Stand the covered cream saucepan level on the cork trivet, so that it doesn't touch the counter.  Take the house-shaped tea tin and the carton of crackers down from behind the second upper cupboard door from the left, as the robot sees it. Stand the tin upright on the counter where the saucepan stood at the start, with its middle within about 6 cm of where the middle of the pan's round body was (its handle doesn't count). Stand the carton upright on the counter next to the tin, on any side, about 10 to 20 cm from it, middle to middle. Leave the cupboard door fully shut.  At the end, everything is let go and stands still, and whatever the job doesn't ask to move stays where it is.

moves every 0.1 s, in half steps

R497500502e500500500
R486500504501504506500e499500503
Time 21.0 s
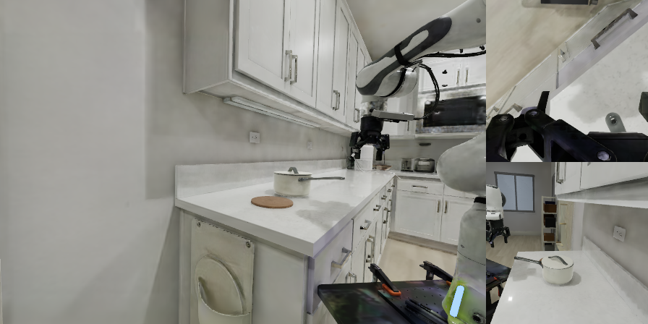C503 R622506439497600500401497488087e640428319

R468502509503508512500e499498503
R447502517504516519500e499498505
R426502525504522527500e496496509
R410500532506530534500e496494514
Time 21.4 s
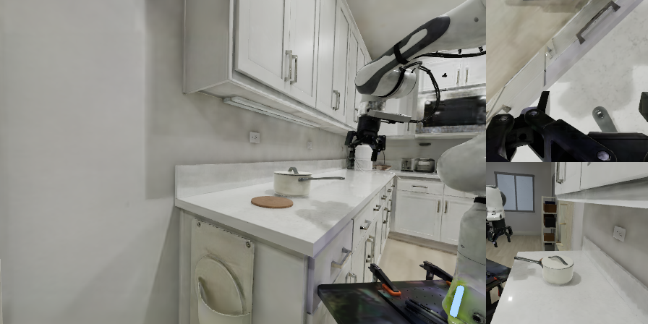C503 R616506440487599502401487494087e640428320

R398498539504536539500e495494515
R389494544505544544500e494494517
R386488550502550547500e492492518
R386482555498556552500e493492520
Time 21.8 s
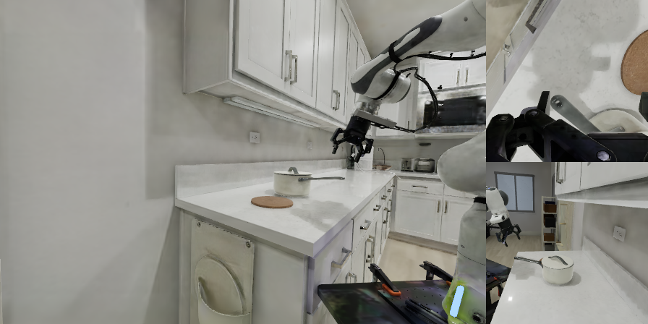C503 R599504446466594508407465513087e640427322

R391478559496562556500e492492521
R398474564492566558500e493492523
R410474569489572560500e493492523
R423474570482576561500e491492524
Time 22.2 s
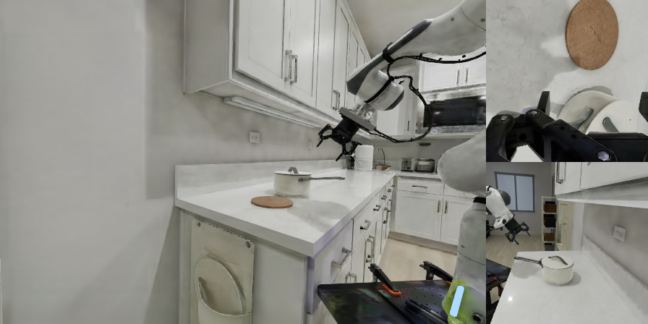C503 R584500455443580520431441542087e639426325

R439476570478580561500e491492524
R456480572473582560500e491492524
R472488572468584560500e491494524
R488496567465584560500e491494524
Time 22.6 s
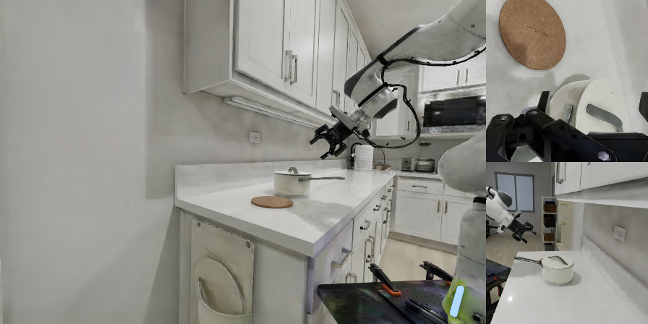C503 R577496465432563537475433569087e638425328

R504508562463586559500e491494524
R516520555459584556500e491494524
R527530547458584555500e490494522
R535538535456580551500e490496522
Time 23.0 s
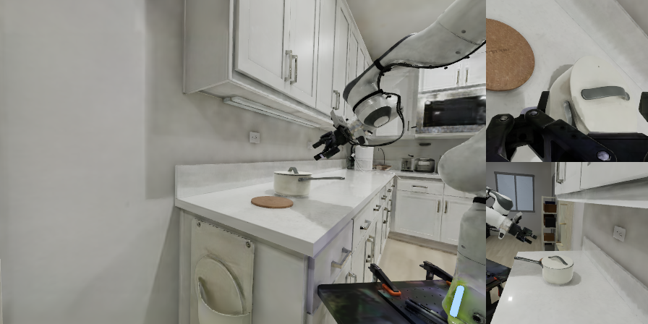C503 R580499473434552554525448581087e636424332

R540546525457578549500e491496519
R541552515457574546500e492496518
R542554508459568540500e492496518
R541556499461562537500e493496516
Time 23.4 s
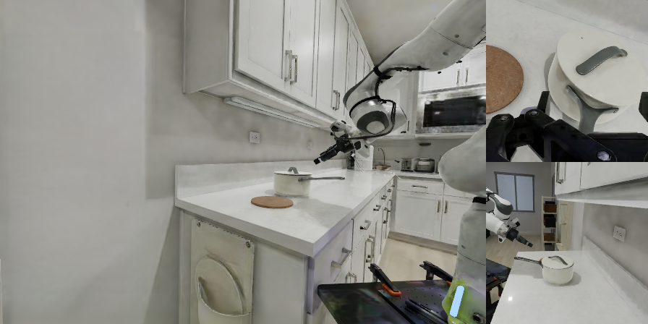C503 R586506476443550565562474574087e635424334

R538552494465558532500e493498516
R533548490469550527500e494498513
R526542489474542522500e494498510
R521532488479534519500e495498507
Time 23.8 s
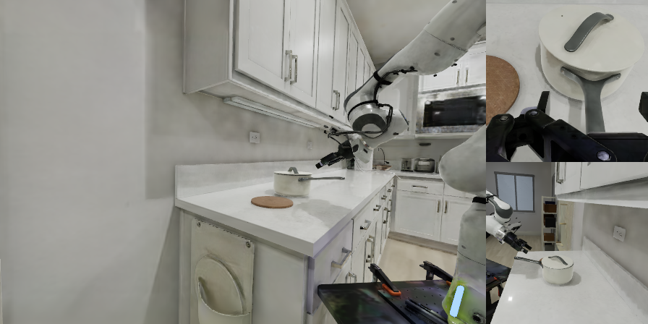C503 R591513474452553570580493560087e635423336

R514522492485526514500e497500506
R509512495491518508500e498500504
R505506497493512504500
R503502498495508503500
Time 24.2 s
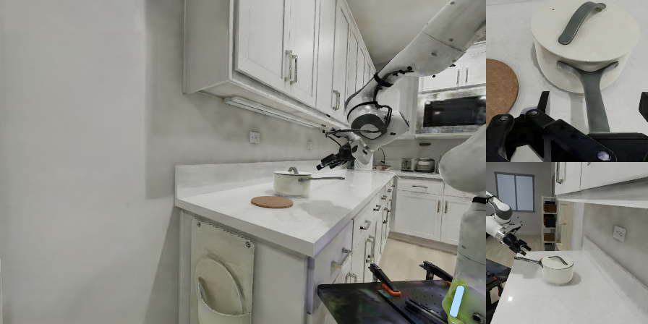C503 R592515474454554571584499555087e634423337

R502502499497506502500
R502502499496506500500
hold
hold
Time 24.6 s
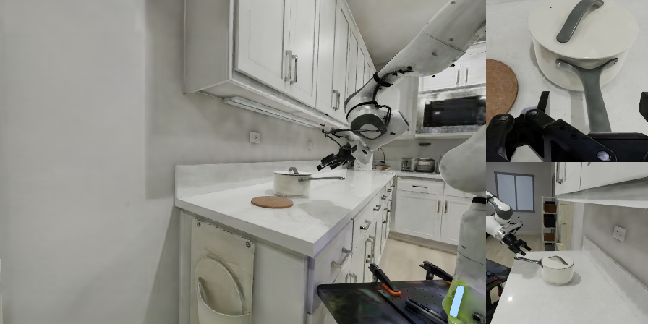C503 R592516473456555571585500553087e635423337

hold
R499498503
R500496504
R500496504
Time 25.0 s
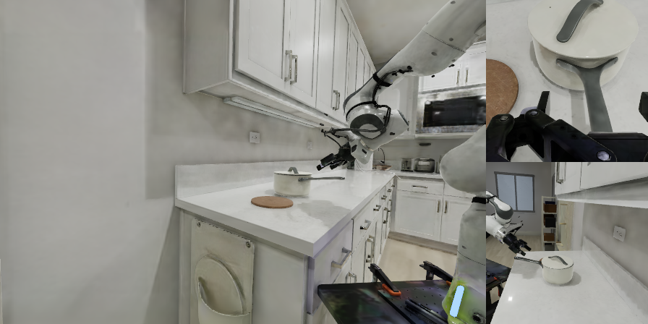C503 R592515473456555571585501552087e635423337

R500498504
hold
hold
hold
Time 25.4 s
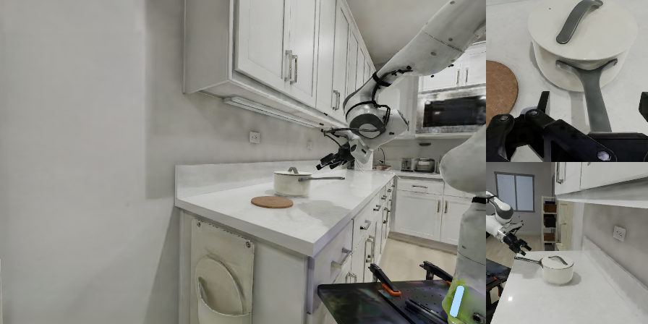C503 R592515474456555571585501552087e634423337

hold
hold
hold
R494518522502496499474
R486534540502494499474
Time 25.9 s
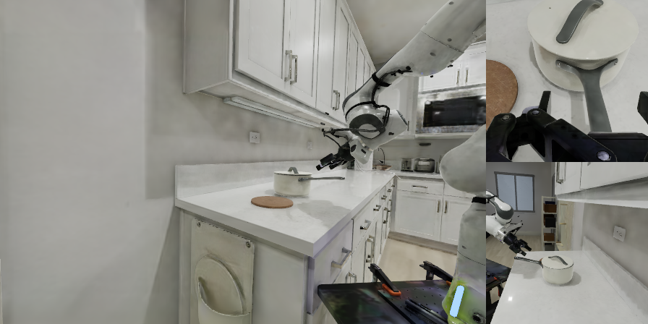C503 R592516474456555571585500553080e634423338

R481544555503494501477
R480546558501494502486
R485546553502494503495
R486540543504494502500
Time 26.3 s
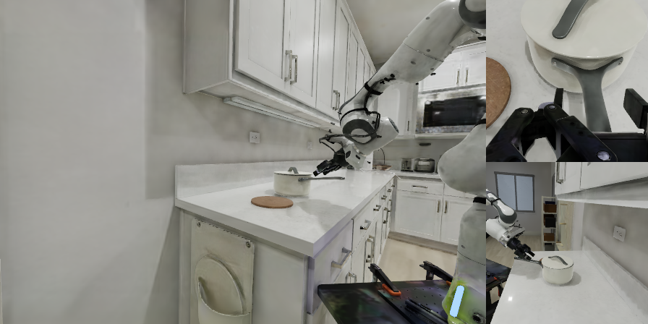C503 R590523480455557569584500554062e632422348

R487532533506496503500
R487522526506496503500
R487516521506498503500
R490510518506498503500
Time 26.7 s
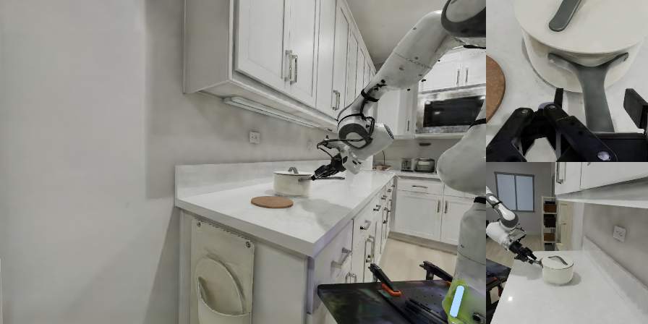C503 R589528483455557568584501555062e630423355

R490510518506498503500
R491510517506498503500
R493508516506498503500
R495504515507498505500
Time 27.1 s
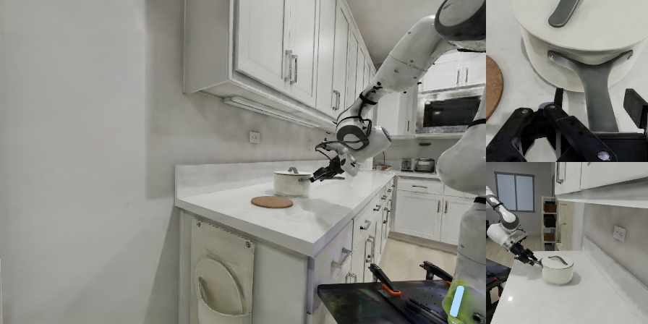C503 R588530484455558568584501555062e630423358

R495498512509498504500
R497494511509498504500
R496492509508498502500
R496490509506498503500
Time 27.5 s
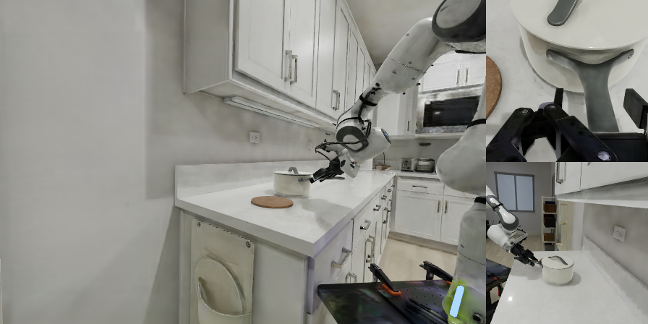C503 R588531484454557568584501555062e630423359

R497490506506498503500
R499492505506498503500
R499496503
hold
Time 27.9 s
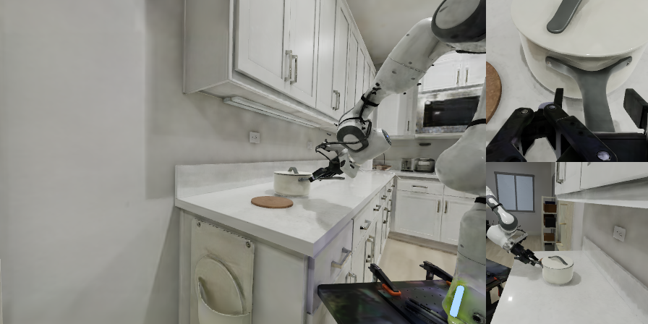C503 R588530486453554570583500555062e630423359

hold
R500502496
R500502496
R501502497
R501502497
R501502497
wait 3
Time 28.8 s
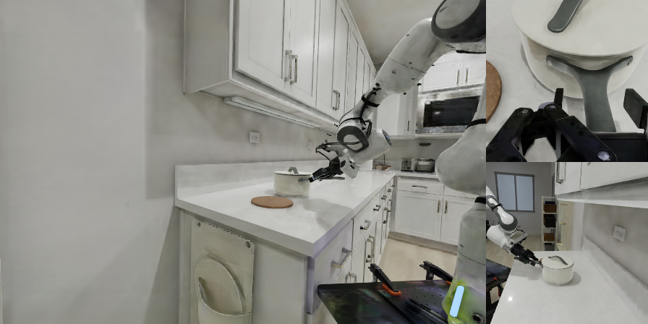C503 R588530485453554570583500556062e630423359

hold
hold
R502498499500500500460
R502498499500500500460
R502498499500500500460
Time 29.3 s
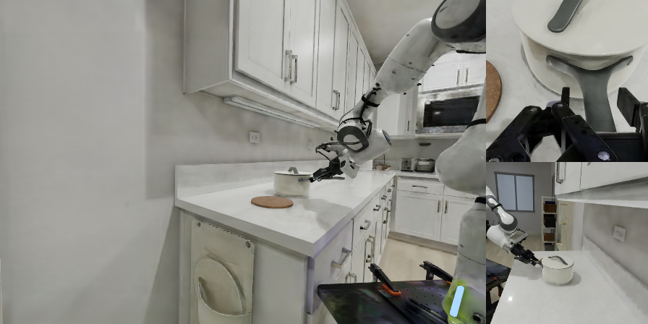C503 R588530485453554570583500556045e630423359

R502498499500500500460
R502498499500500500460
R502498499500500500469
R502498499500500500473
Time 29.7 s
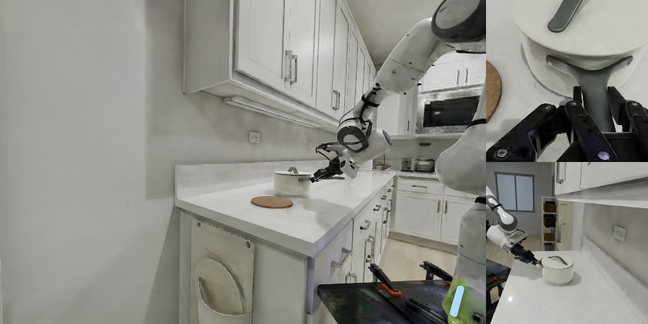C503 R588530485453554570583500556028e630423359

R502498499500500500473
R502498499500500500473
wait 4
R500450500504500502490
R500402500510500506490
R499390498511500507490
R496384500514502508490
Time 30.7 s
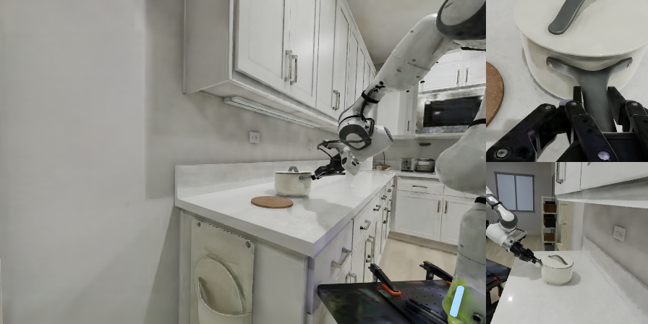C503 R589526485452555569582500557028e630423356

R496402500514502508490
R489410509513502511490
R487410517515502510490
R485410522515502510490
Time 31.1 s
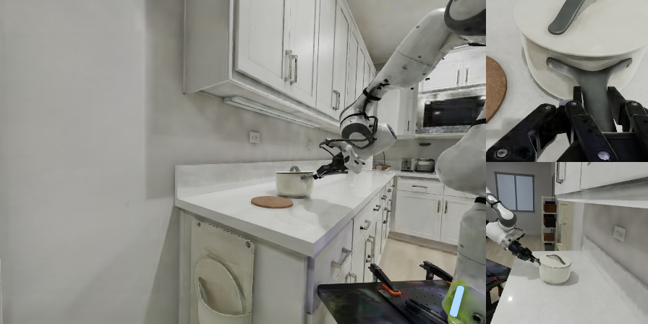C503 R590526482453555569582500557028e631422353

R484410523516502512490
R484410523516502512490
R484414523515502510490
R487424521512502509490
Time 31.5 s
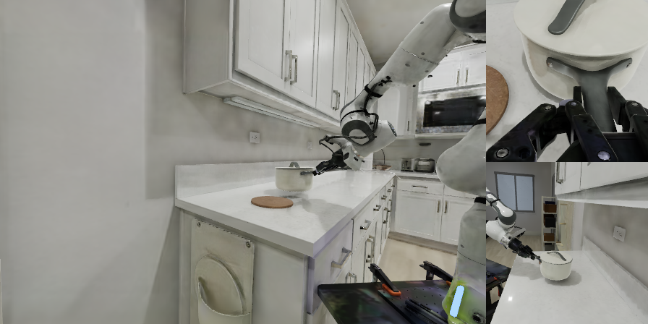C503 R589519484452552571583499556028e631422350

R490448518510502508490
R494478510503502505490
R499506505
R501522502
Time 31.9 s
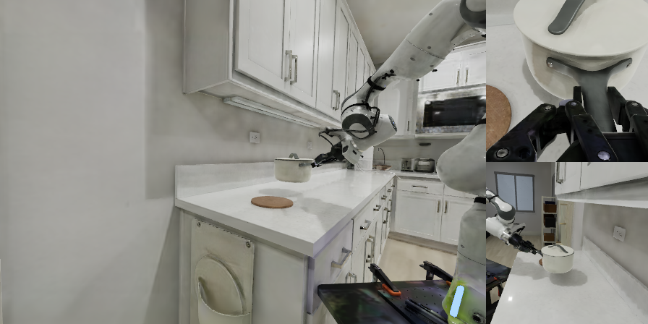C503 R588512485451548573583499556028e632422347

R501524502
R499522503
R499514503
R498506504
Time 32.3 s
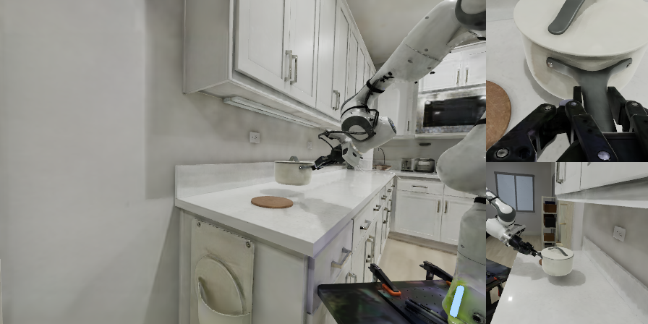C503 R588515485451549572583501555028e632422348

R498498504
R500492504
R500490504
R500490504
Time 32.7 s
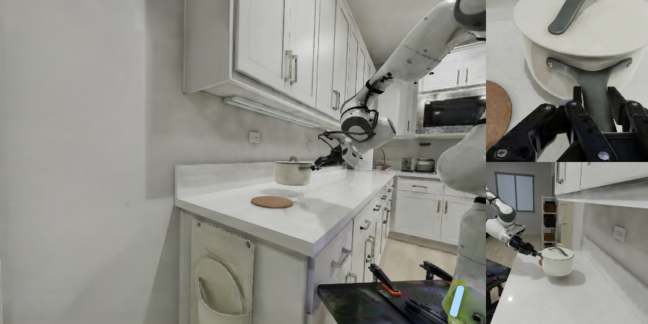C503 R587515485451549572583501555028e631422349

R501492502
R503496501
hold
hold
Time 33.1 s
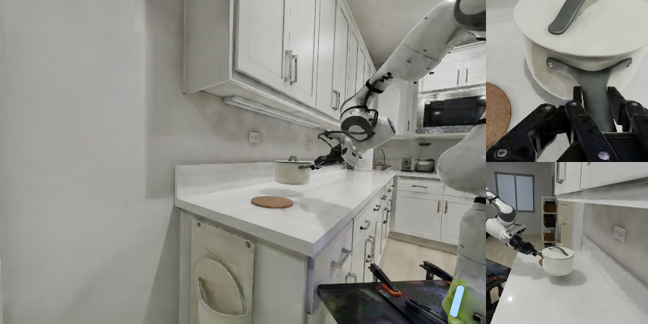C503 R587515486451549572583501556028e632422349

hold
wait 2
R484500472502488499490
R467500447502476499490
R452500426500466500490
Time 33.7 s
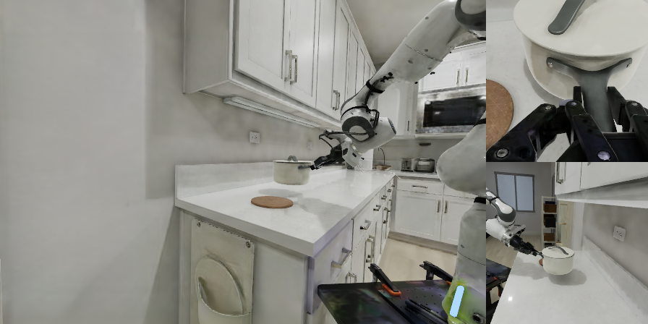C503 R586515484448548571580499560028e632422348

R441500407498460501490
R436498394497460502490
R438498390495462503490
R440498389495462503490
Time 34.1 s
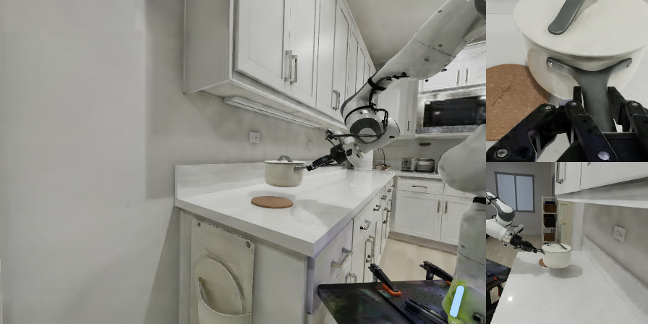C503 R577515473435548559567497575028e634423341

R444498392495462503490
R447498397494462501490
R451514404491466501490
R458528413491470501490
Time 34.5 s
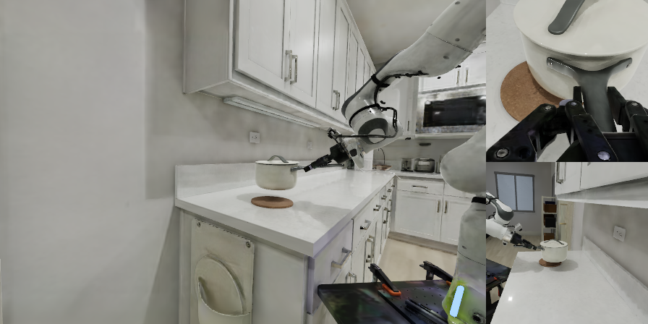C503 R568515460425548546551496586028e635423334

R466538425488476500490
R475540441488482500490
R486540460490488499490
R493538476492492498490
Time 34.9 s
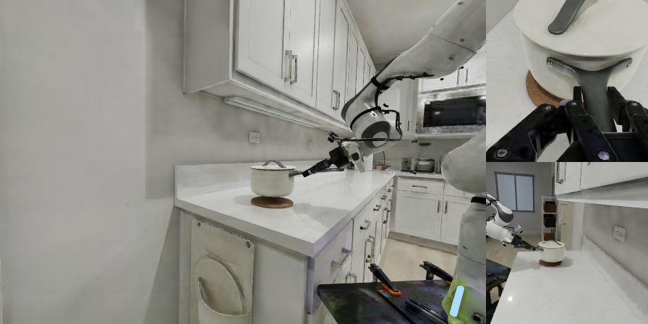C503 R564520453422550539543497590028e636424334

R496538486493496500490
R497538490493496500490
R496538493493498500490
R494536494491500501490
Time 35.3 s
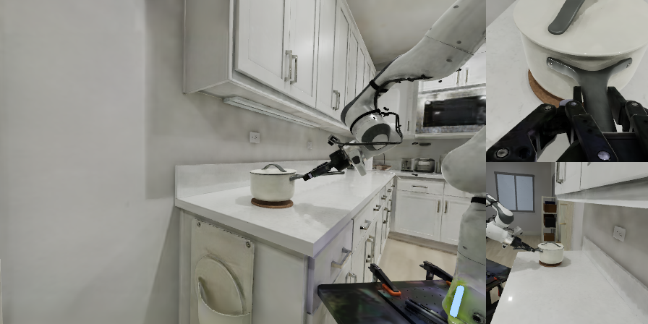C503 R565524452423551537541497591028e636423335

R495534496491500501490
R495532496492500502490
R494526497492500502490
R494522497494502501490
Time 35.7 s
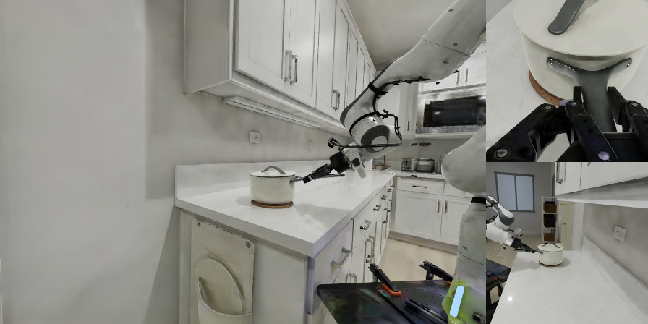C503 R565526451423552537541497591028e635423337

R494522497492500502490
R494522497492500502490
R495520496492500502490
R495520496492500502490
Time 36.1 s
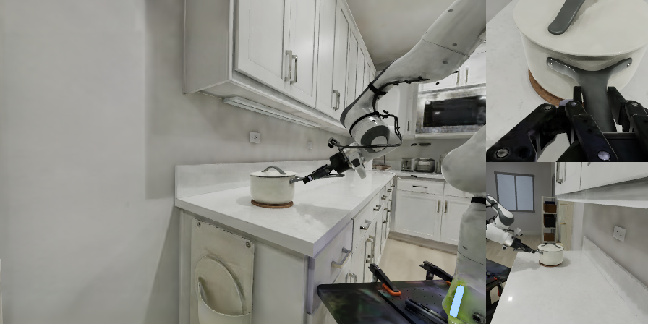C503 R565526452422551537541497591028e635423337

R495520496494500501490
R495518496
R495516496
R495514496
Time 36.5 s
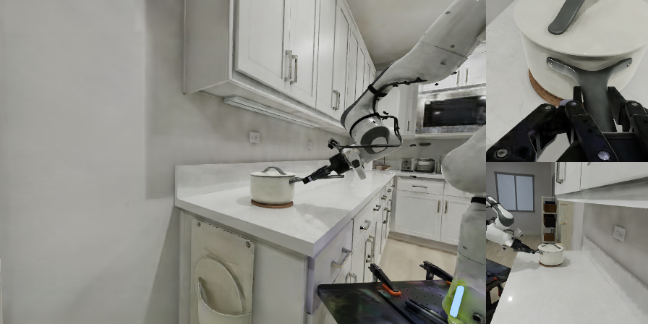C503 R565526452422551536542500591028e635423338

R495514496
R497514495
R497514495
R499514494
R499514494
R499514494
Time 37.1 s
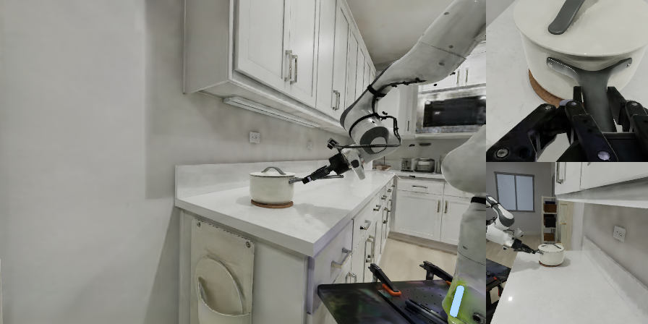C503 R564527452422550536542500591028e635423339

R499514494498500497521
R499514494498500497521
R500514493498500497521
R510526489498500492513
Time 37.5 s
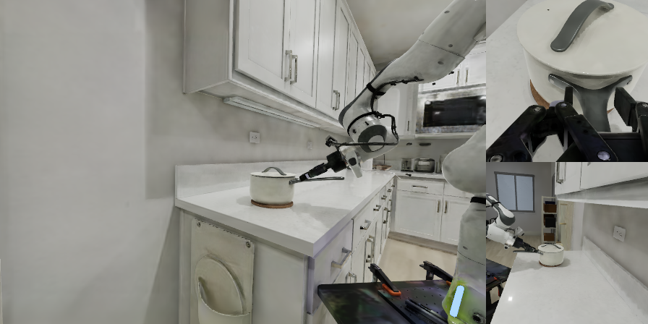C503 R561523453420548536541500591046e635423339

R520536486495502491505
R522538487495502491500
R522532490497502490500
R518522494498502492500
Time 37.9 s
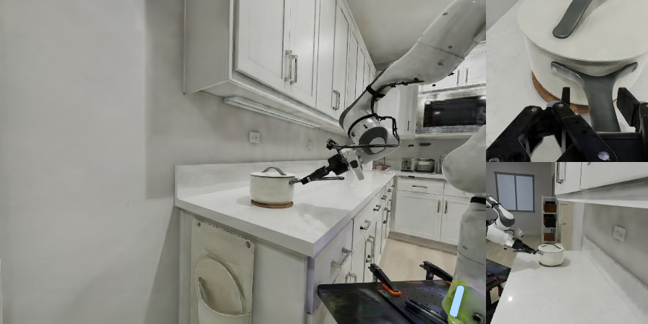C503 R563527451421551536542501591049e635423339

R511510498
R504502500
hold
hold
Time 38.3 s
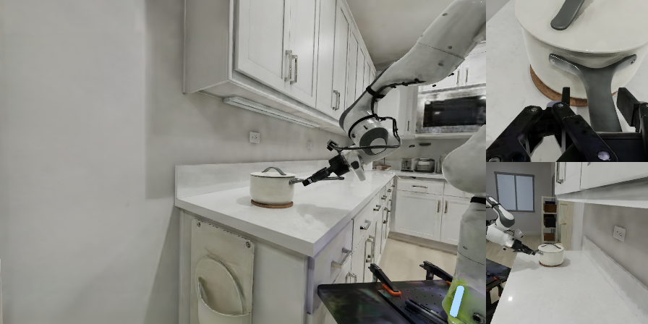C503 R564529451422552536542500591049e635423339

R510450497
R519400493
R524354502501502506500
R527322510504506511500
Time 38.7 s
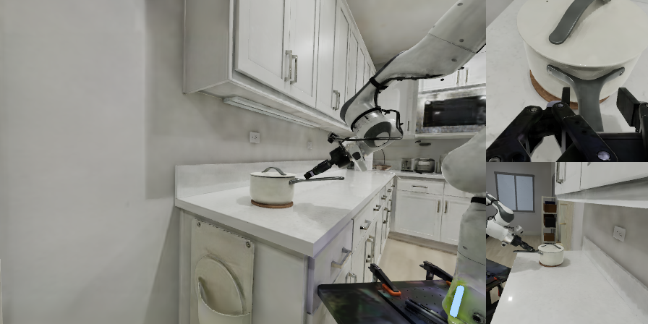C503 R567518452424554535541498591049e637424332

R524316521507508519500
R518322531507508524500
R514332540505506525500
R510340550505506525500
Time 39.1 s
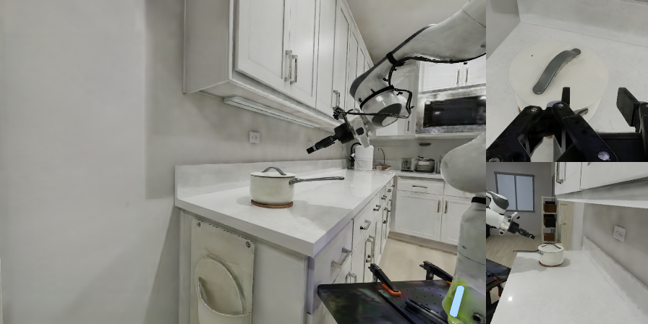C503 R570492458422545543546495589049e640427321

R507344556503504526500
R506344557503504526500
R507344559503502526500
R506344561502502524500
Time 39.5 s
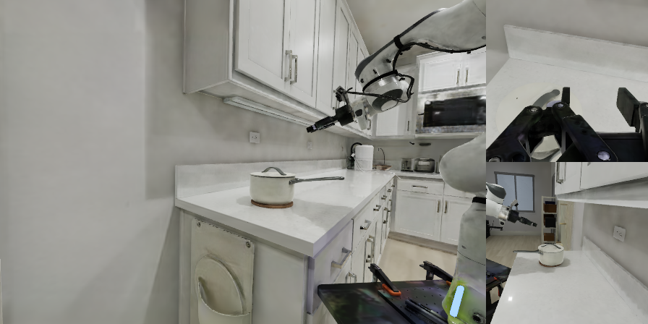C503 R572469467420535549550495586049e640427321

R506344566504502523500
R505346569504502523500
R505348571502502524500
R506350573502502524500
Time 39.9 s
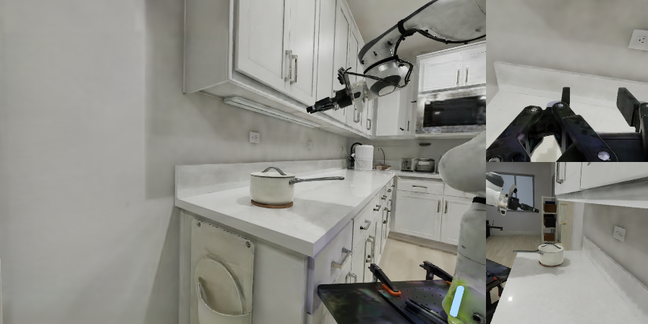C503 R574447475419524554554494584049e640426324

R505348576502502524500
R505346576505502525500
R503344577505502525500
R504342579503502526500
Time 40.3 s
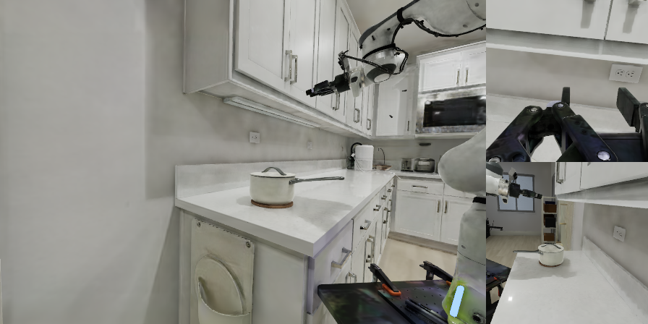C503 R576425484420515558558495582049e639424330

R505340580504502527500
R506340582504502527500
R504362574505502525500
R502384566503500521500
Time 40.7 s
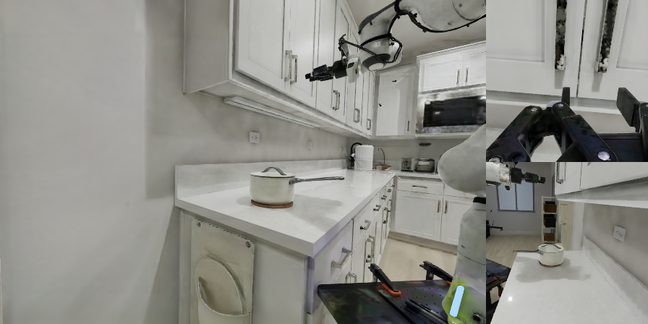C503 R577404493420505560560496580049e637423338

R499424549501500518500
R499454533499498514500
R500474523497498511500
R500482516497498511500
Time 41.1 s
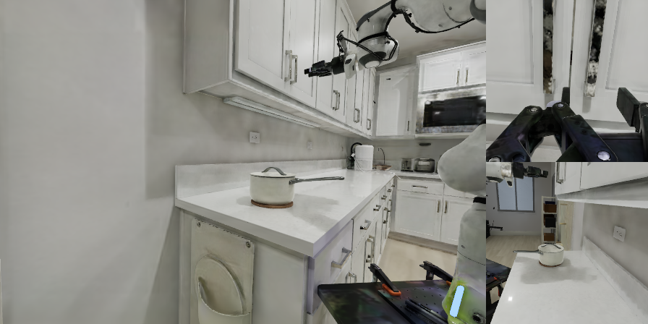C503 R577398497421503561561496579049e637422343

R500484512496498509500
R501486509496498509500
R500488507498498508500
R499494505499498505500
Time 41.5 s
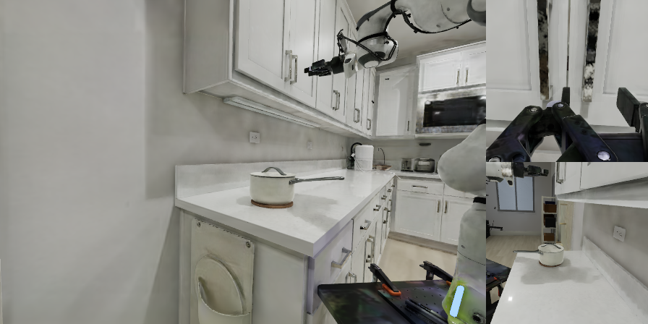C503 R577396498421500561561499579049e636422344

R498498501
hold
R498500497
R497500495
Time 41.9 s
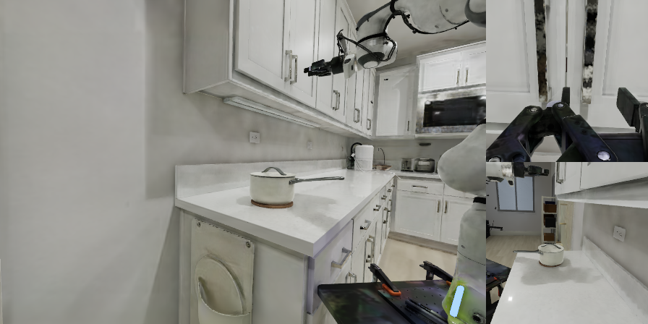C503 R577396499420500561561500580049e636422345

R498500497
hold
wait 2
R478498518
R459498533
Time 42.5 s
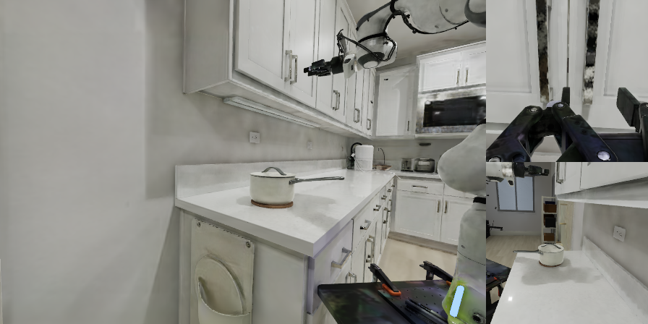C503 R576396499420500560560500580049e636422346

R445498544
R441498550
R449496551
R460494547
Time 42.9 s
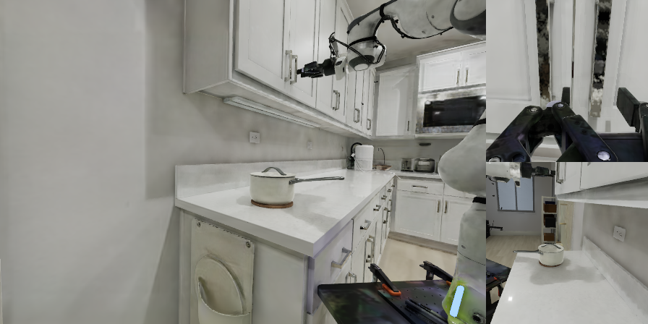C503 R569396503418500558558500582049e635422352

R469492539
R475492533
R479492528
R480494525
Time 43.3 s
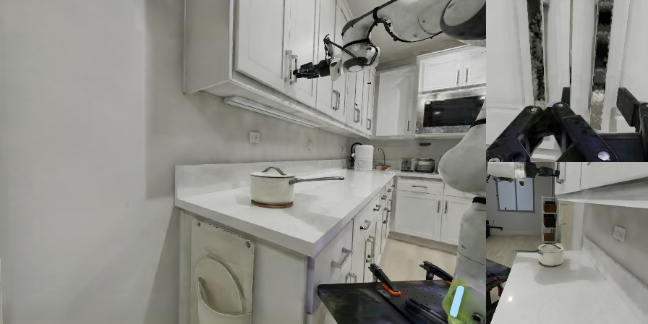C503 R565396507418500558558501582049e633423356

R480496525500506500500
R479498524
R483498522
R488498519501506497500
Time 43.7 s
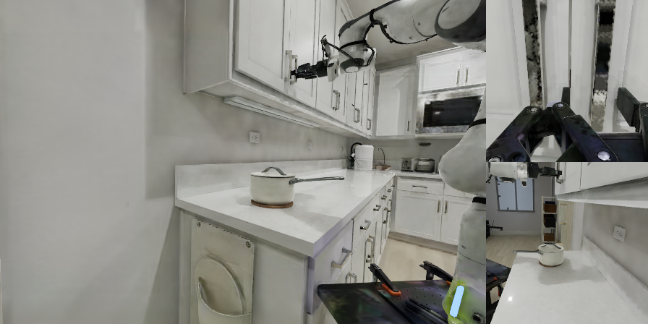C503 R563396509418499557557501582049e633423358

R492498514501506497500
R495498512501506497500
R496498509501506497500
R496500509501506497500
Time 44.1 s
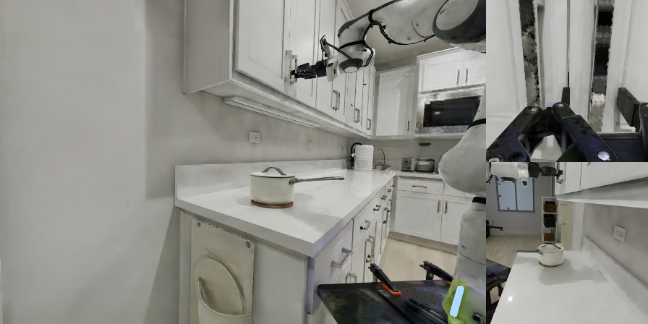C503 R563395509418499558558501582049e632423359

R495500507501506497500
R496502505
R498502504
hold
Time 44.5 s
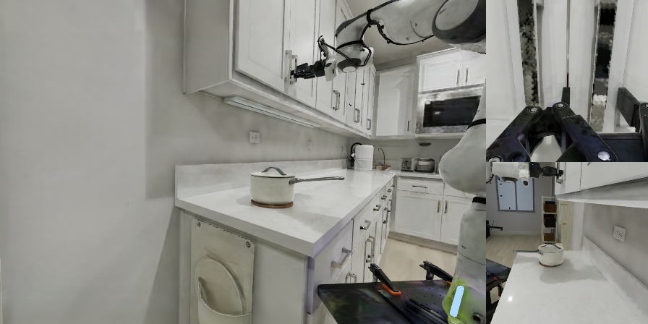C503 R562395510420500559559500580049e632423360

hold
hold
R502500499500500500460
R502500499500500500460
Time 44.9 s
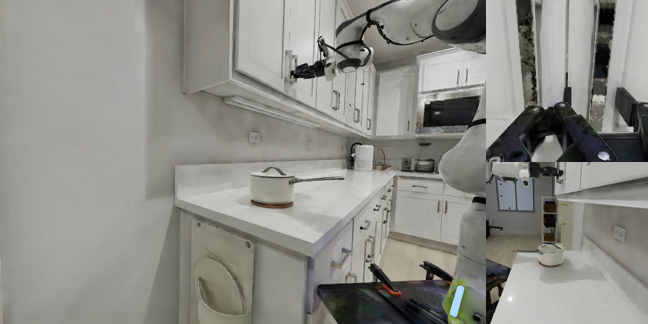C503 R562395510420500560560500580042e632423360

R502500499500500500460
R502500499500500500464
R502500499500500500473
R502500499500500500482
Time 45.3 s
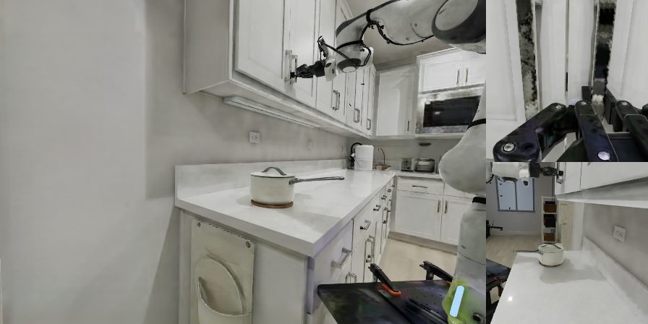C503 R562395510420500560560500580012e632423360

R502500499500500500489
R502500499500500500489
R502500499500500500489
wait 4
R527500482
R553500467501498502490
R577500450
R577500453
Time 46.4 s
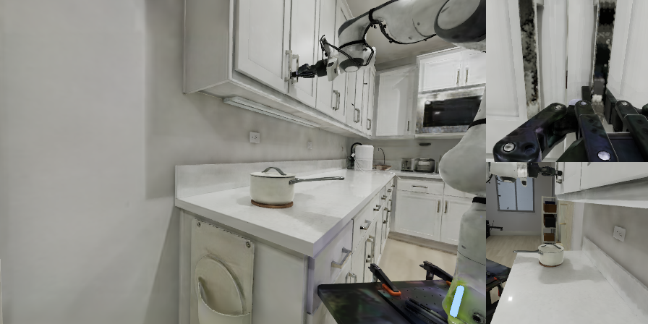C503 R565395509419500559559500581012e633423358

R594500447502498503490
R605500446
R616500444503498505490
R597500455503498505490
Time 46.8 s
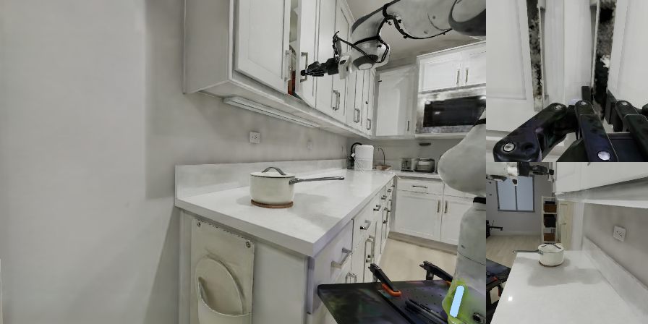C503 R575395502418501557557501582012e636422351

R602500461506500506490
R604498465506500506490
R613498467506498506490
R593498473506500506490
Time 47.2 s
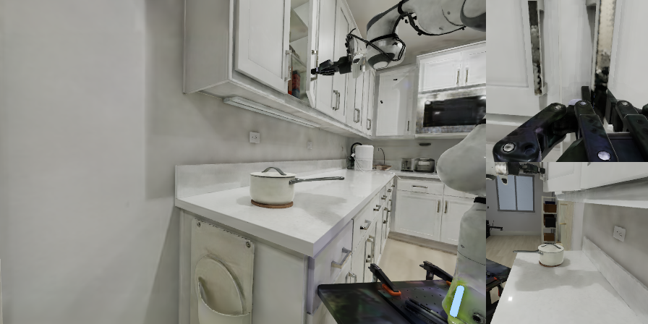C503 R586395498416500555555501584012e638422346

R599498479506500506490
R605498481507502505490
R614498482507500505490
R595498488507502505490
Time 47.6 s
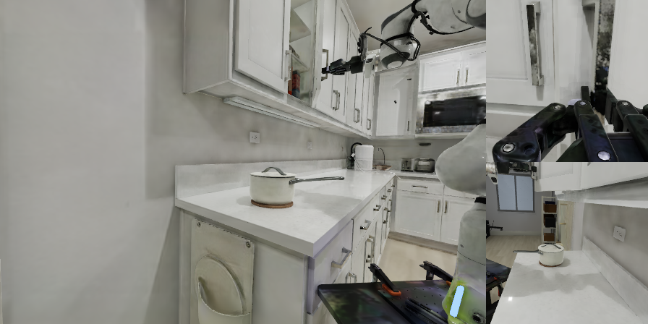C503 R598395495416499554554501584013e640422344

R600498493507502505490
R597498496507502505490
R607498497507500505490
R589498501507500505490
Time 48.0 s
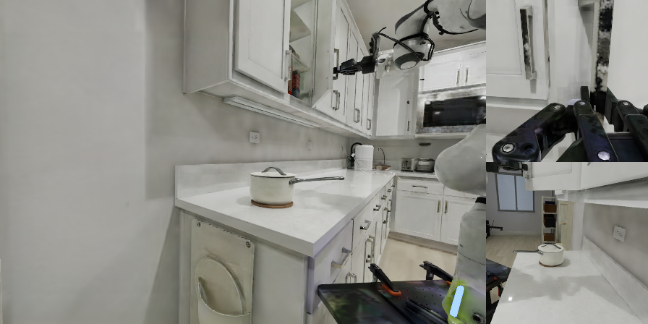C503 R610395494416497554554502584014e641423344

R593498504507498505490
R593498508507496505490
R599498511507494505490
R579498509506496503490
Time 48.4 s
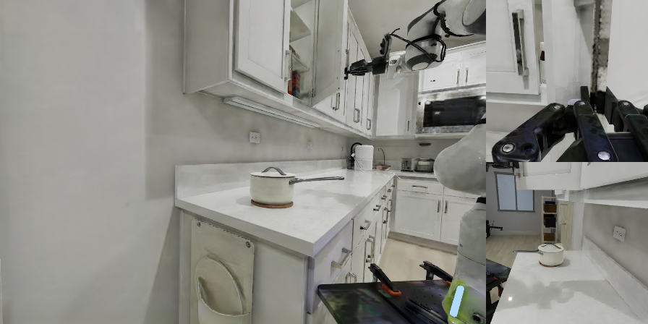C503 R622395494416496554553502584014e643423347

R585498515508496502490
R587498519508496502490
R596498522509494504490
R580498518509494504490
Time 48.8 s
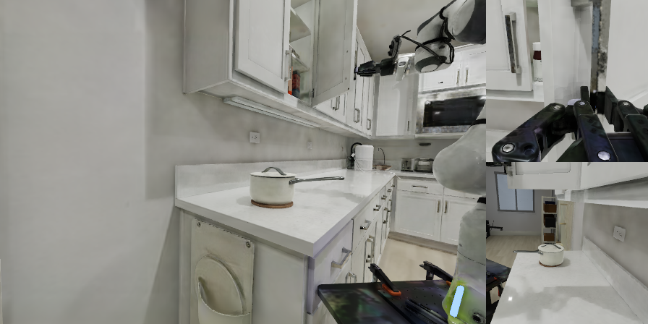C503 R633395496415495553553503585014e644423353

R586498524508496502490
R589498529508494502490
R596498534508494502490
R579498528508494502490
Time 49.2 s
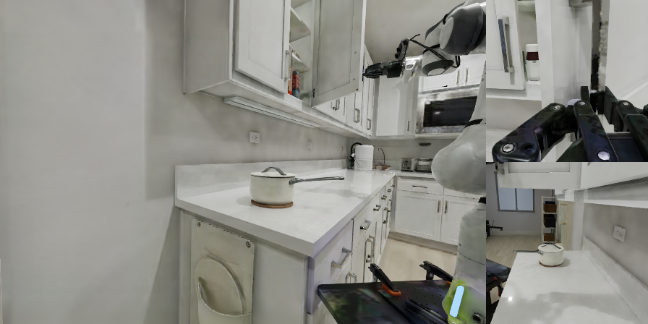C503 R644395500414493551551503586013e646424361

R585498534507496500490
R585498538507496500490
R589498541505494501490
R577498536505494501490
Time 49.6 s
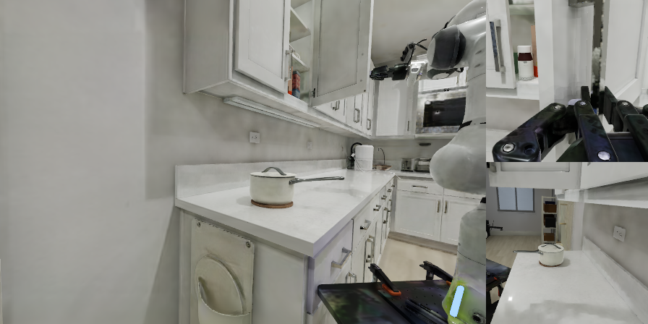C503 R654395505414491550550502586013e649427372

R570498536504496500490
R560500532
R553500527503494498490
R546498524502494499490
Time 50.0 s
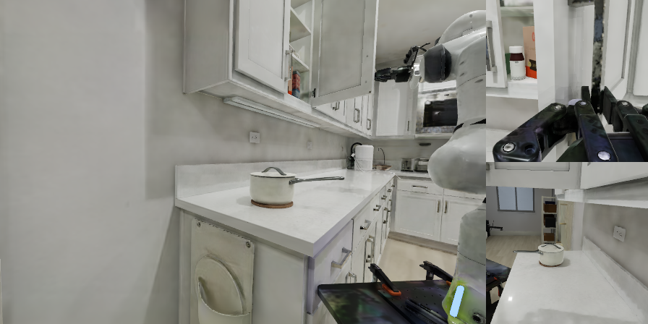C503 R661395509414490550550501587012e652431380

R542498520503494501490
R537498516
R530500512
R529500511
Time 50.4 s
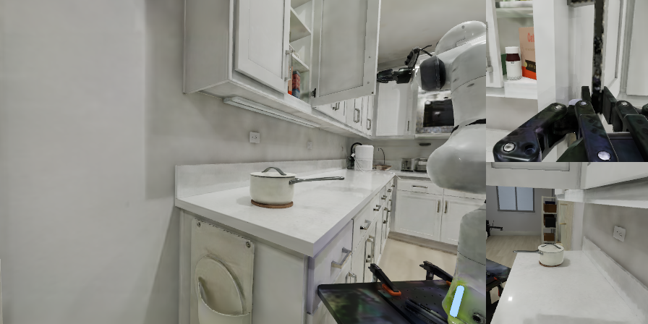C503 R665395512414490550550502587012e655434386

R528500509503494498490
R527500507504494500490
R524500505
R519500501
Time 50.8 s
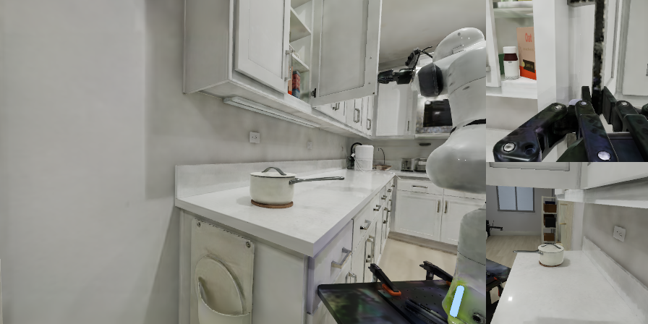C503 R667395514413490549549501587011e657437389

R514500496
R510500494
R509500492
R507500492
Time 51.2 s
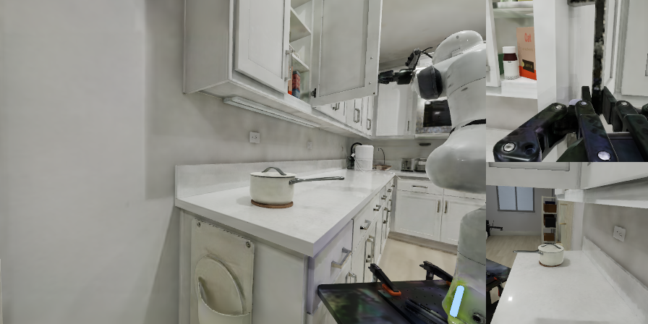C503 R668395515413490549549501587011e658438390

R507500492
R506500490
R505500488
R505500488
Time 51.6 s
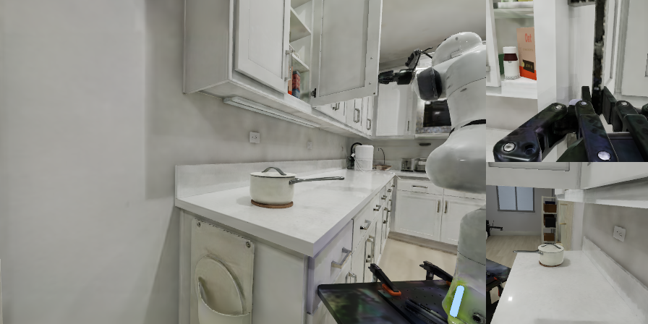C503 R668395515413489548548501587011e659438391

R505500488502498499521
R505500488502498499521
R505500488502498499520
R500494493502500499511
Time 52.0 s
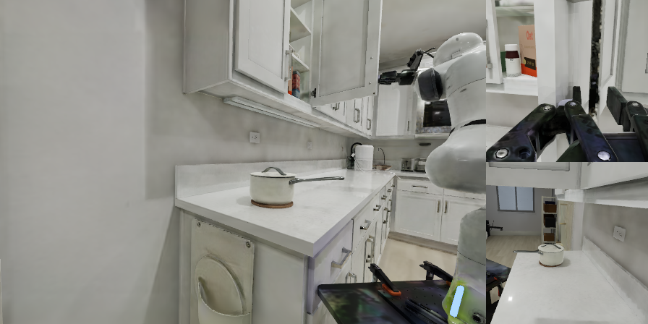C503 R670396514413490548548501588030e659438391

R492490498
R489488502
R489488502
R490490503
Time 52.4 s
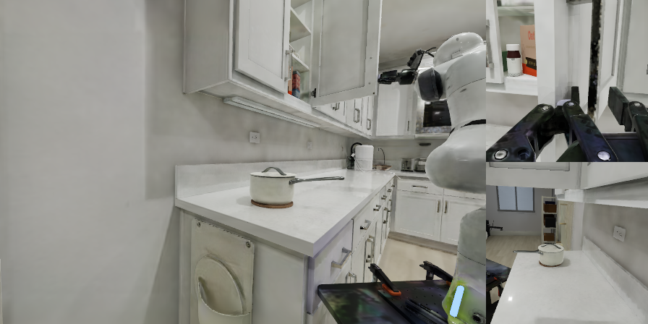C503 R669396513412490547547500588032e659439391

R495494503
R498496504
hold
R504498502
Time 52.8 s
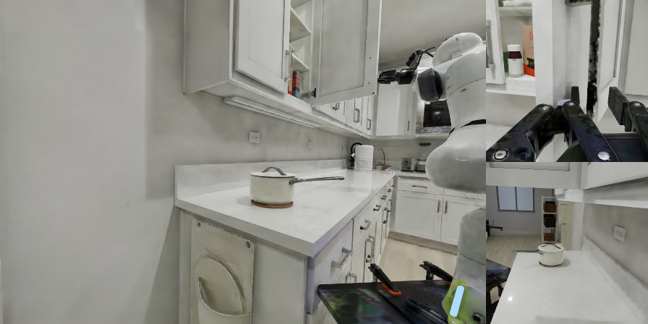C503 R668395513412490547547500588032e659438391

R530500487
R557504474
R579508461
R557510434497504499500
R525512416496506498500
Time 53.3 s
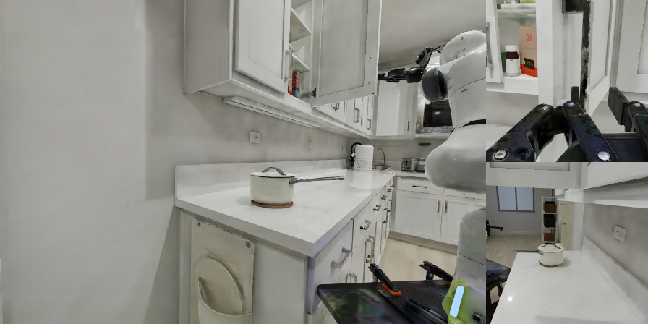C503 R677395509414490550550500586032e661437388

R496512421496506498500
R459508418495508496500
R436508419495512496500
R424508422495516496500
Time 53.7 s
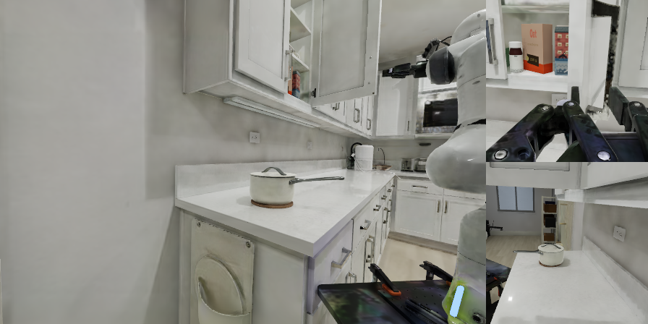C503 R674394499416494555555499584032e655430376

R416510419494516497500
R411514415494516497500
R409518416495514496500
R400522431495514496500
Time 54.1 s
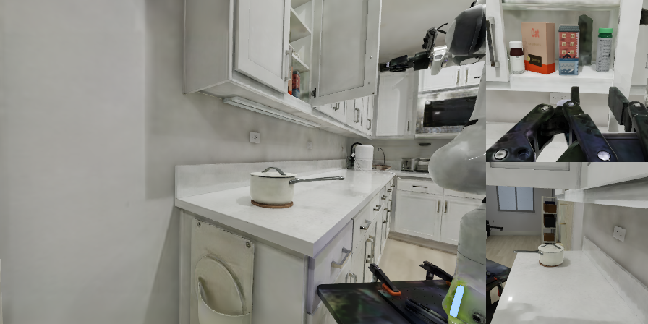C503 R664391490421496562562500579032e647424356

R392524445495512496500
R388526459494512494500
R389530484494510494500
R393530503495510496500
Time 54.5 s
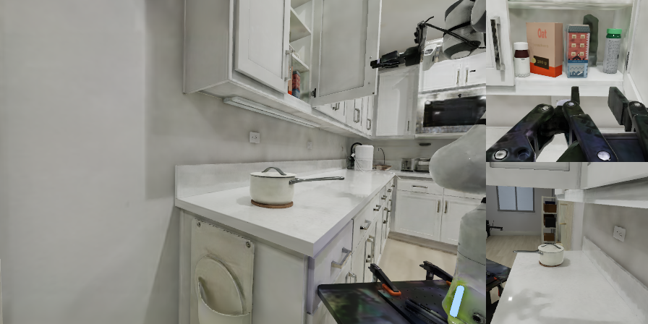C503 R649391486425497566566499575032e643423340

R399530517495510496500
R404530530495508496500
R406526537495508496500
R409522539495508496500
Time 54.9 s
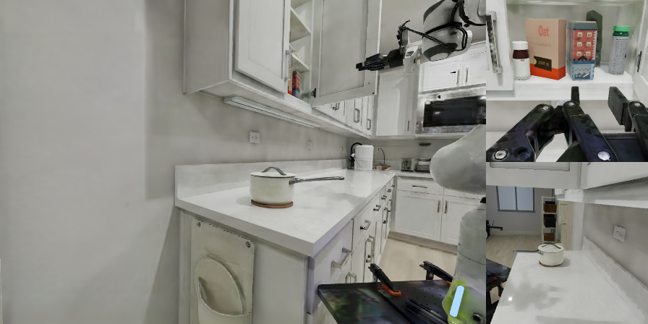C503 R635392490428498569569499572032e640423337

R409518542496508498500
R409514542497506499500
R410512544497506502500
R411510545497506502500
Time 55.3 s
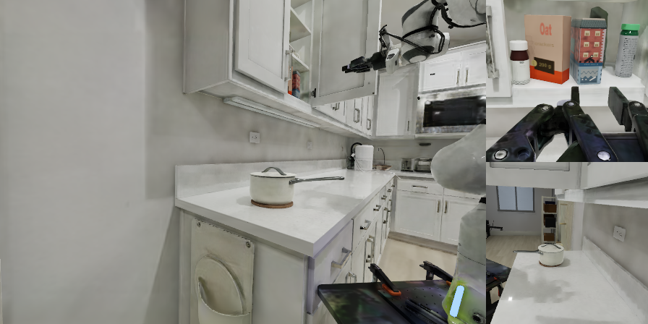C503 R622393496430499571571499570032e638423338

R415512549497506502500
R422512548496506500500
R437508544496506500500
R449504539
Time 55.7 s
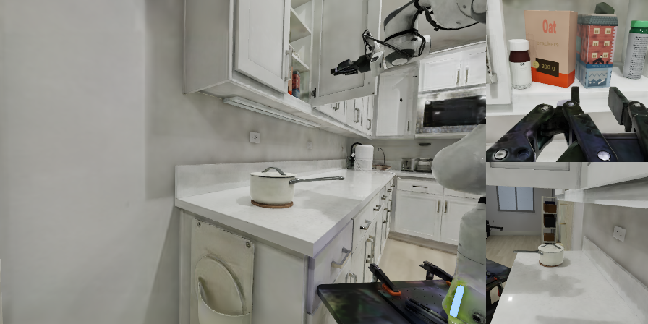C503 R610395500432500573573499568032e637423340

R457498537
R463498536
R466498534499504503500
R472498531
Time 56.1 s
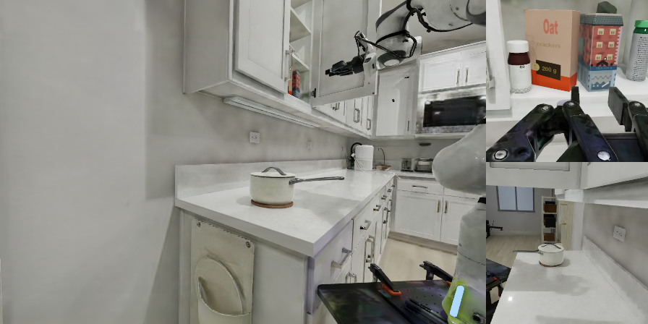C503 R606395503433500574574499567032e636423342

R472500528
R473500525
R476500526
R476498526
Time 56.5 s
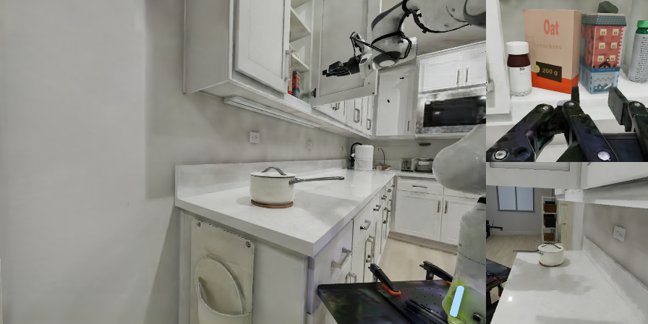C503 R603395505433500574574499567032e636422343

R479498524
R484498521
R488500519
R491500517
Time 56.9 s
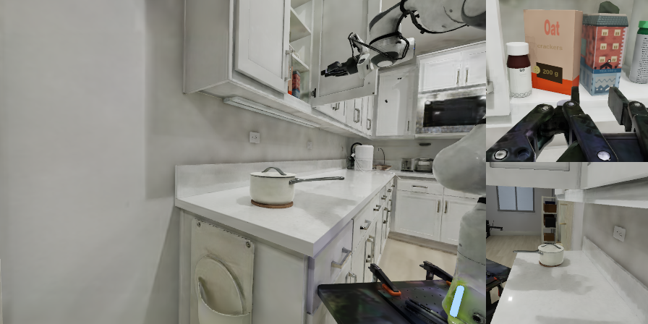C503 R602395505433500574574499567032e636422344

R490500515
R492500514
R494500510
R500500507
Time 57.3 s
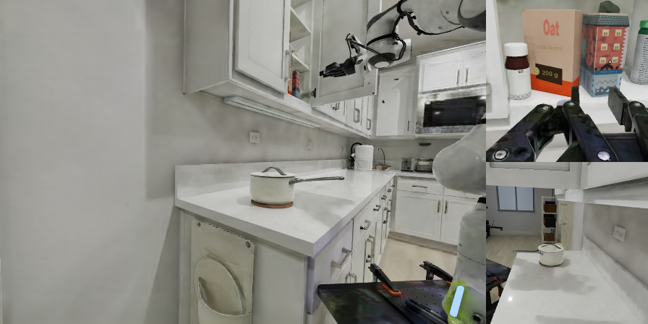C503 R600395507433500574574500567032e635422345

hold
R503498498
R502498496
R502500496
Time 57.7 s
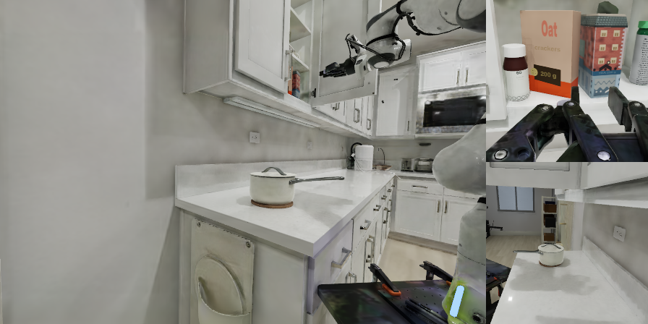C503 R601395508433500575575500567032e635422346

R500502496
R500502496
R500502496
R500502496
R500502496
R500502496
R500502496
R500502496
R500502496
R500502496
R500502496
R500502496
R500502496
R499504498
hold
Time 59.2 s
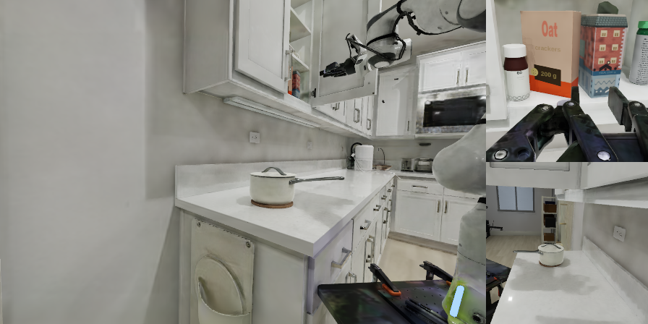C503 R601395507434500575575500566032e635422346

hold
hold
hold
hold
R488498528500502500540
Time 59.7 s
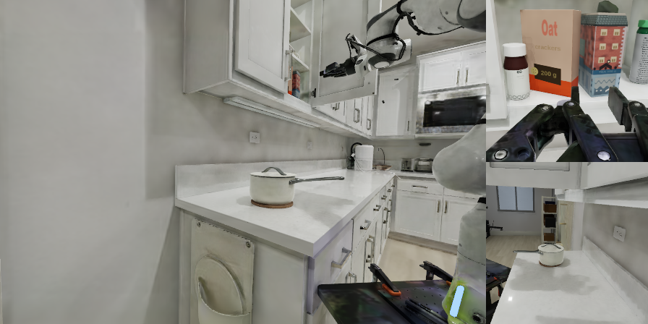C503 R601395507434500575575500566033e635422346

R477496555500502500540
R467494582500504500540
R465490606500506500540
R464488621500508500536
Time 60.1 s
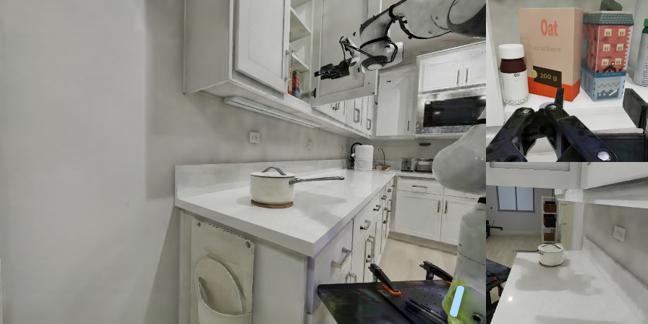C503 R596395514433500574574501567065e634422352

R463488626500510500527
R464486628502510499518
R461482627502508499510
R462480622503508501500
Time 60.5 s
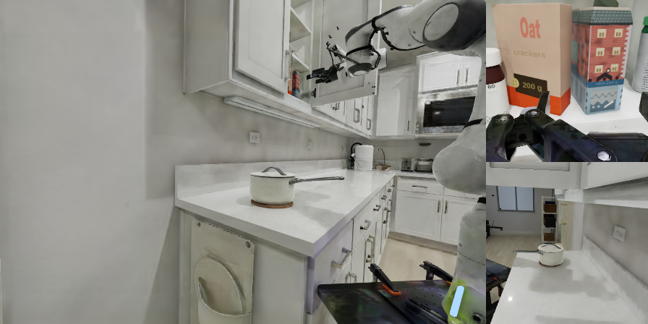C503 R591395527435501576576501565087e633424366

R471482598503508501500
R475482589504508500500
R476482579504508500500
R477482571504506500500
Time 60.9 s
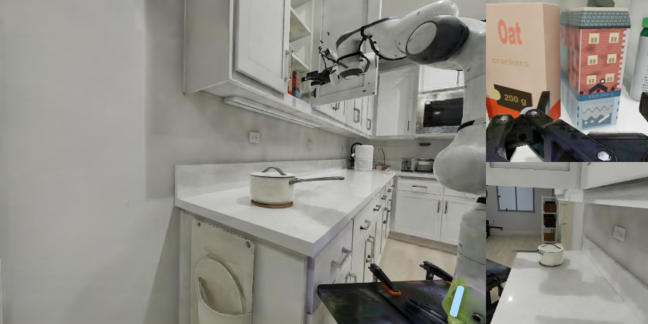C503 R588395537436501577577501564087e632427376

R477484564504506500500
R480486558504506500500
R482488552504506500500
R486490543504506500500
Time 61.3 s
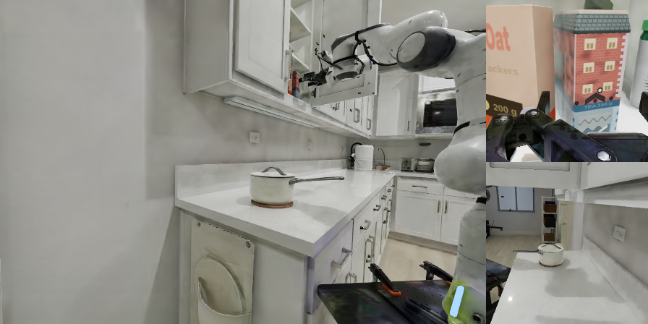C503 R586394542436501577577501564087e631430383

R486490540503506498500
R485492539502506499500
R485492539502506499500
R485492539504506500500
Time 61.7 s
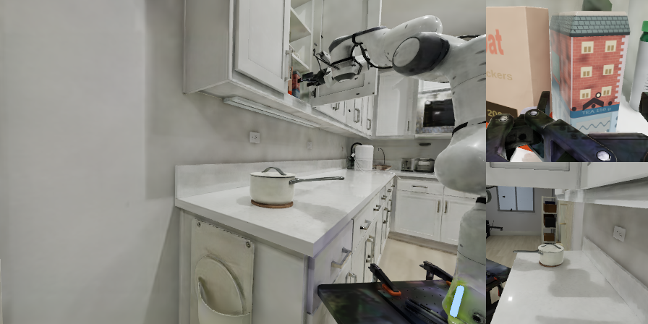C503 R585394545437501577577502563087e631431386

R487494533504506500500
R489494529503506498500
R491494524503506498500
R492494521503506498500
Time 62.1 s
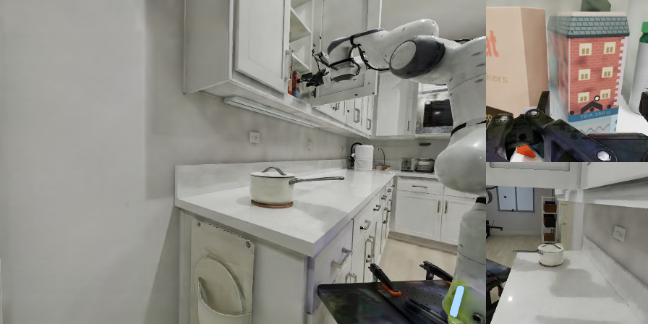C503 R584393546437501578578502563087e630432388

R491494519503504498500
R491496519
R491498517
R496500514
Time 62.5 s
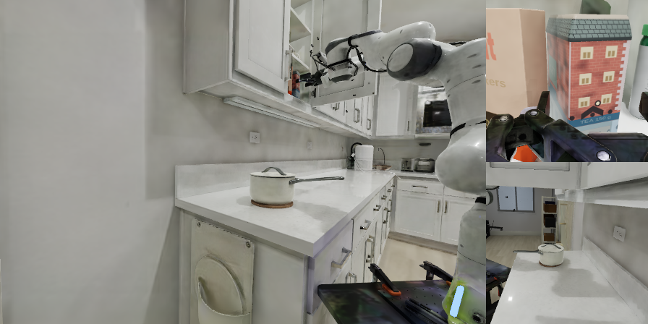C503 R583393548438500578578500562087e629433389

R501500509
R504498502
R503498498
R502498496
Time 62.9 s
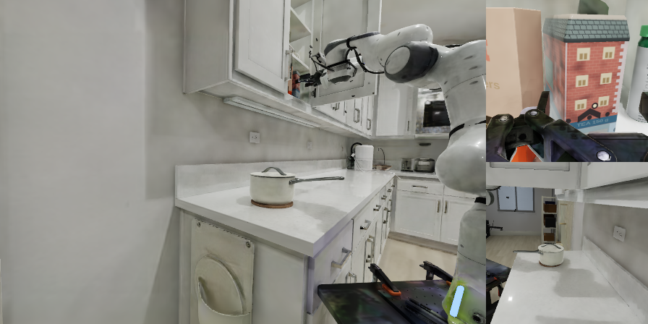C503 R583393549438500579579500562087e629434391

R500500496
R500502496
R500502496
R500502496
R500504496
R500502496
R500504496
R500504496
R500502496
R500504496
R500502496
R500502496
R500502496
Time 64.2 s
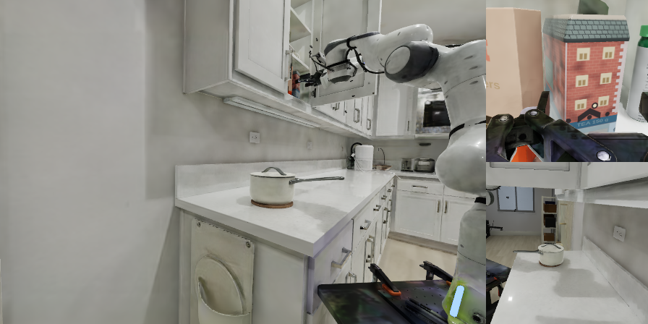C503 R583393549438500579579500562087e629434391

hold
hold
hold
hold
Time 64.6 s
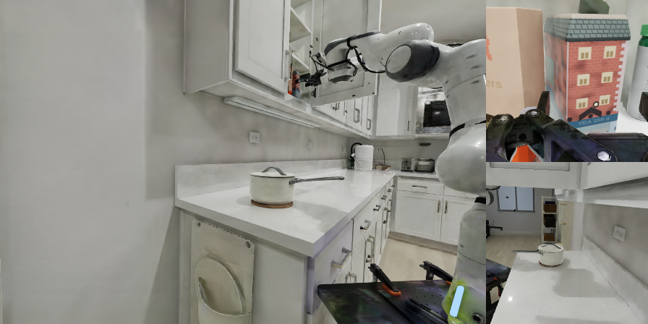C503 R583393548438500579579500562087e629434390

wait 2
R498500504
R495500507
R486500520
R479500528
R475500536
R473498541
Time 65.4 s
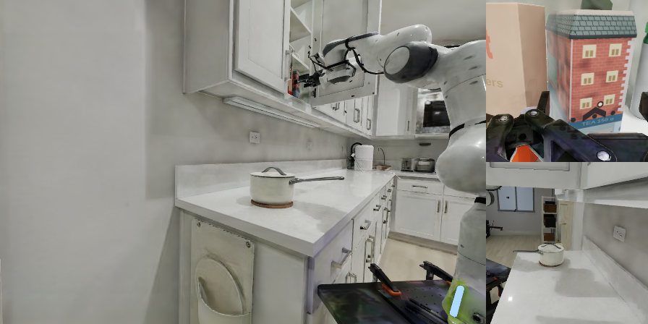C503 R581394549438502578578500562087e628435391

R478494541
R481492539
R484490537
R483490535
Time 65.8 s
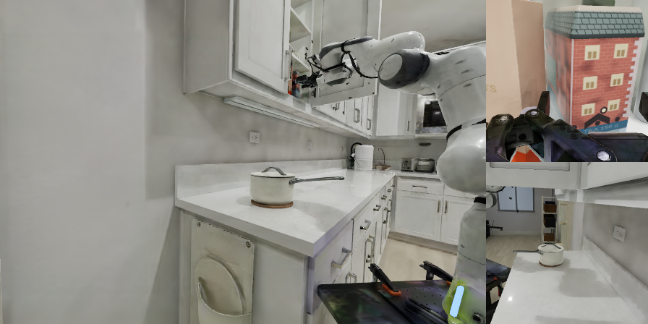C503 R579394553438502578579500562087e627438395

R483490535
R484492532
R486492527
R490492522
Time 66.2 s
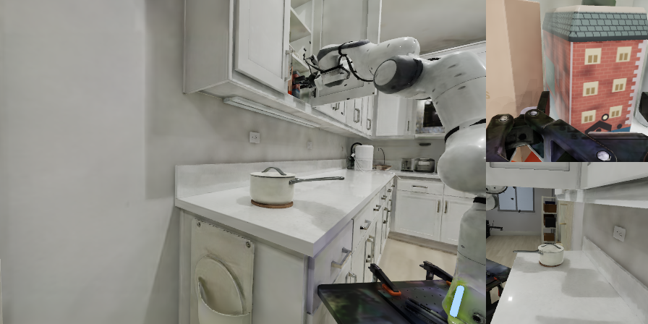C503 R578394555438502579579500562087e626440399

R492492518
R495492515
R495492515
R495492512
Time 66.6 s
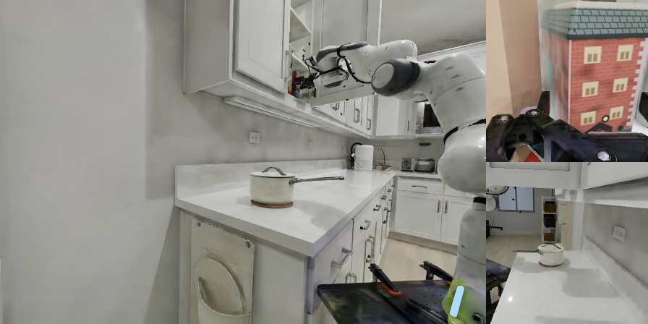C503 R577395556438502578579501562087e625441400

R498488508
R499484503
R503484498
R502488496
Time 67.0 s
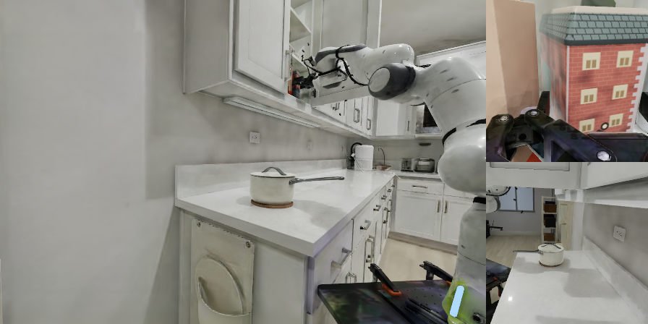C503 R577393557438500579579500562087e625443402

R502494496
hold
R502504499
R500506500
R500506500
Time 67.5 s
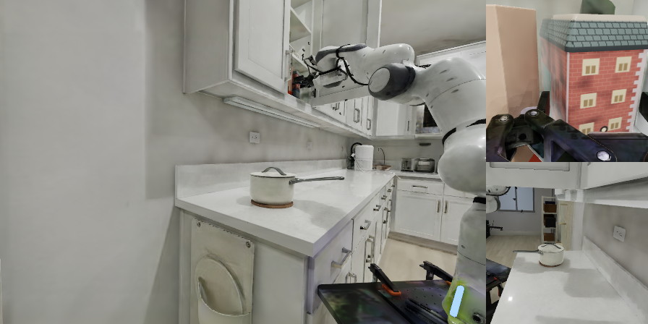C503 R577393557438500579579500562087e625443402

R500504500500500500460
R501504497500502500460
R501502497500502500460
R501502497500502500460
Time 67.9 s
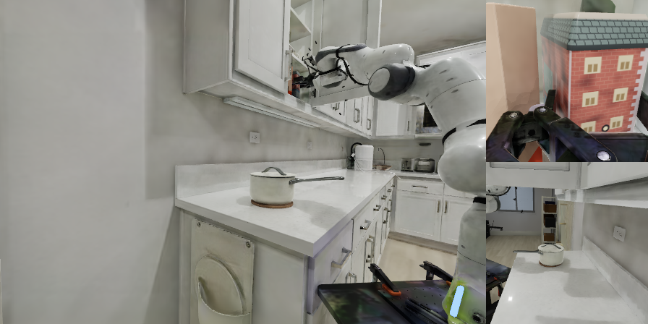C503 R577393557438500579579500562076e625443402

R501502497500502500460
R501502497500502500460
hold
hold
hold
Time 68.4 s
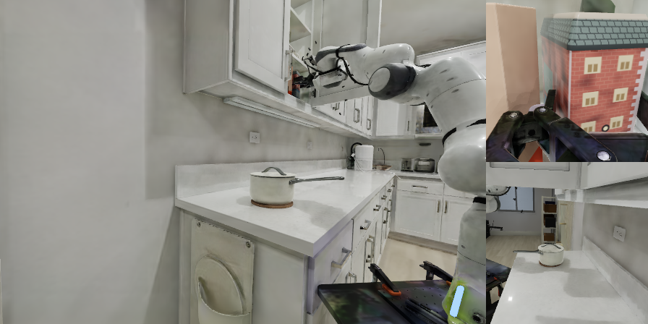C503 R577393557438500579579500562076e625443402

hold
R503490498
R503476498
R504476500
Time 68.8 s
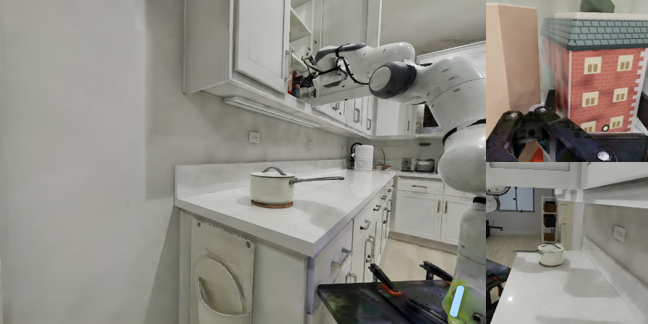C503 R577393557439500579579500561076e625443402

R504476500
R502478499
R502478499
R502478499
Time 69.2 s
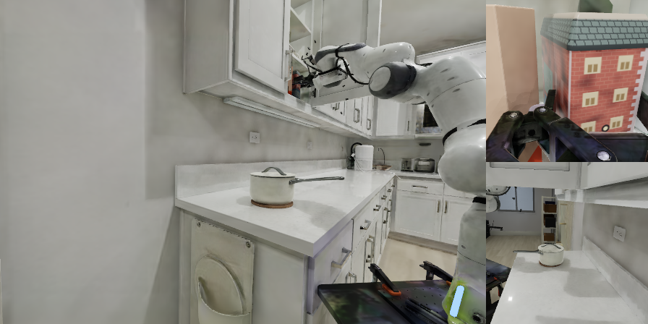C503 R577393557440501580580500560076e625443402

R499478498
R499478498
R497480499
R498484501
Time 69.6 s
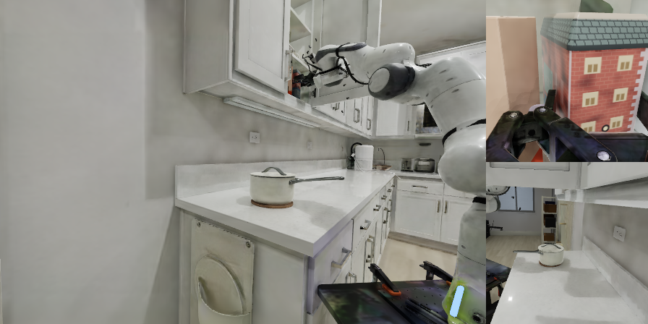C503 R577391556439501579579500561076e625443402

R498490501
R499496503
hold
hold
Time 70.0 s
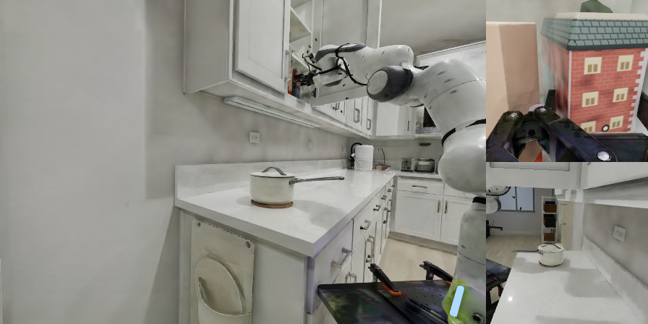C503 R577390557439500579579500561076e624444403

hold
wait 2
R525498479
R547496458
R568496442
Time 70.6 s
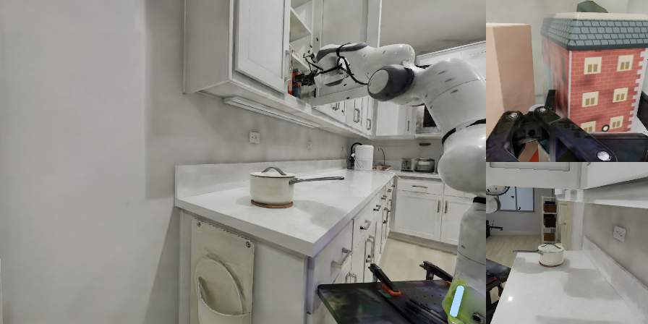C503 R580389556439499580580500561076e625443402

R573498418
R564504400
R553512388498494497490
R544520381498494497490
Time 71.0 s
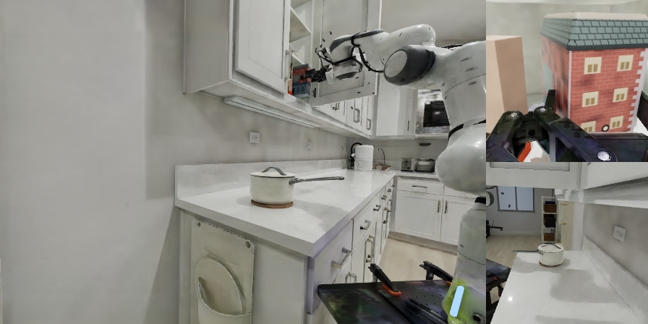C503 R592386548440498580580501560076e631434390

R542524378498496497490
R541528379
R541534379
R542538378
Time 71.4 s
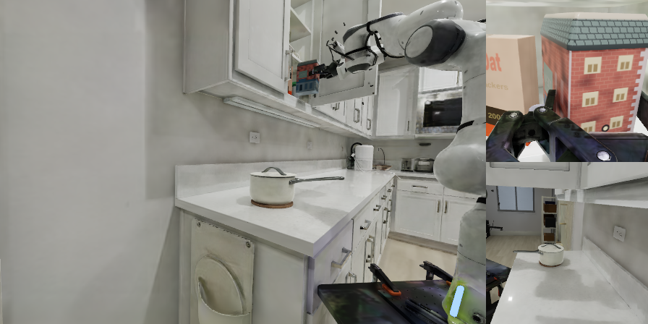C503 R600385535439499580580502561076e634427375

R544540381
R532566396
R516590409
R504606424
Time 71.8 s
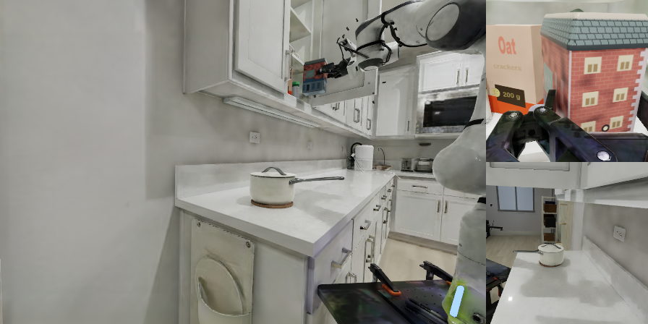C503 R605390524439499579579502561076e635423362

R491618438
R486620448
R483618455
R481616456
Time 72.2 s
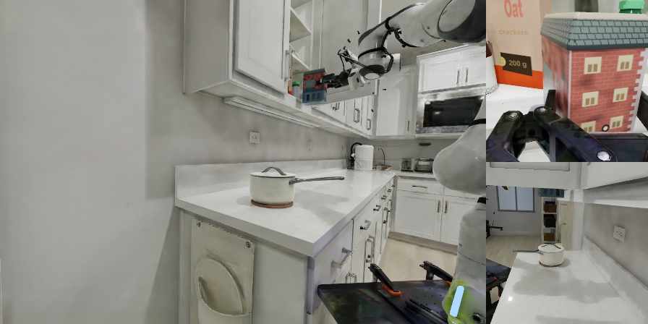C503 R603406521438500579579502562076e635423356

R479614457
R482612457
R482610457
R485610458504502495490
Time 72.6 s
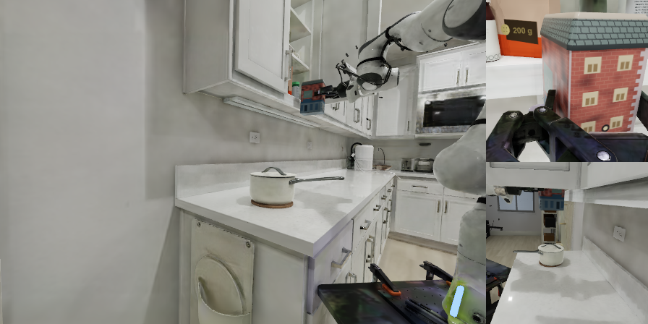C503 R601420519437500578578503563076e635422353

R485610458504502495490
R485610458504502495490
R482610457
R481608456
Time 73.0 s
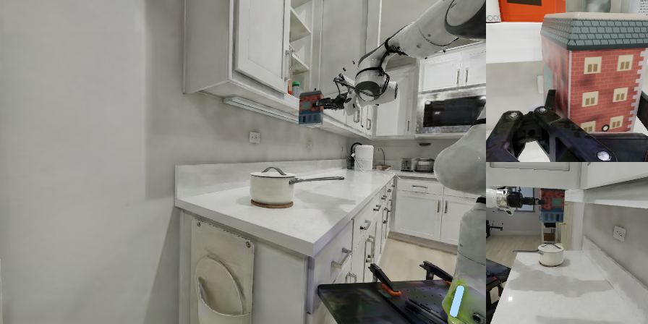C503 R598435518438501578578502562076e635422352

R479606457
R478606458
R478604458
R477606460
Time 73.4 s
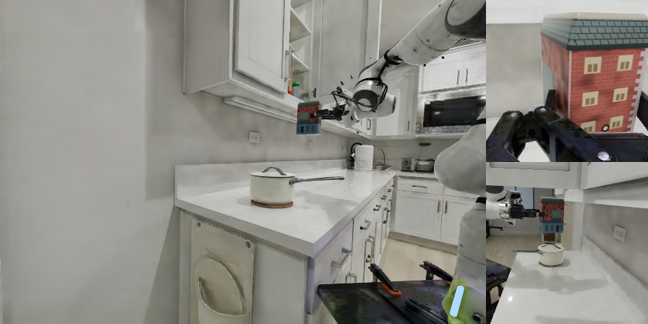C503 R595450515438501578578502562076e635422353

R474606464
R475608468
R474610471
R472612472
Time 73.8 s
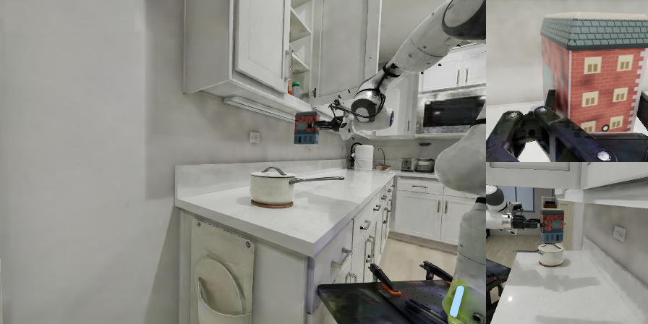C503 R592463513437500578578502563076e635422354

R470610473
R470610473
R470610473
R470608473
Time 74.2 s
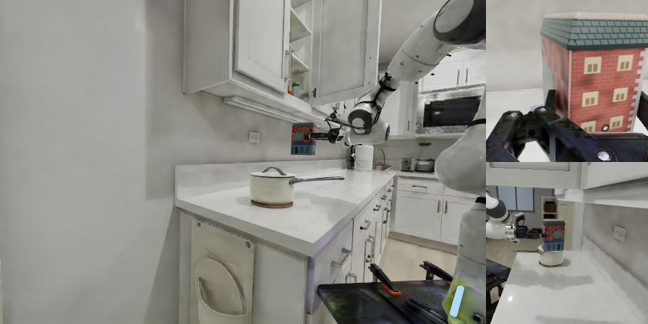C503 R588478512437500578578502563076e634423359

R471608475
R471608475
R473608474
R472610472
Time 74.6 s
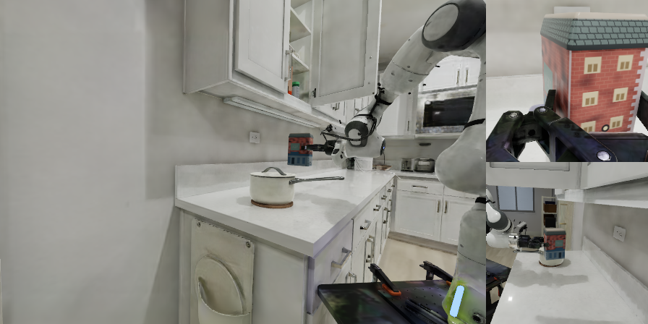C503 R583492512437500577577502563076e633424366

R472610472
R472608472
R475608473
R478608474502504496490
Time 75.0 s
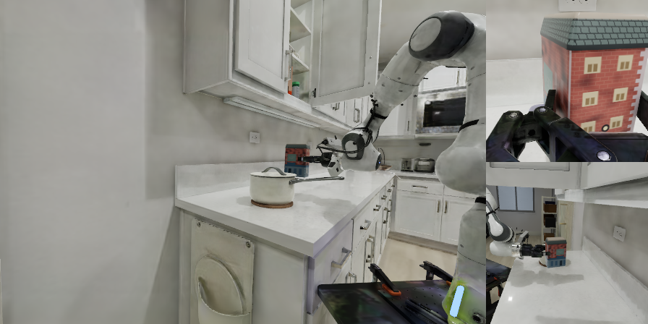C503 R579506511437500577577502563076e632426374

R480604474502504496490
R486580476502504496490
R491570477503504494490
R494558478503504494490
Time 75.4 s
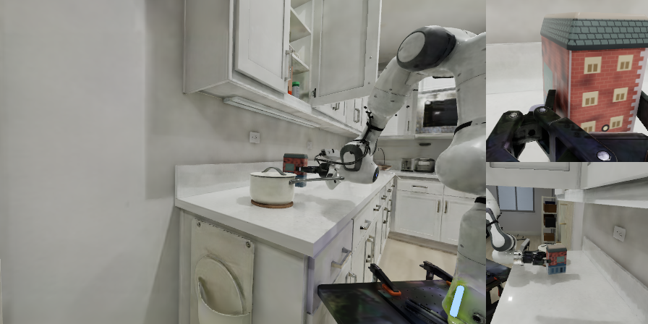C503 R577518510436500577577503564076e631429382

R497550479503504494490
R499546478504504495490
R500540479504506495490
R502536480504506495490
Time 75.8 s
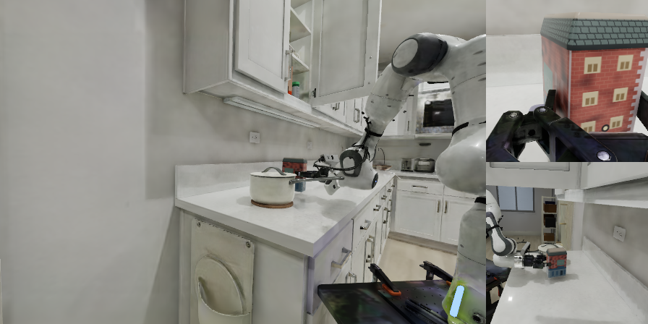C503 R576524510436499577577503564076e630431386

R503528482501506495490
R503524482501506495490
R503522482503506494490
R503524482504504495490
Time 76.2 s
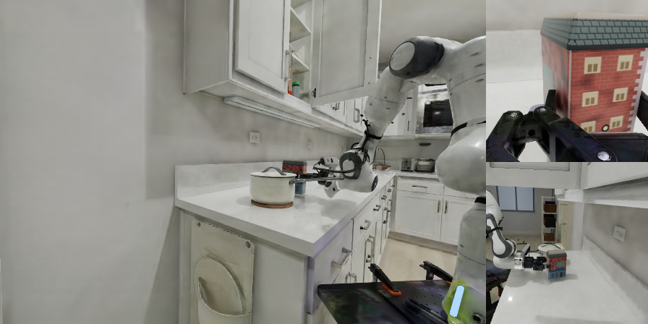C503 R576526510436500577577503564076e630432388

R503526482504504495490
R505522481503504494490
R506518483503506494490
R507510484503506494490
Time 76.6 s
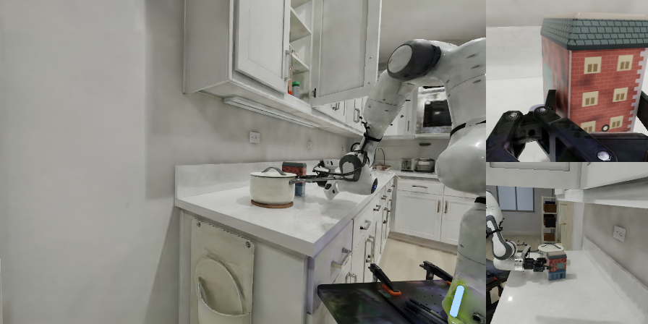C503 R576529509436500577577503564076e630433389

R507506484502506496490
R507506484502506496490
R508506482502506496490
R505508481501504495490
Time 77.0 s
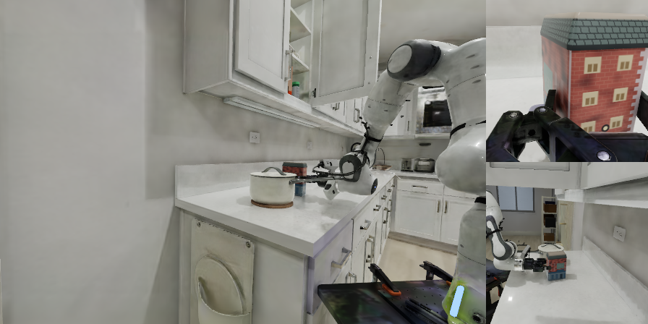C503 R576529510437499578578501563076e630433389

R502506480
R502504483
R503502485
R502502487
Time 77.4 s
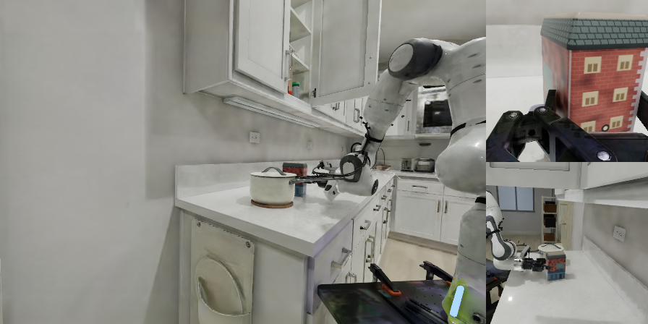C503 R576529508438499578578500562076e630433388

R502502492
R502502496
hold
R499502503
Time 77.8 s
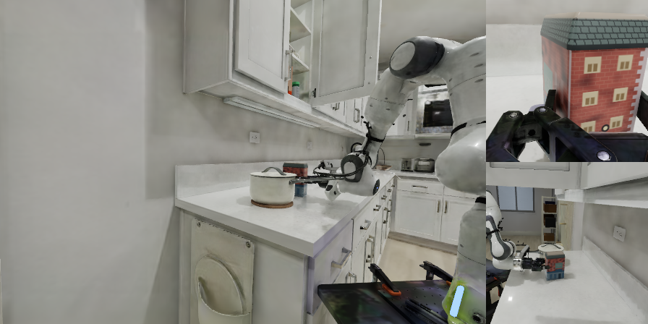C503 R577529507438500578578500562076e630432388

R500502504
R500502504
R500502504500500500514
R500502504500500500512
R500502504500500500512
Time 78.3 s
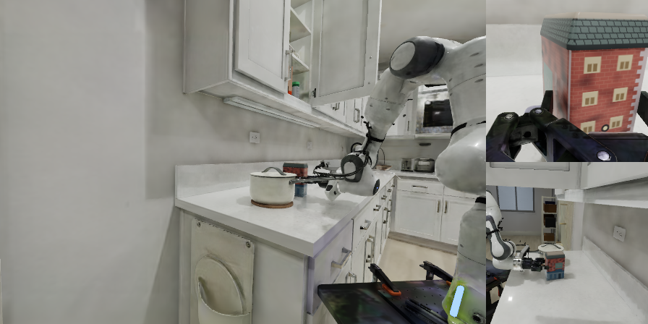C503 R577529507438500578578500562084e630432387

R500502504500500500506
R498502504
R498502504
R498502504
R498502504
R497504502
R498504501
R498504501
R516494479
R533484458
R550476438
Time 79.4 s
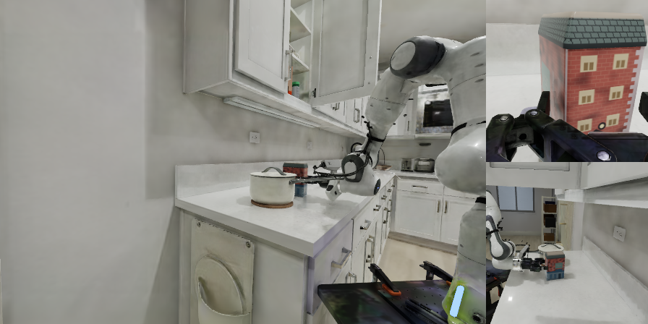C503 R578529506438500579579500562087e631432386

R553426444500490500500
R546378457501482502500
R536338479501476502500
R528324493498474501500
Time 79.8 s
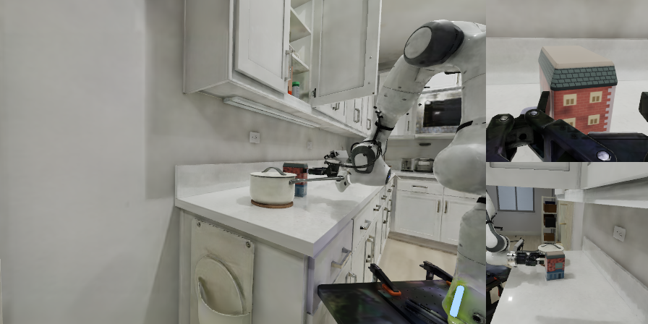C503 R584515504433500574574499567087e634427376

R518322503498474501500
R513330511498474501500
R512338516497474499500
R511348519496472500500
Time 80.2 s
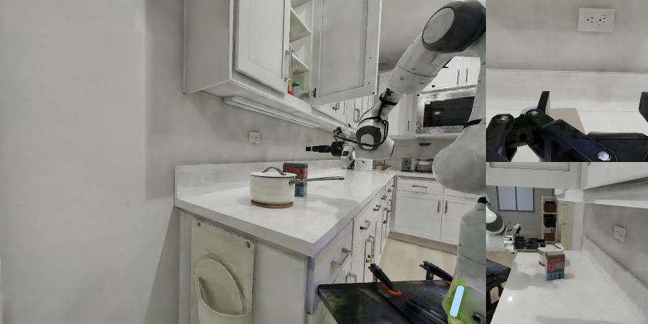C503 R586488507424499565565498576087e635424365

R513350522496474500500
R512352525496476500500
R510352524496478500500
R507350524496478500500
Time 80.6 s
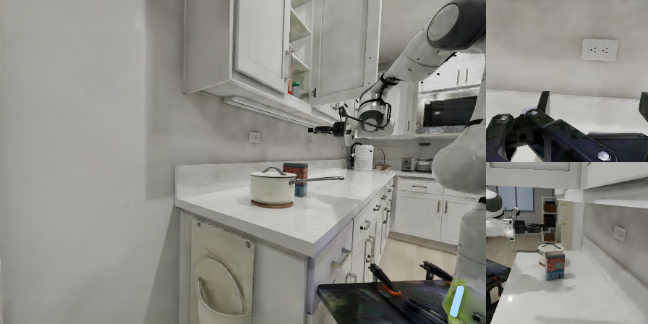C503 R588464512419499558558498581087e636423362

R506350522496480500500
R506350522495482503500
R507354524495484503500
R508356525494486501500
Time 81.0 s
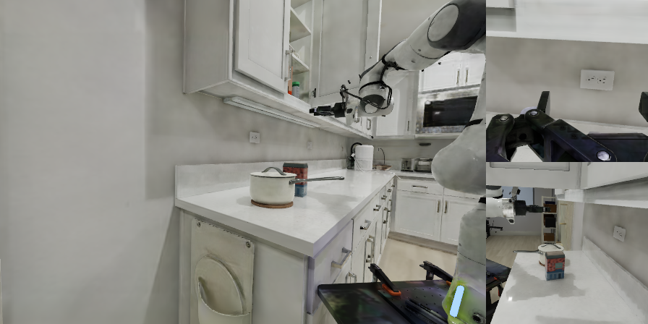C503 R590439516416499555555498584087e636423362

R507360528496488500500
R506362534495488499500
R492370546495488499500
R478376557493486500500
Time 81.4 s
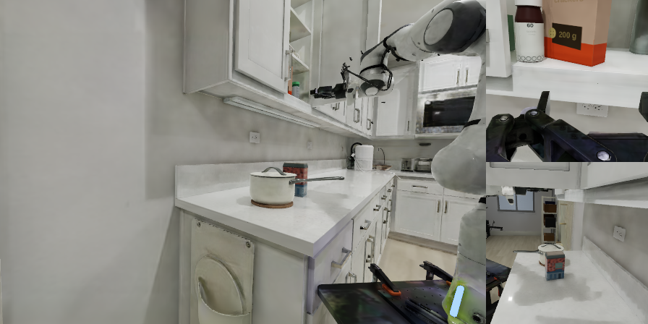C503 R591414519416497554554498584087e636424366

R457410565492484498500
R435442568494482497500
R422468569494480497500
R417488567494480497500
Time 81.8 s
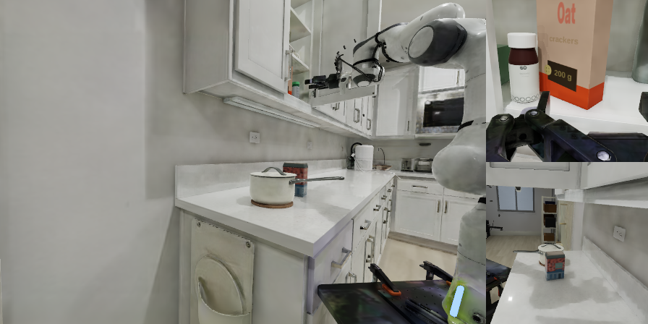C503 R583401527413497550550499587087e635427377

R421500563494482497500
R430508555494484494500
R438510545494486494500
R449510536495488496500
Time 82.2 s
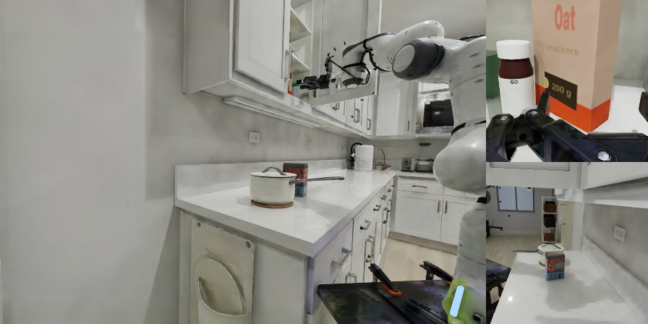C503 R574400533411497545545499589087e634433388

R457510530495488496500
R463514524495490496500
R467516519494490494500
R468518516494490494500
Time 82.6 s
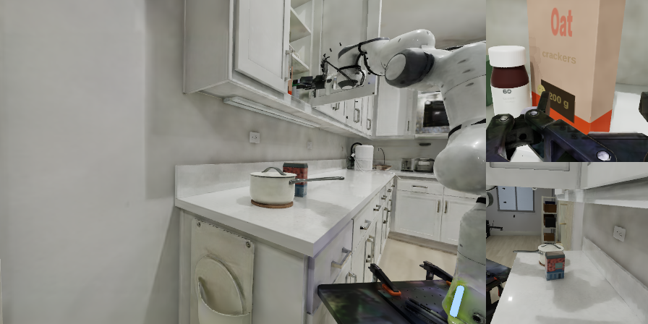C503 R570398536410497543543499590087e632436394

R469520514494490494500
R469520514494490494500
R470522513494490494500
R475524508494492494500
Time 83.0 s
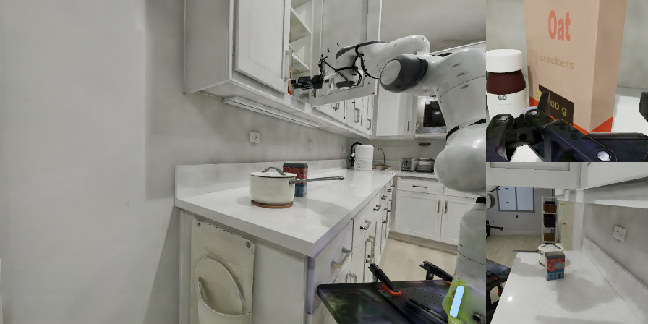C503 R568398538410496542543499591087e632438397

R480526505494492494500
R482526501496492493500
R484524500493492492500
R486524499493492492500
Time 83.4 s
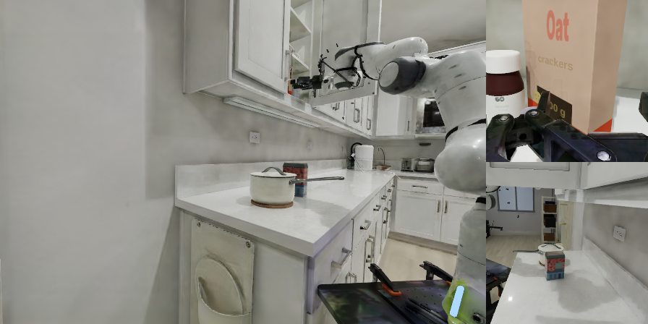C503 R568398539409497542542499591087e631439399

R485526497493492492500
R487524498496494493500
R493518500498496497500
R497508499
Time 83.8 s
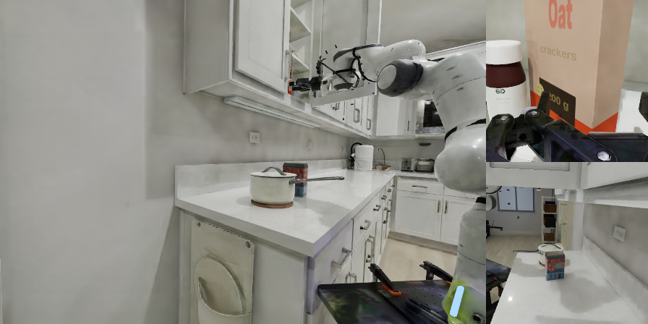C503 R566401539408500540540500592087e631441400

hold
hold
R503498498
hold
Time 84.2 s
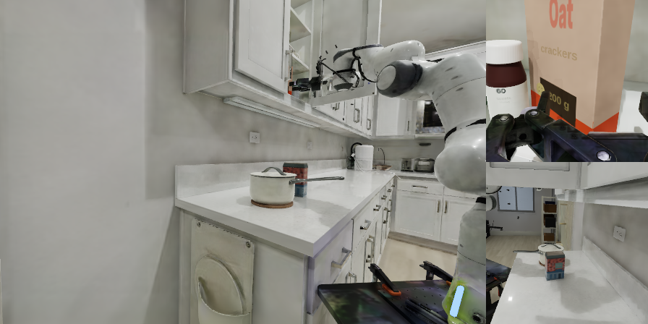C503 R566401539408500539539500592087e631441400

hold
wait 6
R496500498
R492500498
R479500503
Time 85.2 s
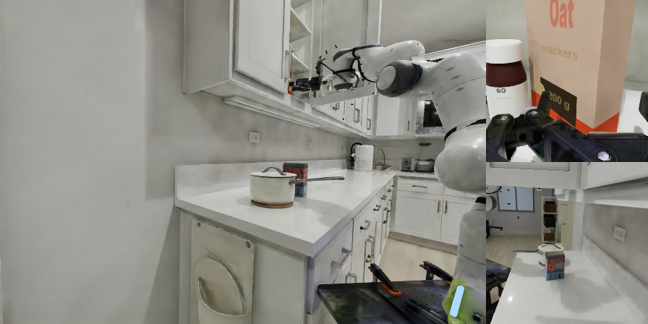C503 R565401539408500539539500592087e631441400

R471500510
R467500515
R471500522
R477500528
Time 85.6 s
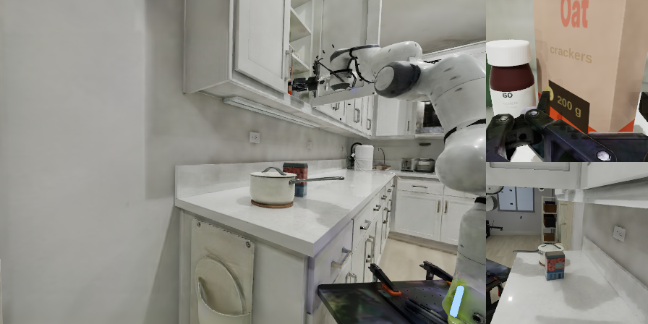C503 R560401538407501537537500593087e629442401

R482498529
R485496530
R482496529
R481496527
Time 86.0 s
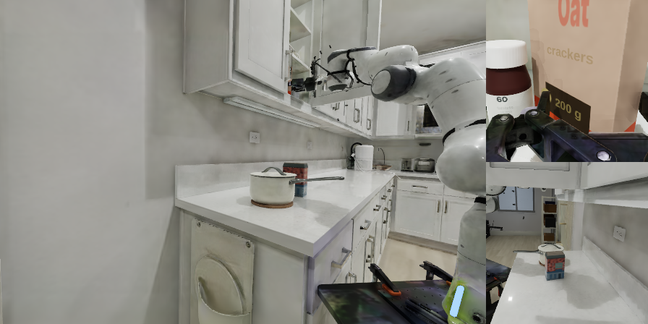C503 R558401539407501537537500593087e628444403

R485496525
R491496524
R496496521
R499496519
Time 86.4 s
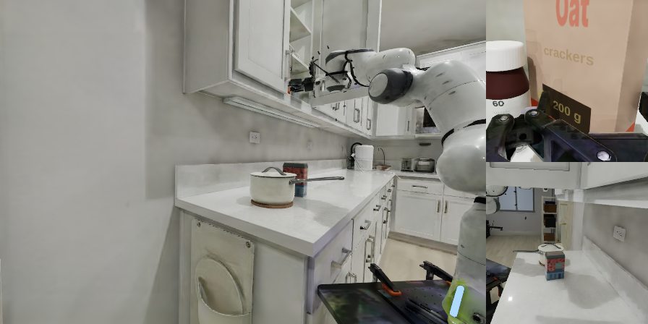C503 R556401540407501537537500593087e627445405

R501496518
R501496518
R500496516
R500498512
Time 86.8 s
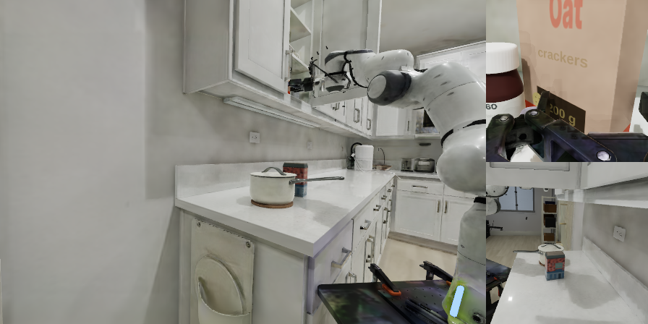C503 R556401542408500539539500592087e627446406

R500498507
R501500502
hold
hold
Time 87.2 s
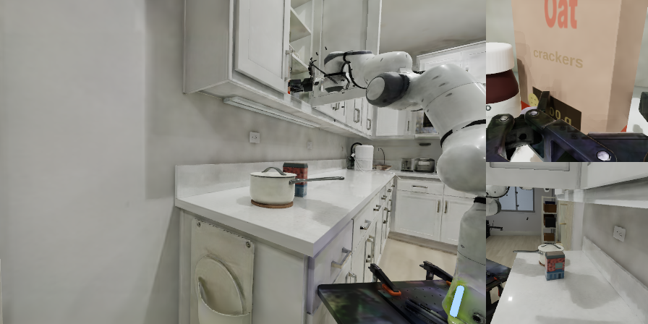C503 R556401543408500540540500592087e627447407

hold
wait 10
R501500497500500500460
R502500499500500500460
R502500499500500500460
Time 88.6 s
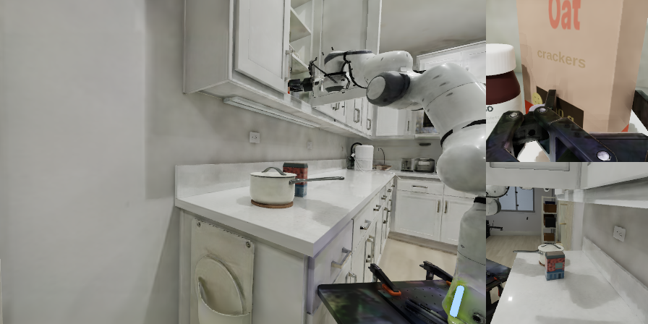C503 R556401542408500540540500592071e627447406

R500502500500500500460
R499502498500500500460
R497502499500498500460
R498502501500498500460
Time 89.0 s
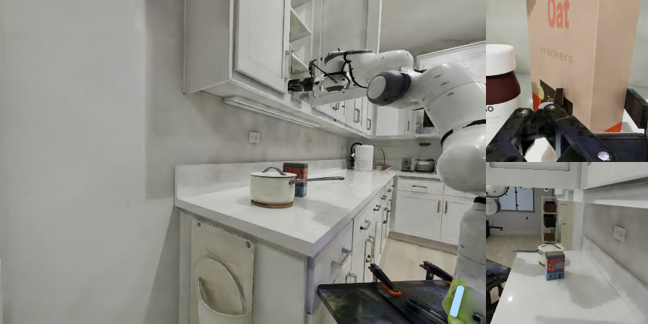C503 R557401542408500540540500592062e627446406

R498502501500498500460
hold
hold
hold
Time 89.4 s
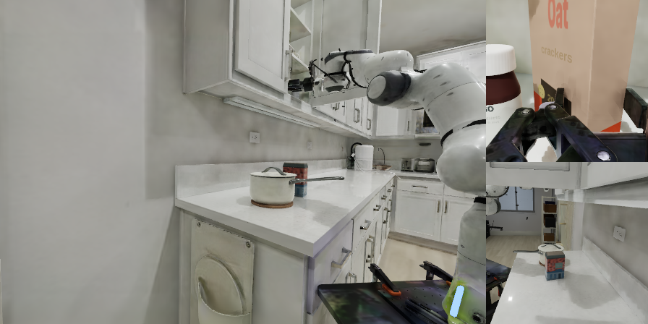C503 R557401542408500540540501592060e627447406

hold
R501488502
R503476501
R503476501
R504476502
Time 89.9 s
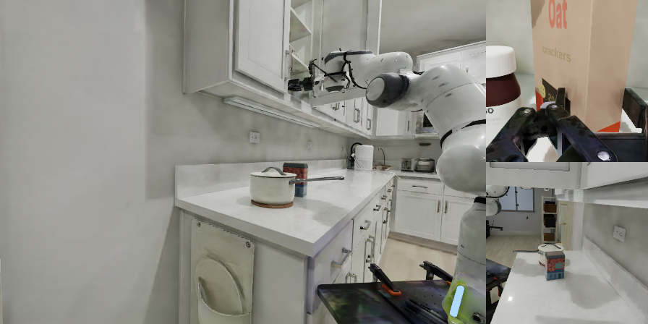C503 R556400542408500539539500592058e627448407

R503480501
R503482501
R503484498
R503484498
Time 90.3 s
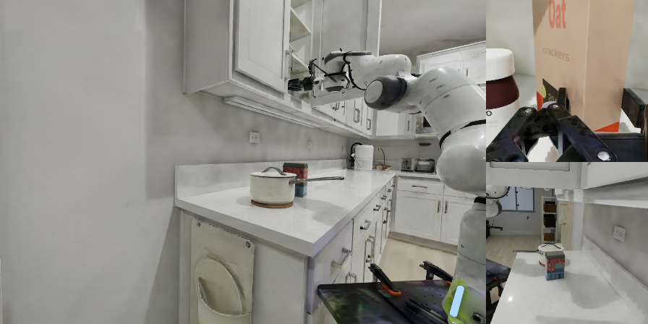C503 R556399543408500539539500592057e627449409

R503484498
R503488498
R502494499
hold
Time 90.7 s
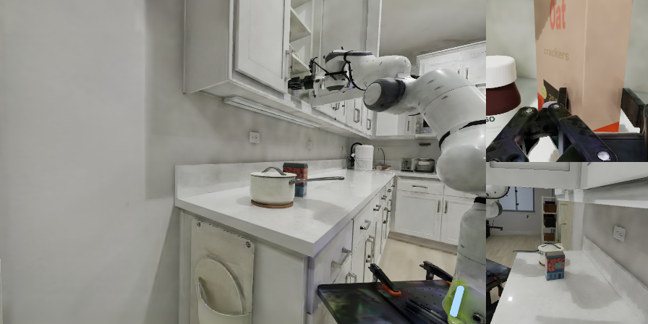C503 R557398542408500539539500592056e627450410

hold
hold
hold
hold
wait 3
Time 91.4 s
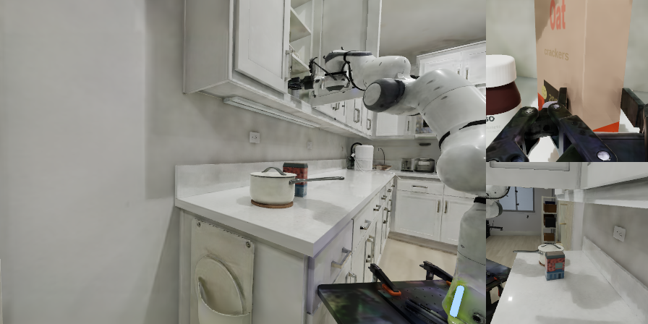C503 R557398542408500539539500592055e627450409

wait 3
R529498495500506500490
R559496486500510500490
R586492480500514500490
R597490460503516501490
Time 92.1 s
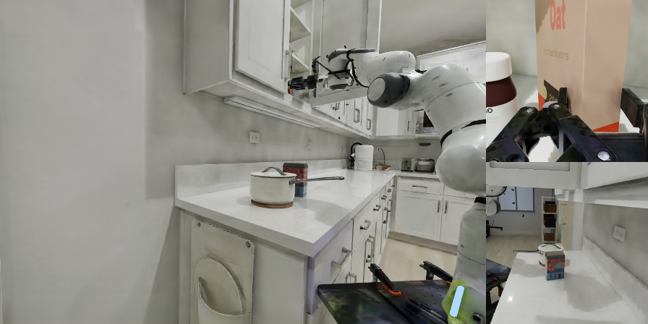C503 R564398542409501542542501591055e629446405

R593492441503514501490
R580498428503512501490
R567506412503510501490
R559512403503508501490
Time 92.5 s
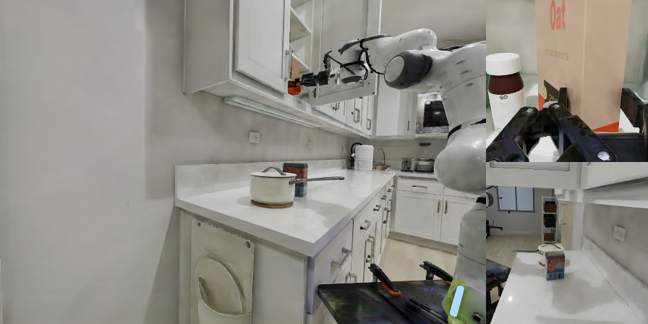C503 R576395535412501547547501588055e633435392

R555514396503508501490
R553516393503506501490
R554516390503506501490
R551516389
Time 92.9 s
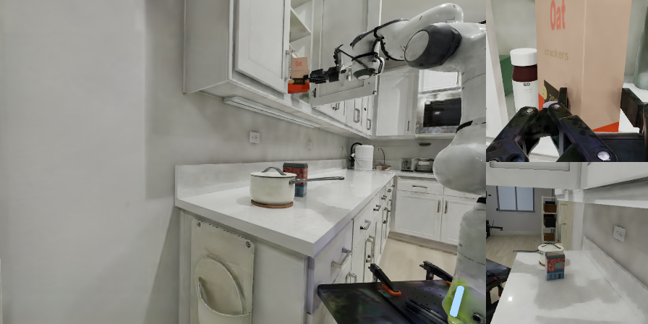C503 R585395524414501550550501586055e636427376

R551524389
R551530389503502501490
R548534396
R538558418
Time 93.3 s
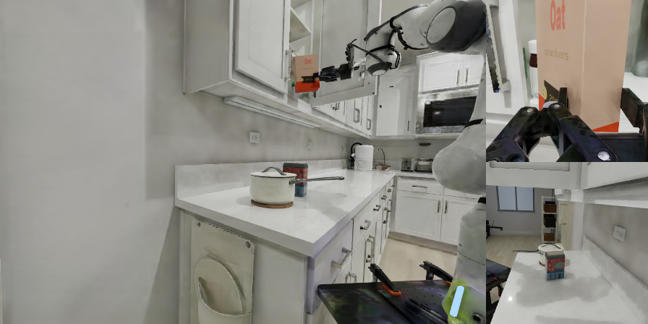C503 R594397512415502552552502585055e637423362

R527580440
R519594461505498501490
R514604476505498501490
R512604484507498500490
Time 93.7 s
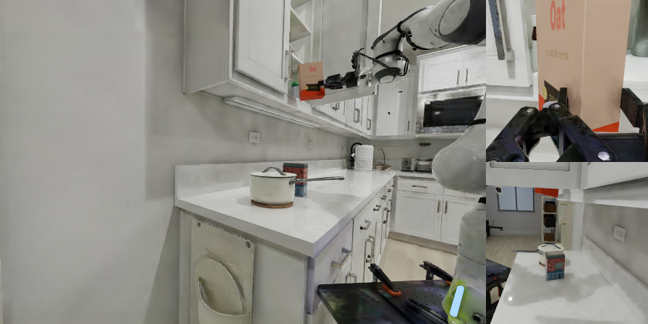C503 R598410508415502553553503585055e638423356

R509598488507498500490
R509594488507498500490
R509592488508496502490
R510590489508496502490
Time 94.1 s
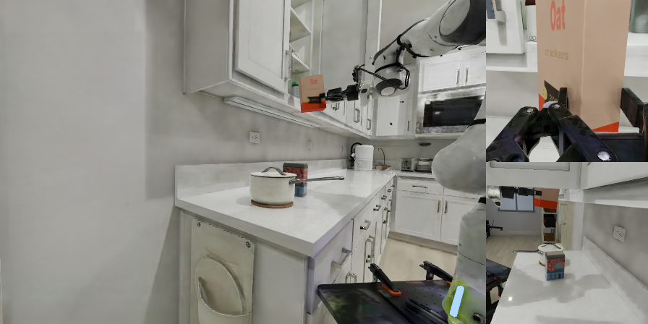C503 R601425509415502553553503585055e638423356

R512592493508496502490
R512592497508498502490
R509592499508498502490
R510592501507498500490
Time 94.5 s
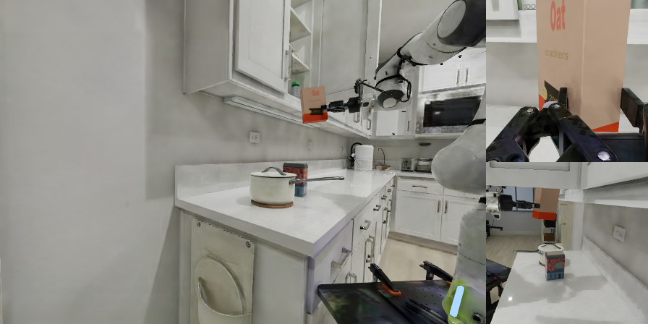C503 R604440510415502553553502585055e639423358

R510592501507496500490
R511590503508496502490
R511590503508498502490
R512590505508498502490
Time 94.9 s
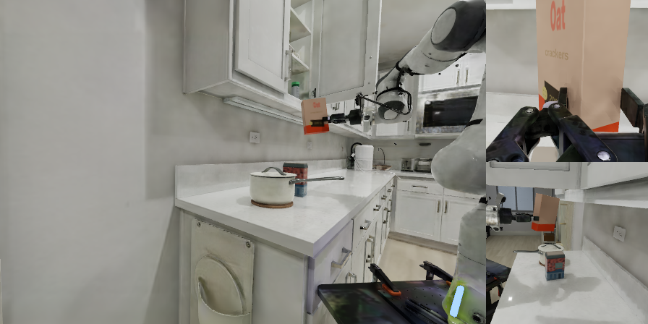C503 R607455511415503553553502585055e639423362

R512590505508498502490
R512588505506498503490
R512588505506498503490
R512588505508498502490
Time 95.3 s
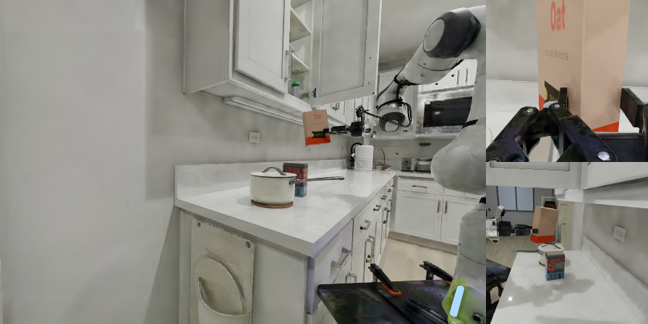C503 R609469512415503553553503585055e640425368

R512588505509498504490
R513588506509498504490
R513588506509498504490
R514588508508498502490
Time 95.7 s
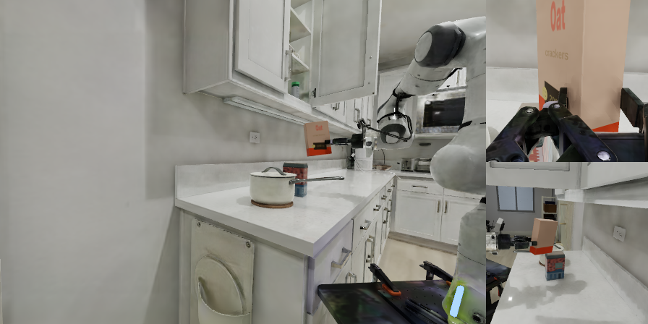C503 R612484514415503553553503585055e641427375

R514588508508498502490
R514586508508498502490
R514584508509498504490
R513584511509498504490
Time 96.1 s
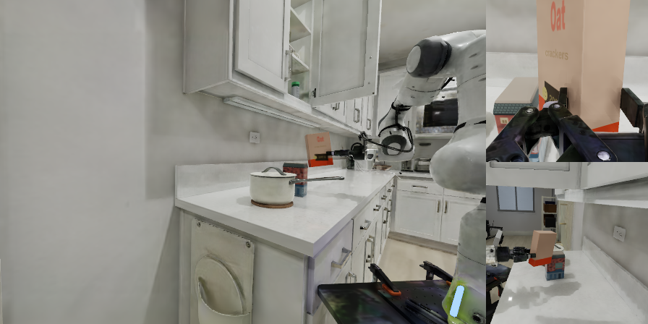C503 R616498515415503553553503585055e643430383

R514584513509498504490
R514584515509498504490
R515584517509498504490
R516584519509498504490
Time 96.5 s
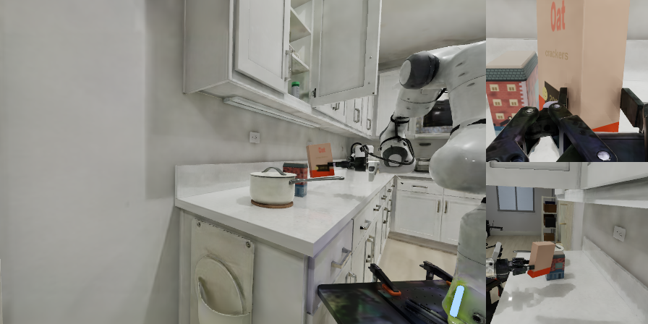C503 R619513516415503553553503585054e645435392

R513584518509498504490
R509580516509498504490
R505572513509498504490
R503556512509498504490
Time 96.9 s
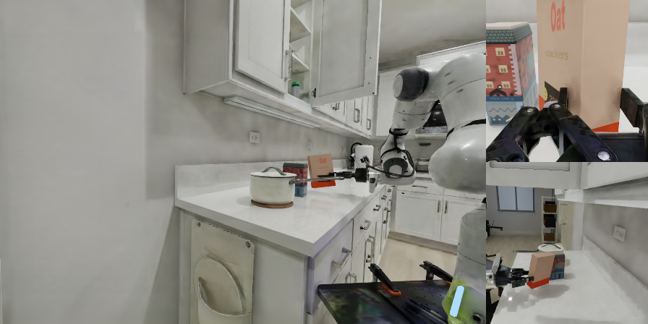C503 R621527517415504553553503585054e647441400

R499544510509498504490
R498532508509498504490
R496522505509498504490
R495516503509500504490
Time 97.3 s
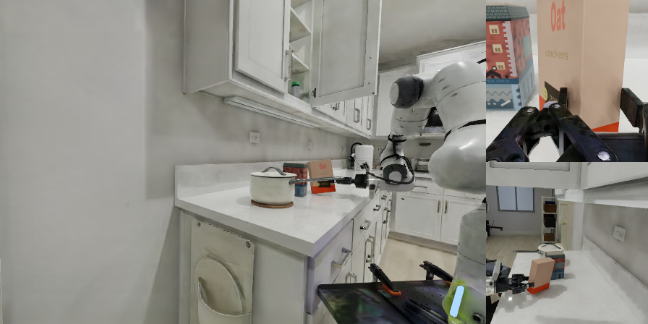C503 R622533518415503552552503585054e648445404

R495512503509500504490
R494518501508500502490
R494522501508500502490
R494526501508500502490
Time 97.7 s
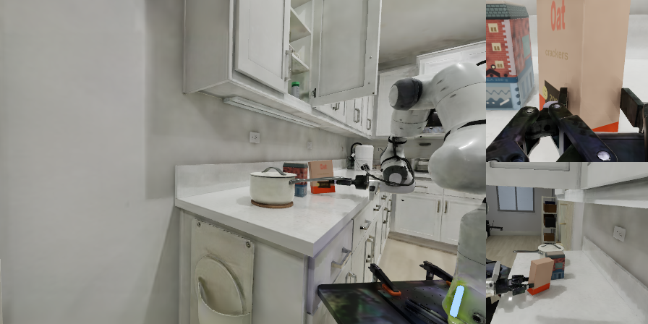C503 R622534518415502552552503585054e648446405

R492528502507500500490
R491524501507500500490
R491520501507500500490
R491516501507500500490
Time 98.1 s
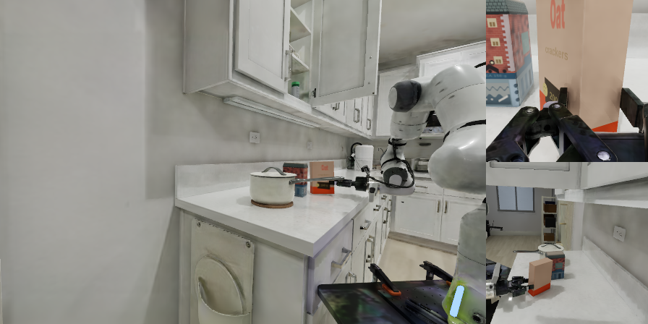C503 R622536518415501552552502585054e648448406

R491514501
R491512501
R491510501
R491510501
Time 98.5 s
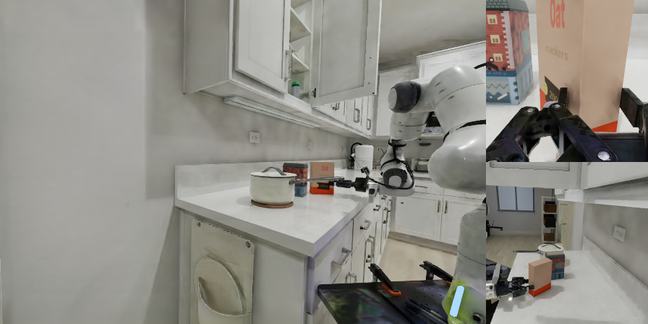C503 R622537519415501552552501585054e649448407

R493506500
R496504500
hold
hold
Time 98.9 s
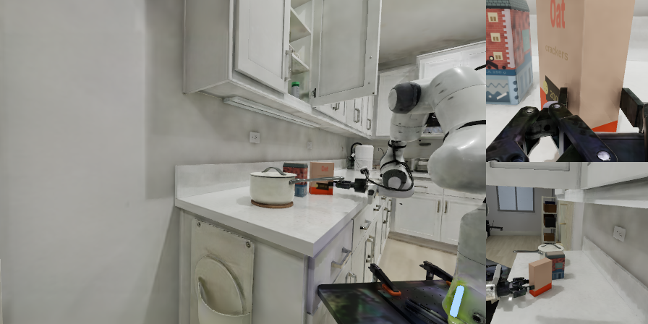C503 R621537519415499552552500585054e649449407

hold
R499502498497500499533
R499502498497500499533
R499502498497500499533
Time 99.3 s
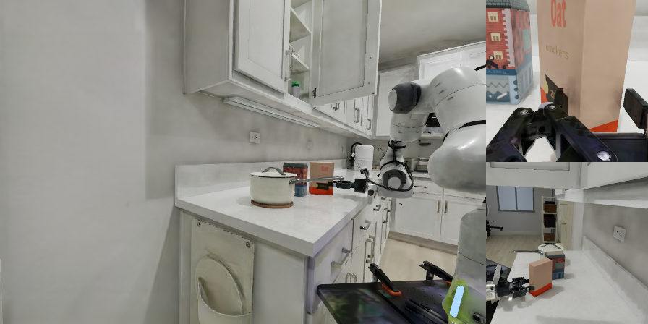C503 R621538519415499552552500585066e649449407

R500500500499500498526
R502496499499500498517
R503496501499500498508
R503496501
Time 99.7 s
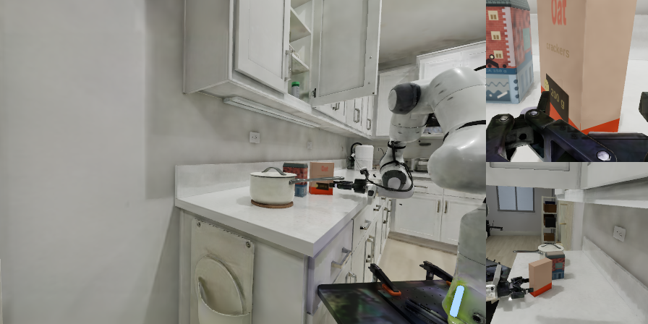C503 R621538519415499552552500585087e649449408

R502496499
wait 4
R501496497
R525488483
R548480467
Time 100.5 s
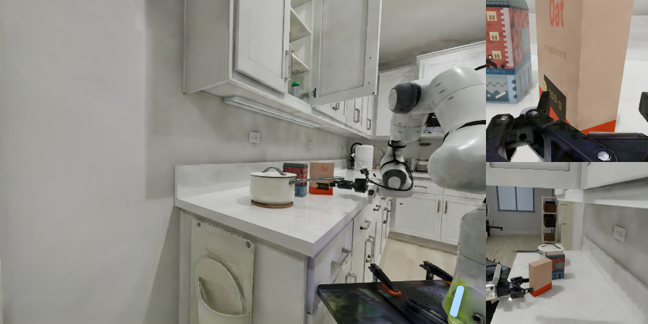C503 R622537519415500552552499585087e650448407

R570472452
R581438444
R581404441
R573370446500500507500
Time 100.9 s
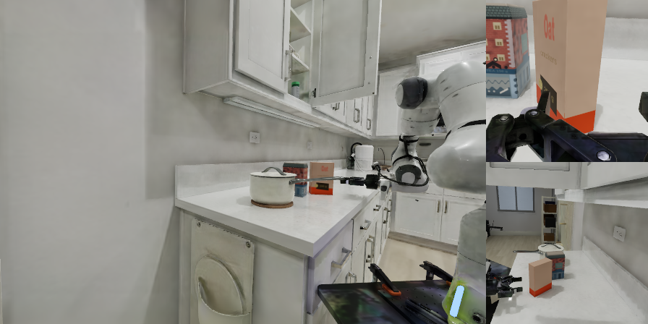C503 R635530514416502554554499584087e652444401

R560348451500500507500
R550338455500500507500
R544338453
R544342453499500505500
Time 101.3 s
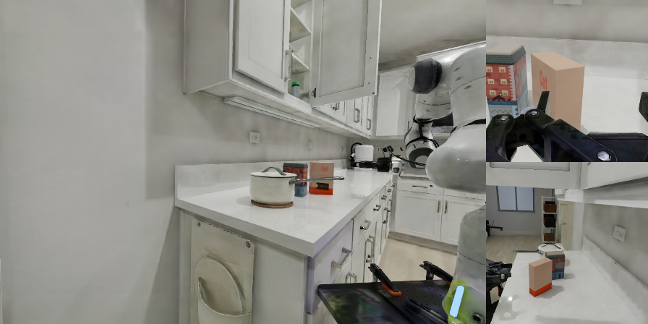C503 R645507511417502555555498583087e652435389

R547346454
R548350456
R549352457499498505500
R549352462
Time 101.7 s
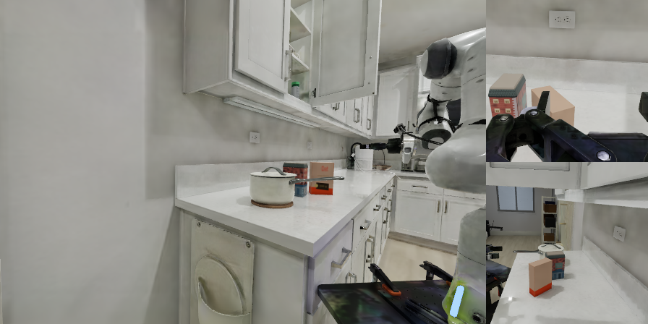C503 R654484507418501558558499582087e651429377

R551352464499498505500
R551352468
R551354468
R552356470498496504500
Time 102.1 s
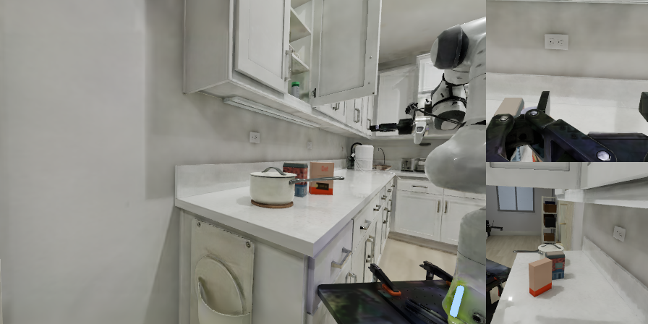C503 R663461503420500560560499580087e650426369

R553358471
R546358475
R539356480498494501500
R512358497497494499500
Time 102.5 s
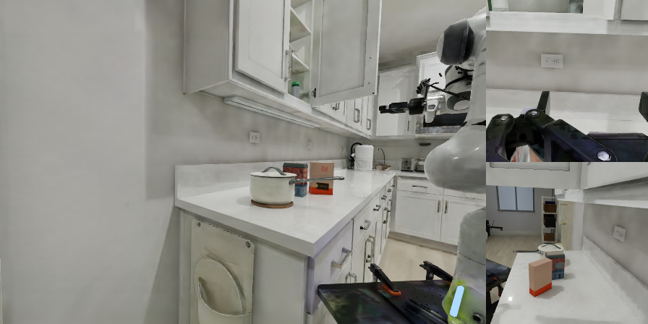C503 R671437500421499561561499579087e650425365

R485360514496494500500
R450370522496492500500
R426382527496492500500
R414424511496494500500
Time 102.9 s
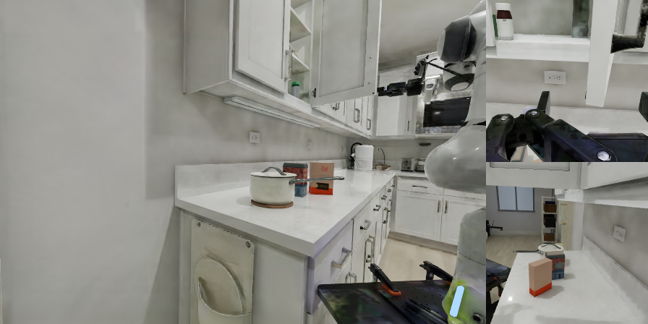C503 R665416501420499560560499580087e648425363

R411462490
R413494470
R412508456
R408516450
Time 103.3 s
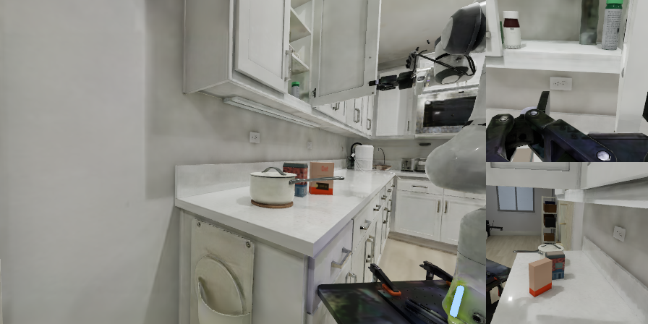C503 R655411498420500560560499580087e645423357

R395516443
R386516444
R381516447
R380518450
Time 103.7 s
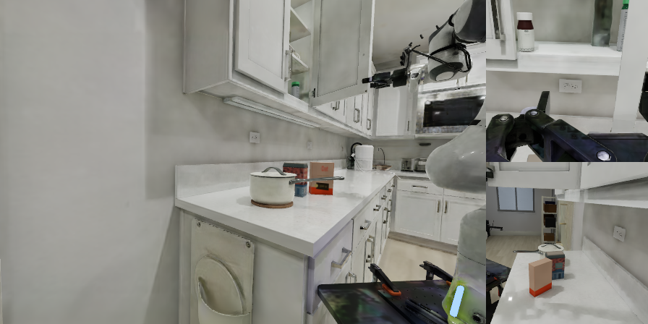C503 R642411492420500560560499580087e640423346

R381518456
R380518461
R383518466
R383518474
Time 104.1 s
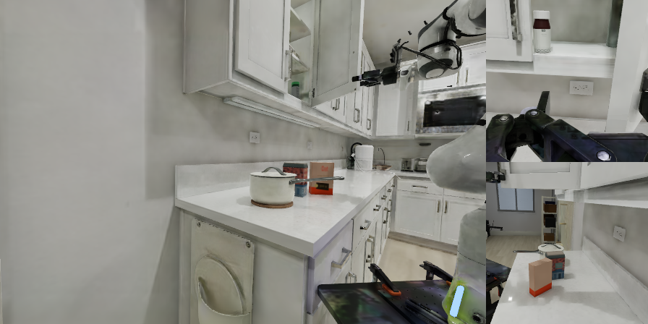C503 R627411487420501560560498580087e636423336

R383516478
R386516483499496505500
R385514489497496506500
R385514493497496506500
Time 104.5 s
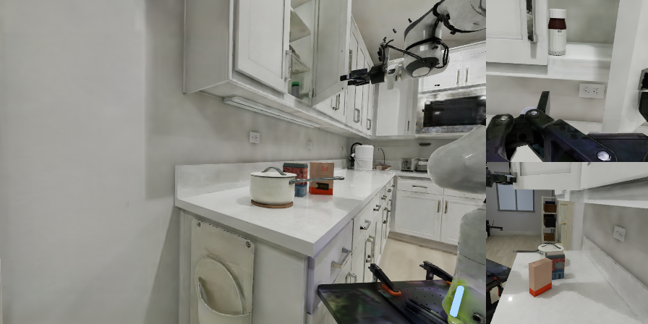C503 R612411485420501560560498580087e634424330

R387514497497496506500
R386512504497496506500
R387512508496496505500
R387512513496496505500
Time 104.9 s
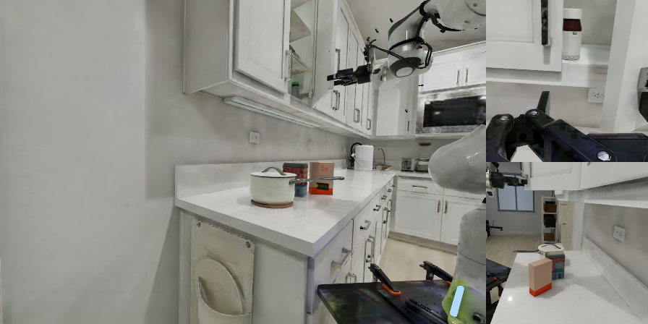C503 R597412485420501560560498580087e632425329

R388512519496496505500
R389510523497496506500
R390508530497496506500
R390506541499496505500
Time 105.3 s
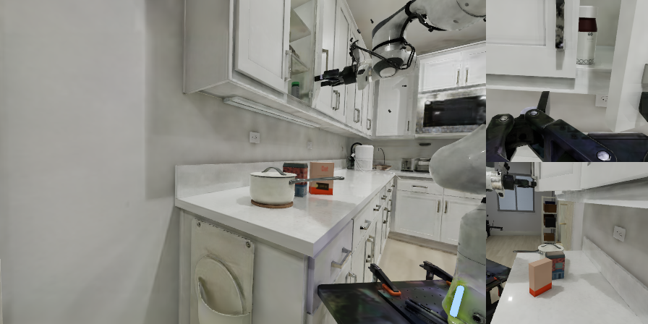C503 R584412487421501561561498579087e631425329

R388506549499494505500
R379506554499492505500
R380506561499490505500
R390506562500492504500
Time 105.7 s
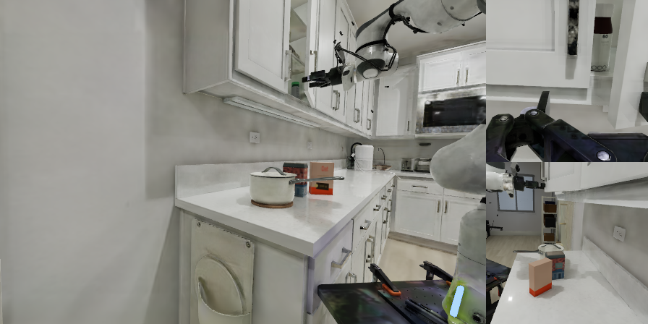C503 R570413491421502561561499579087e630424335

R407504559500492504500
R426502555500494504500
R441500550502496503500
R455500542503496505500
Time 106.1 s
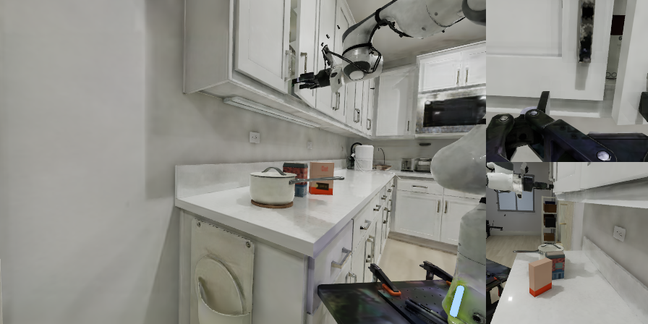C503 R561413495420502560560500580087e629423342

R462500538
R467500535
R469500534
R469500534
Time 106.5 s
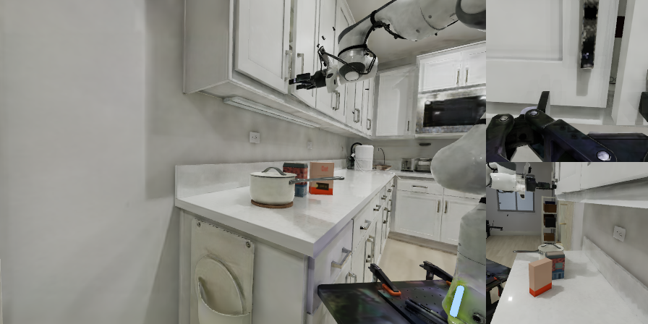C503 R558413497419502559559500581087e629423345

R469502534
R468502533
R473504530
R478504527
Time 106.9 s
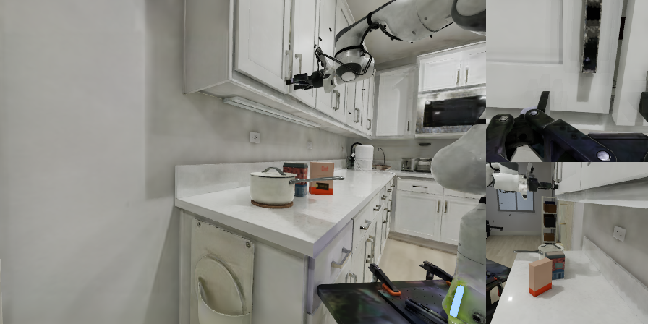C503 R556413499419502559559500581087e629422347

R484504523
R485502522
R486502520
R488504519
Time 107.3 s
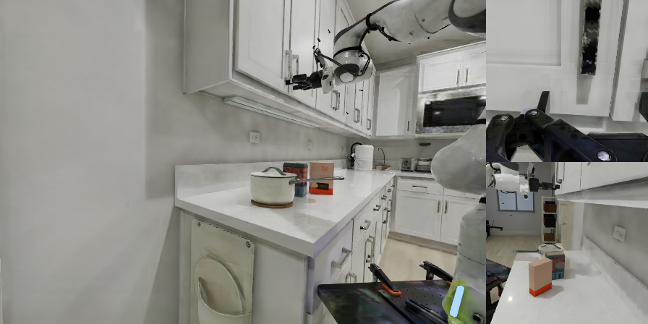C503 R555413500419501559559500581087e629422349

R490504515
R495502507
hold
R501496497
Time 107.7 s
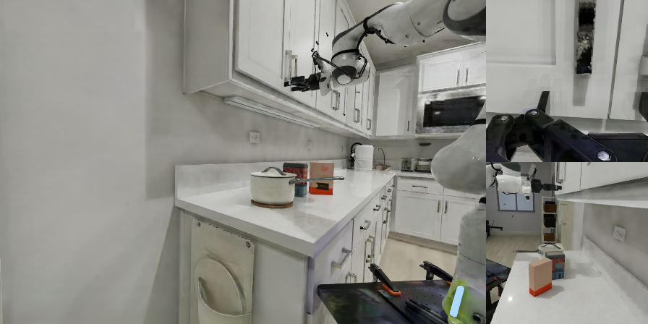C503 R554414503419500558558500581087e629423351

R501496495
R501498495
R501502495
R501502495
R501502495
R521494481
R537488472
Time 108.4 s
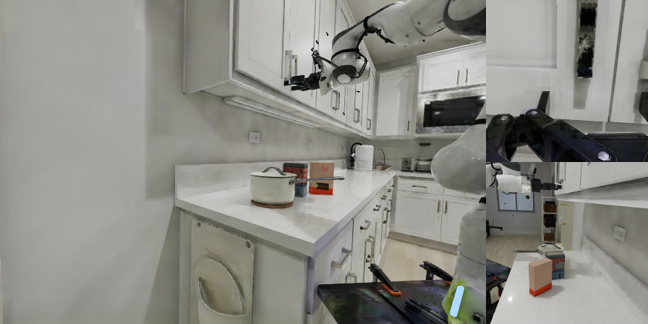C503 R554412502419499558558500581087e629423351

R549484462
R553486460
R547492458
R536500463495496499500
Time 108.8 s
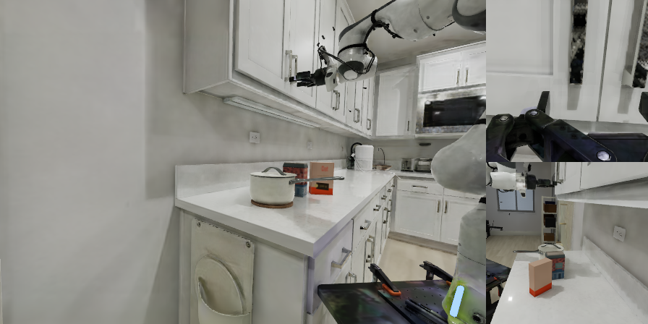C503 R560408499421498561561498579087e630422346

R529504467493494500500
R524508470493494500500
R522508471492494498500
R523508472494494497500
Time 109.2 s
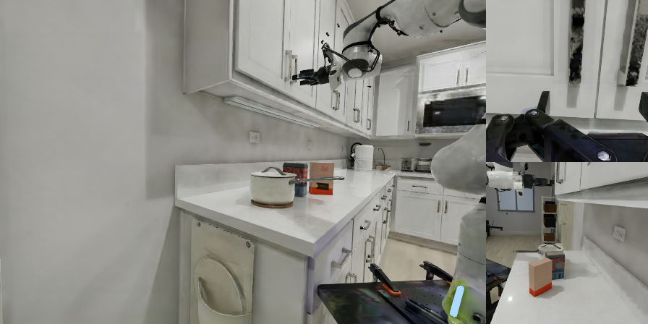C503 R563407497421497561561499579087e630423343

R523508472494494497500
R522508473494492497500
R516510477494492497500
R512512481494492497500
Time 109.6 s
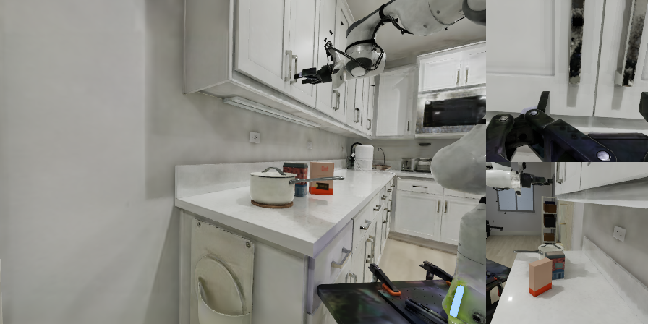C503 R565406495421497561561498579087e630423341

R509514483492494498500
R507514484492494498500
R507514484494494497500
R508514486494494497500
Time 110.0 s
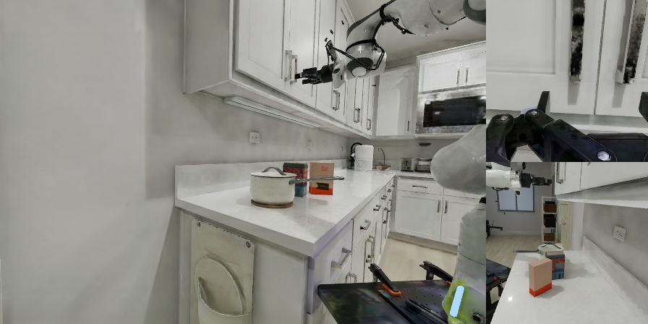C503 R565407495420498560560499580087e630423340

R508510486495494499500
R507506492
R503504494
R499502498
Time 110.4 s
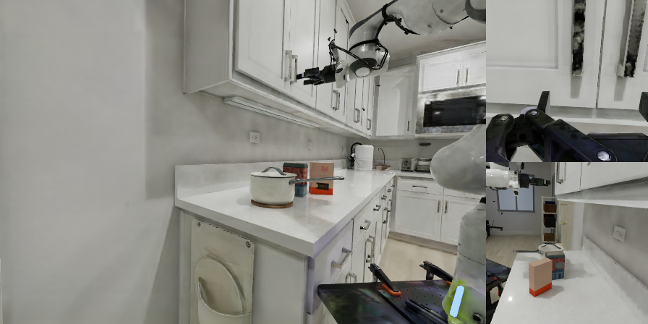C503 R566408493419500559559500581087e630423339

hold
hold
hold
hold
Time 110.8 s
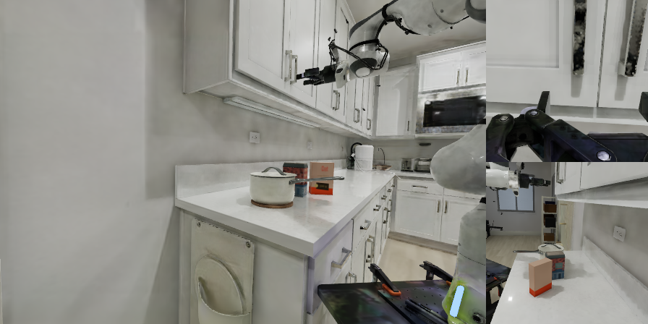C503 R566408493419500558558500581087e630423339

hold
hold
hold
hold
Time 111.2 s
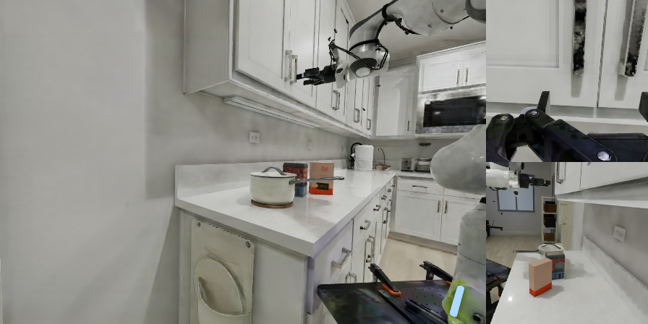C503 R566408493419500558558500581087e630423339

hold
hold
hold
hold
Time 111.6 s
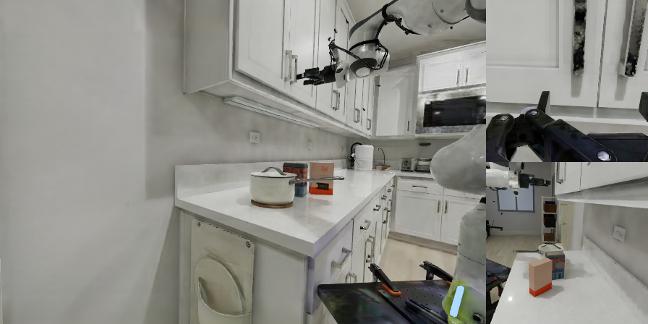C503 R566408493419500558558500581087e630423339

hold
hold
hold
hold
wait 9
done
